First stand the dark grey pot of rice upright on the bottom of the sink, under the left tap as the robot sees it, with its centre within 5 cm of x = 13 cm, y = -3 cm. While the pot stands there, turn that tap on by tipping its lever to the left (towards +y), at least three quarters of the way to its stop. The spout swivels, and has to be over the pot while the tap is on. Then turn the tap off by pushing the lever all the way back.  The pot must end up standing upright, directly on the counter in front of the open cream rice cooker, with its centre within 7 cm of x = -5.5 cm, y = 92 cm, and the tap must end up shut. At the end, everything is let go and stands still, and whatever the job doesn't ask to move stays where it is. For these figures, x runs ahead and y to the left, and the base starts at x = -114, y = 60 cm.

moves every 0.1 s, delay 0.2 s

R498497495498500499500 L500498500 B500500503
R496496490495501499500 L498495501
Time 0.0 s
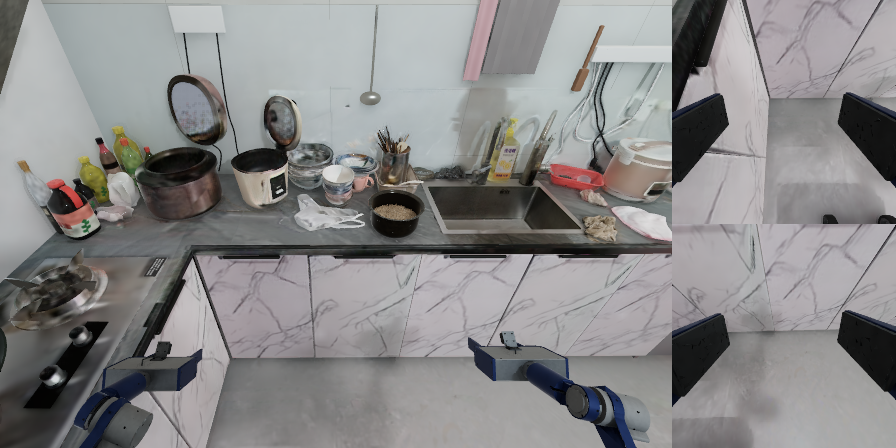C537 R600686366501566575600499500087e602638236 L404692363498570572600501501086e400638235 E500537

R497497493497501500500 L498496501
R498498493497501499495 L497495501
R497496490495502498495 L497494500
R495495489494502499500 L498493500
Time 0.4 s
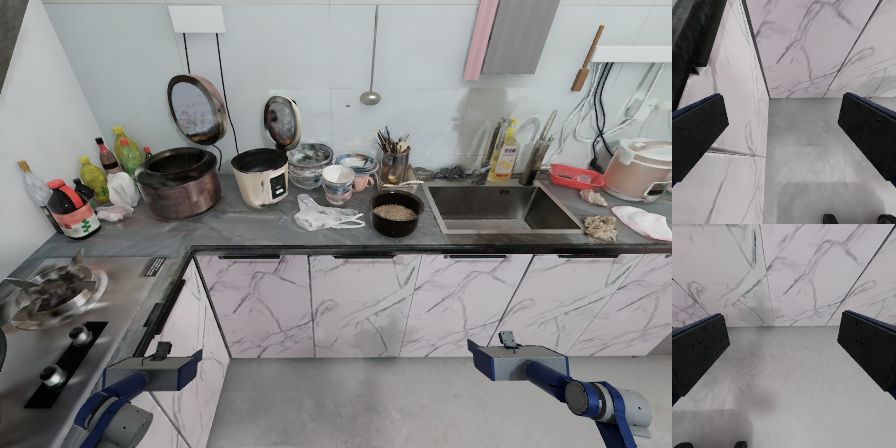C537 R599684364502569572600497500085e600638236 L404691363498570572600501501086e400638235 E500537

R495495489495501499500 L498493501
R495495488495501499500 L498494501
R495495488494501499500 L498494501
R491487478489502496495 L497485501
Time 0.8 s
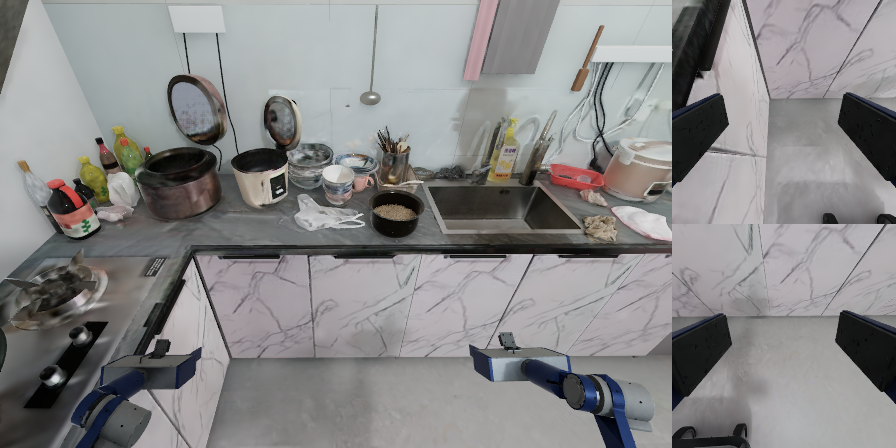C537 R597682358505575566600494499083e595638237 L404689363498570572600502501086e399638235 E500537

R486481467485503494495 L497477501
R484478465484504494494 L498471501
R483477465483504495495 L498468501
R483477465483503495494 L498467501
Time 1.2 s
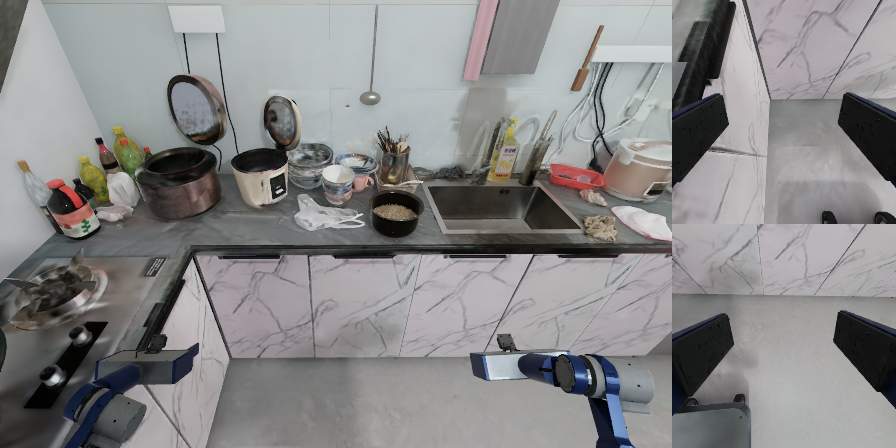C537 R593675347513585551599486497079e588638242 L404682362498570571600502501086e398638236 E500537

R483477465483503494494 L498466501
R483477465483503494493 L498470501
R483477465484503494495 L498474501
R489485477489502496494 L498483500
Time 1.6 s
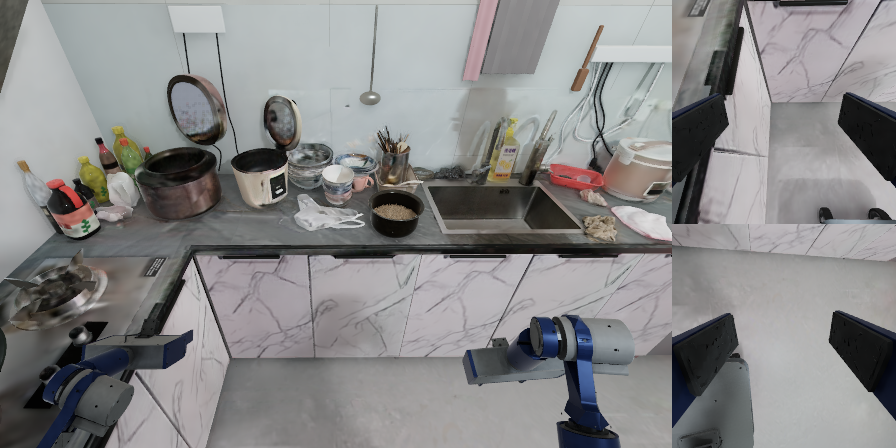C537 R586665331524593527597476497071e579634254 L404669363498570571600502501086e397638239 E500537

R494492490494501498495 L498492500
R495496493496501499500 L498495501
R495497493497500499500 L498495501
R496497493497500499500 L498495500
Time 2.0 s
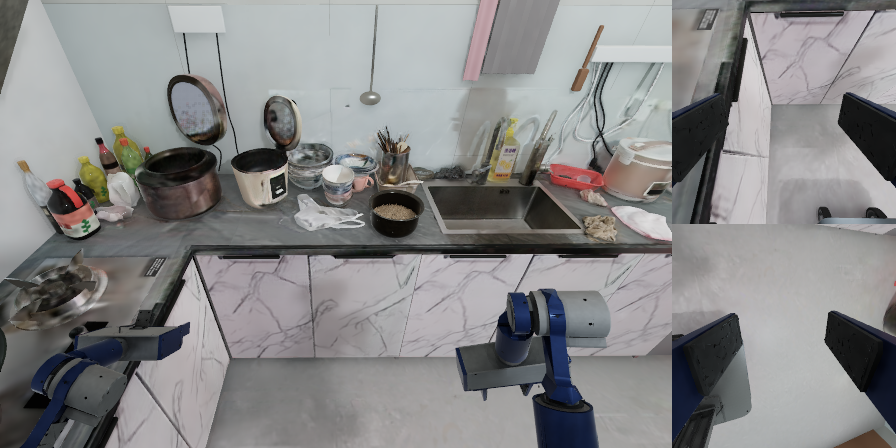C537 R582659322530595513595470498065e575631261 L404663363498570572600502501086e396637241 E500537

R497498494497500500500 L498496500
R497498495497500500500 L498496500
R497498496497501499500 L499496501
R497498496 L499497501
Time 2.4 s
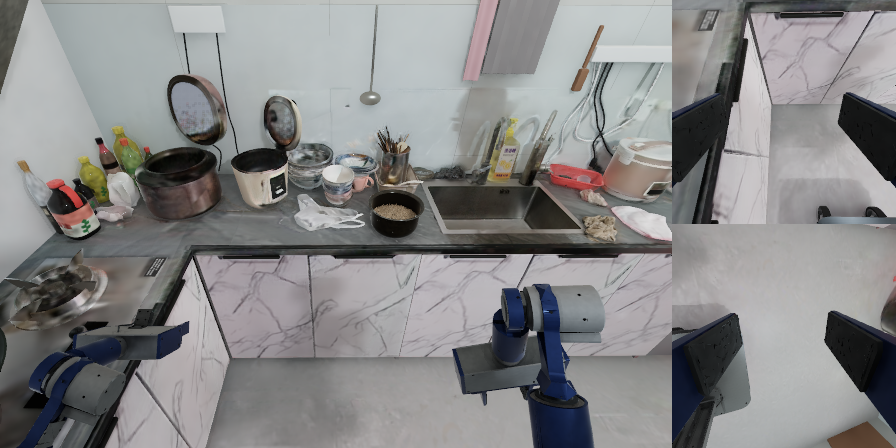C537 R581657320531595509595469499065e574630263 L404662363498570572600502501086e396637242 E500537

R497499496498500500500 L498497500
R498499497 L498497500
R498499497498500500500 L498497500
R498500497 L498497500
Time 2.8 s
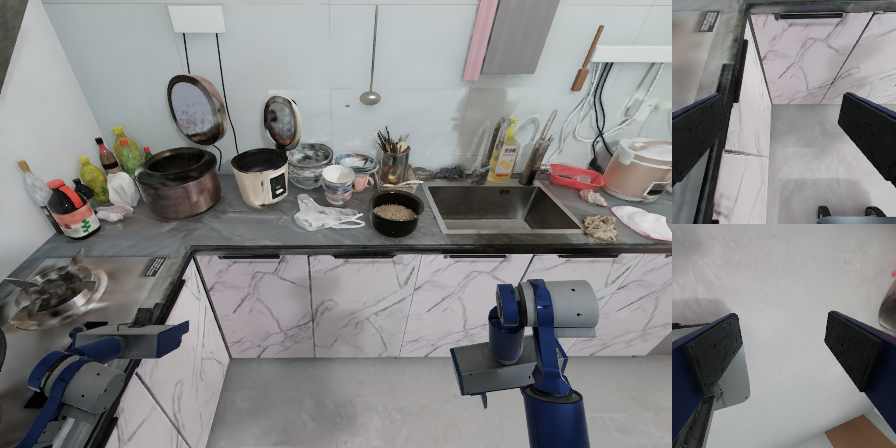C537 R580656318532595506595468499065e573629264 L404661363498570572600502501086e396637242 E500537

R498500498498500500500 L498497501
R498499497 L498497501
R498499497499500499500e491498498 L498497500
R498500497498500499500e489498498 L498497500
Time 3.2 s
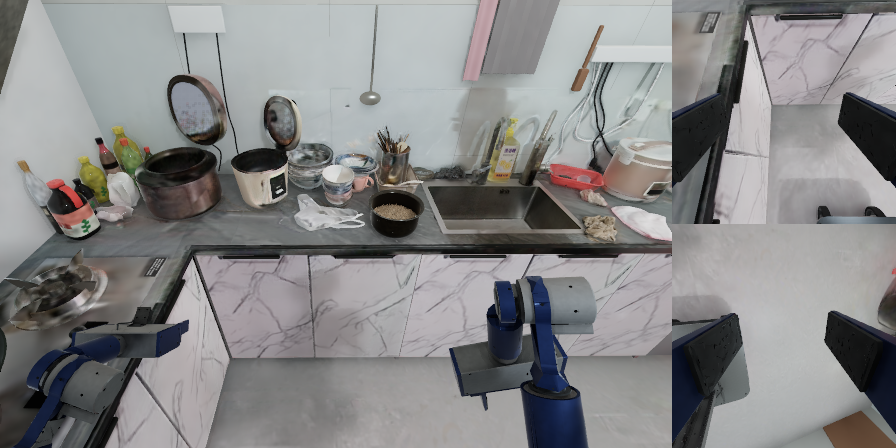C537 R580655317532594504595467500065e572629265 L404661363498570572600502501086e396637243 E500537

R497499497 L498497500
R497499497498501500500 L499497500
R498500497 L499498500
R498500498498500500500 L498498501
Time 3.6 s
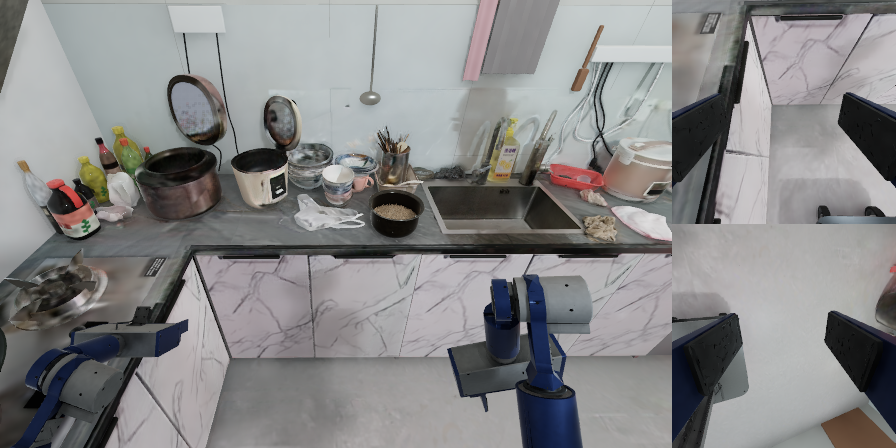C537 R579654316534594502594466500065e570628265 L404660363498570572600502501086e396637243 E500537

R498500498 L498497501
Re492499497 L498498500
Re492499496
hold
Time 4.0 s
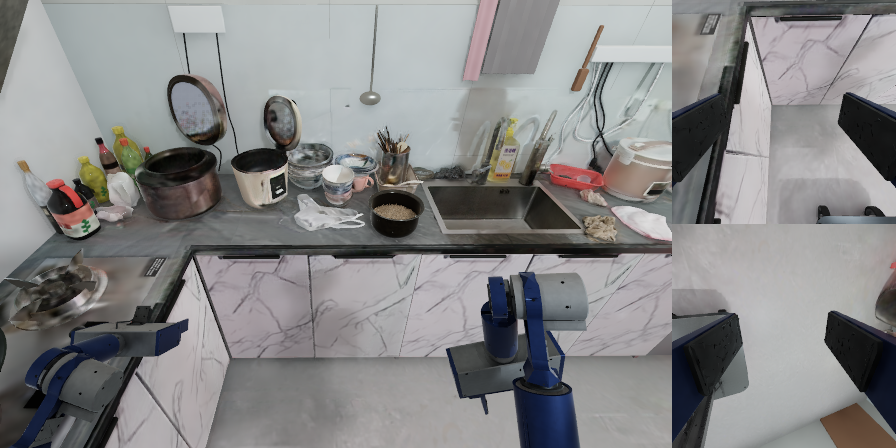C537 R579654315534594500594466500065e569628265 L404660363498570572600502501086e396637243 E500537

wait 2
B505498503
B509496506
B513494508
B516492509
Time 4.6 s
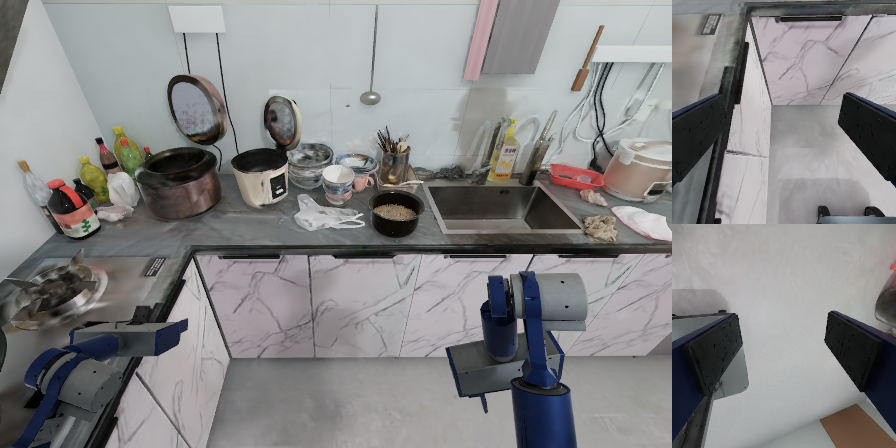C537 R579653316534594500594466501065e568627265 L403660363498570572600501502086e396637243 E500537

B517491510
B517491510
B517491510
B517491510
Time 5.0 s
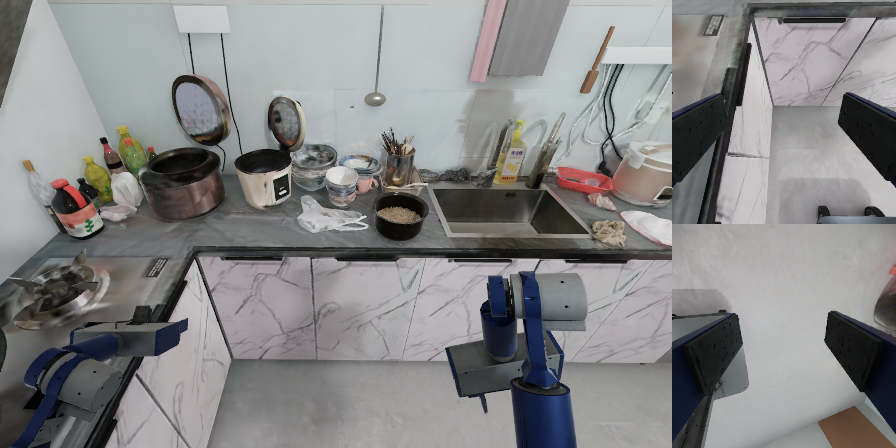C537 R577654316534594501594466501065e567628266 L402660362497570572600501502086e395638242 E500537

B517491510
B517491510
B517491510
B517491510
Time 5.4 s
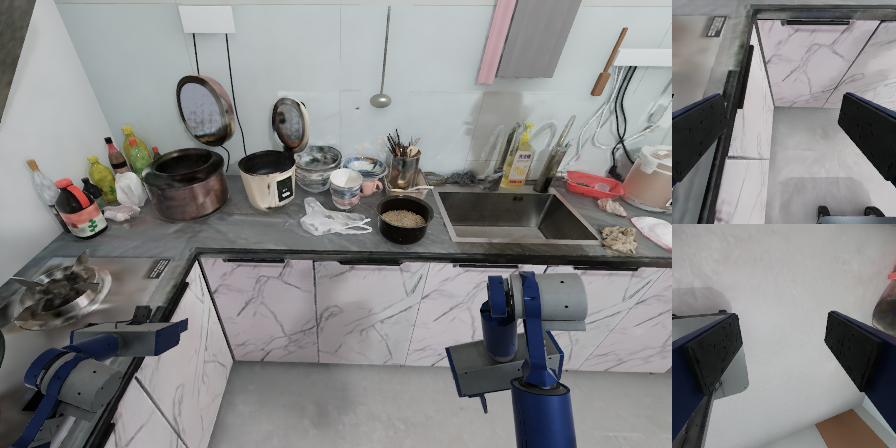C537 R575655318534594501594466502065e565629268 L399661364497570572600501503086e393638244 E500537

B517491510
B517491510
B517491510
B517491510
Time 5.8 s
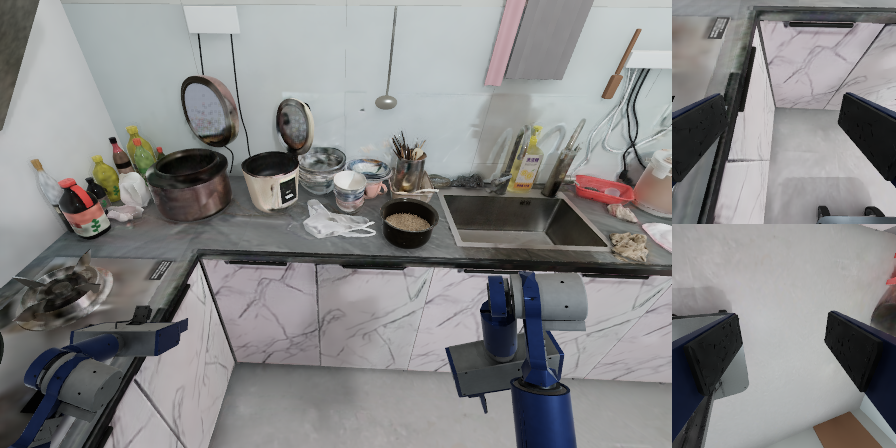C537 R577653319534594501594466502065e567627269 L402659364497570572600501503086e396636245 E500537

B517491510
B517491511
B517491511
B517491510
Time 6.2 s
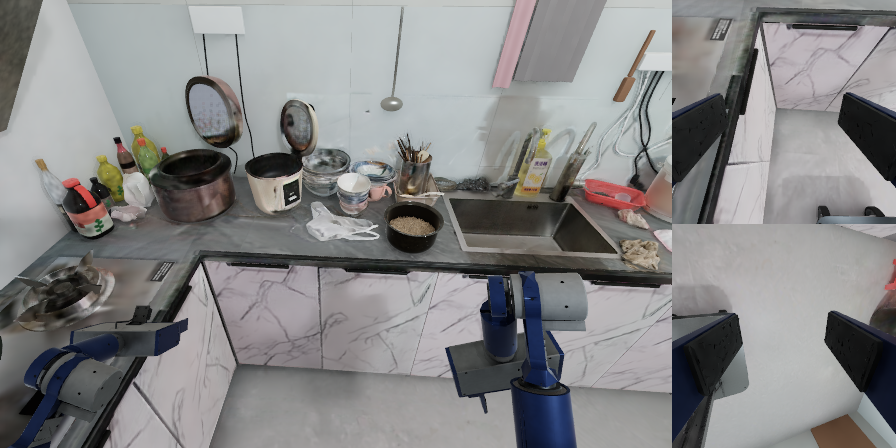C537 R577654318534594501594466502065e567628268 L402660363497570572600501503086e396638243 E500537

B517491510
B517491510
B517491510
B517491510
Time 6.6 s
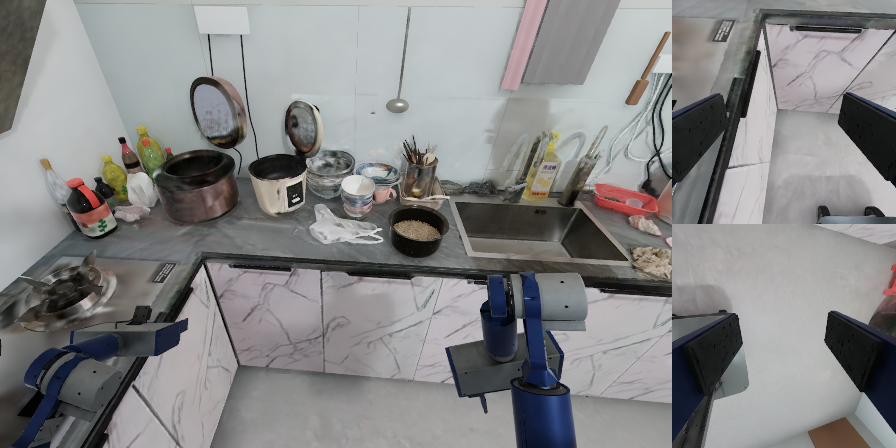C536 R577653318534594500594466501065e566626267 L401659365498570572600501502086e394636245 E500537

B517491510
B517491510
B517491510
B517491510
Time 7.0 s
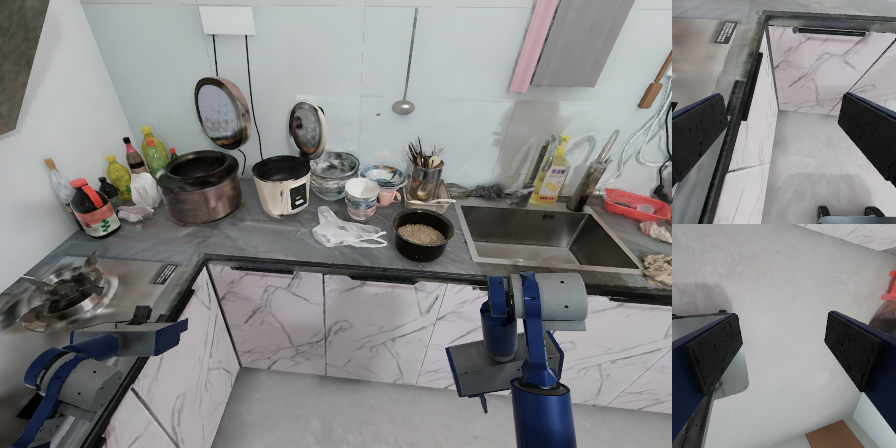C537 R578651316534594501594466501065e567625266 L403658363498570572600501502086e396635243 E500537

B517491510
B516492511
B516492510
B516491510
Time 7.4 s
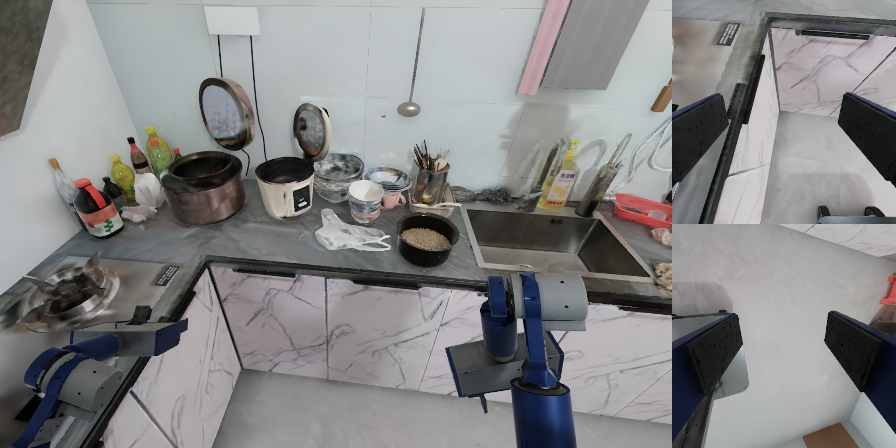C537 R578654317534594501594466501065e567628266 L402660363497570572600501502086e396637243 E500537

B517491510
B517491510
B517491510
B517491511
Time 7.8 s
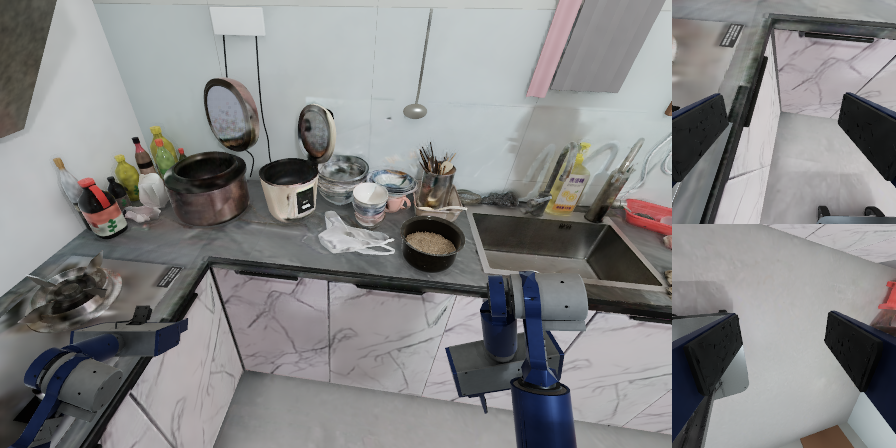C537 R579650315534594501594466501065e569624264 L404656361497570572600501502086e397634241 E500537

B517491511
B517491511
B517491510
B517491510
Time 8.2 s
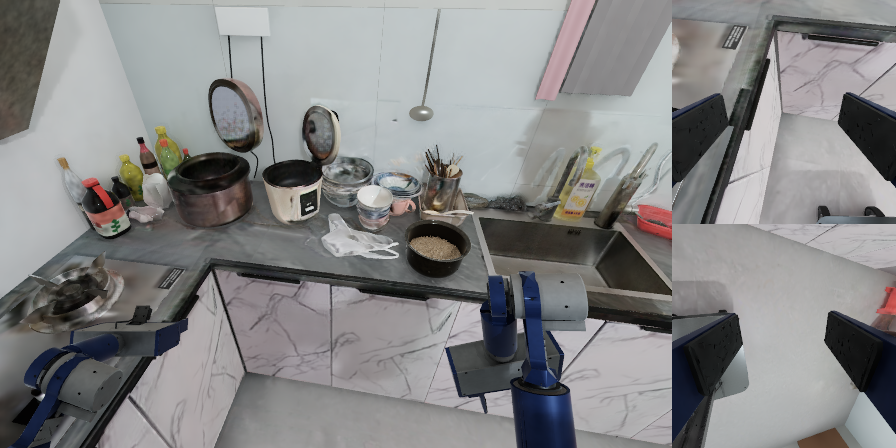C537 R579652319534594501594466501065e569626268 L404658364497570572600501503086e397635244 E500537

B517491510
B517491510
B517491510
B517491510
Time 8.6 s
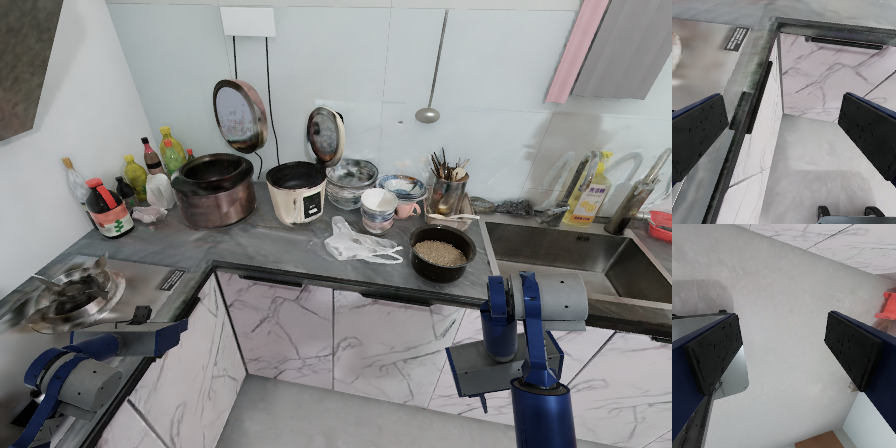C538 R576653316534594501594466501065e565627265 L400659362497570572600501502086e394637242 E500537

B516491510
B516491510
B516491510
B517491510
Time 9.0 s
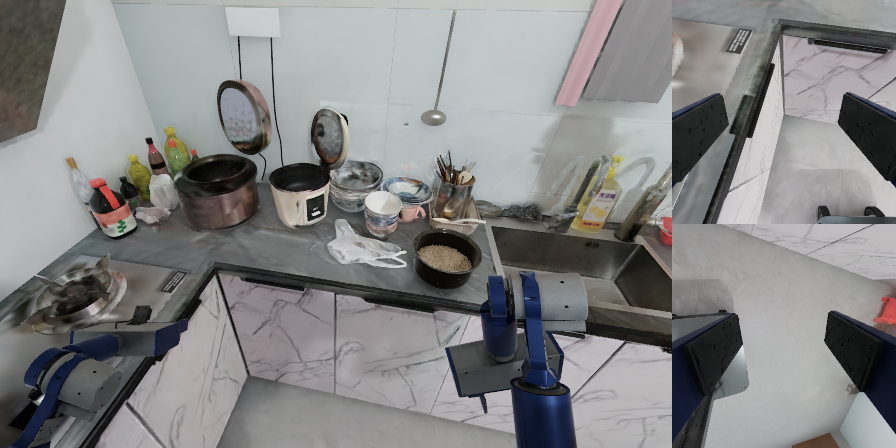C538 R578653317534594501594466501065e568627266 L403659362497570572600501502086e396636243 E500537

B517491510
B517491510
B517491510
B517491510
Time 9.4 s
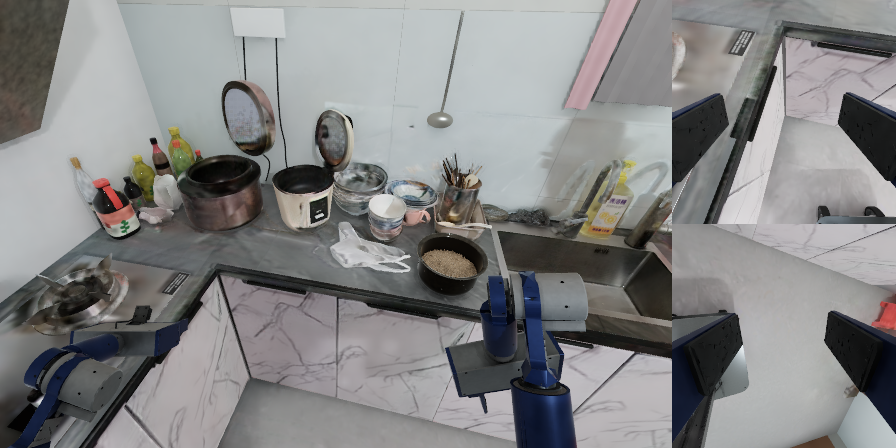C537 R577652317534594500594466500065e565626267 L402658366498570572600501501086e394635246 E500537

B517491510
B517491510
B516491511
B516491511
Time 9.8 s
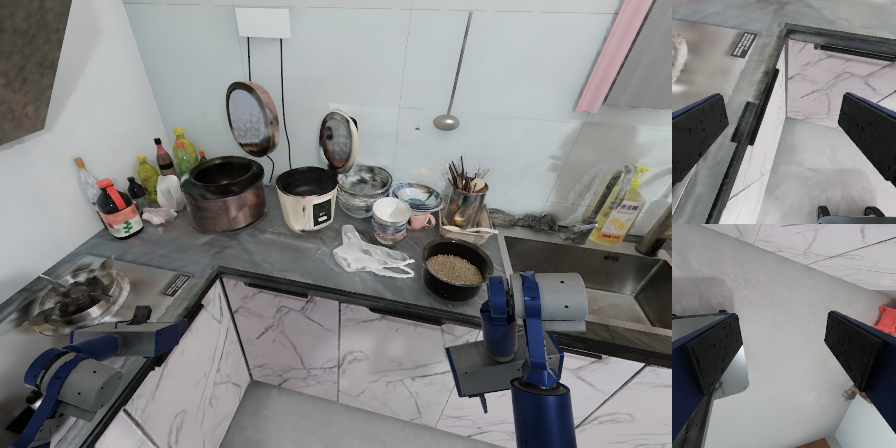C537 R575655315534594501594466502065e565629265 L399661361497570572600501503086e393639241 E500537

B516491510
B517491510
B517491510
B517491510
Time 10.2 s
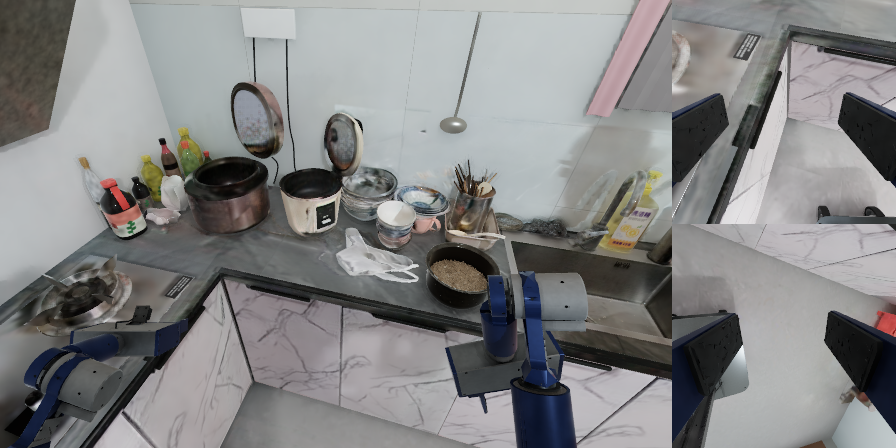C536 R578651320534594501594466502065e568625270 L402657365497570572600501503086e396635246 E500537

B517491510
B516491510
B516491510
B516491510
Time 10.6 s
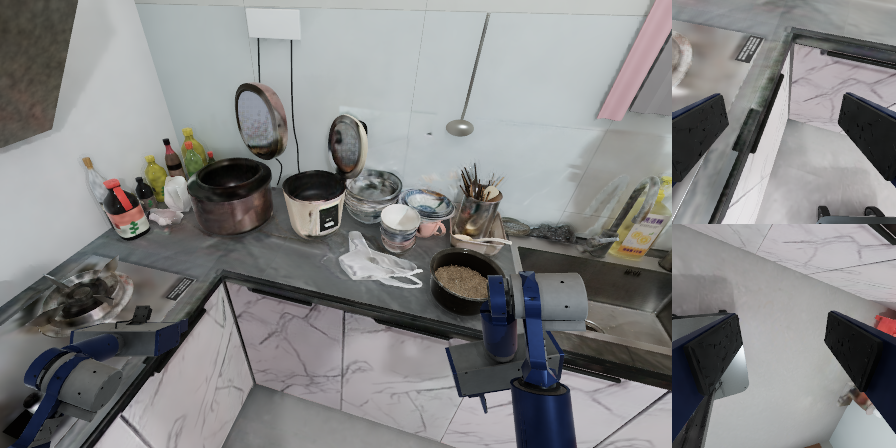C537 R577653316534594501594466502065e567627265 L401659360497570572600501503086e396637240 E500537

B517491510
B517491510
B517491510
B517491511
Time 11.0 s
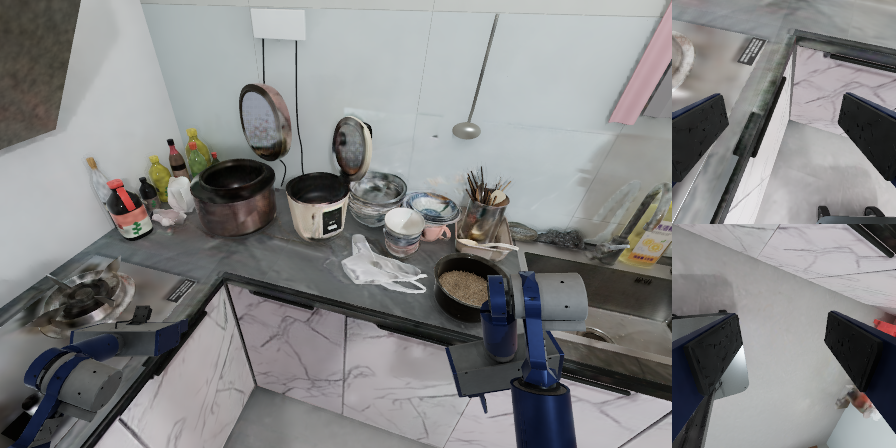C537 R578655316534594500594466500065e567629266 L403661364498570572600501501086e396638245 E500537

B517491511
B517491511
B516491510
B516491510
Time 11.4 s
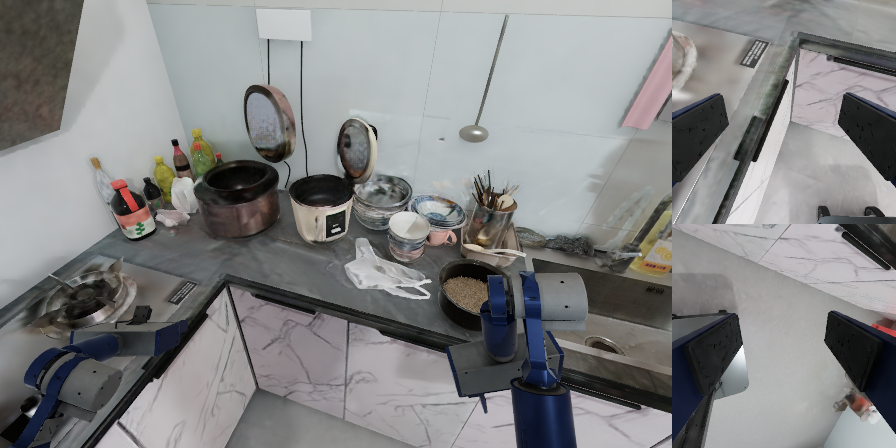C538 R575655318534594500594466501065e564629267 L400661365498570572600501502086e393638245 E500537

B516491510
B517491510
B517491510
B517491510
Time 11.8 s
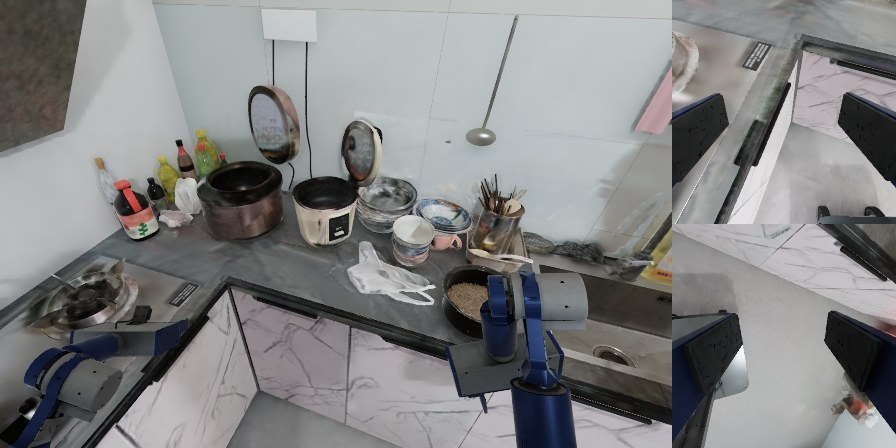C538 R575652319534594501594466502065e565625268 L399658363497570572600501503086e394635243 E500537

B517491510
B516491510
B516491510
B516491510
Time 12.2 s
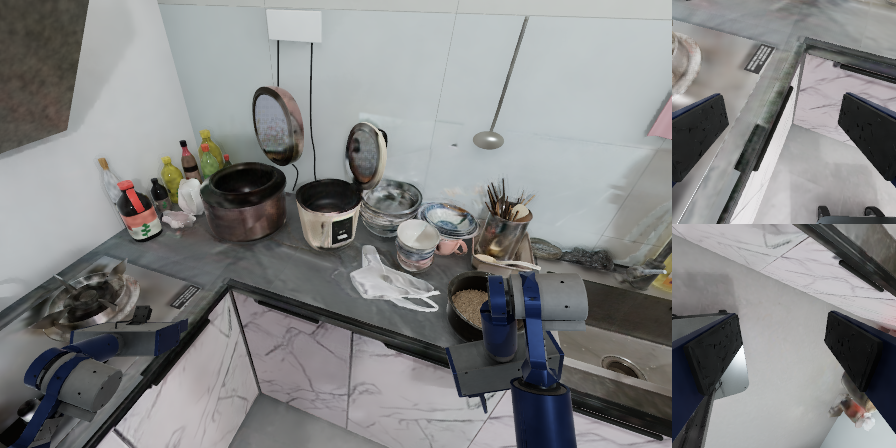C537 R578654317534594501594466502065e568628267 L403660363497570572600501503086e397638243 E500537

B517491510
B517491510
B517490510
B517490510
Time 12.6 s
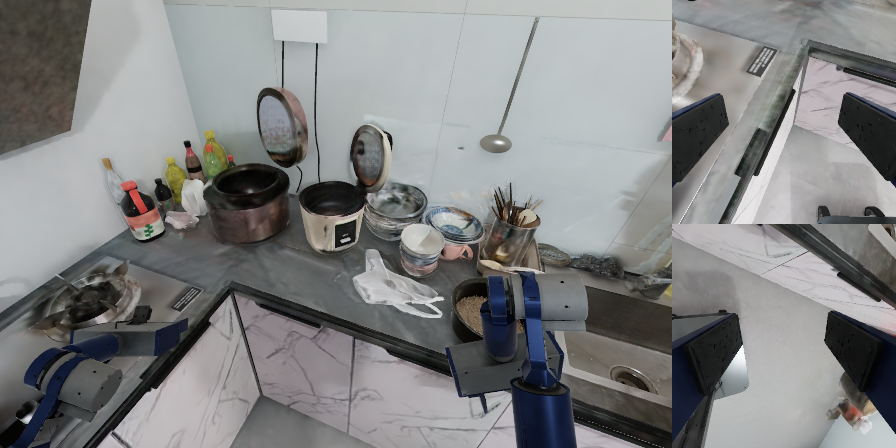C537 R576653316534594500594466500065e566627265 L401659363498570572600501501086e394637244 E500537

B516490510
B516491511
B516491511
B517491510
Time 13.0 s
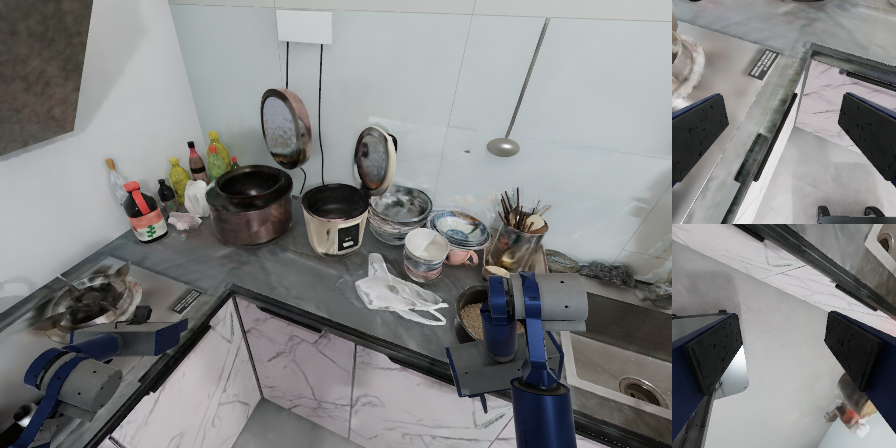C537 R578654317534594501594466501065e568628267 L403660363497570572600501502086e396638243 E500537

B517491510
B517491510
B517491510
B516491510
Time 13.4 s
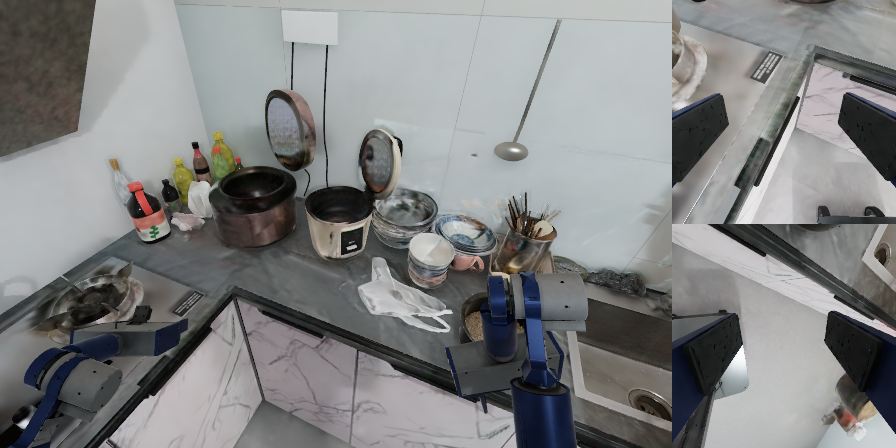C537 R580652317534594501594466502065e569626266 L404658362497570572600501503086e398636242 E500537

B516491510
B516491510
B516491510
B517491511
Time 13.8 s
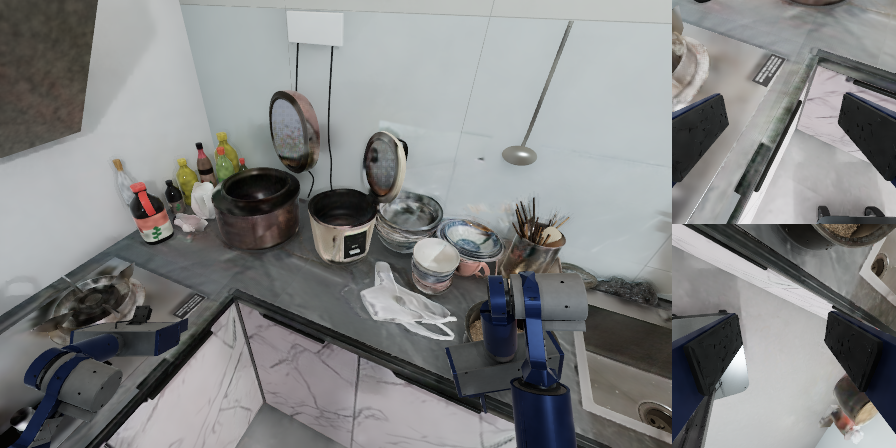C538 R575654315534594500594466501065e564628265 L399660363498570572600501502086e392638243 E500537

B517491511
B517491510
B517491510
B516491510
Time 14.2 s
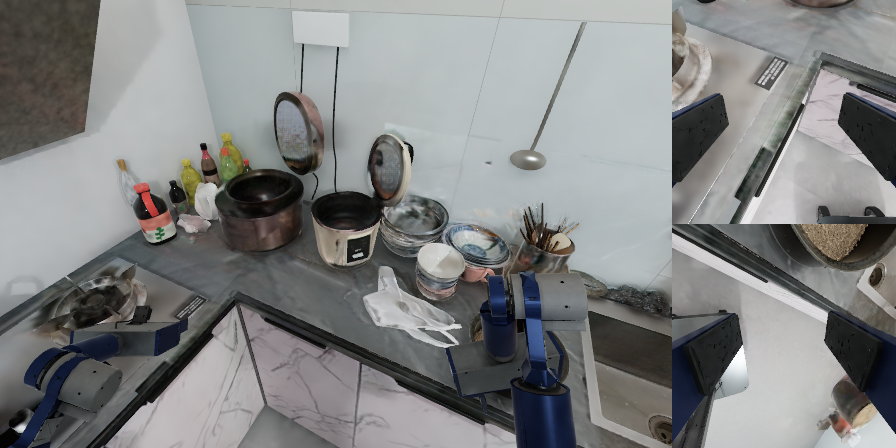C537 R576651319534594501594466502065e566625268 L400657363497570572600501503086e395634243 E500537

B516492510
B517492510
B517492510
B517492510
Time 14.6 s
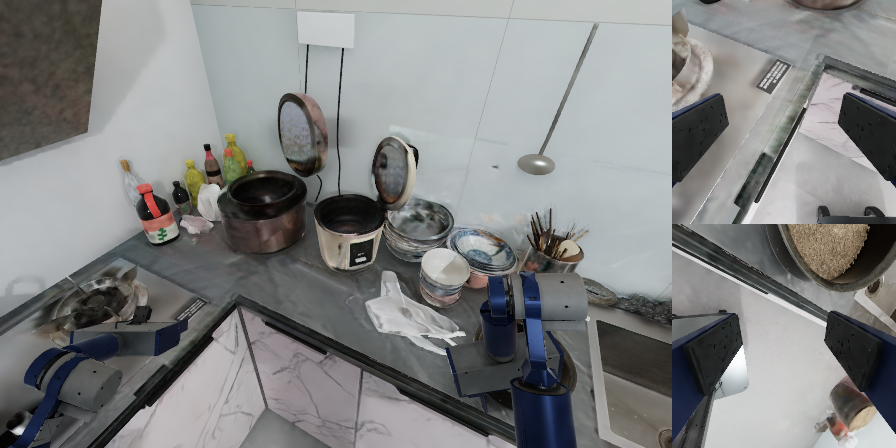C536 R578654322534594501594466502065e568628271 L402660366497570572600501503086e396638247 E500537

B517492510
B517492510
B517492510
B517492510
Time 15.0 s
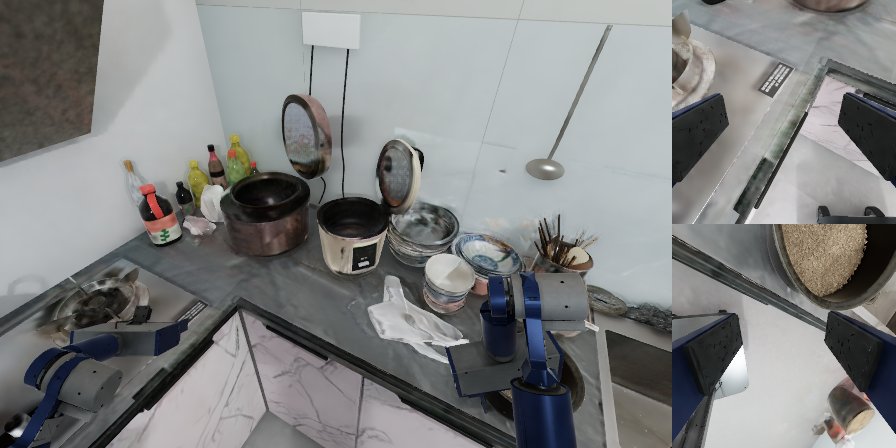C538 R579653319534594501594466502065e569627268 L403660364497570572600501503086e397637244 E500537

B518492510
B517493510
B518493511
B517493510
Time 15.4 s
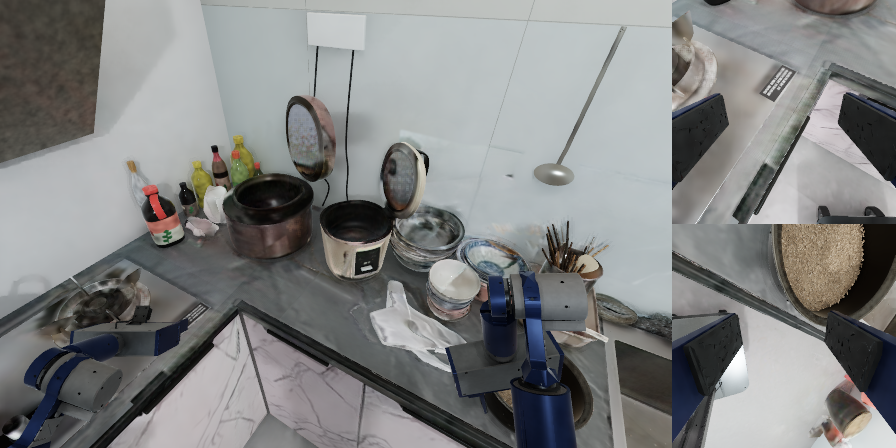C537 R576652318534594501594466501065e566626268 L401658365498570572600501502086e394635245 E500537

B517492510
B513494507
B508496504
hold
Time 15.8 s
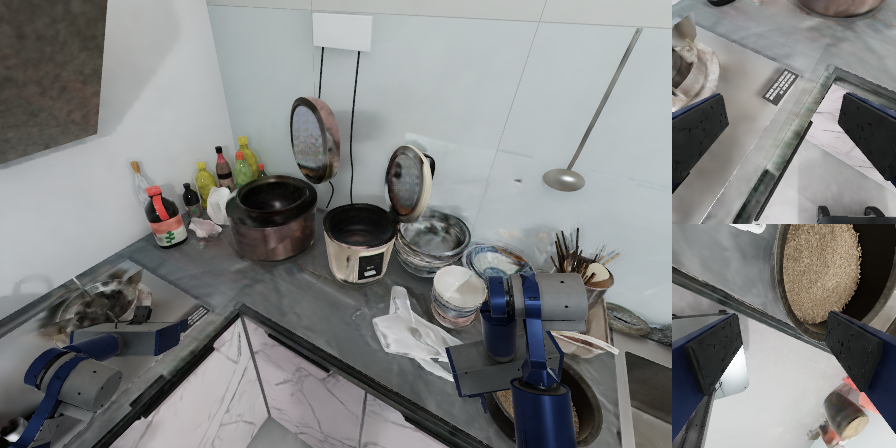C538 R577654319534594501594466503065e568628268 L401660362496570572600501504086e396637242 E500537

hold
hold
hold
R501502502
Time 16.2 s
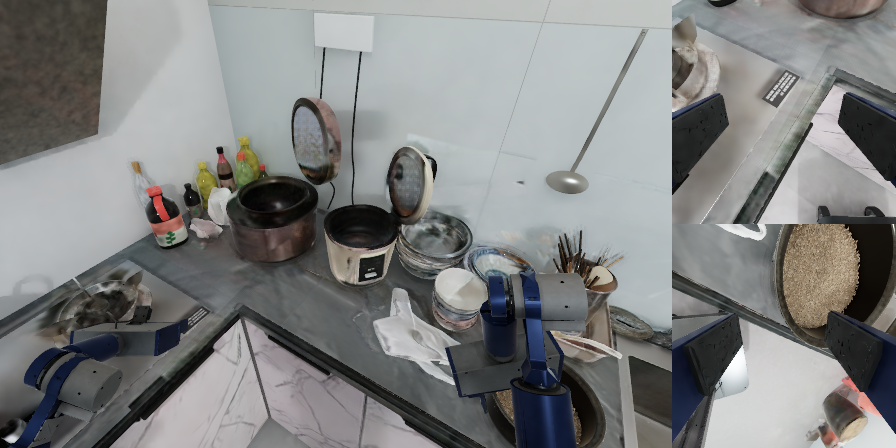C536 R581649322534594501594466502065e571623271 L405655366497570572600501503086e400633246 E500537

R502504504
R504507506
R504508507
R504509508
R505509508
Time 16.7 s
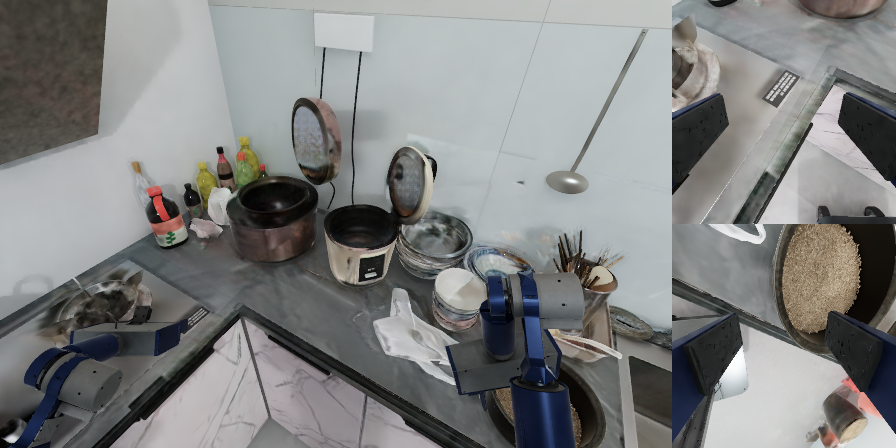C536 R582651324534594501594466502065e571623271 L405655366497570572600501503086e400633246 E500537

R505508507
R504508507
R504509508
R505509508
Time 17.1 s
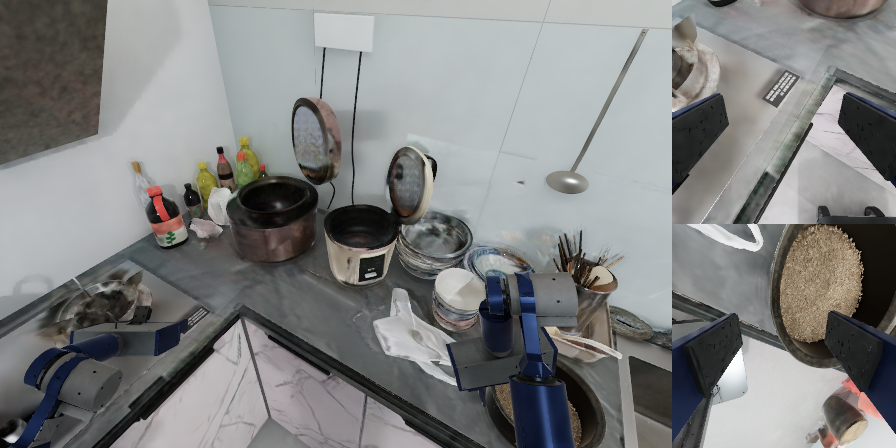C536 R584655327534594501594466502065e572623271 L405655366497570572600501503086e400633246 E500537

R503510505
R502511503
R501512501
R501512500
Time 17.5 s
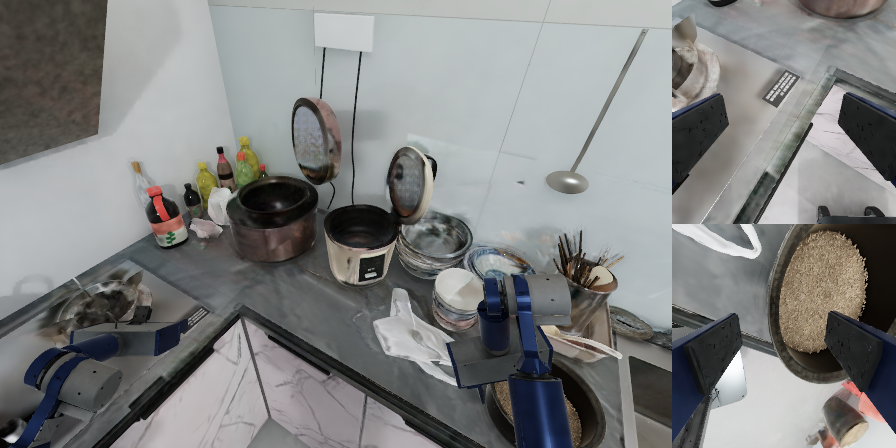C536 R586659330534594501594466502065e573624271 L405655366497570572600501503086e400633246 E500537

R500512500
R500512500
R501512500500499499492
R502513500500499499492
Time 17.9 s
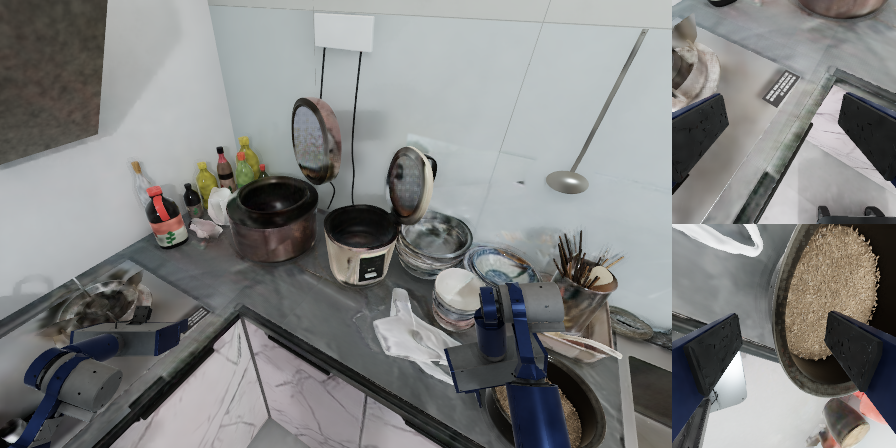C536 R586664330534594501594466502065e573625269 L405655366497570572600501503086e400633246 E500537

R503513499500500500484
R504512500500500500485
R503509500500500500487
R503507500500500500490
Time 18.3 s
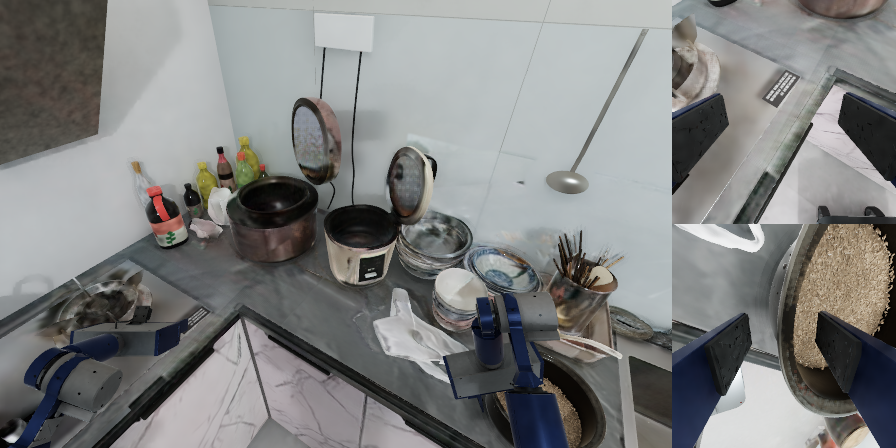C536 R587670330535594501594465503048e574626266 L405655366497570572600501503086e400633247 E500537

R502504500500500500460
R500501499500500500462
R500500500500501500486
R500500500500500500488
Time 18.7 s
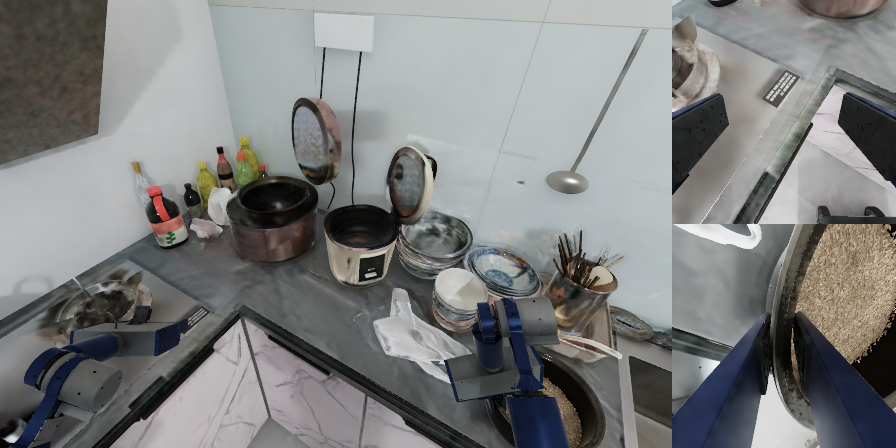C536 R588672330534594501594465503014e575626265 L405655366497570572600501503086e400633247 E500537

R500500500500500500488
R500500500500500500488
R500498500
R500496500
R500489500
R500481500
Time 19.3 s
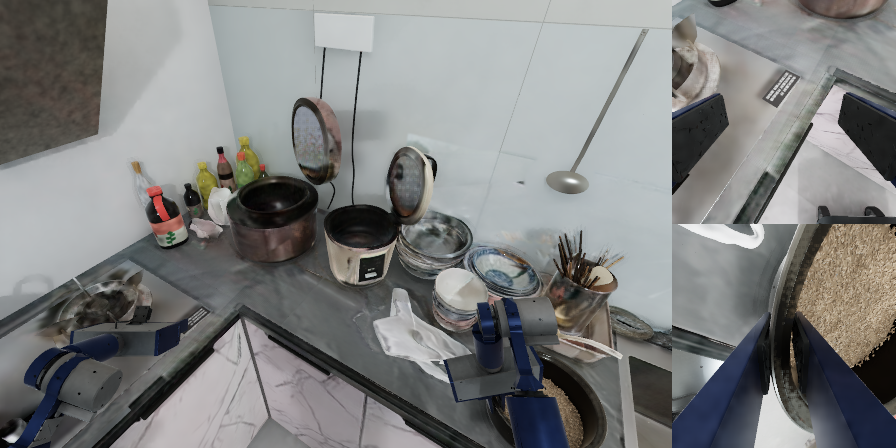C536 R588672330534594501594466503013e575626266 L405655366497570572600501503086e400633246 E500537

R503471499
R506464497
R511463494
R515465491
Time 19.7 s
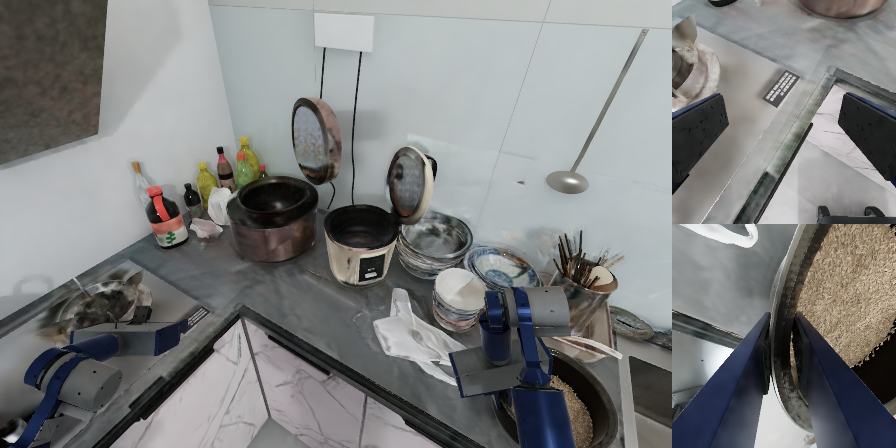C536 R588663328534594500594466503013e575625269 L405655366497570572600501503086e400633246 E500537

R512476493
R509485496
R504493498
R501498501
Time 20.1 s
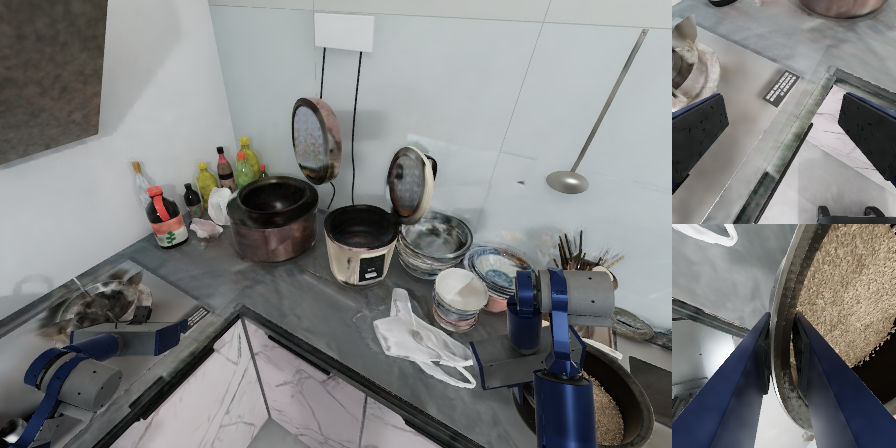C536 R593650325534594500594466503013e578624274 L405655366497570572600501503086e400633246 E500537

hold
hold
hold
R504501500e501500500
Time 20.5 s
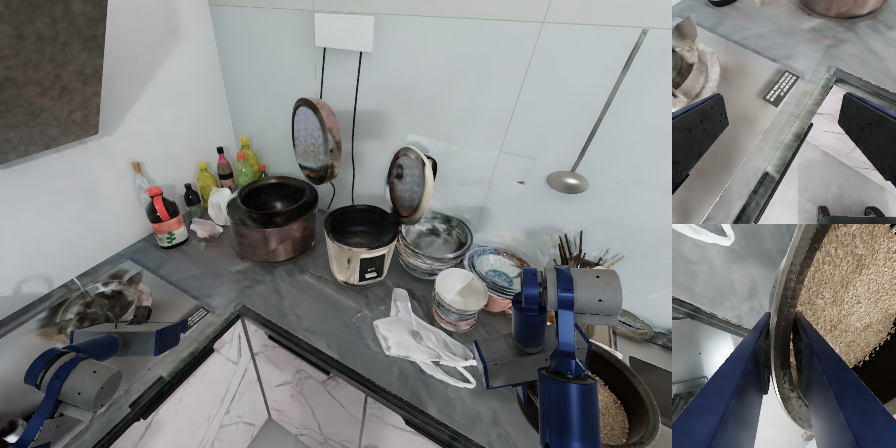C536 R594649325534594500594466503013e579624274 L405655366497570572600501503086e400633246 E500537

R513505500499501500490e505502499
R524509499497503501490e509503500
R535513497497504501490e514504499
R546515496497504501490e518506498
R554515494497505502490e521505498
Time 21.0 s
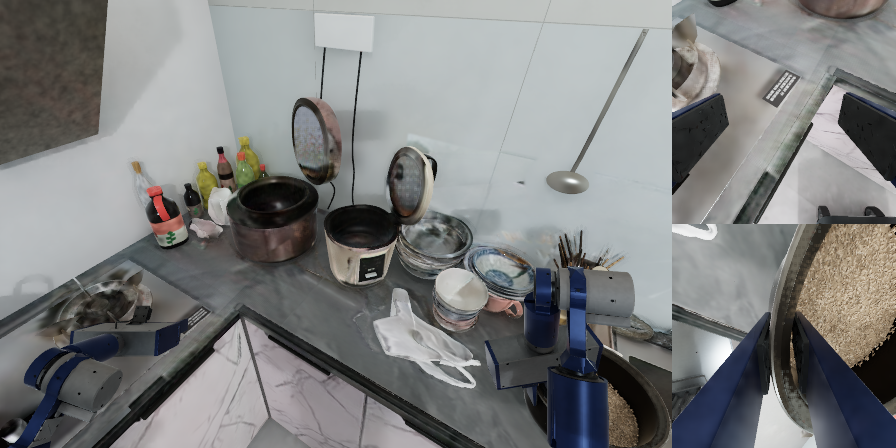C536 R601652325533594497594467502013e582625274 L405655366497570572600501503086e400633246 E500537

R560513490499506501490e523505497
R564511487500506500490e524505496
R565508485501506500490e525504496
R565504482502506499490e525503497
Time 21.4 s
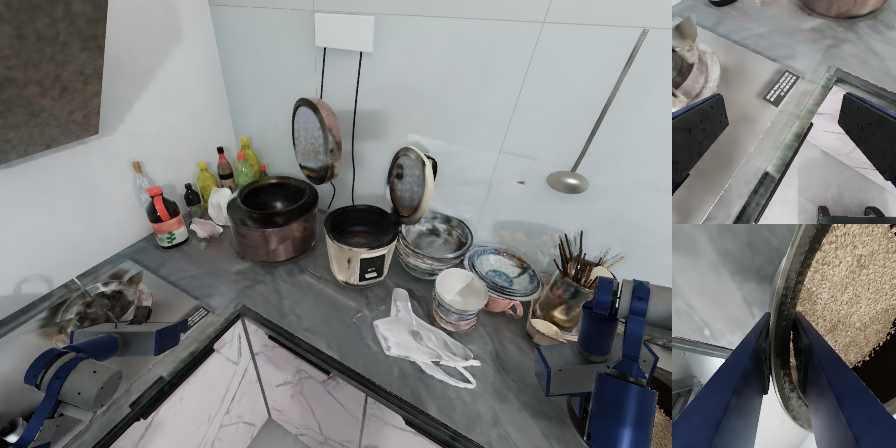C536 R625658322531595492595469496013e591627273 L405655366497570572600501503086e400633247 E500537

R561501481502506498490e524502496
R555498482502506498490e522501497
R546496484503504498490e519500497
R534495487503503498490e514500497
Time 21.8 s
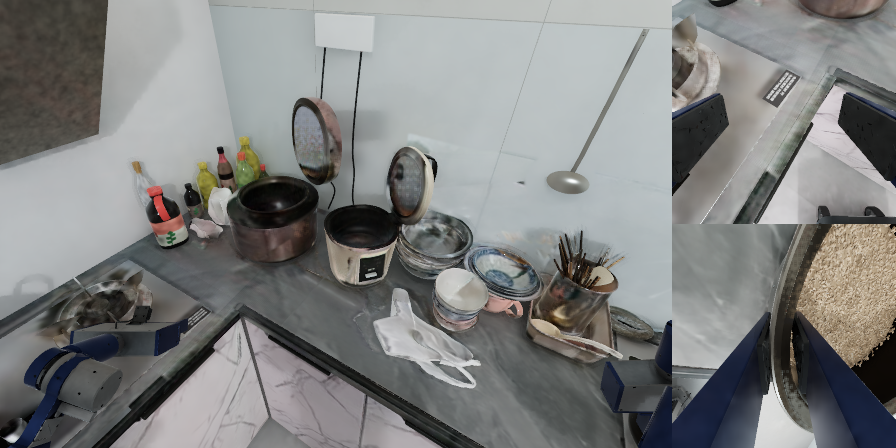C536 R652660315531595491594468487013e600628272 L405655366497570572600501503086e400633247 E500537

R520497492e508500498
R508499497e503500500
hold
hold
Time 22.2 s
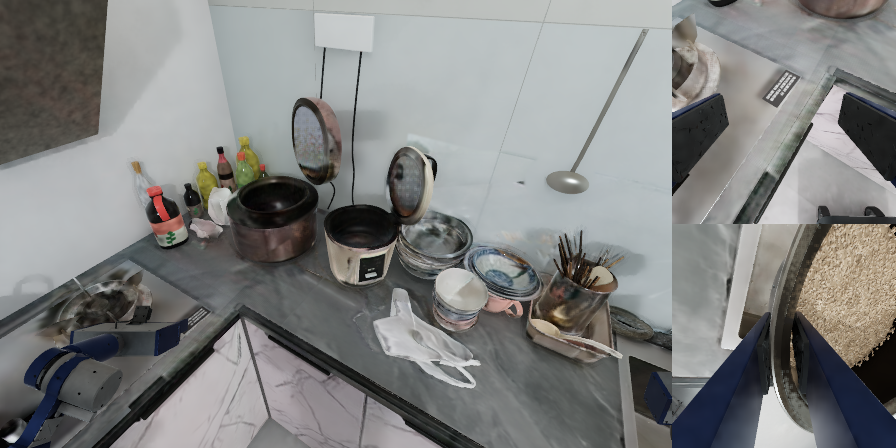C536 R664659310532594493593467482013e606628271 L405655366497570572600501503086e400633247 E500537

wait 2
R504503501e500500499
R513513502499498499490e503501496
R523526502498495499490e507502491
R531539502498494500490e510503488
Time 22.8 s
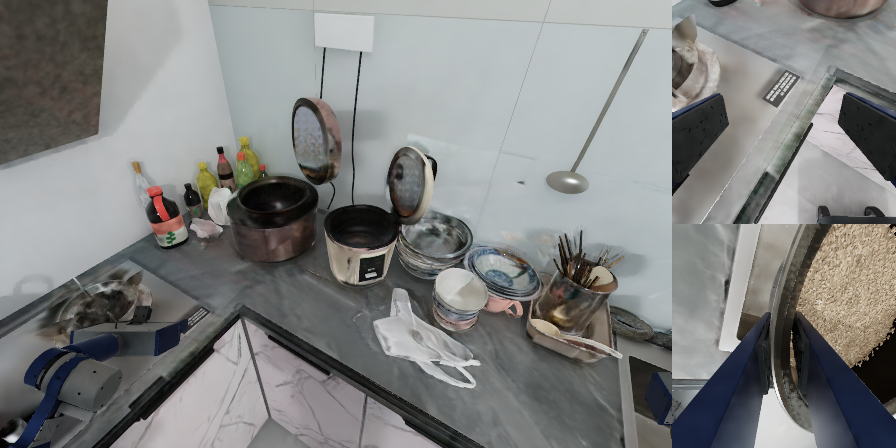C536 R666660311533594493593466484013e606629270 L405655366497570572600501503086e400633247 E500537

R536548500498494500490e512503486
R537554496499494500490e513503484
R536557491500495500490e514503483
R533557487501497501490e514502483
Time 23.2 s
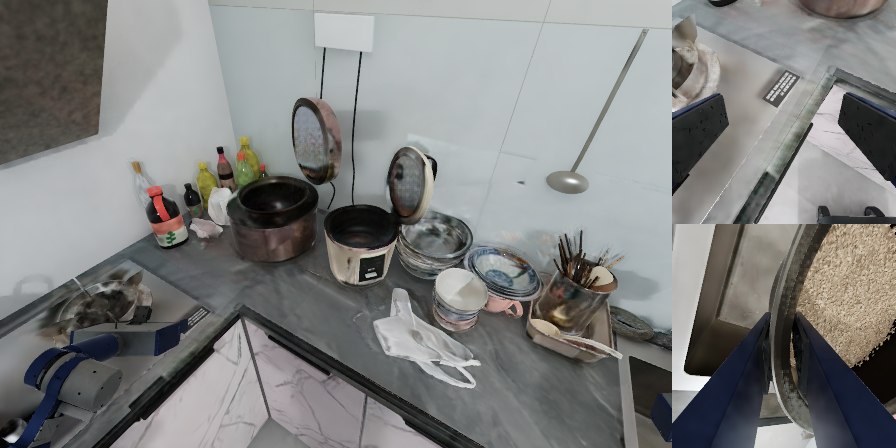C536 R680679312534594494594466493013e611630266 L405655366497570572600501503086e400633247 E500537

R529551484e513501485
R523543483502500500490e510501487
R518532485e507501489
R510518490e505500494
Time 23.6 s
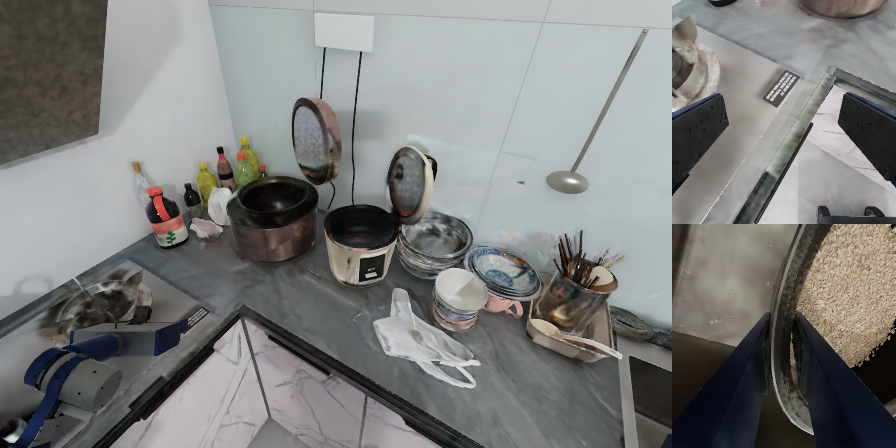C536 R693702306533594496594467496013e616630259 L405655366497570572600501503086e400633247 E500537

R504506497e501500497
hold
hold
hold
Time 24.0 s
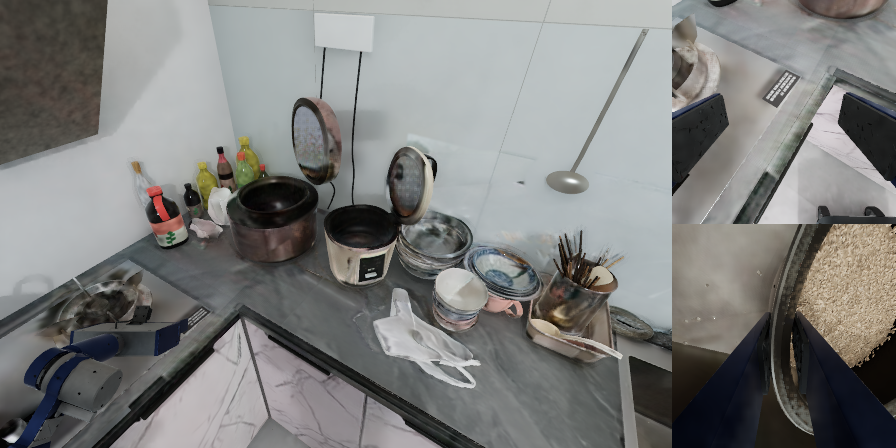C536 R697709302533594497594467496013e618630257 L405655366497570572600501503086e400633247 E500537

hold
R500502500
R500505500
R500508500
R500511500e506500492
R500511500e507500491
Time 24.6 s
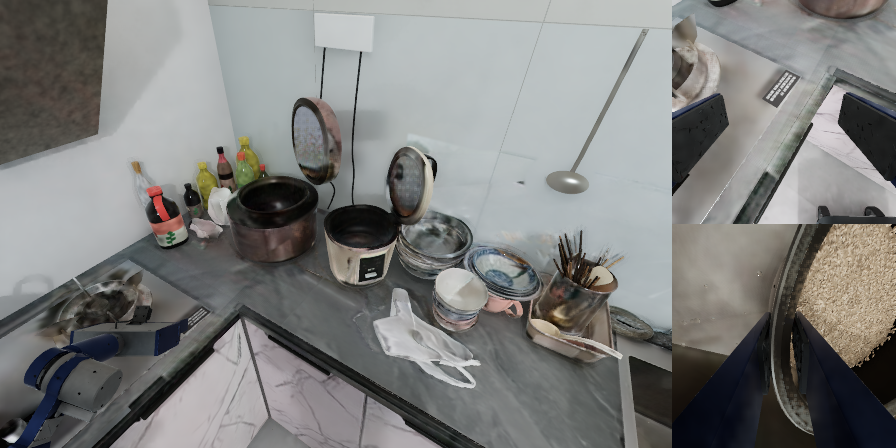C536 R697711303533594497594467496013e619630257 L405655366497570572600501503086e400633247 E500537

R501510499501500499490
R500510499
R499509500
R500508500
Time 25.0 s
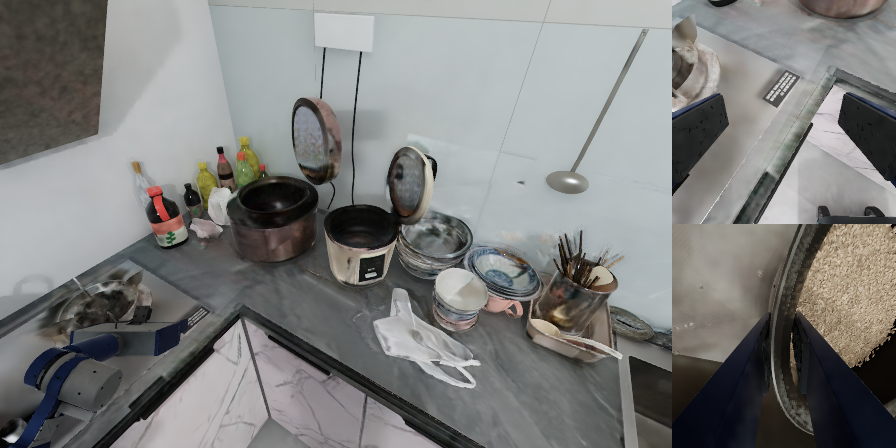C536 R697715303534594498594466496013e620630255 L405655366497570572600501503086e400633247 E500537

R500508500
R500506500
R500504500
R500503499500500500540
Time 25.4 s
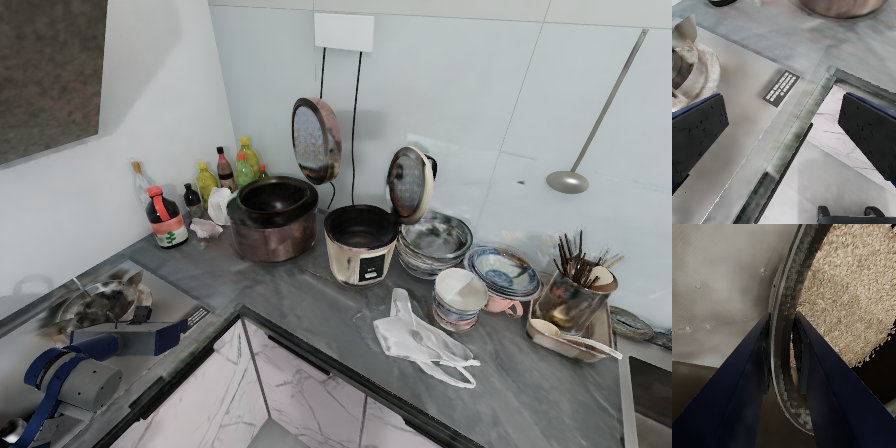C536 R697719303534594498594466495013e620630255 L405655366497570572600501503086e400633247 E500537

R499502499499500501540
R498501499499500501526
R499501500500500500505
R498502500
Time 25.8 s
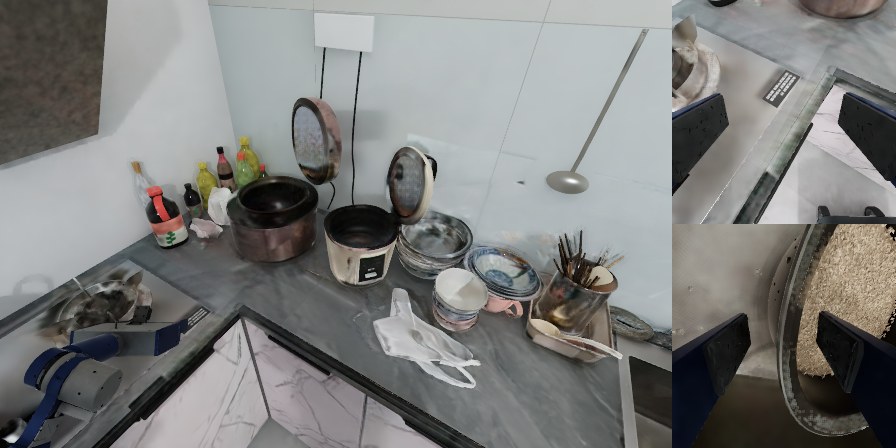C536 R698719303535594498594465495053e621630256 L405655366497570572600501503086e400633247 E500537

R498501500
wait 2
R498495500
R496490500
R496479503500501499500
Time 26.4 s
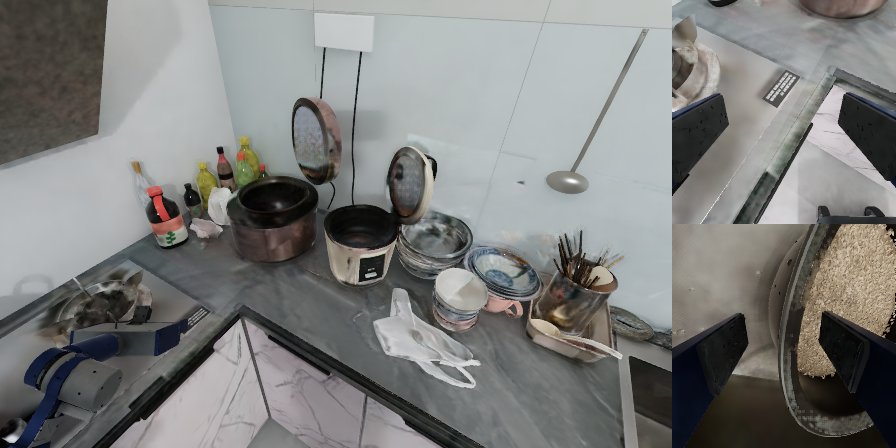C536 R698718303535594498594465496056e621630256 L405655366497570572600501503086e400633247 E500537

R497468505500502498500e498501495
R506462512499503495500e502498504
R515459518498505491500
R520458522498506489500
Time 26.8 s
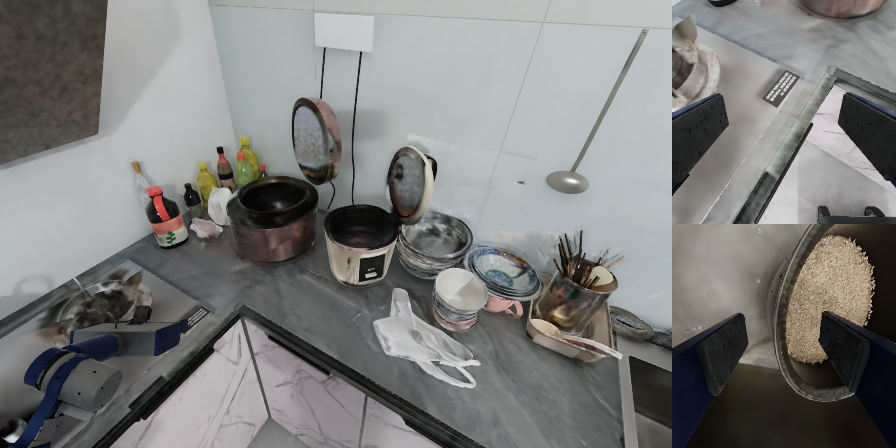C536 R697708305537593497593463493056e619630256 L405655366497570572600501503086e400633247 E500537

R524458525498507489500
R525457525498507489496
R525457525498507489500
R526457524498507489500
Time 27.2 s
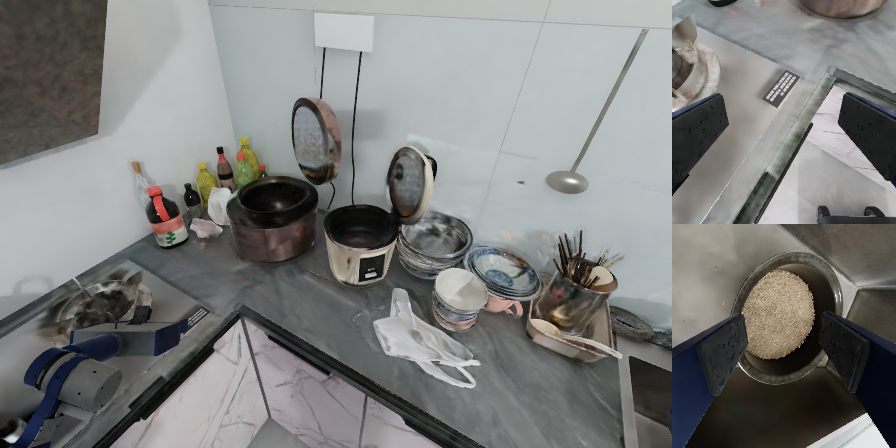C536 R706690314551586490584448486055e622626266 L405655366497570572600501503086e400633246 E500537

R528457522498506488500
R530458518497505489495
R532458514497505490495
R532461509497504490500
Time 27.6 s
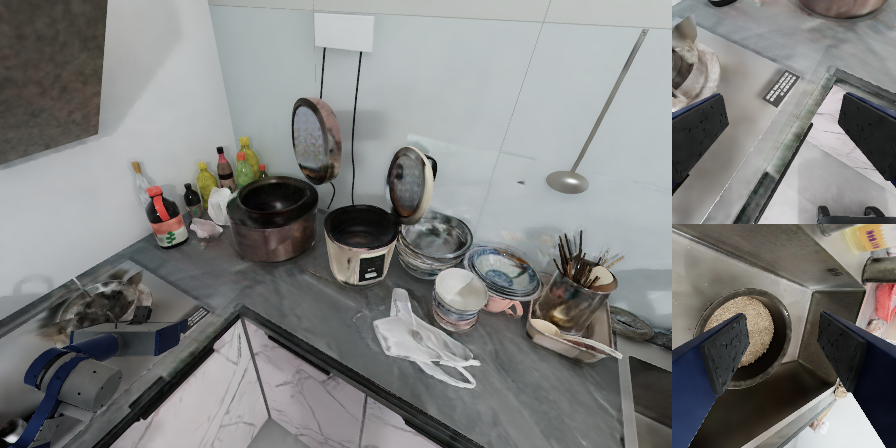C536 R717672324563575481572434480052e627618280 L405655366497570572600501503086e400633246 E500537

R531464508497503491500
R521475506498503494500
R513484503499502497500
R506492502
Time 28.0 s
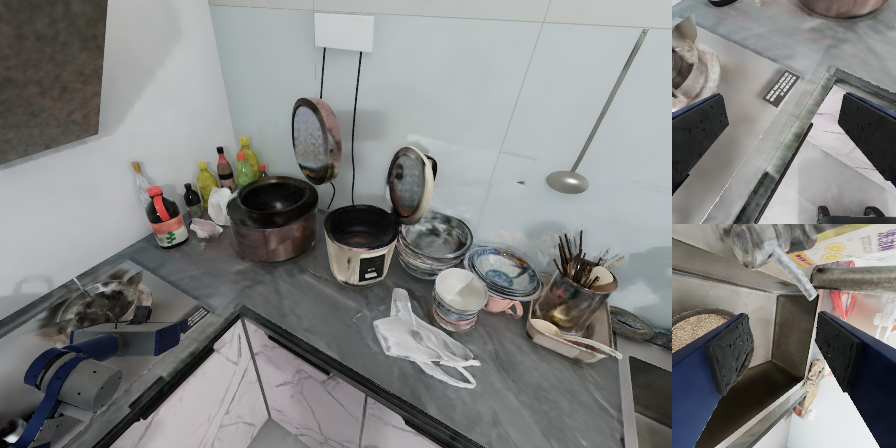C536 R730656328572565474561424478050e633608289 L405655366497570572600501503086e400633246 E500537

R501498501
hold
hold
R502501501
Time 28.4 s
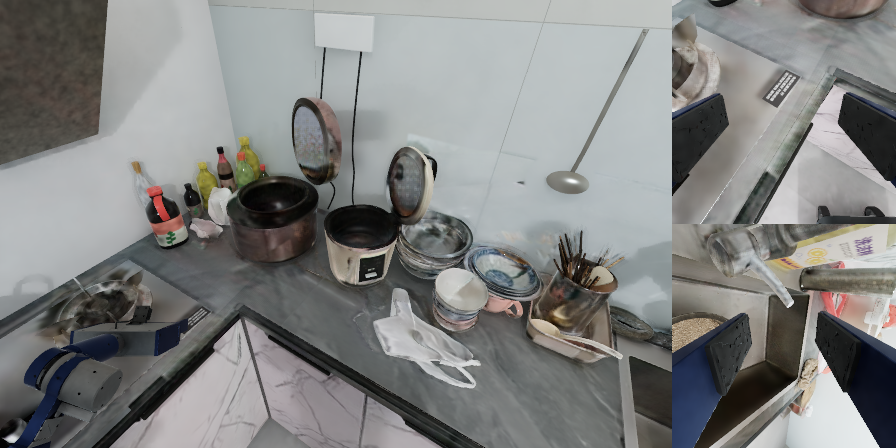C536 R732653328572564473560423478050e635605291 L405655366497570572600501503086e400633246 E500537

R504503501
R506505502
R509507504
R510507504
R509507503
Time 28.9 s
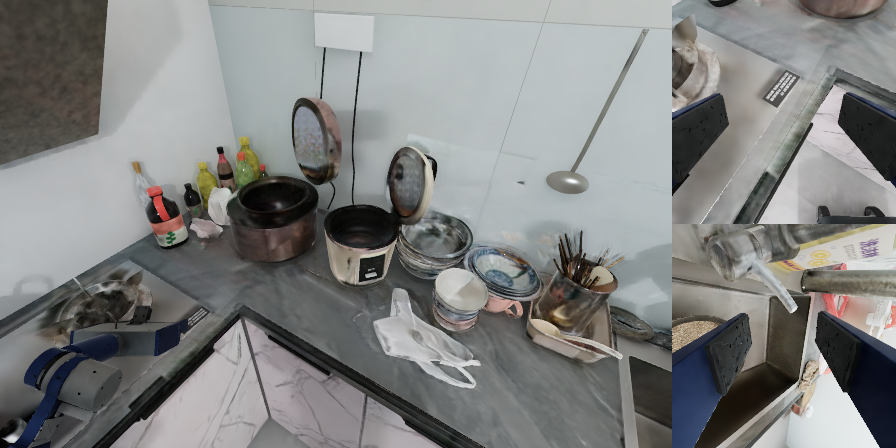C536 R734655329572564473560423478050e636602292 L405655366497570572600501503086e400633246 E500537

R509507500500500500494
R509508498500500500494
R509507498500500499495
R509507497
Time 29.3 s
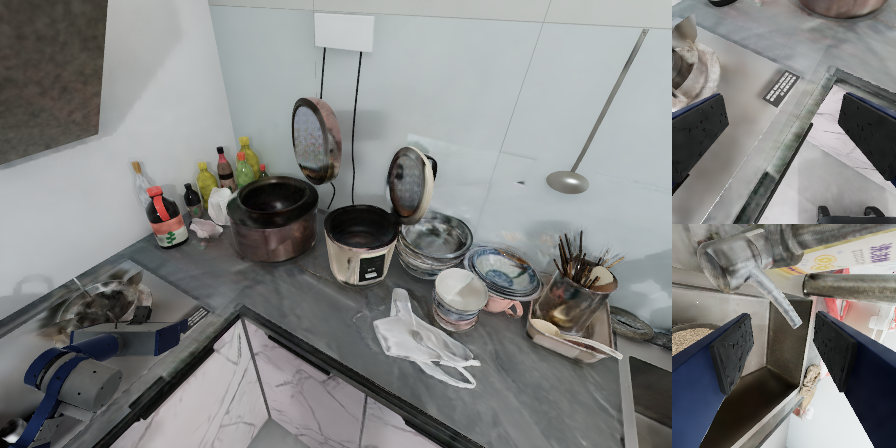C536 R738659330572564473560423478046e639597295 L405655366497570572600501503086e400633246 E500537

R505508498500499500493
R501508500500499500494
R496507502
R492505504
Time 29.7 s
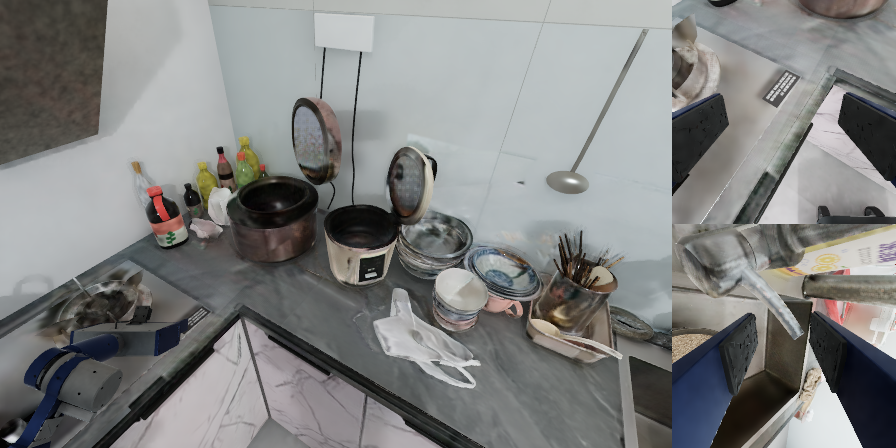C536 R741662329573563474559422478040e641594296 L405655366497570572600501503086e400633246 E500537

R494504503
R494504503
R493504503
R493504503
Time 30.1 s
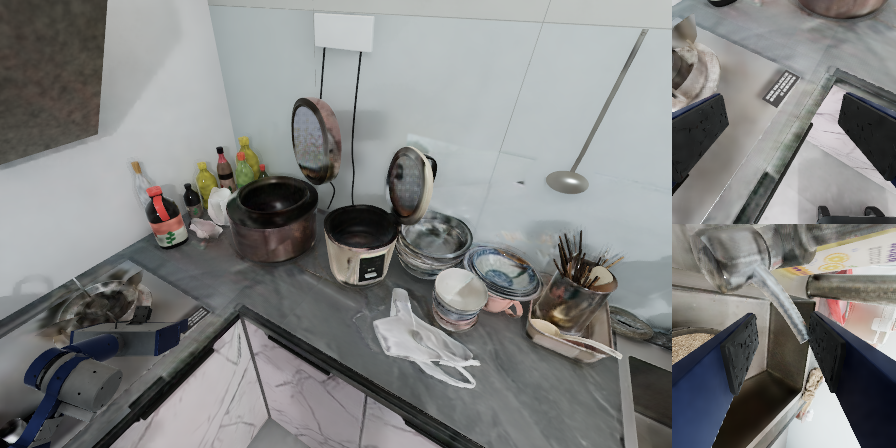C536 R739663330573563473559422479039e640594297 L405655366497570572600501503086e400633246 E500537

R495503502
R496503502
R495503503e499497503
R495502503
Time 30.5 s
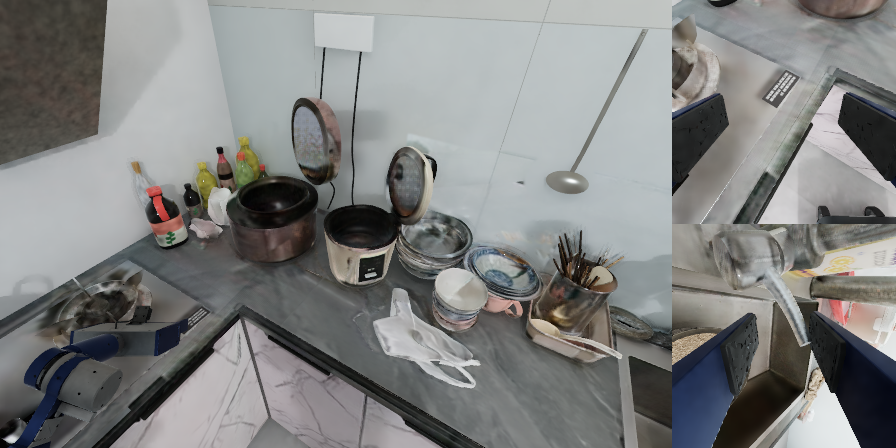C536 R737664331573563474559422478039e639595297 L405655366497570572600501503086e400633246 E500537

R496502502
R496503502
R496503502
R496502501
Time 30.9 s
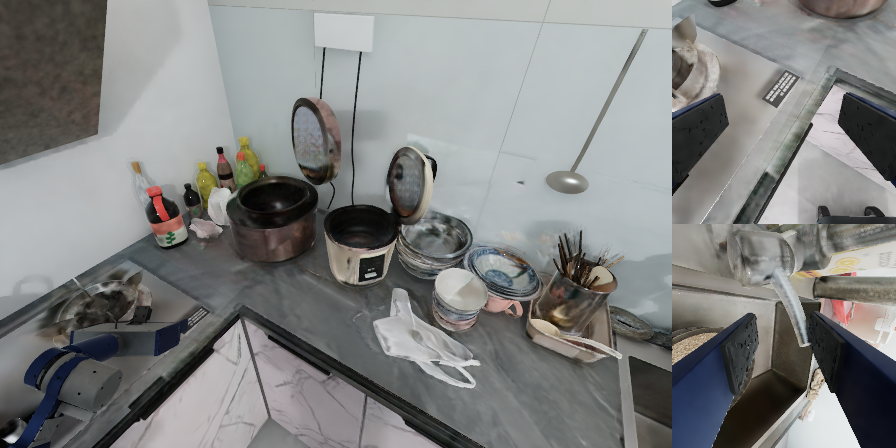C536 R735665332573563474559422479039e638595297 L405655366497570572600501503086e400633246 E500537

R497502501
R497503501e499497503
R496502502
R496502502
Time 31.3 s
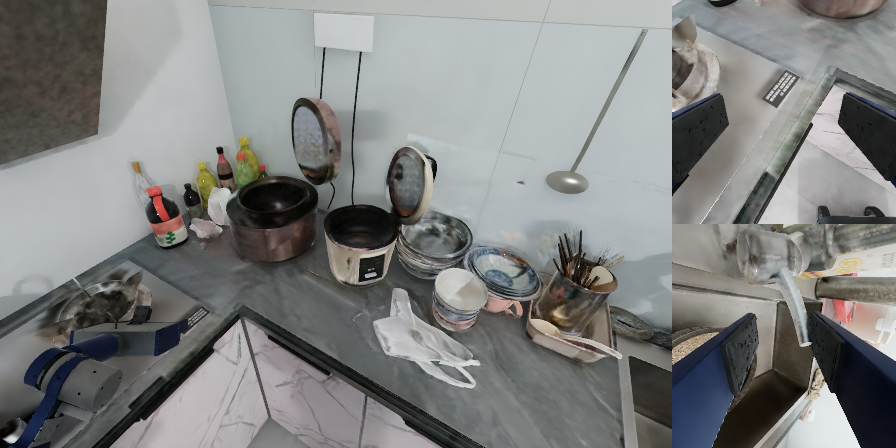C536 R734666333573563474559422479039e637595298 L405655366497570572600501503086e400633246 E500537

R497502501
R497503501
R496504501
R495504502
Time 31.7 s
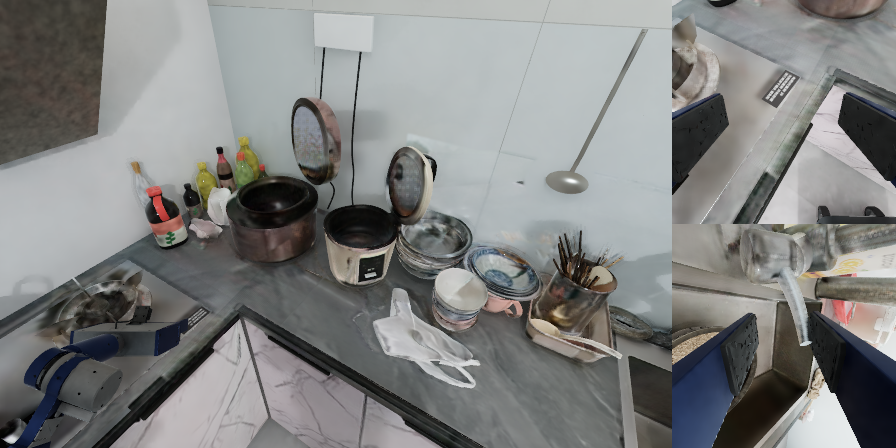C536 R733666333574562474558421479039e637595298 L405655366497570572600501503086e400633247 E500537

R496504501
R497503501
R497502501
R497503501
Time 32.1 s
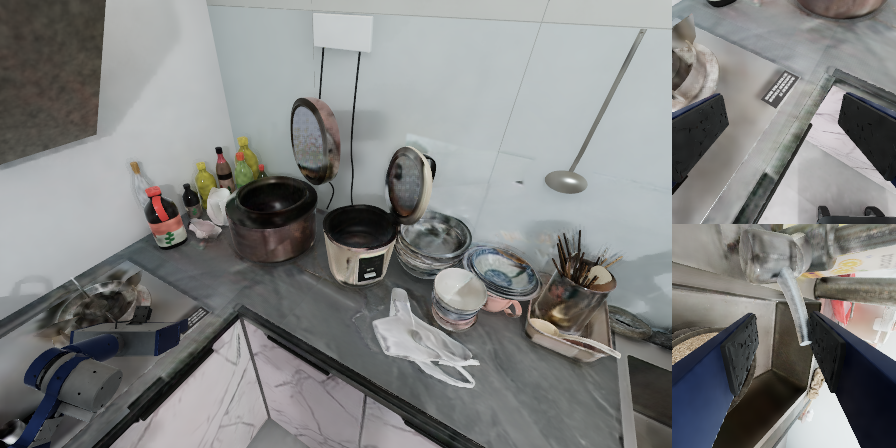C536 R733666333574561474558421479039e636595298 L405655366497570572600501503086e400633246 E500537

R497503501
R497503501
R497503501
R497503501
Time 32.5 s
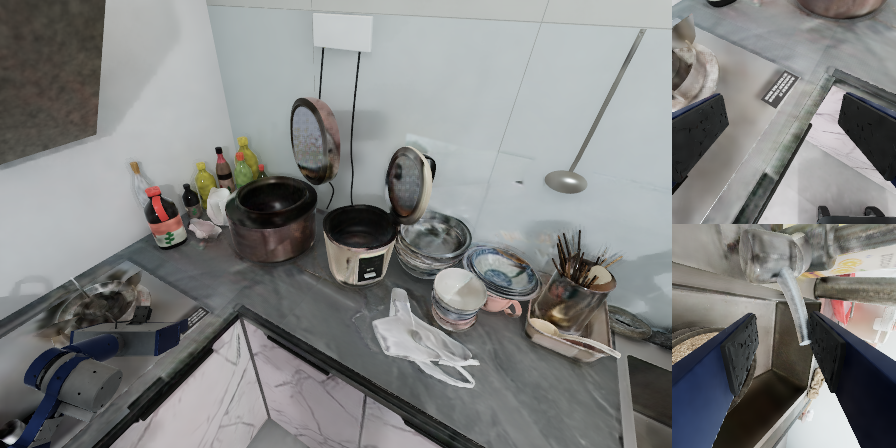C536 R733666334574561474558421479039e636594298 L405655366497570572600501503086e400633246 E500537

R497503500
R499501500
R500499500501501502500e502497501
R503497499
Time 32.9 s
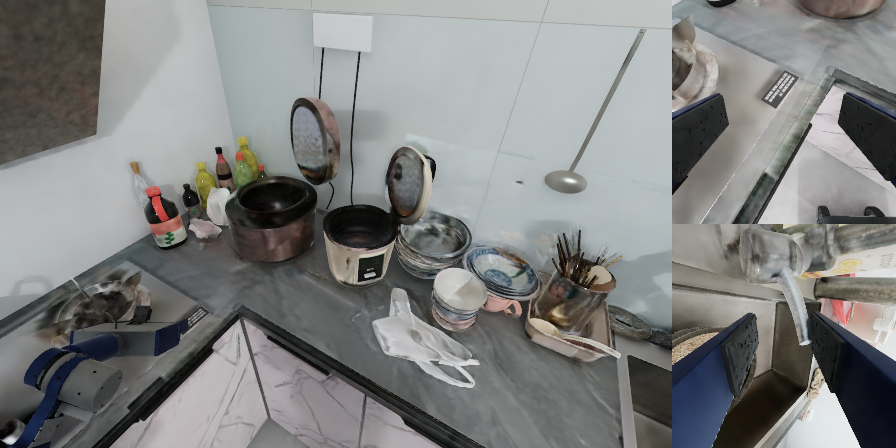C536 R733666334574561474558421479039e636595298 L405655366497570572600501503086e400633246 E500537

R506494498
R508493497
R509494496
R510495495
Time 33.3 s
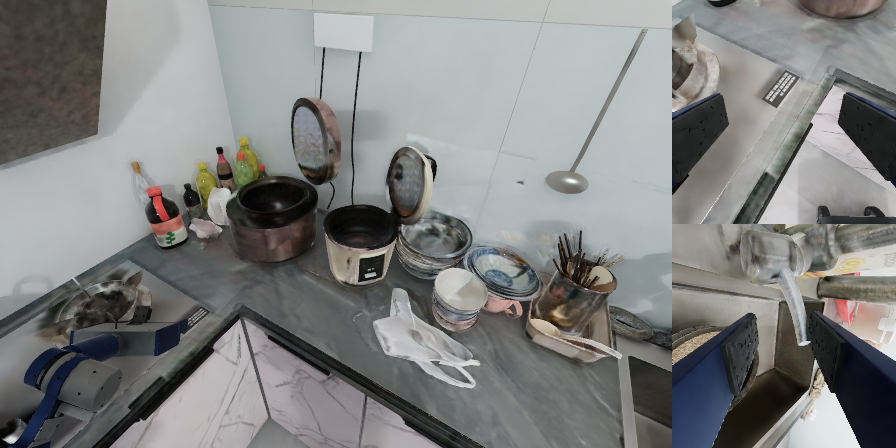C536 R734666333572564474560423478039e638594298 L405655366497570572600501503086e400633246 E500537

R511496495
R511496495e508491501
R510495496
R510494496
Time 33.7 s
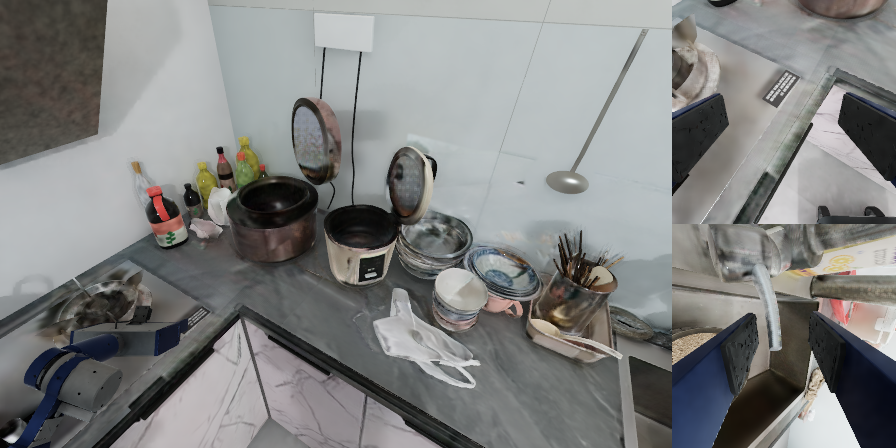C536 R738664330572564473560423478039e640593297 L405655366497570572600501503086e400633246 E500537

R509494496
R510492496
R510491497e506493500
R507493498
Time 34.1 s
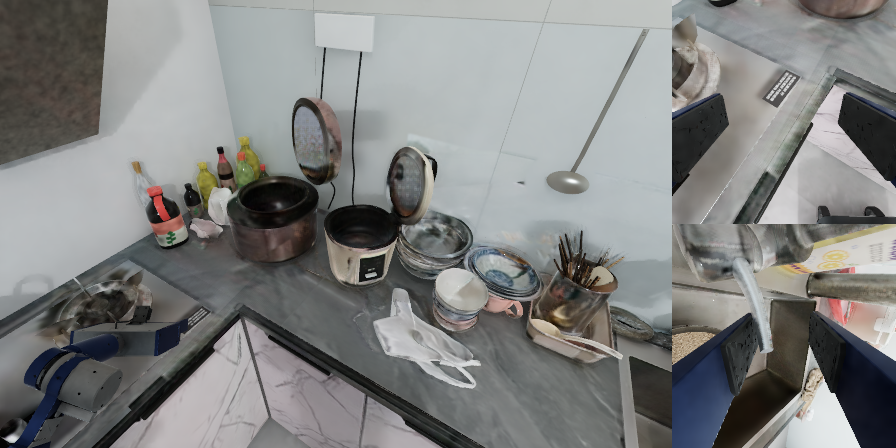C536 R742662328572564473561423479039e642591296 L405655366497570572600501503086e400633246 E500537

R505494498
R504496499
R502498500e501494503
R496502503500500500508e497500503
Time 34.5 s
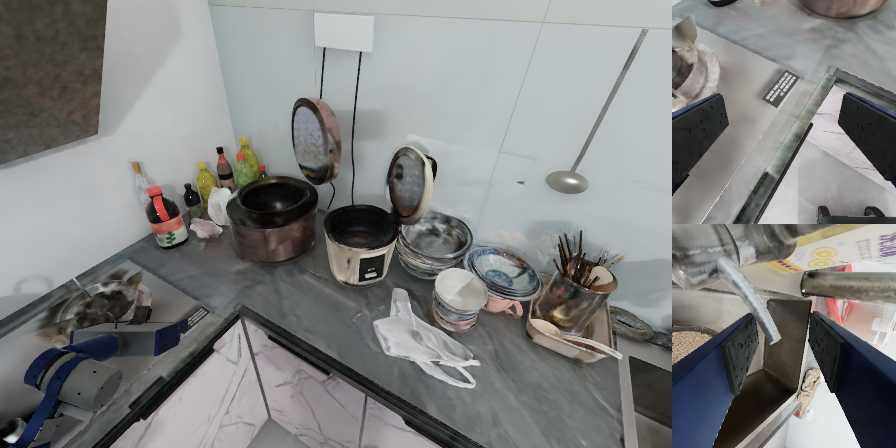C536 R744660327571564473561424478039e644591296 L405655366497570572600501503086e400633246 E500537

R490504505500500501508
R491505504
R486497505500500500508
R479489508500500500508
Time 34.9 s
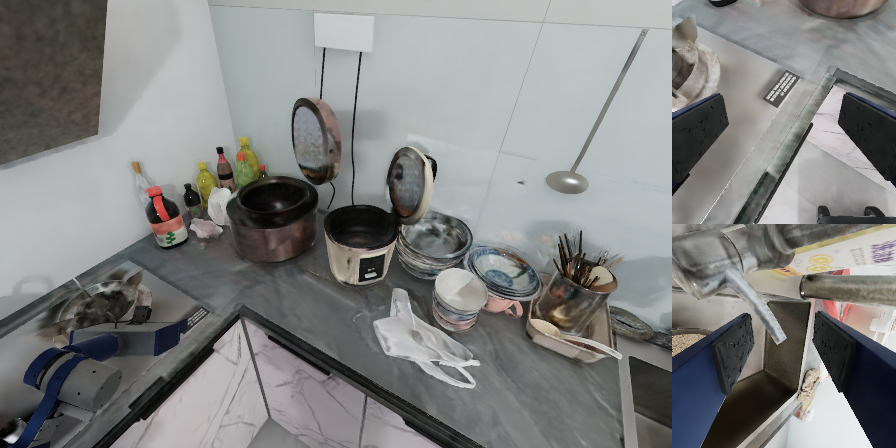C536 R743659329572564473560423478046e642592296 L405655366497570572600501503086e400633247 E500537

R475483509500500500511
R474479510500500500509
R479484507
R485488506
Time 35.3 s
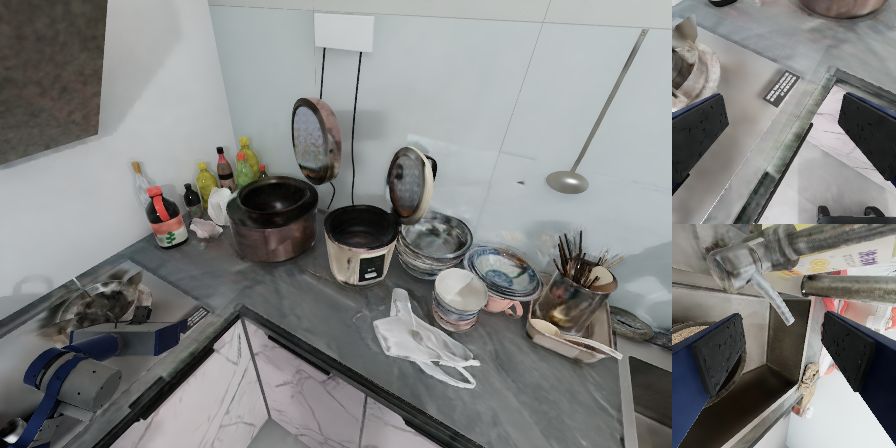C536 R734654332572564473560423478061e637599295 L405655366497570572600501503086e400633246 E500537

R493494503
hold
hold
hold
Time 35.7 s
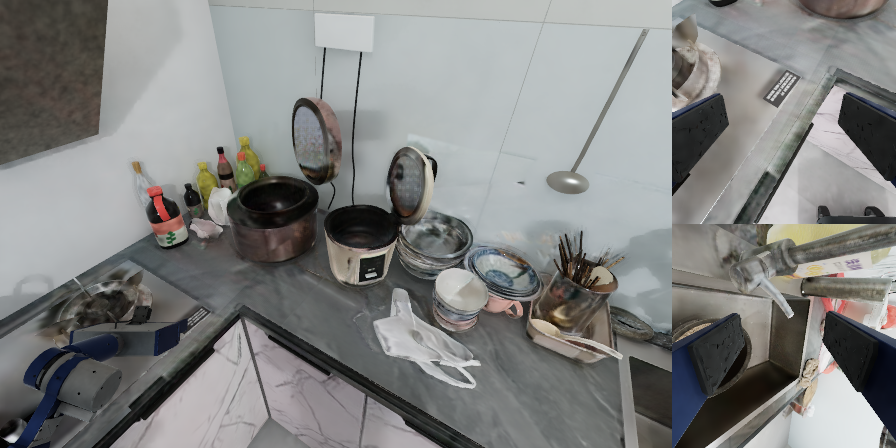C536 R728649335572565474561424477062e634601295 L405655366497570572600501503086e400633246 E500537

hold
R497508499500499501500e499505497
R488527496501497506500e496514491
R476549491501495512500e492524482
R466565485501493516500e489531474
R461573477502492518500e487536464
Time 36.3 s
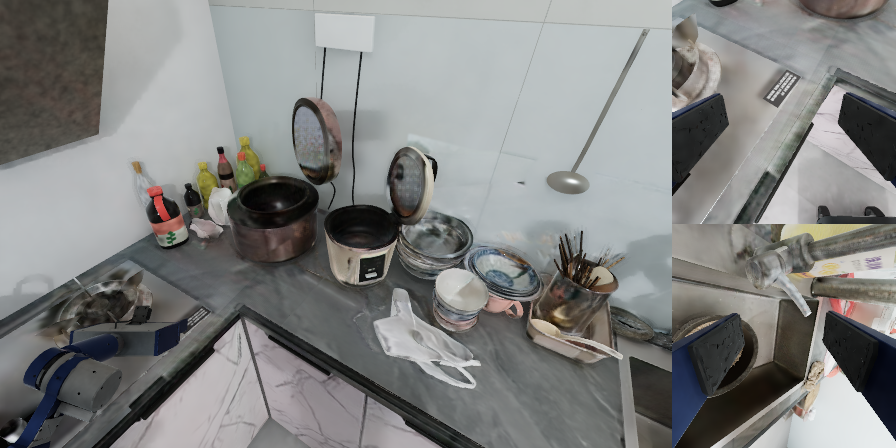C536 R725657333568569476566428479062e633606291 L405655366497570572600501503086e400633246 E500537

R459572469503492518500e486537456
R460565463504492517500e484535451
R465553459505492515500e484530449
R471540458504493512500e486524449
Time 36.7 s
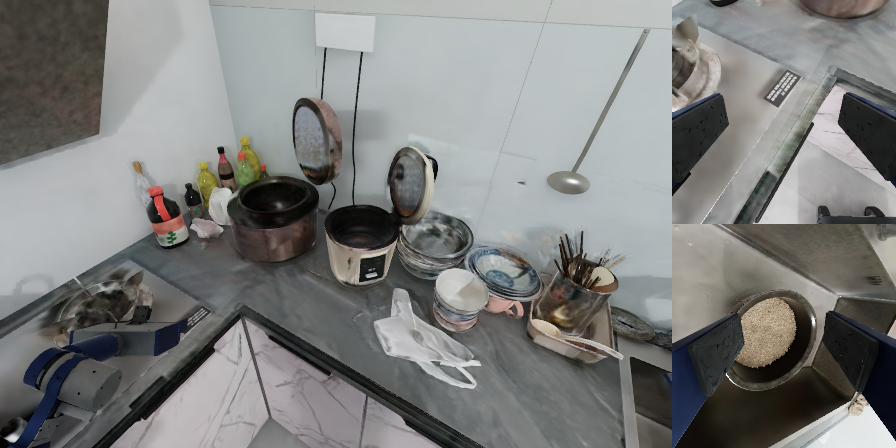C536 R708687323550586486585449487062e628620276 L405655366497570572600501503086e400633247 E500537

R478528461504494508500e488517455
R486518469503495505500e490512464
R492510480501498503500e495506479
R497503493e499502493
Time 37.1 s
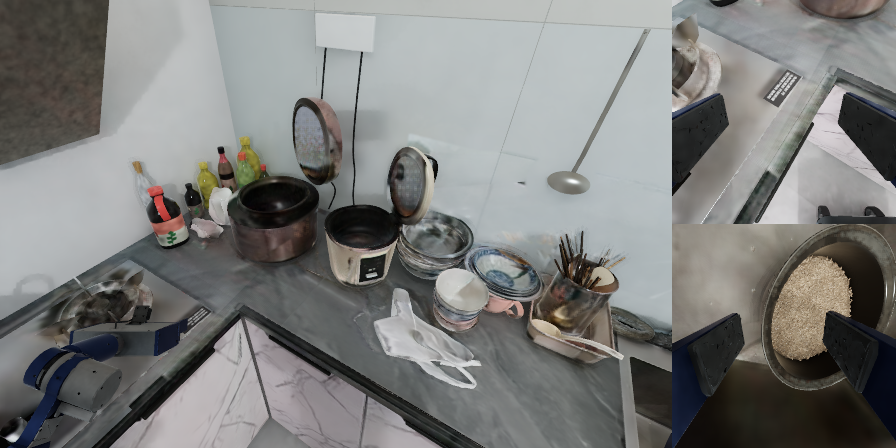C536 R697703306536593496593464495062e622629256 L405655366497570572600501503086e400633247 E500537

hold
hold
hold
hold
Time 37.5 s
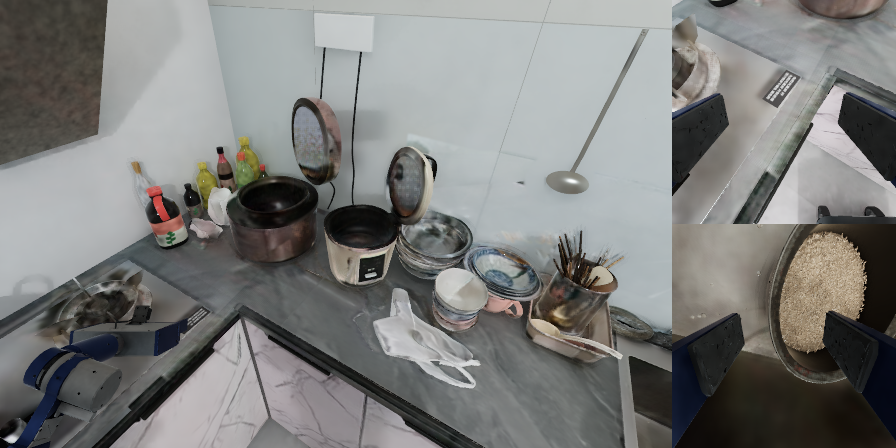C536 R695704302534594497594466496062e621630251 L405655366497570572600501503086e400633247 E500537

R499504500
R499508500
R499511500501499500500
R499512501
R501512501
R503513499
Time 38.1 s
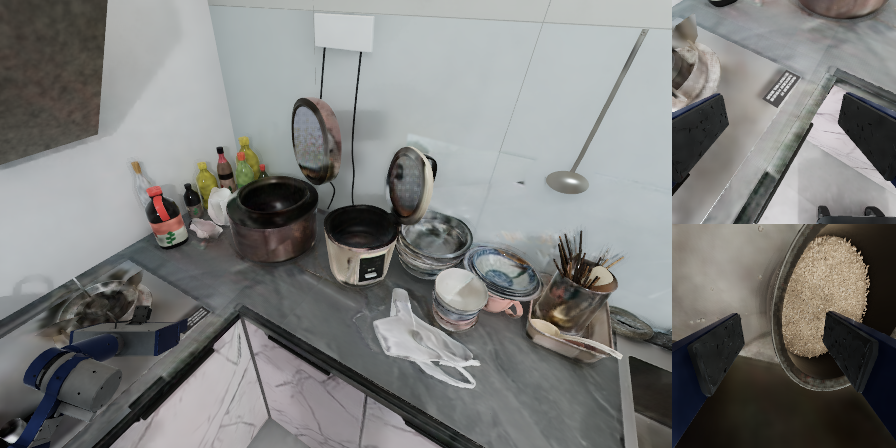C536 R695707303535594499594465496062e621631252 L405655366497570572600501503086e400633247 E500537

R504513500
R505513500
R505512500500500500483
R504512500500500500483
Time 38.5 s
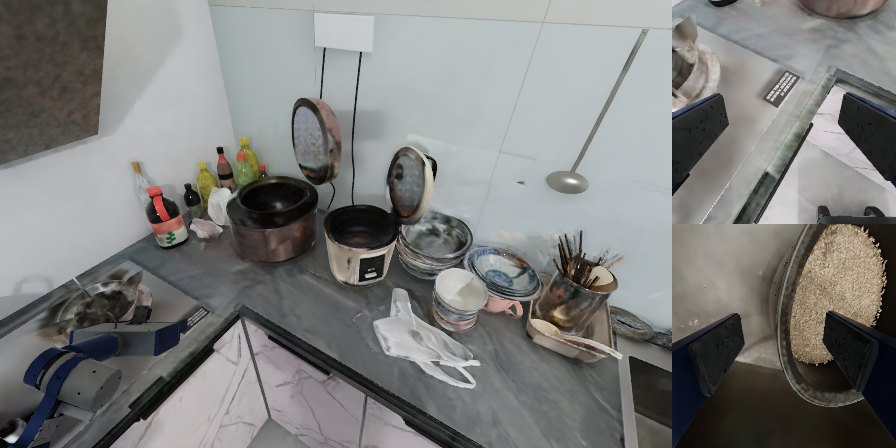C536 R696713302534594498594466496062e621630252 L405655366497570572600501503086e400633247 E500537

R503511500500500501485
R503509500500500500489
R502504500500500500460
R500501500500500500462
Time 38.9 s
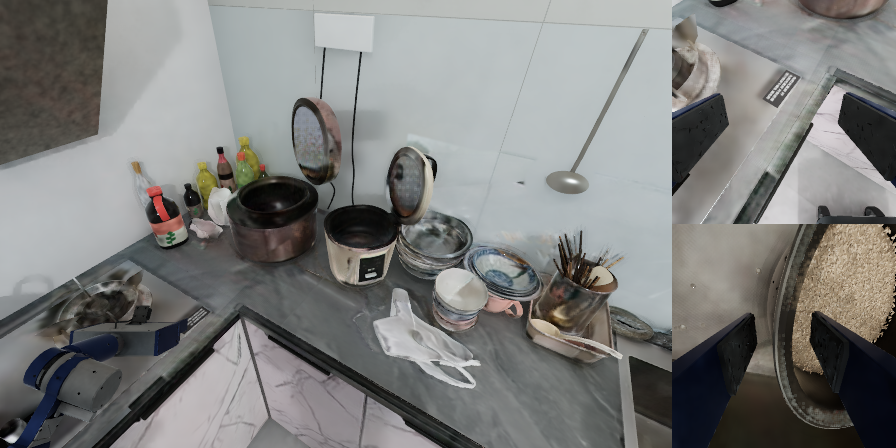C536 R698718302534594498594466496040e623630253 L405655366497570572600501503086e400633247 E500537

R500501500500500500486
R500501500500500500489
R501500500500500500489
R501500501500500500489
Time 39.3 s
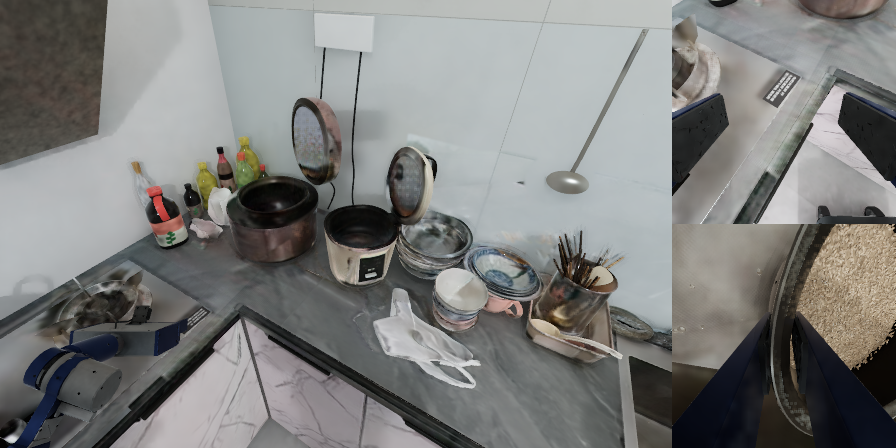C536 R698719302533594498594466496012e623629254 L405655366497570572600501503086e400633247 E500537

R500499500
R500497500
R500490500
R501482500
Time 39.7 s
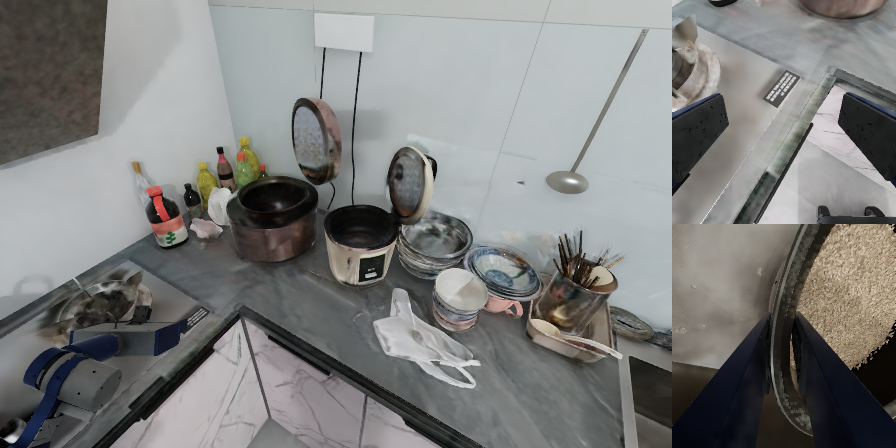C536 R698719302533594498594467496012e623629254 L405655366497570572600501503086e400633247 E500537

R501472501
R499465501
R495461503
R491460504
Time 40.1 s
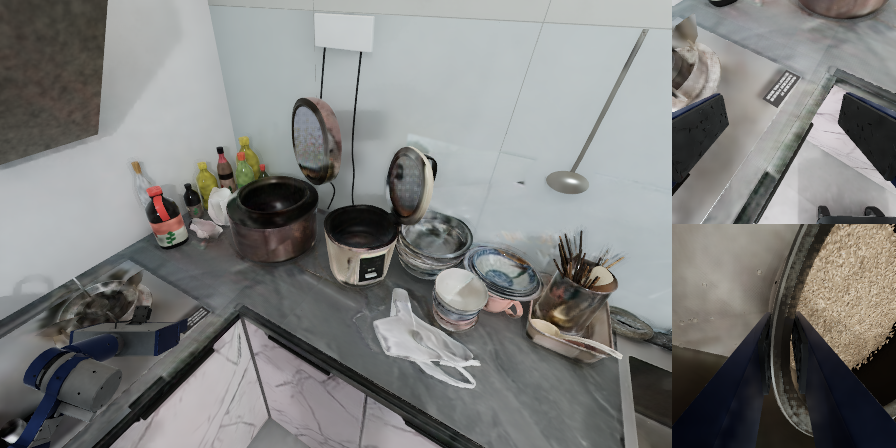C536 R697709302533595498594467496012e623630252 L405655366497570572600501503086e400633247 E500537

R487461505
R485461506e504499497
R484462507e506499499
R485462507
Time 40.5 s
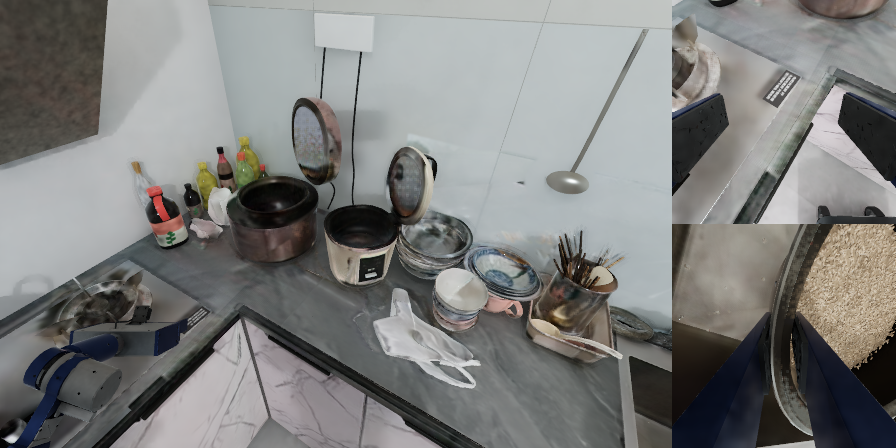C536 R692692304533595498594467496012e622630252 L405655366497570572600501503086e400633247 E500537

R482463507
R480463507
R479464507
R479465507
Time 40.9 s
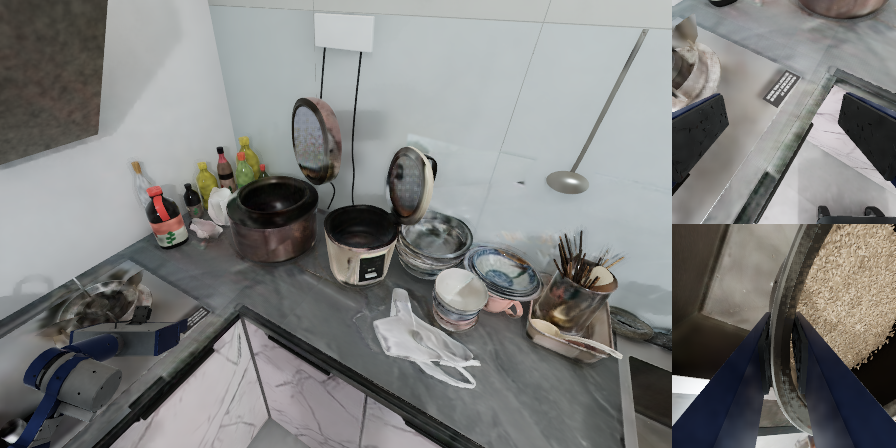C536 R684676307533594498594467496012e623629253 L405655366497570572600501503086e400633247 E500537

R479464508
R479464508
R480466507
R481468507
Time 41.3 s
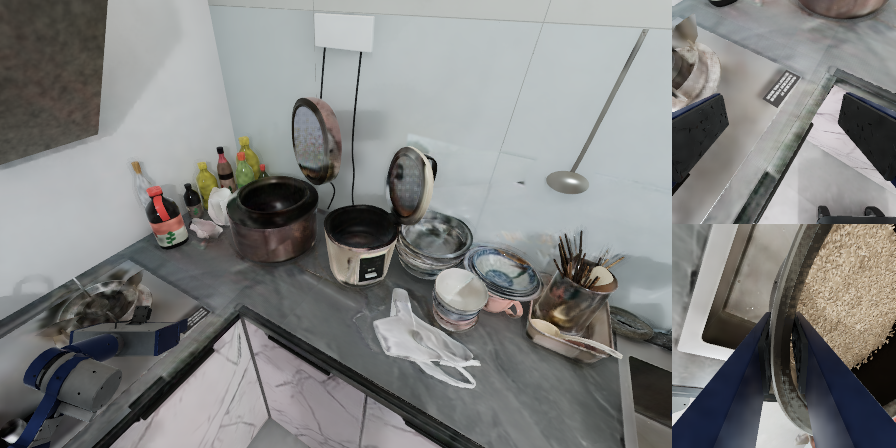C536 R674660310533594498594467496012e624628259 L405655366497570572600501503086e400633247 E500537

R488477505
R493486503
R497494502
R500498501
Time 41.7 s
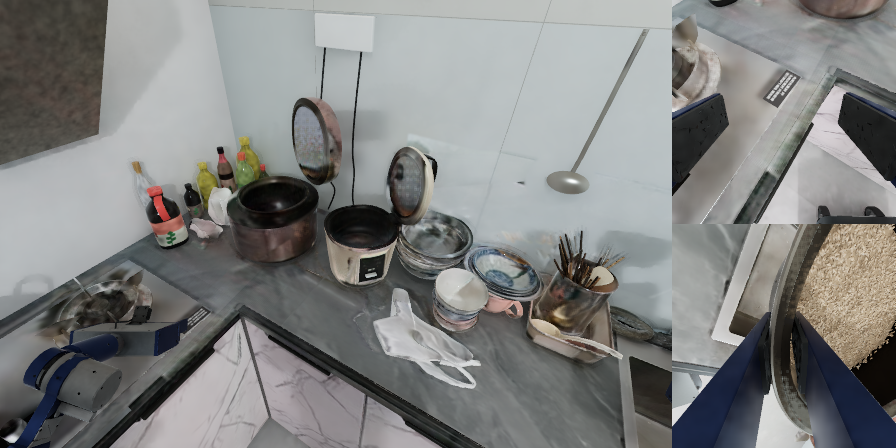C536 R667649312533594498594467496012e626625265 L405655366497570572600501503086e400633247 E500537

hold
hold
R498501501e499501500
R491503504499497500490e496501501
R480507508498494501490e492502502
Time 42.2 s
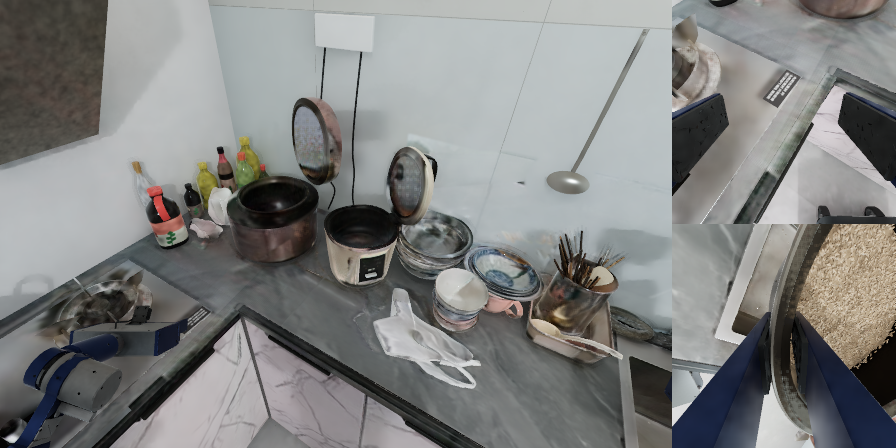C536 R666648312533594498594467496012e626625266 L405655366497570572600501503086e400633247 E500537

R469510511497492502490e488503504
R460511513496489502490e484503505
R452511515496486502490e482503505
R445510516496485503490e479503506
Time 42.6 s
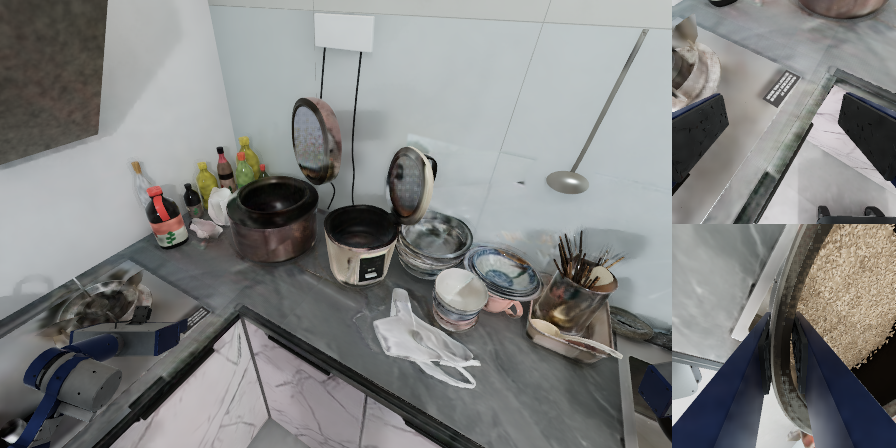C536 R655651315532595497595469507012e622626267 L405655366497570572600501503086e400633247 E500537

R438509515496483503490e477503507
R434506513497481502490e475503506
R430503511498480502490e474502505
R429499509500479502490e474500506
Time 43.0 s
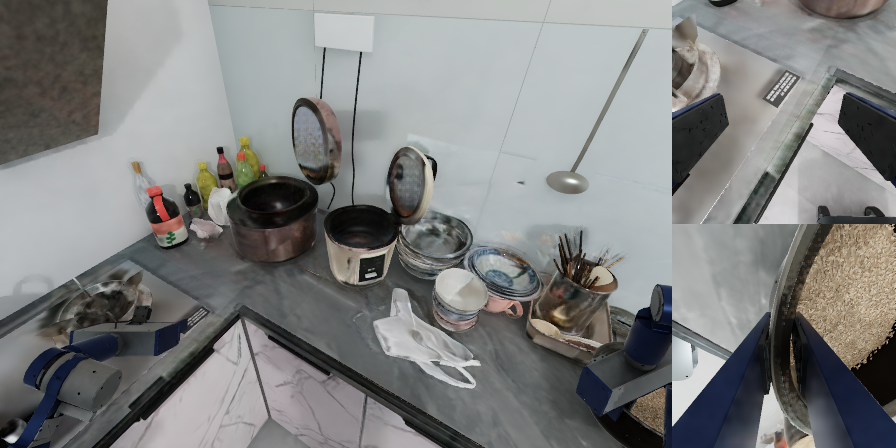C536 R630655321529596499591473532012e613627269 L405655366497570572600501503086e400633247 E500537

R429495506501479501490e475500505
R430492502501479501490e475498506
R433489499502479501490e476498506
R437487496504480501490e478497505
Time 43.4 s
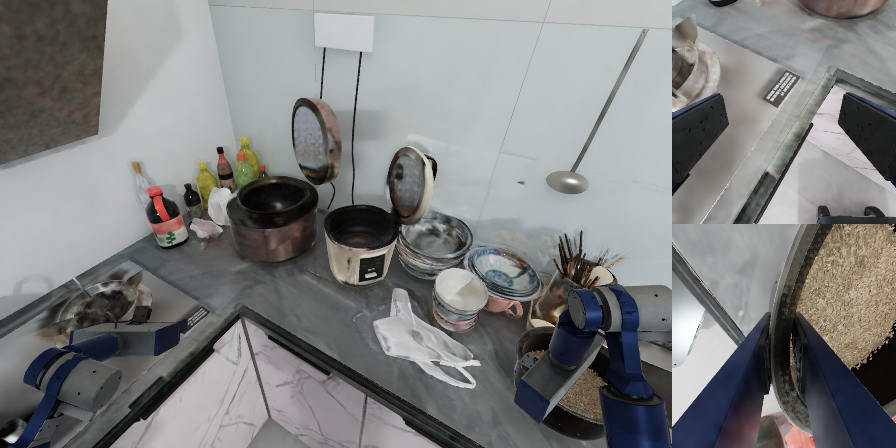C536 R600655324525596507576475560012e602627271 L405655366497570572600501503086e400633247 E500537

R442486494505481501490e480497504
R449486493505483500490e481496504
R456486492504485500490e483496504
R464487492504487501490e486496504
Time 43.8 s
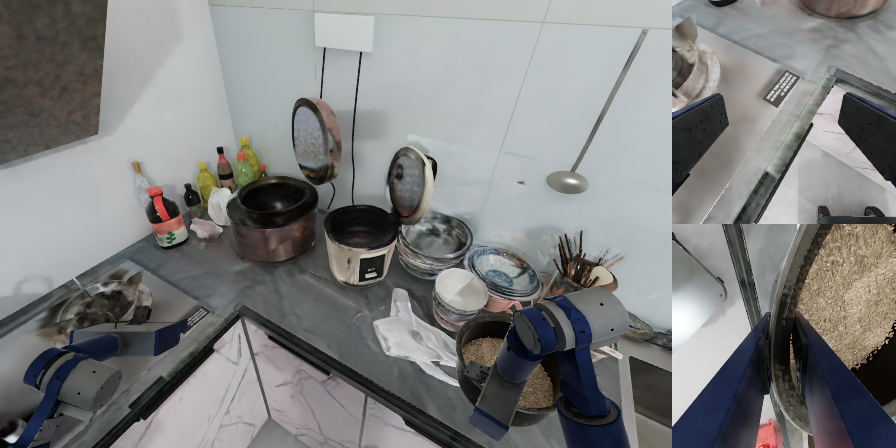C536 R574649322520596520556472578012e593626273 L405655366497570572600501503086e400633247 E500537

R472490493504489500490e490498502
R480492494503492500490e492498502
R488495497502496500490e496499501
R496499499e498500500
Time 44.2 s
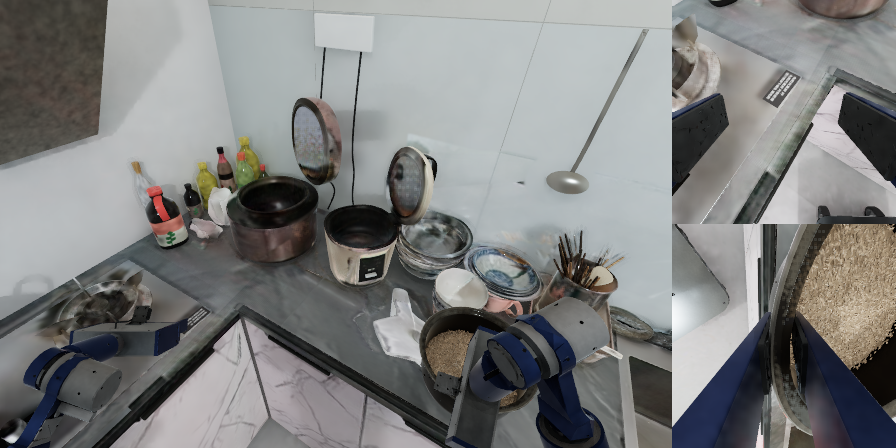C536 R559644318516595528540468586012e587625274 L405655366497570572600501503086e400633247 E500537

hold
hold
hold
hold
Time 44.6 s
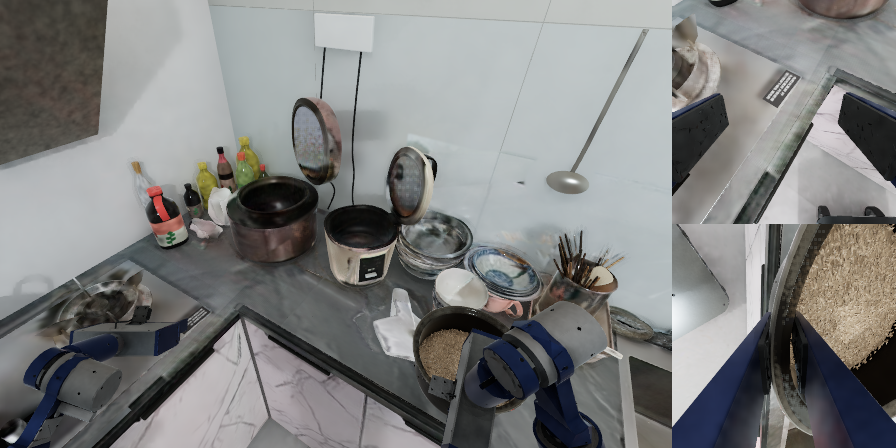C536 R557644317515594530539467586012e586624275 L405655366497570572600501503086e400633247 E500537

R499500503e500500501
R494500508500497500490e499498504
R488501515500494499490e497496508
R482502522501491499490e495493512
R476502527501489499490e494491514
R471503531500488498490e492488518
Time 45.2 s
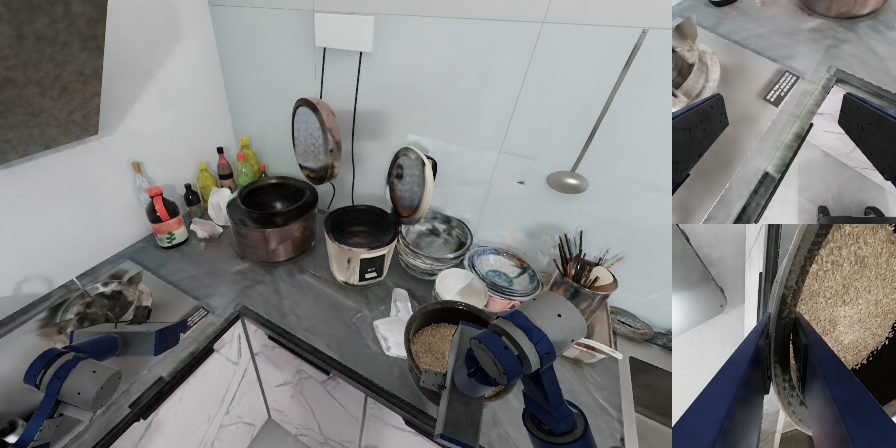C536 R554644322514594531533466588012e585623277 L405655366497570572600501503086e400633247 E500537

R467504533500487499490e491486520
R464505534500486499490e491485520
R462506534500485499490e490482521
R461507533500485500490e490481521
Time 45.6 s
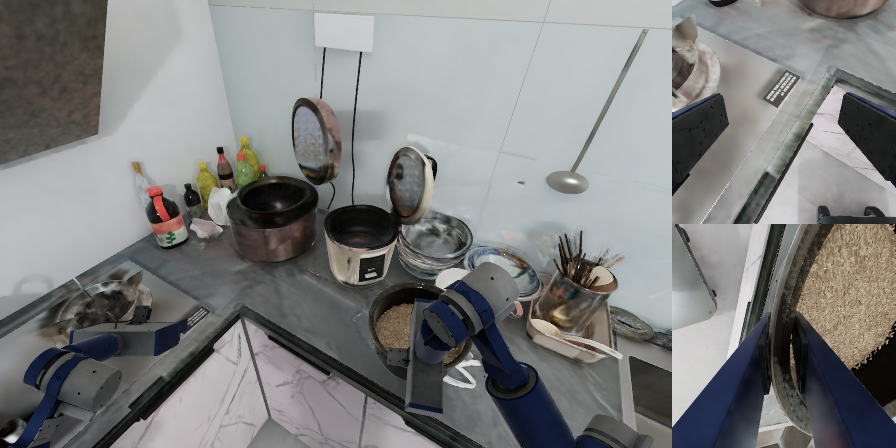C536 R541646336510594533515466593012e582618285 L405655366497570572600501503086e400633247 E500537

R461507532500486500490e489479521
R462508530499487500490e489477521
R464507528499488501490e489476519
R467507525500489501490e490477517
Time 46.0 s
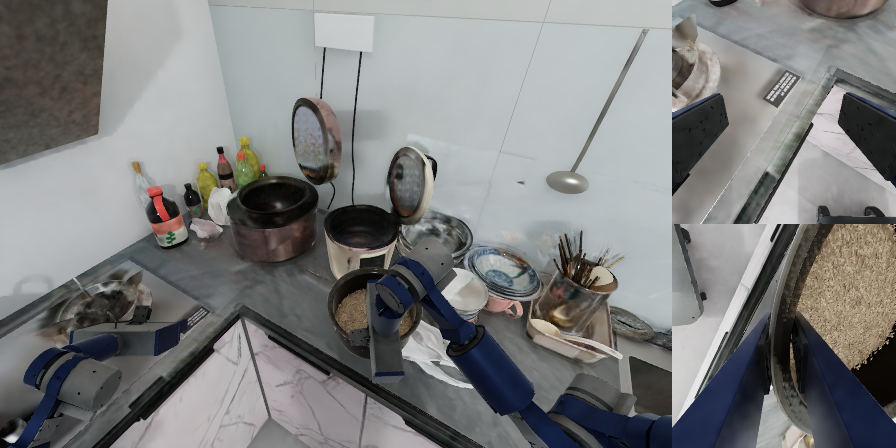C536 R524650350503594534493466594012e577609294 L405655366497570572600501503086e400633247 E500537

R470507523500490501490e490477516
R475507520499492501490e490477514
R479505519500494501490e491479512
R483504517500495501490e492481509
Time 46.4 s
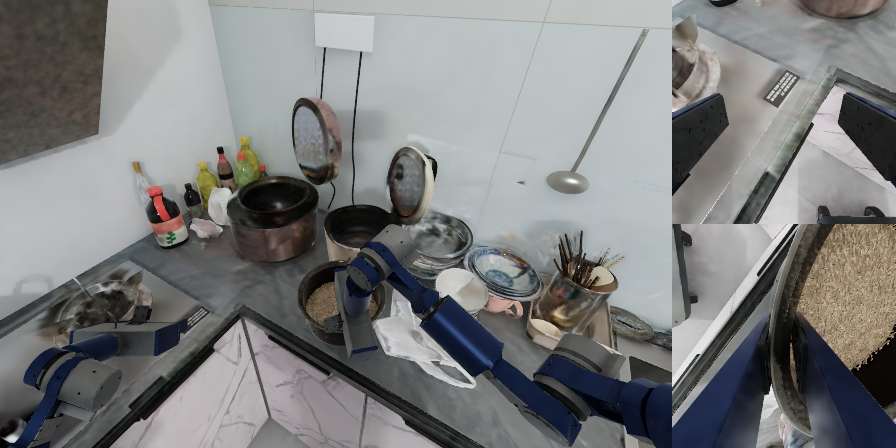C536 R510654360496595532479468592012e573599301 L405655366497570572600501503086e400633247 E500537

R487503514500497502490e494484508
R490502511500498501490e495487506
R493501509500498501490e495490504
R496500505e499495502
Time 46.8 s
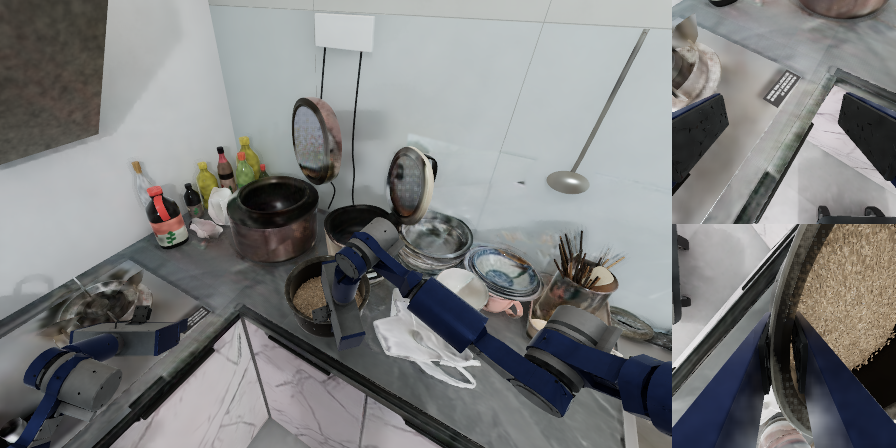C536 R504656367493595532474468591012e570592305 L405655366497570572600501503086e400633247 E500537

Re499498501
hold
hold
hold
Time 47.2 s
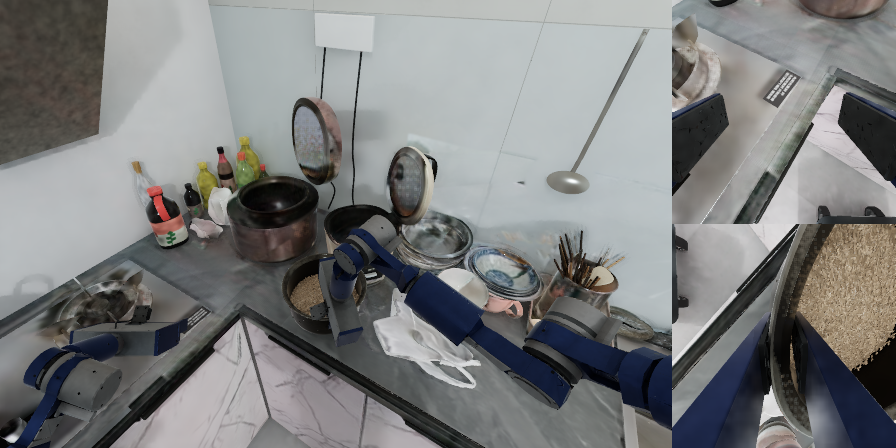C536 R502656369492594532473467590012e569589306 L405655366497570572600501503086e400633247 E500537

hold
R500503500
R500507501
R501510502
R502512502
R501513502
R501513502
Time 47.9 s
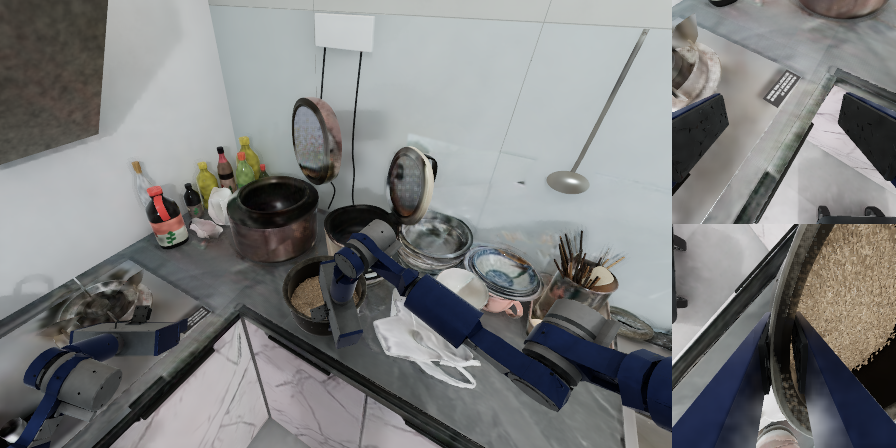C536 R503659369491594532473467590012e569590305 L405655366497570572600501503086e400633247 E500537

R501513501
R501513501
R501513502
R501512502
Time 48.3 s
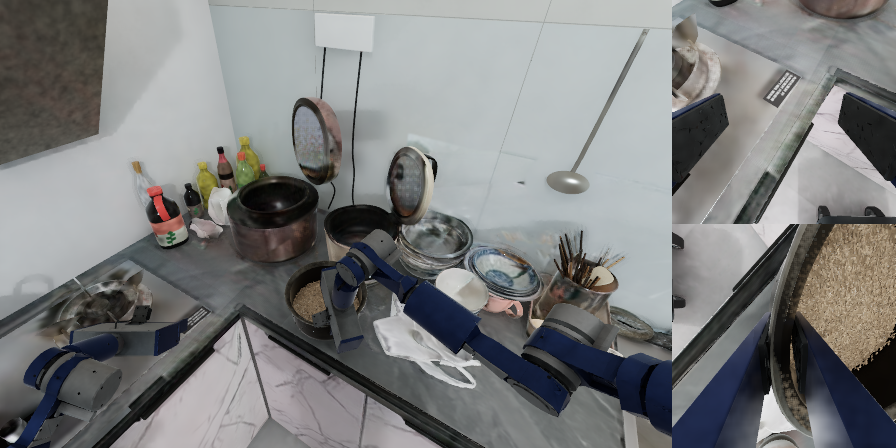C536 R503665370491594532473467590012e569591305 L405655366497570572600501503086e400633247 E500537

R501512501
R501511501
R500510500
R500509500
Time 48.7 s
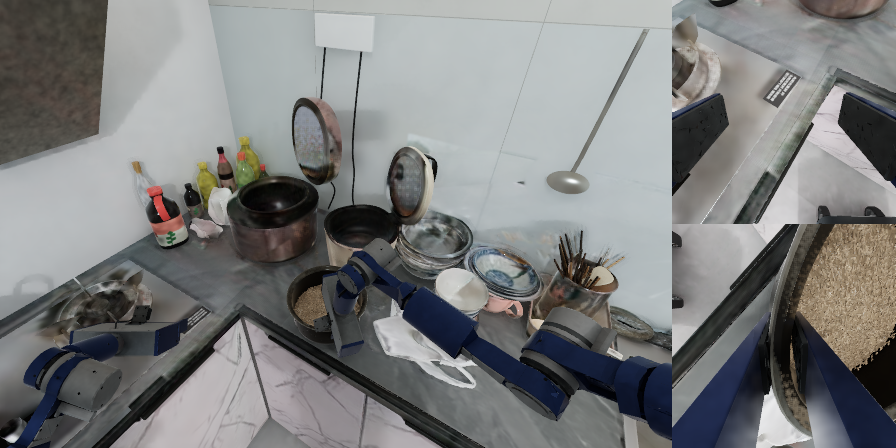C536 R504670371491594532473467590012e568592304 L405655366497570572600501503086e400633247 E500537

R500508500
R500506500
R500504499500500499540
R500502499500500499540
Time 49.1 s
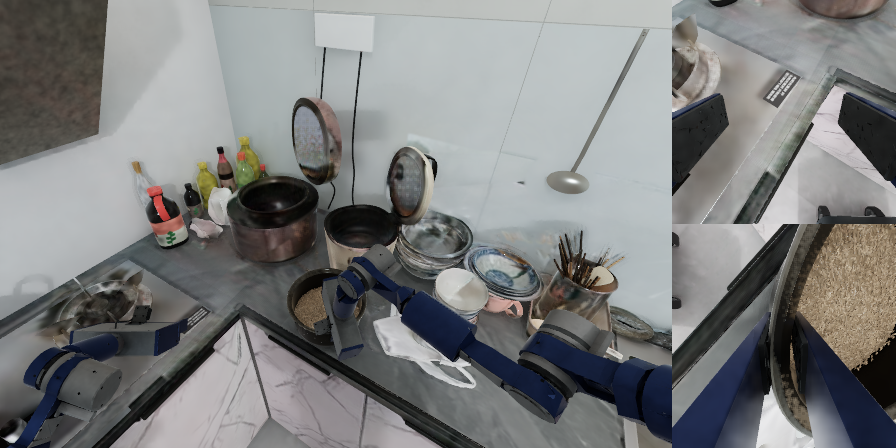C536 R503673371491594532473466590012e567592303 L405655366497570572600501503086e400633247 E500537

R500501499499500500527
R501501499499500500506
hold
hold
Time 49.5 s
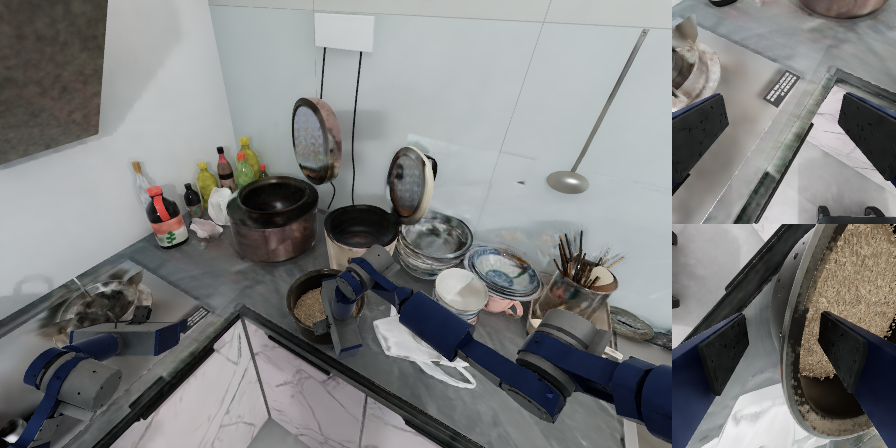C536 R503673372491594533472466590055e567592303 L405655366497570572600501503086e400633247 E500537

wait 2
R501497498
R501492497
R502483494
R502475492
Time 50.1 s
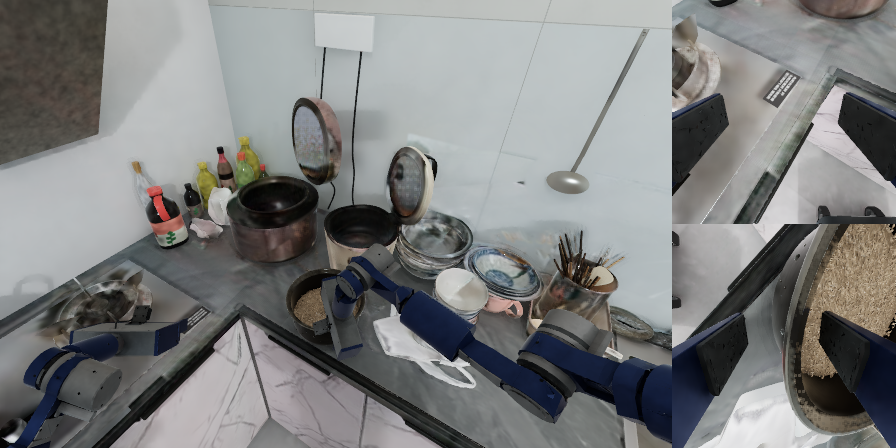C536 R503672371491594532472467590056e567592304 L405655366497570572600501503086e400633247 E500537

R504468489500500500508
R504462487500500500508
R504465489501500500514
R503469490501500500512
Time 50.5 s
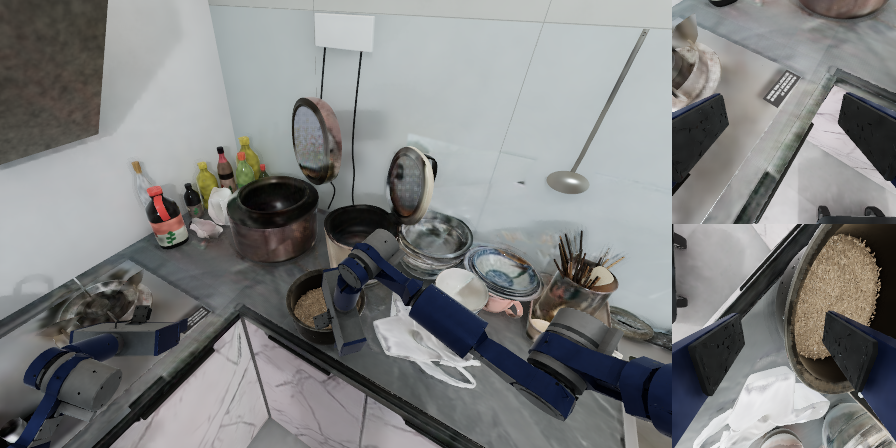C536 R504660366491594532473467590063e571593305 L405655366497570572600501503086e400633247 E500537

R503479493
R502487496
R501494498
hold
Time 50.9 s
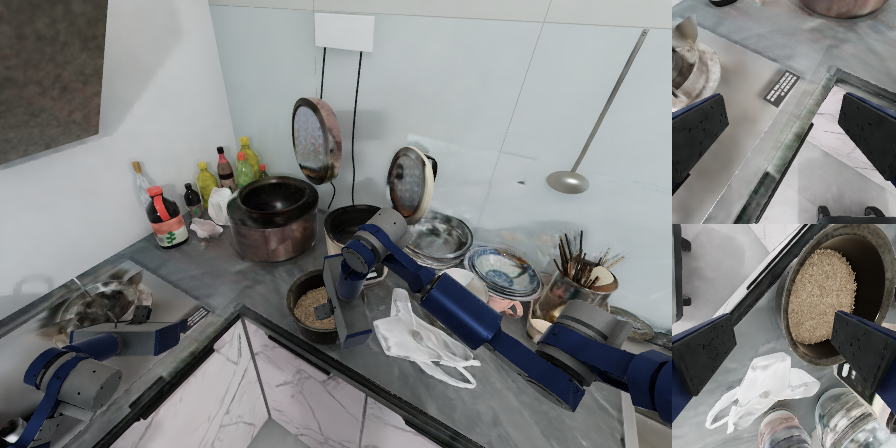C536 R505648363491594533473466590076e574592306 L405655366497570572600501503086e400633247 E500537

hold
hold
R502500501499501501500e501501500
R509498503498504502500e505503500
R519496505497508503500e510507499
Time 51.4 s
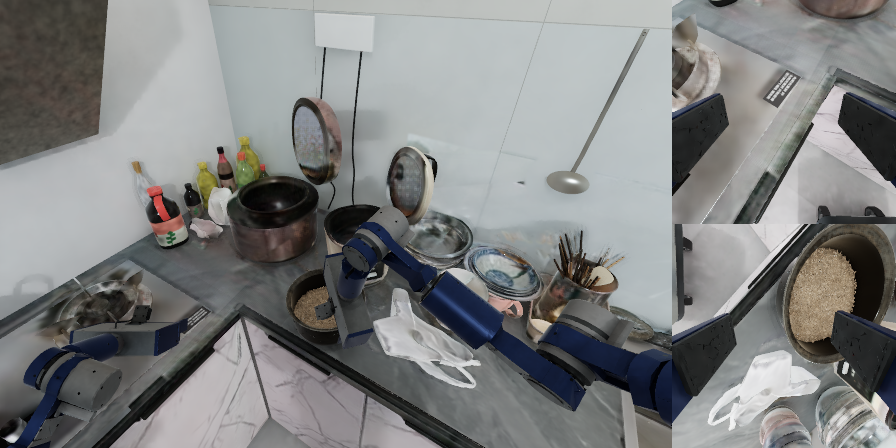C536 R506647363491594533473466590076e575592307 L405655366497570572600501503086e400633247 E500537

R530494508496513505500e515511498
R541492511496517506500e520514498
R554490514496520507500e524515497
R566489514495523507500e527517495
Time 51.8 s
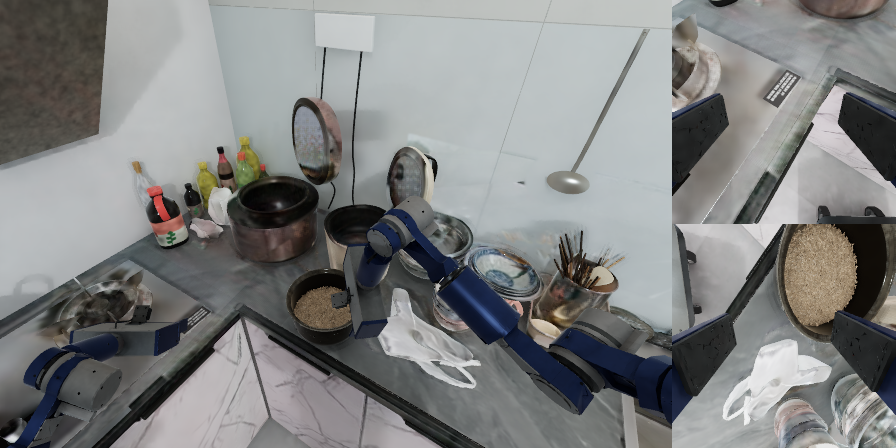C536 R516644365490595530489469595076e580595306 L405655366497570572600501503086e400633247 E500537

R578490513496526506500e530517494
R588490509497528505500e533517492
R597489503498530504500e535516490
R603488496499532503500e537515488
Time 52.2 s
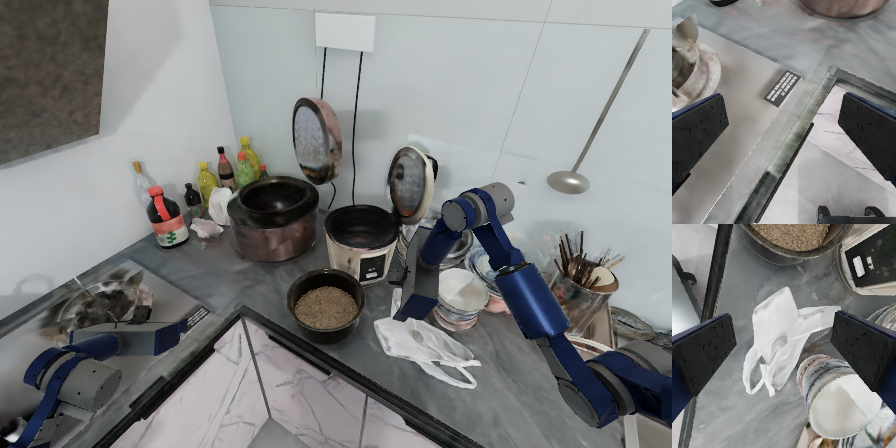C536 R545639371491596527527476593076e592602304 L405655366497570572600501503086e400633247 E500537

R606487488500532501500e537513487
R604485479501531500500e537511485
R598484472502531498500e536509485
R590482466503529497500e534507484
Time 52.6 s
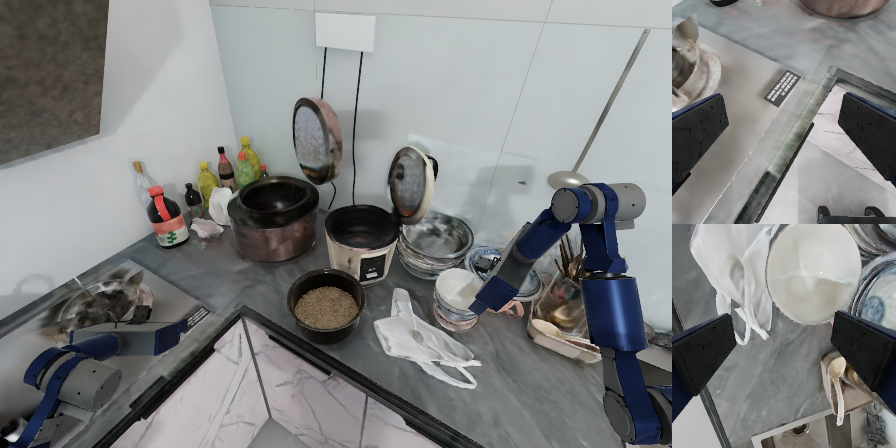C536 R590633369500596529568478570076e607608299 L405655366497570572600501503086e400633247 E500537

R579481463503527496500e532504485
R568482463504524496500e529502486
R555483467504520496500e524502487
R541486471503517496500e519500490
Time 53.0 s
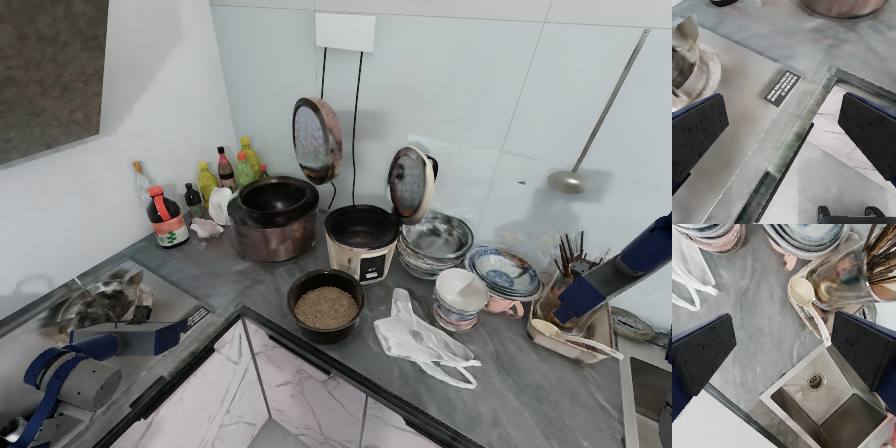C536 R627625355517594530590473534076e621610293 L405655366497570572600501503086e400633247 E500537

R528490478502512497500e514500493
R516494488501506498500e508500496
R506498496e503500498
hold
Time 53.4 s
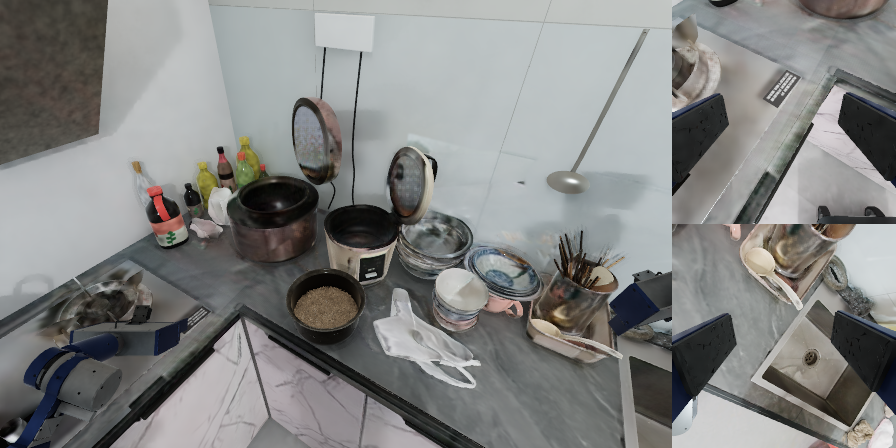C536 R643619344528592529594467513076e629610289 L405655366497570572600501503086e400633247 E500537

hold
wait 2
R503501501500501500500e500500500
R511502505500504500500e500500501
R523504510501509500500e501499501
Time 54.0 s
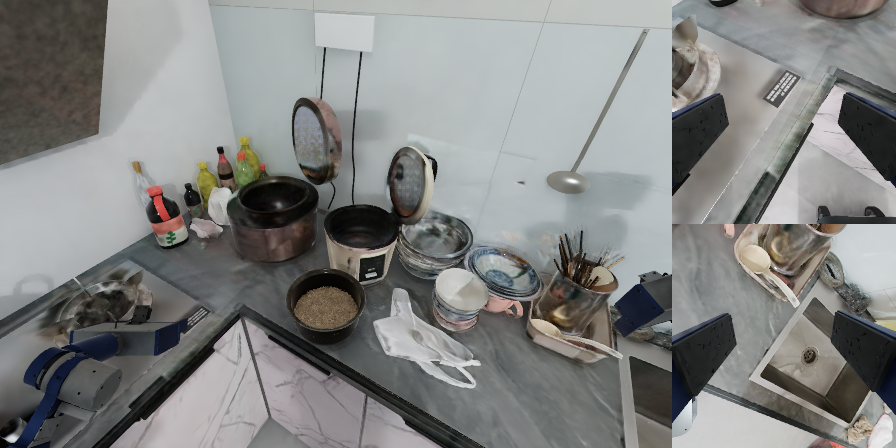C536 R644619343529591529594467511076e630610289 L405655366497570572600501503086e400633247 E500537

R535508513501513499500e502498501
R545512513500515498500e503497502
R554515510499517497500e503496503
R561519505497518495500e503496503
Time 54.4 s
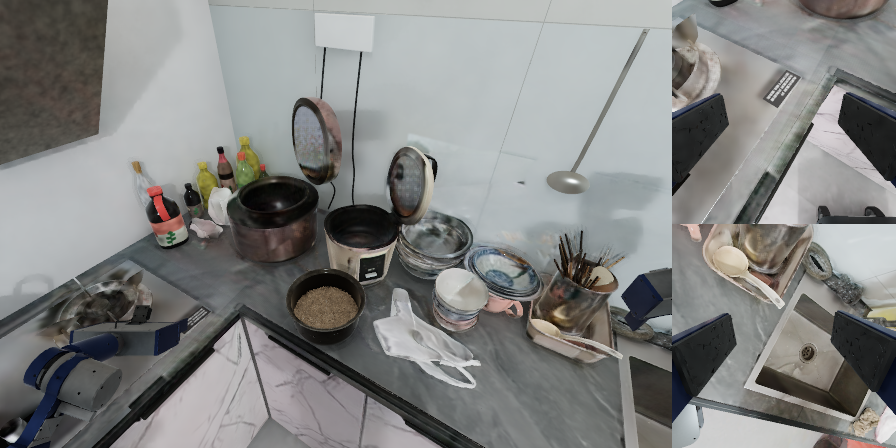C536 R656622348534591524594466497076e630609289 L405655366497570572600501503086e400633247 E500537

R566522499495518493500e504495503
R569525493494517491500e504495503
R568527486493515489500e503496502
R565527480491513489500e503496503
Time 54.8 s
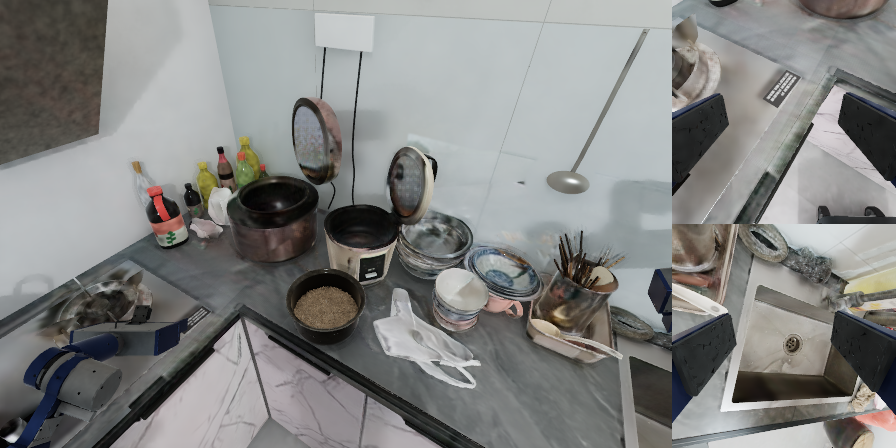C536 R683631350547588509586457474076e632607290 L405655366497570572600501503086e400633247 E500537

R560526477489511489500e504494504
R554524476489508489500e504495503
R547521476489504490500e503496502
R539519479490502491500e503497502
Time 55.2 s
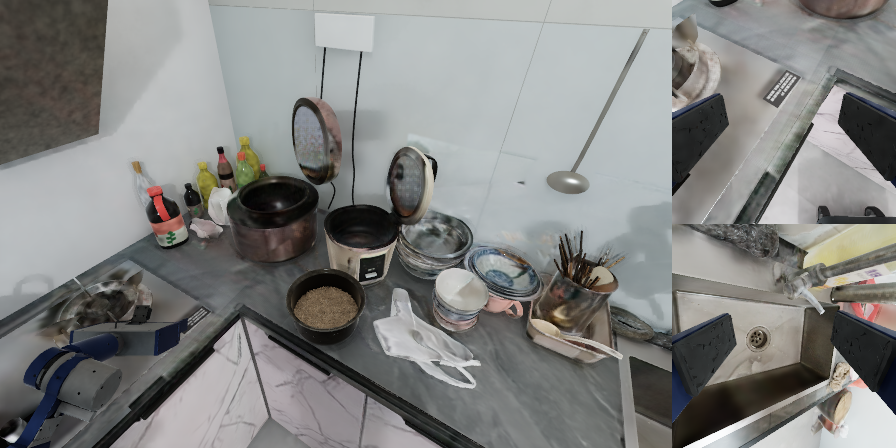C536 R711642341561578487571439466076e633605291 L405655366497570572600501503086e400633247 E500537

R531517482491500492500e502497501
R524513486492499494500e502498501
R516510490494499496500e502497502
R509506495497499498500e501499501
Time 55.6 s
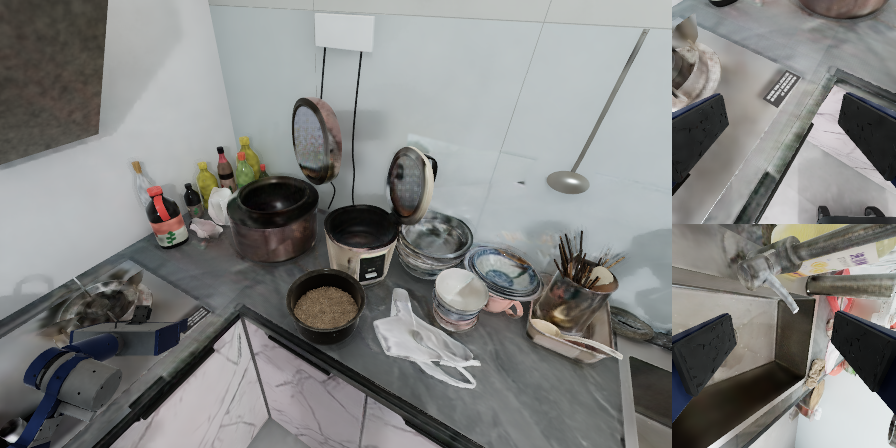C536 R727650333570567475562426475076e634604292 L405655366497570572600501503086e400633247 E500537

R503502498e501499501
hold
hold
hold
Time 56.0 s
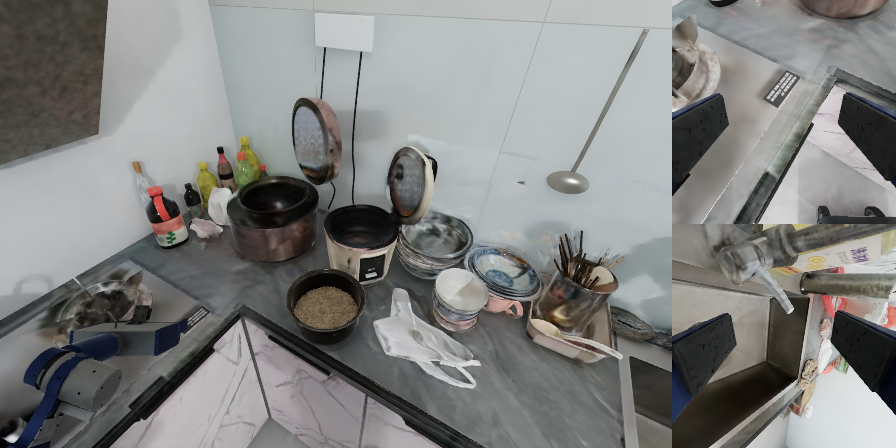C536 R731652331572564474560423478076e634604292 L405655366497570572600501503086e400633247 E500537

hold
R502501500499500500495
R503502500500500500495
R503503500
R503503500500500500489
R503502500499500500489
R503502500500500500495
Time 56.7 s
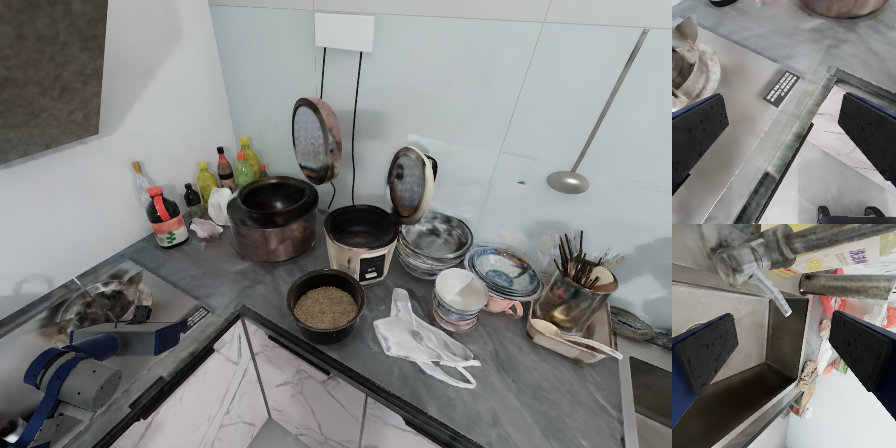C536 R732652331573564473560423478069e635603293 L405655366497570572600501503086e400633247 E500537

R503502500
R503503500
R503503500
R502501500
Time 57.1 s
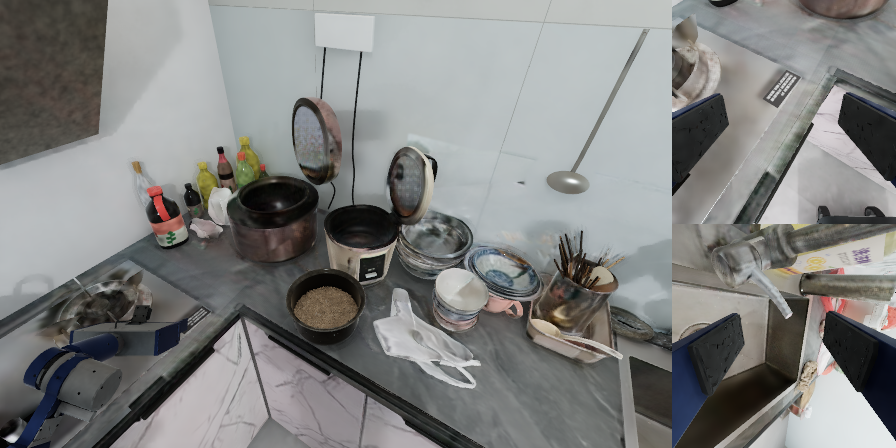C536 R733653331573563473560423479062e636602293 L405655366497570572600501503086e400633247 E500537

R502501501500500500489
R503503500499500500489
R504503500499500500495
R504502500
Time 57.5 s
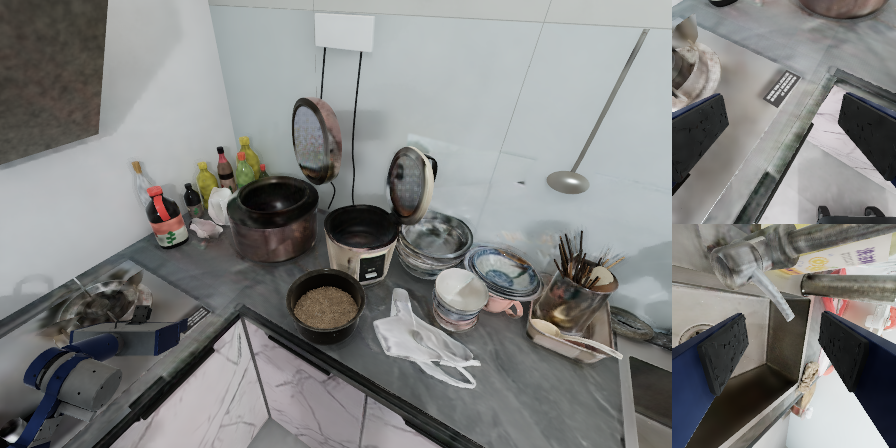C536 R734654331572564473560423479054e636601294 L405655366497570572600501503086e400633247 E500537

R503502500
R503502500
R502501500
R502502500500500500490
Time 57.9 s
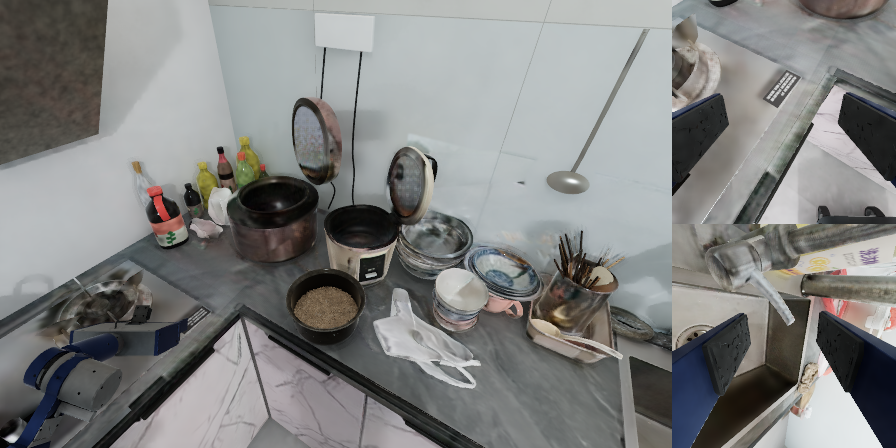C536 R736655331572564473560423479052e637599294 L405655366497570572600501503086e400633247 E500537

R503502500500500500490
R504502500
R503502500
R503502500
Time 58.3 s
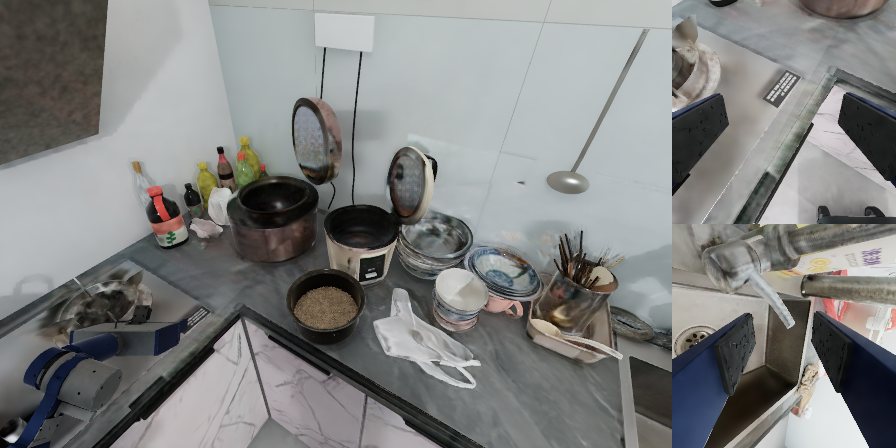C536 R737656331572564473560423479044e638597295 L405655366497570572600501503086e400633247 E500537

R503502500
R502502499
R503502499
R503502499
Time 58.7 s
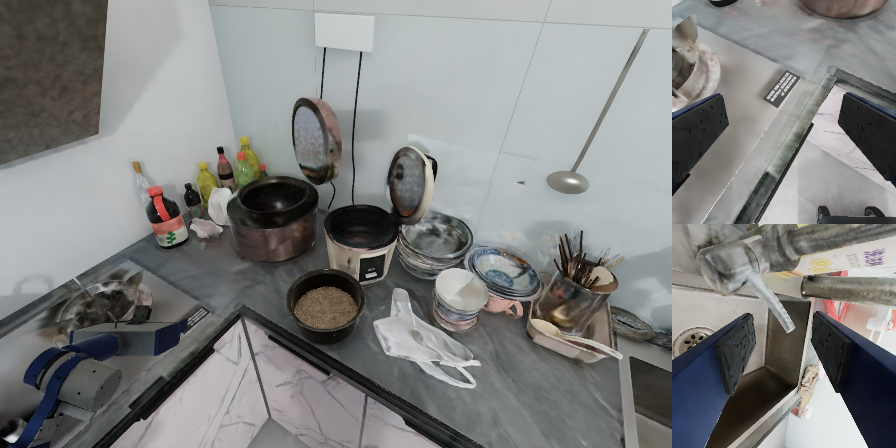C536 R738657331572564473560423479043e639596296 L405655366497570572600501503086e400633247 E500537

R503501499
R503502499
R503502499
R503502499
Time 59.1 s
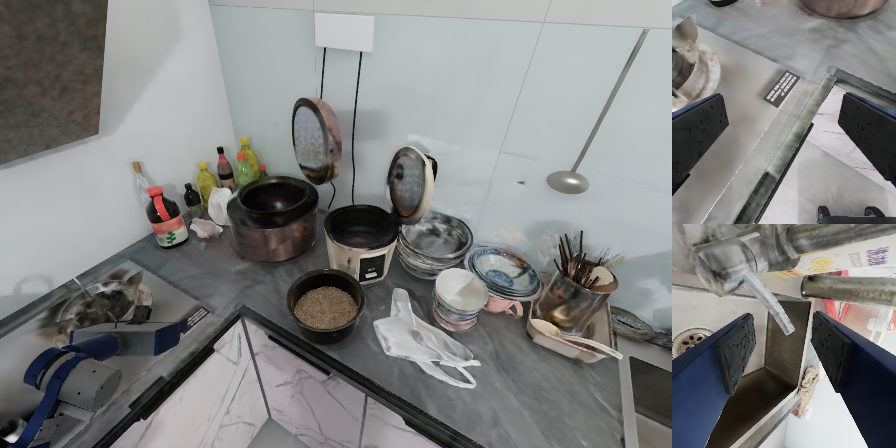C536 R739658330572564473560423479043e640594296 L405655366497570572600501503086e400633247 E500537

R503502499
R503501499500500500495
R503501499500500500495
R503502499
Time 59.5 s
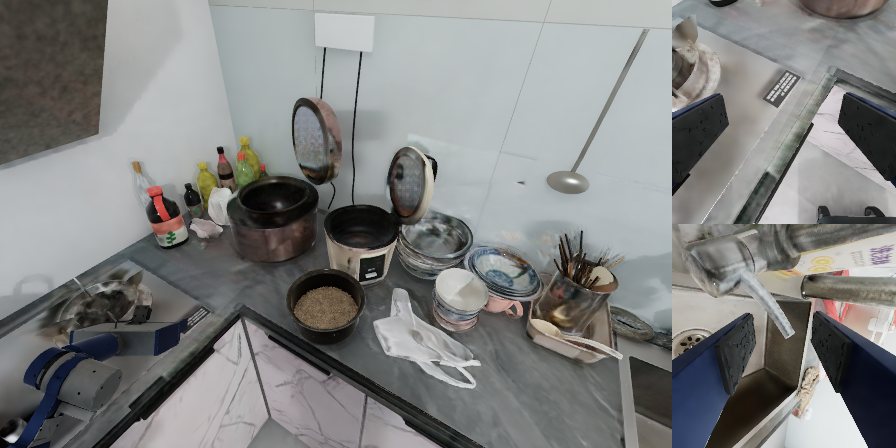C536 R741659330572564473560423479042e641593296 L405655366497570572600501503086e400633247 E500537

R503502499
R503502499
R503502499
R503501499
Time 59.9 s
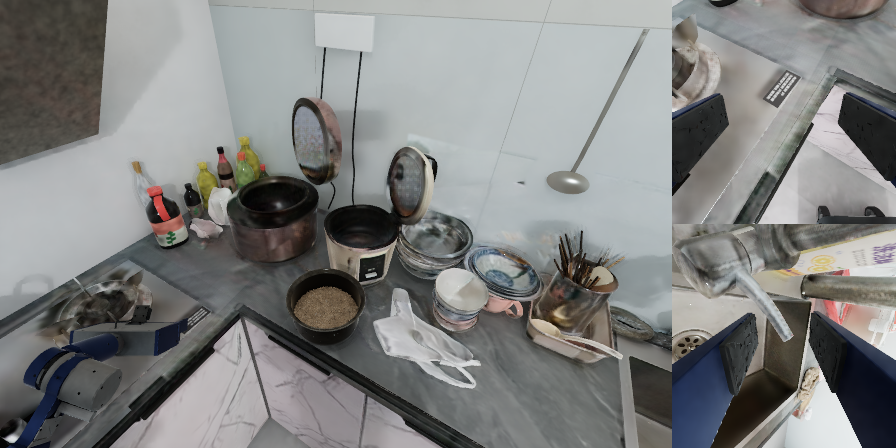C536 R742659329572564473560423479040e642591297 L405655366497570572600501503086e400633247 E500537

R503501499
R503501499
R503502499
R502501500
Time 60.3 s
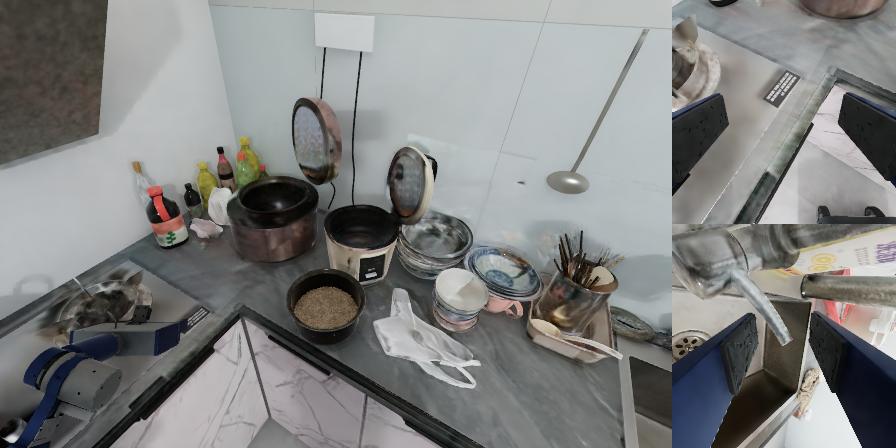C536 R743660329572564473560423479040e643588298 L405655366497570572600501503086e400633247 E500537

R502499500
R503498499
R503497499
R503497499
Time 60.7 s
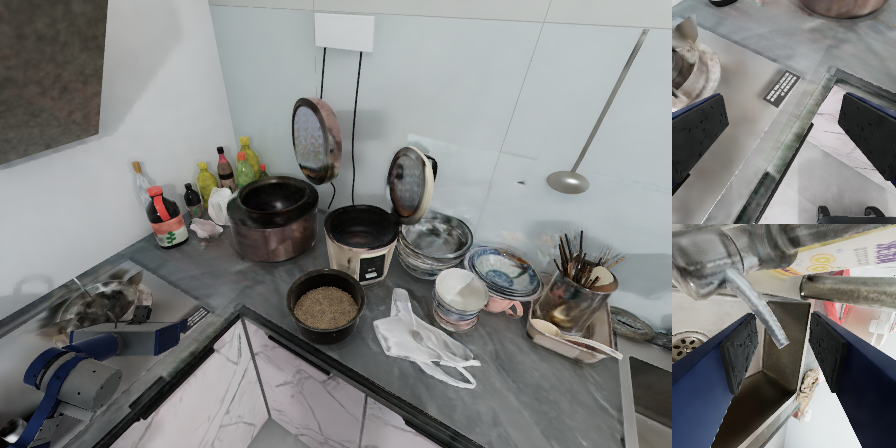C536 R744660328572563473560423479040e644585299 L405655366497570572600501503086e400633247 E500537

R502498500
R503497499
R503497499
R502498500
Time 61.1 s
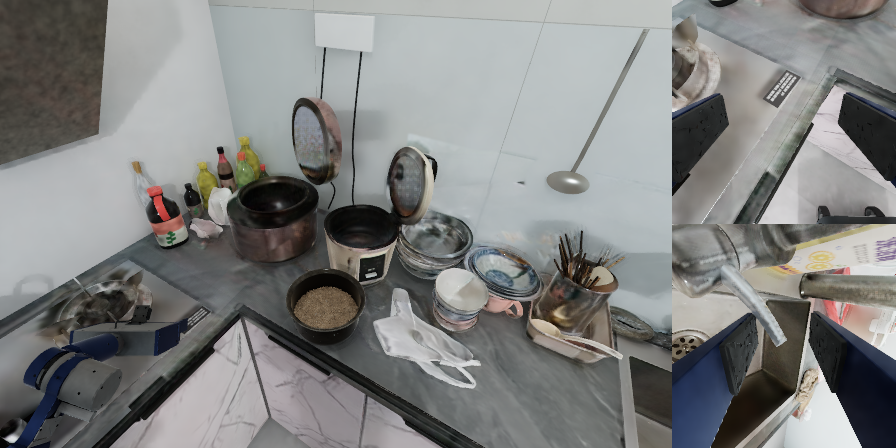C536 R745660328572564473561423479040e644584299 L405655366497570572600501503086e400633247 E500537

R500500500
hold
hold
hold
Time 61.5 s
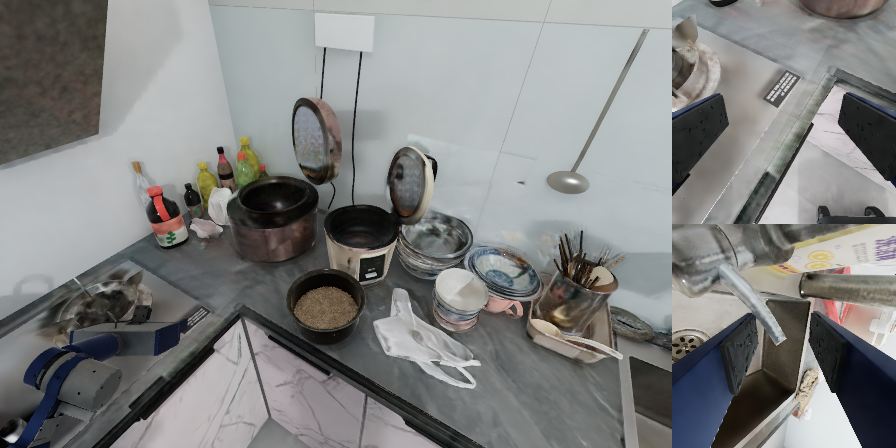C536 R745660328572564472561423479040e645583299 L405655366497570572600501503086e400633247 E500537

R496502502500500500507
R491505504500500500507
R489507504
R484499506500500500509
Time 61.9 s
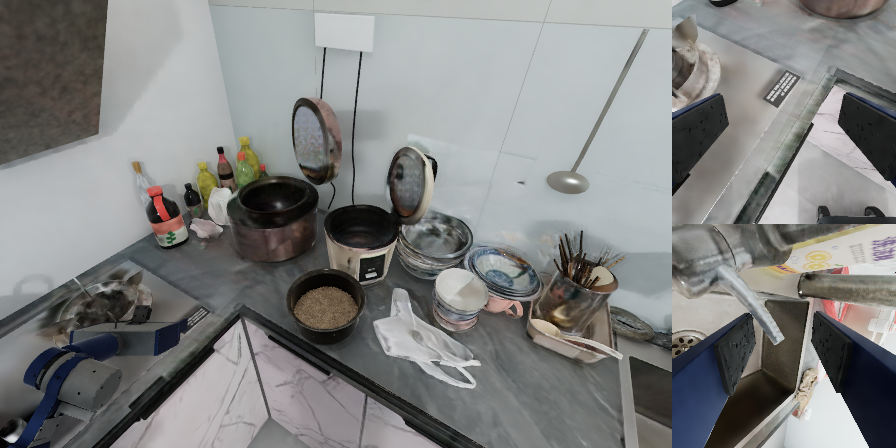C536 R744659328572563472560423479045e644585299 L405655366497570572600501503086e400633247 E500537

R478490508500500500509
R472487508500500501510
R472482510500499501508
R477484509
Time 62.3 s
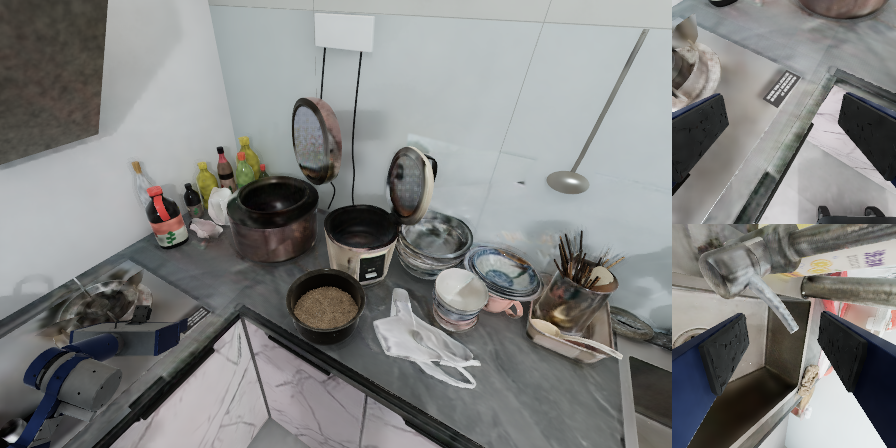C536 R736656332572563472560422479057e638595297 L405655366497570572600501503086e400633247 E500537

R481486507
R490493503
R497500501
hold
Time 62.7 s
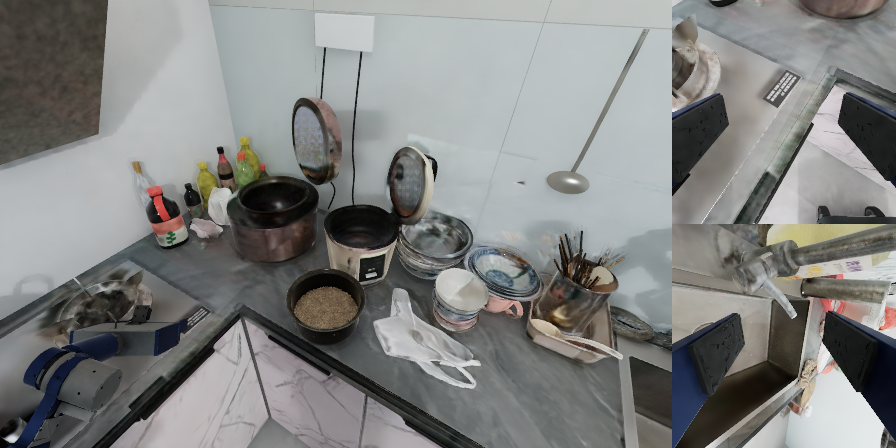C536 R728649335572564473560423479062e633601296 L405655366497570572600501503086e400633247 E500537

hold
hold
hold
hold
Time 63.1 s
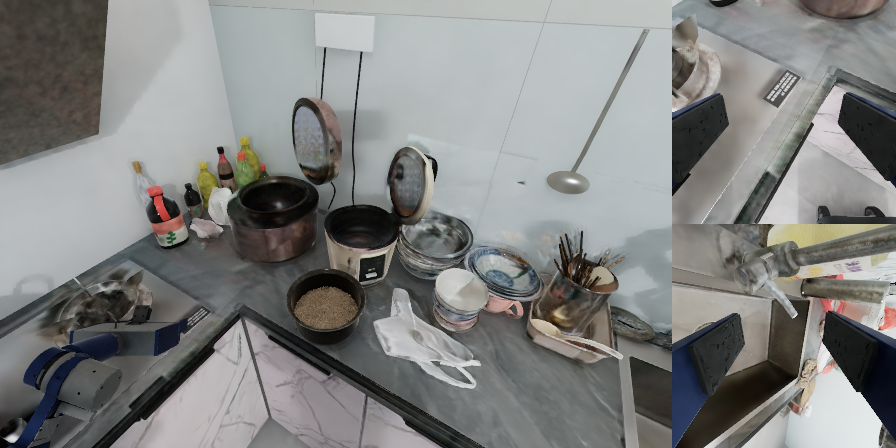C536 R727649335572564473560423479062e633601296 L405655366497570572600501503086e400633247 E500537

hold
hold
hold
hold
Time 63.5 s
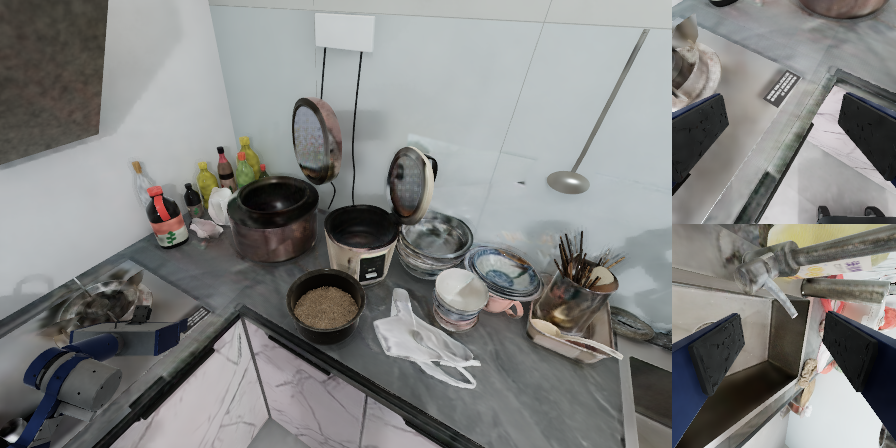C536 R727649335572564473560423479062e633601296 L405655366497570572600501503086e400633247 E500537

hold
hold
hold
hold
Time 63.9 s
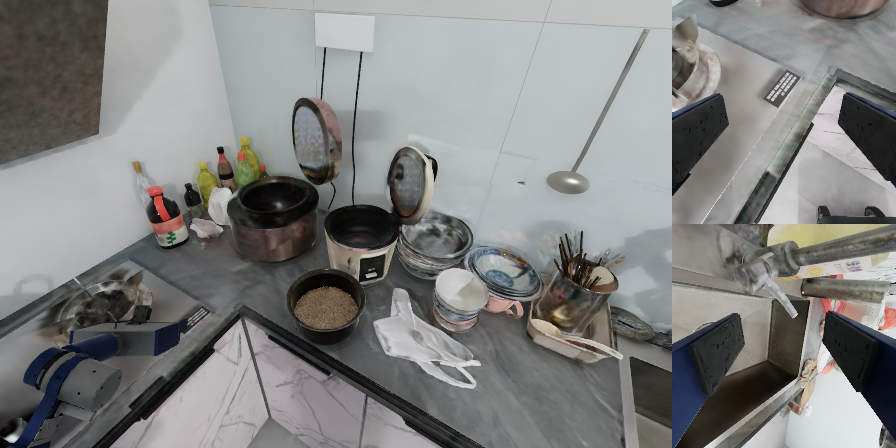C536 R727649335572564473560423479062e633601296 L405655366497570572600501503086e400633247 E500537

done
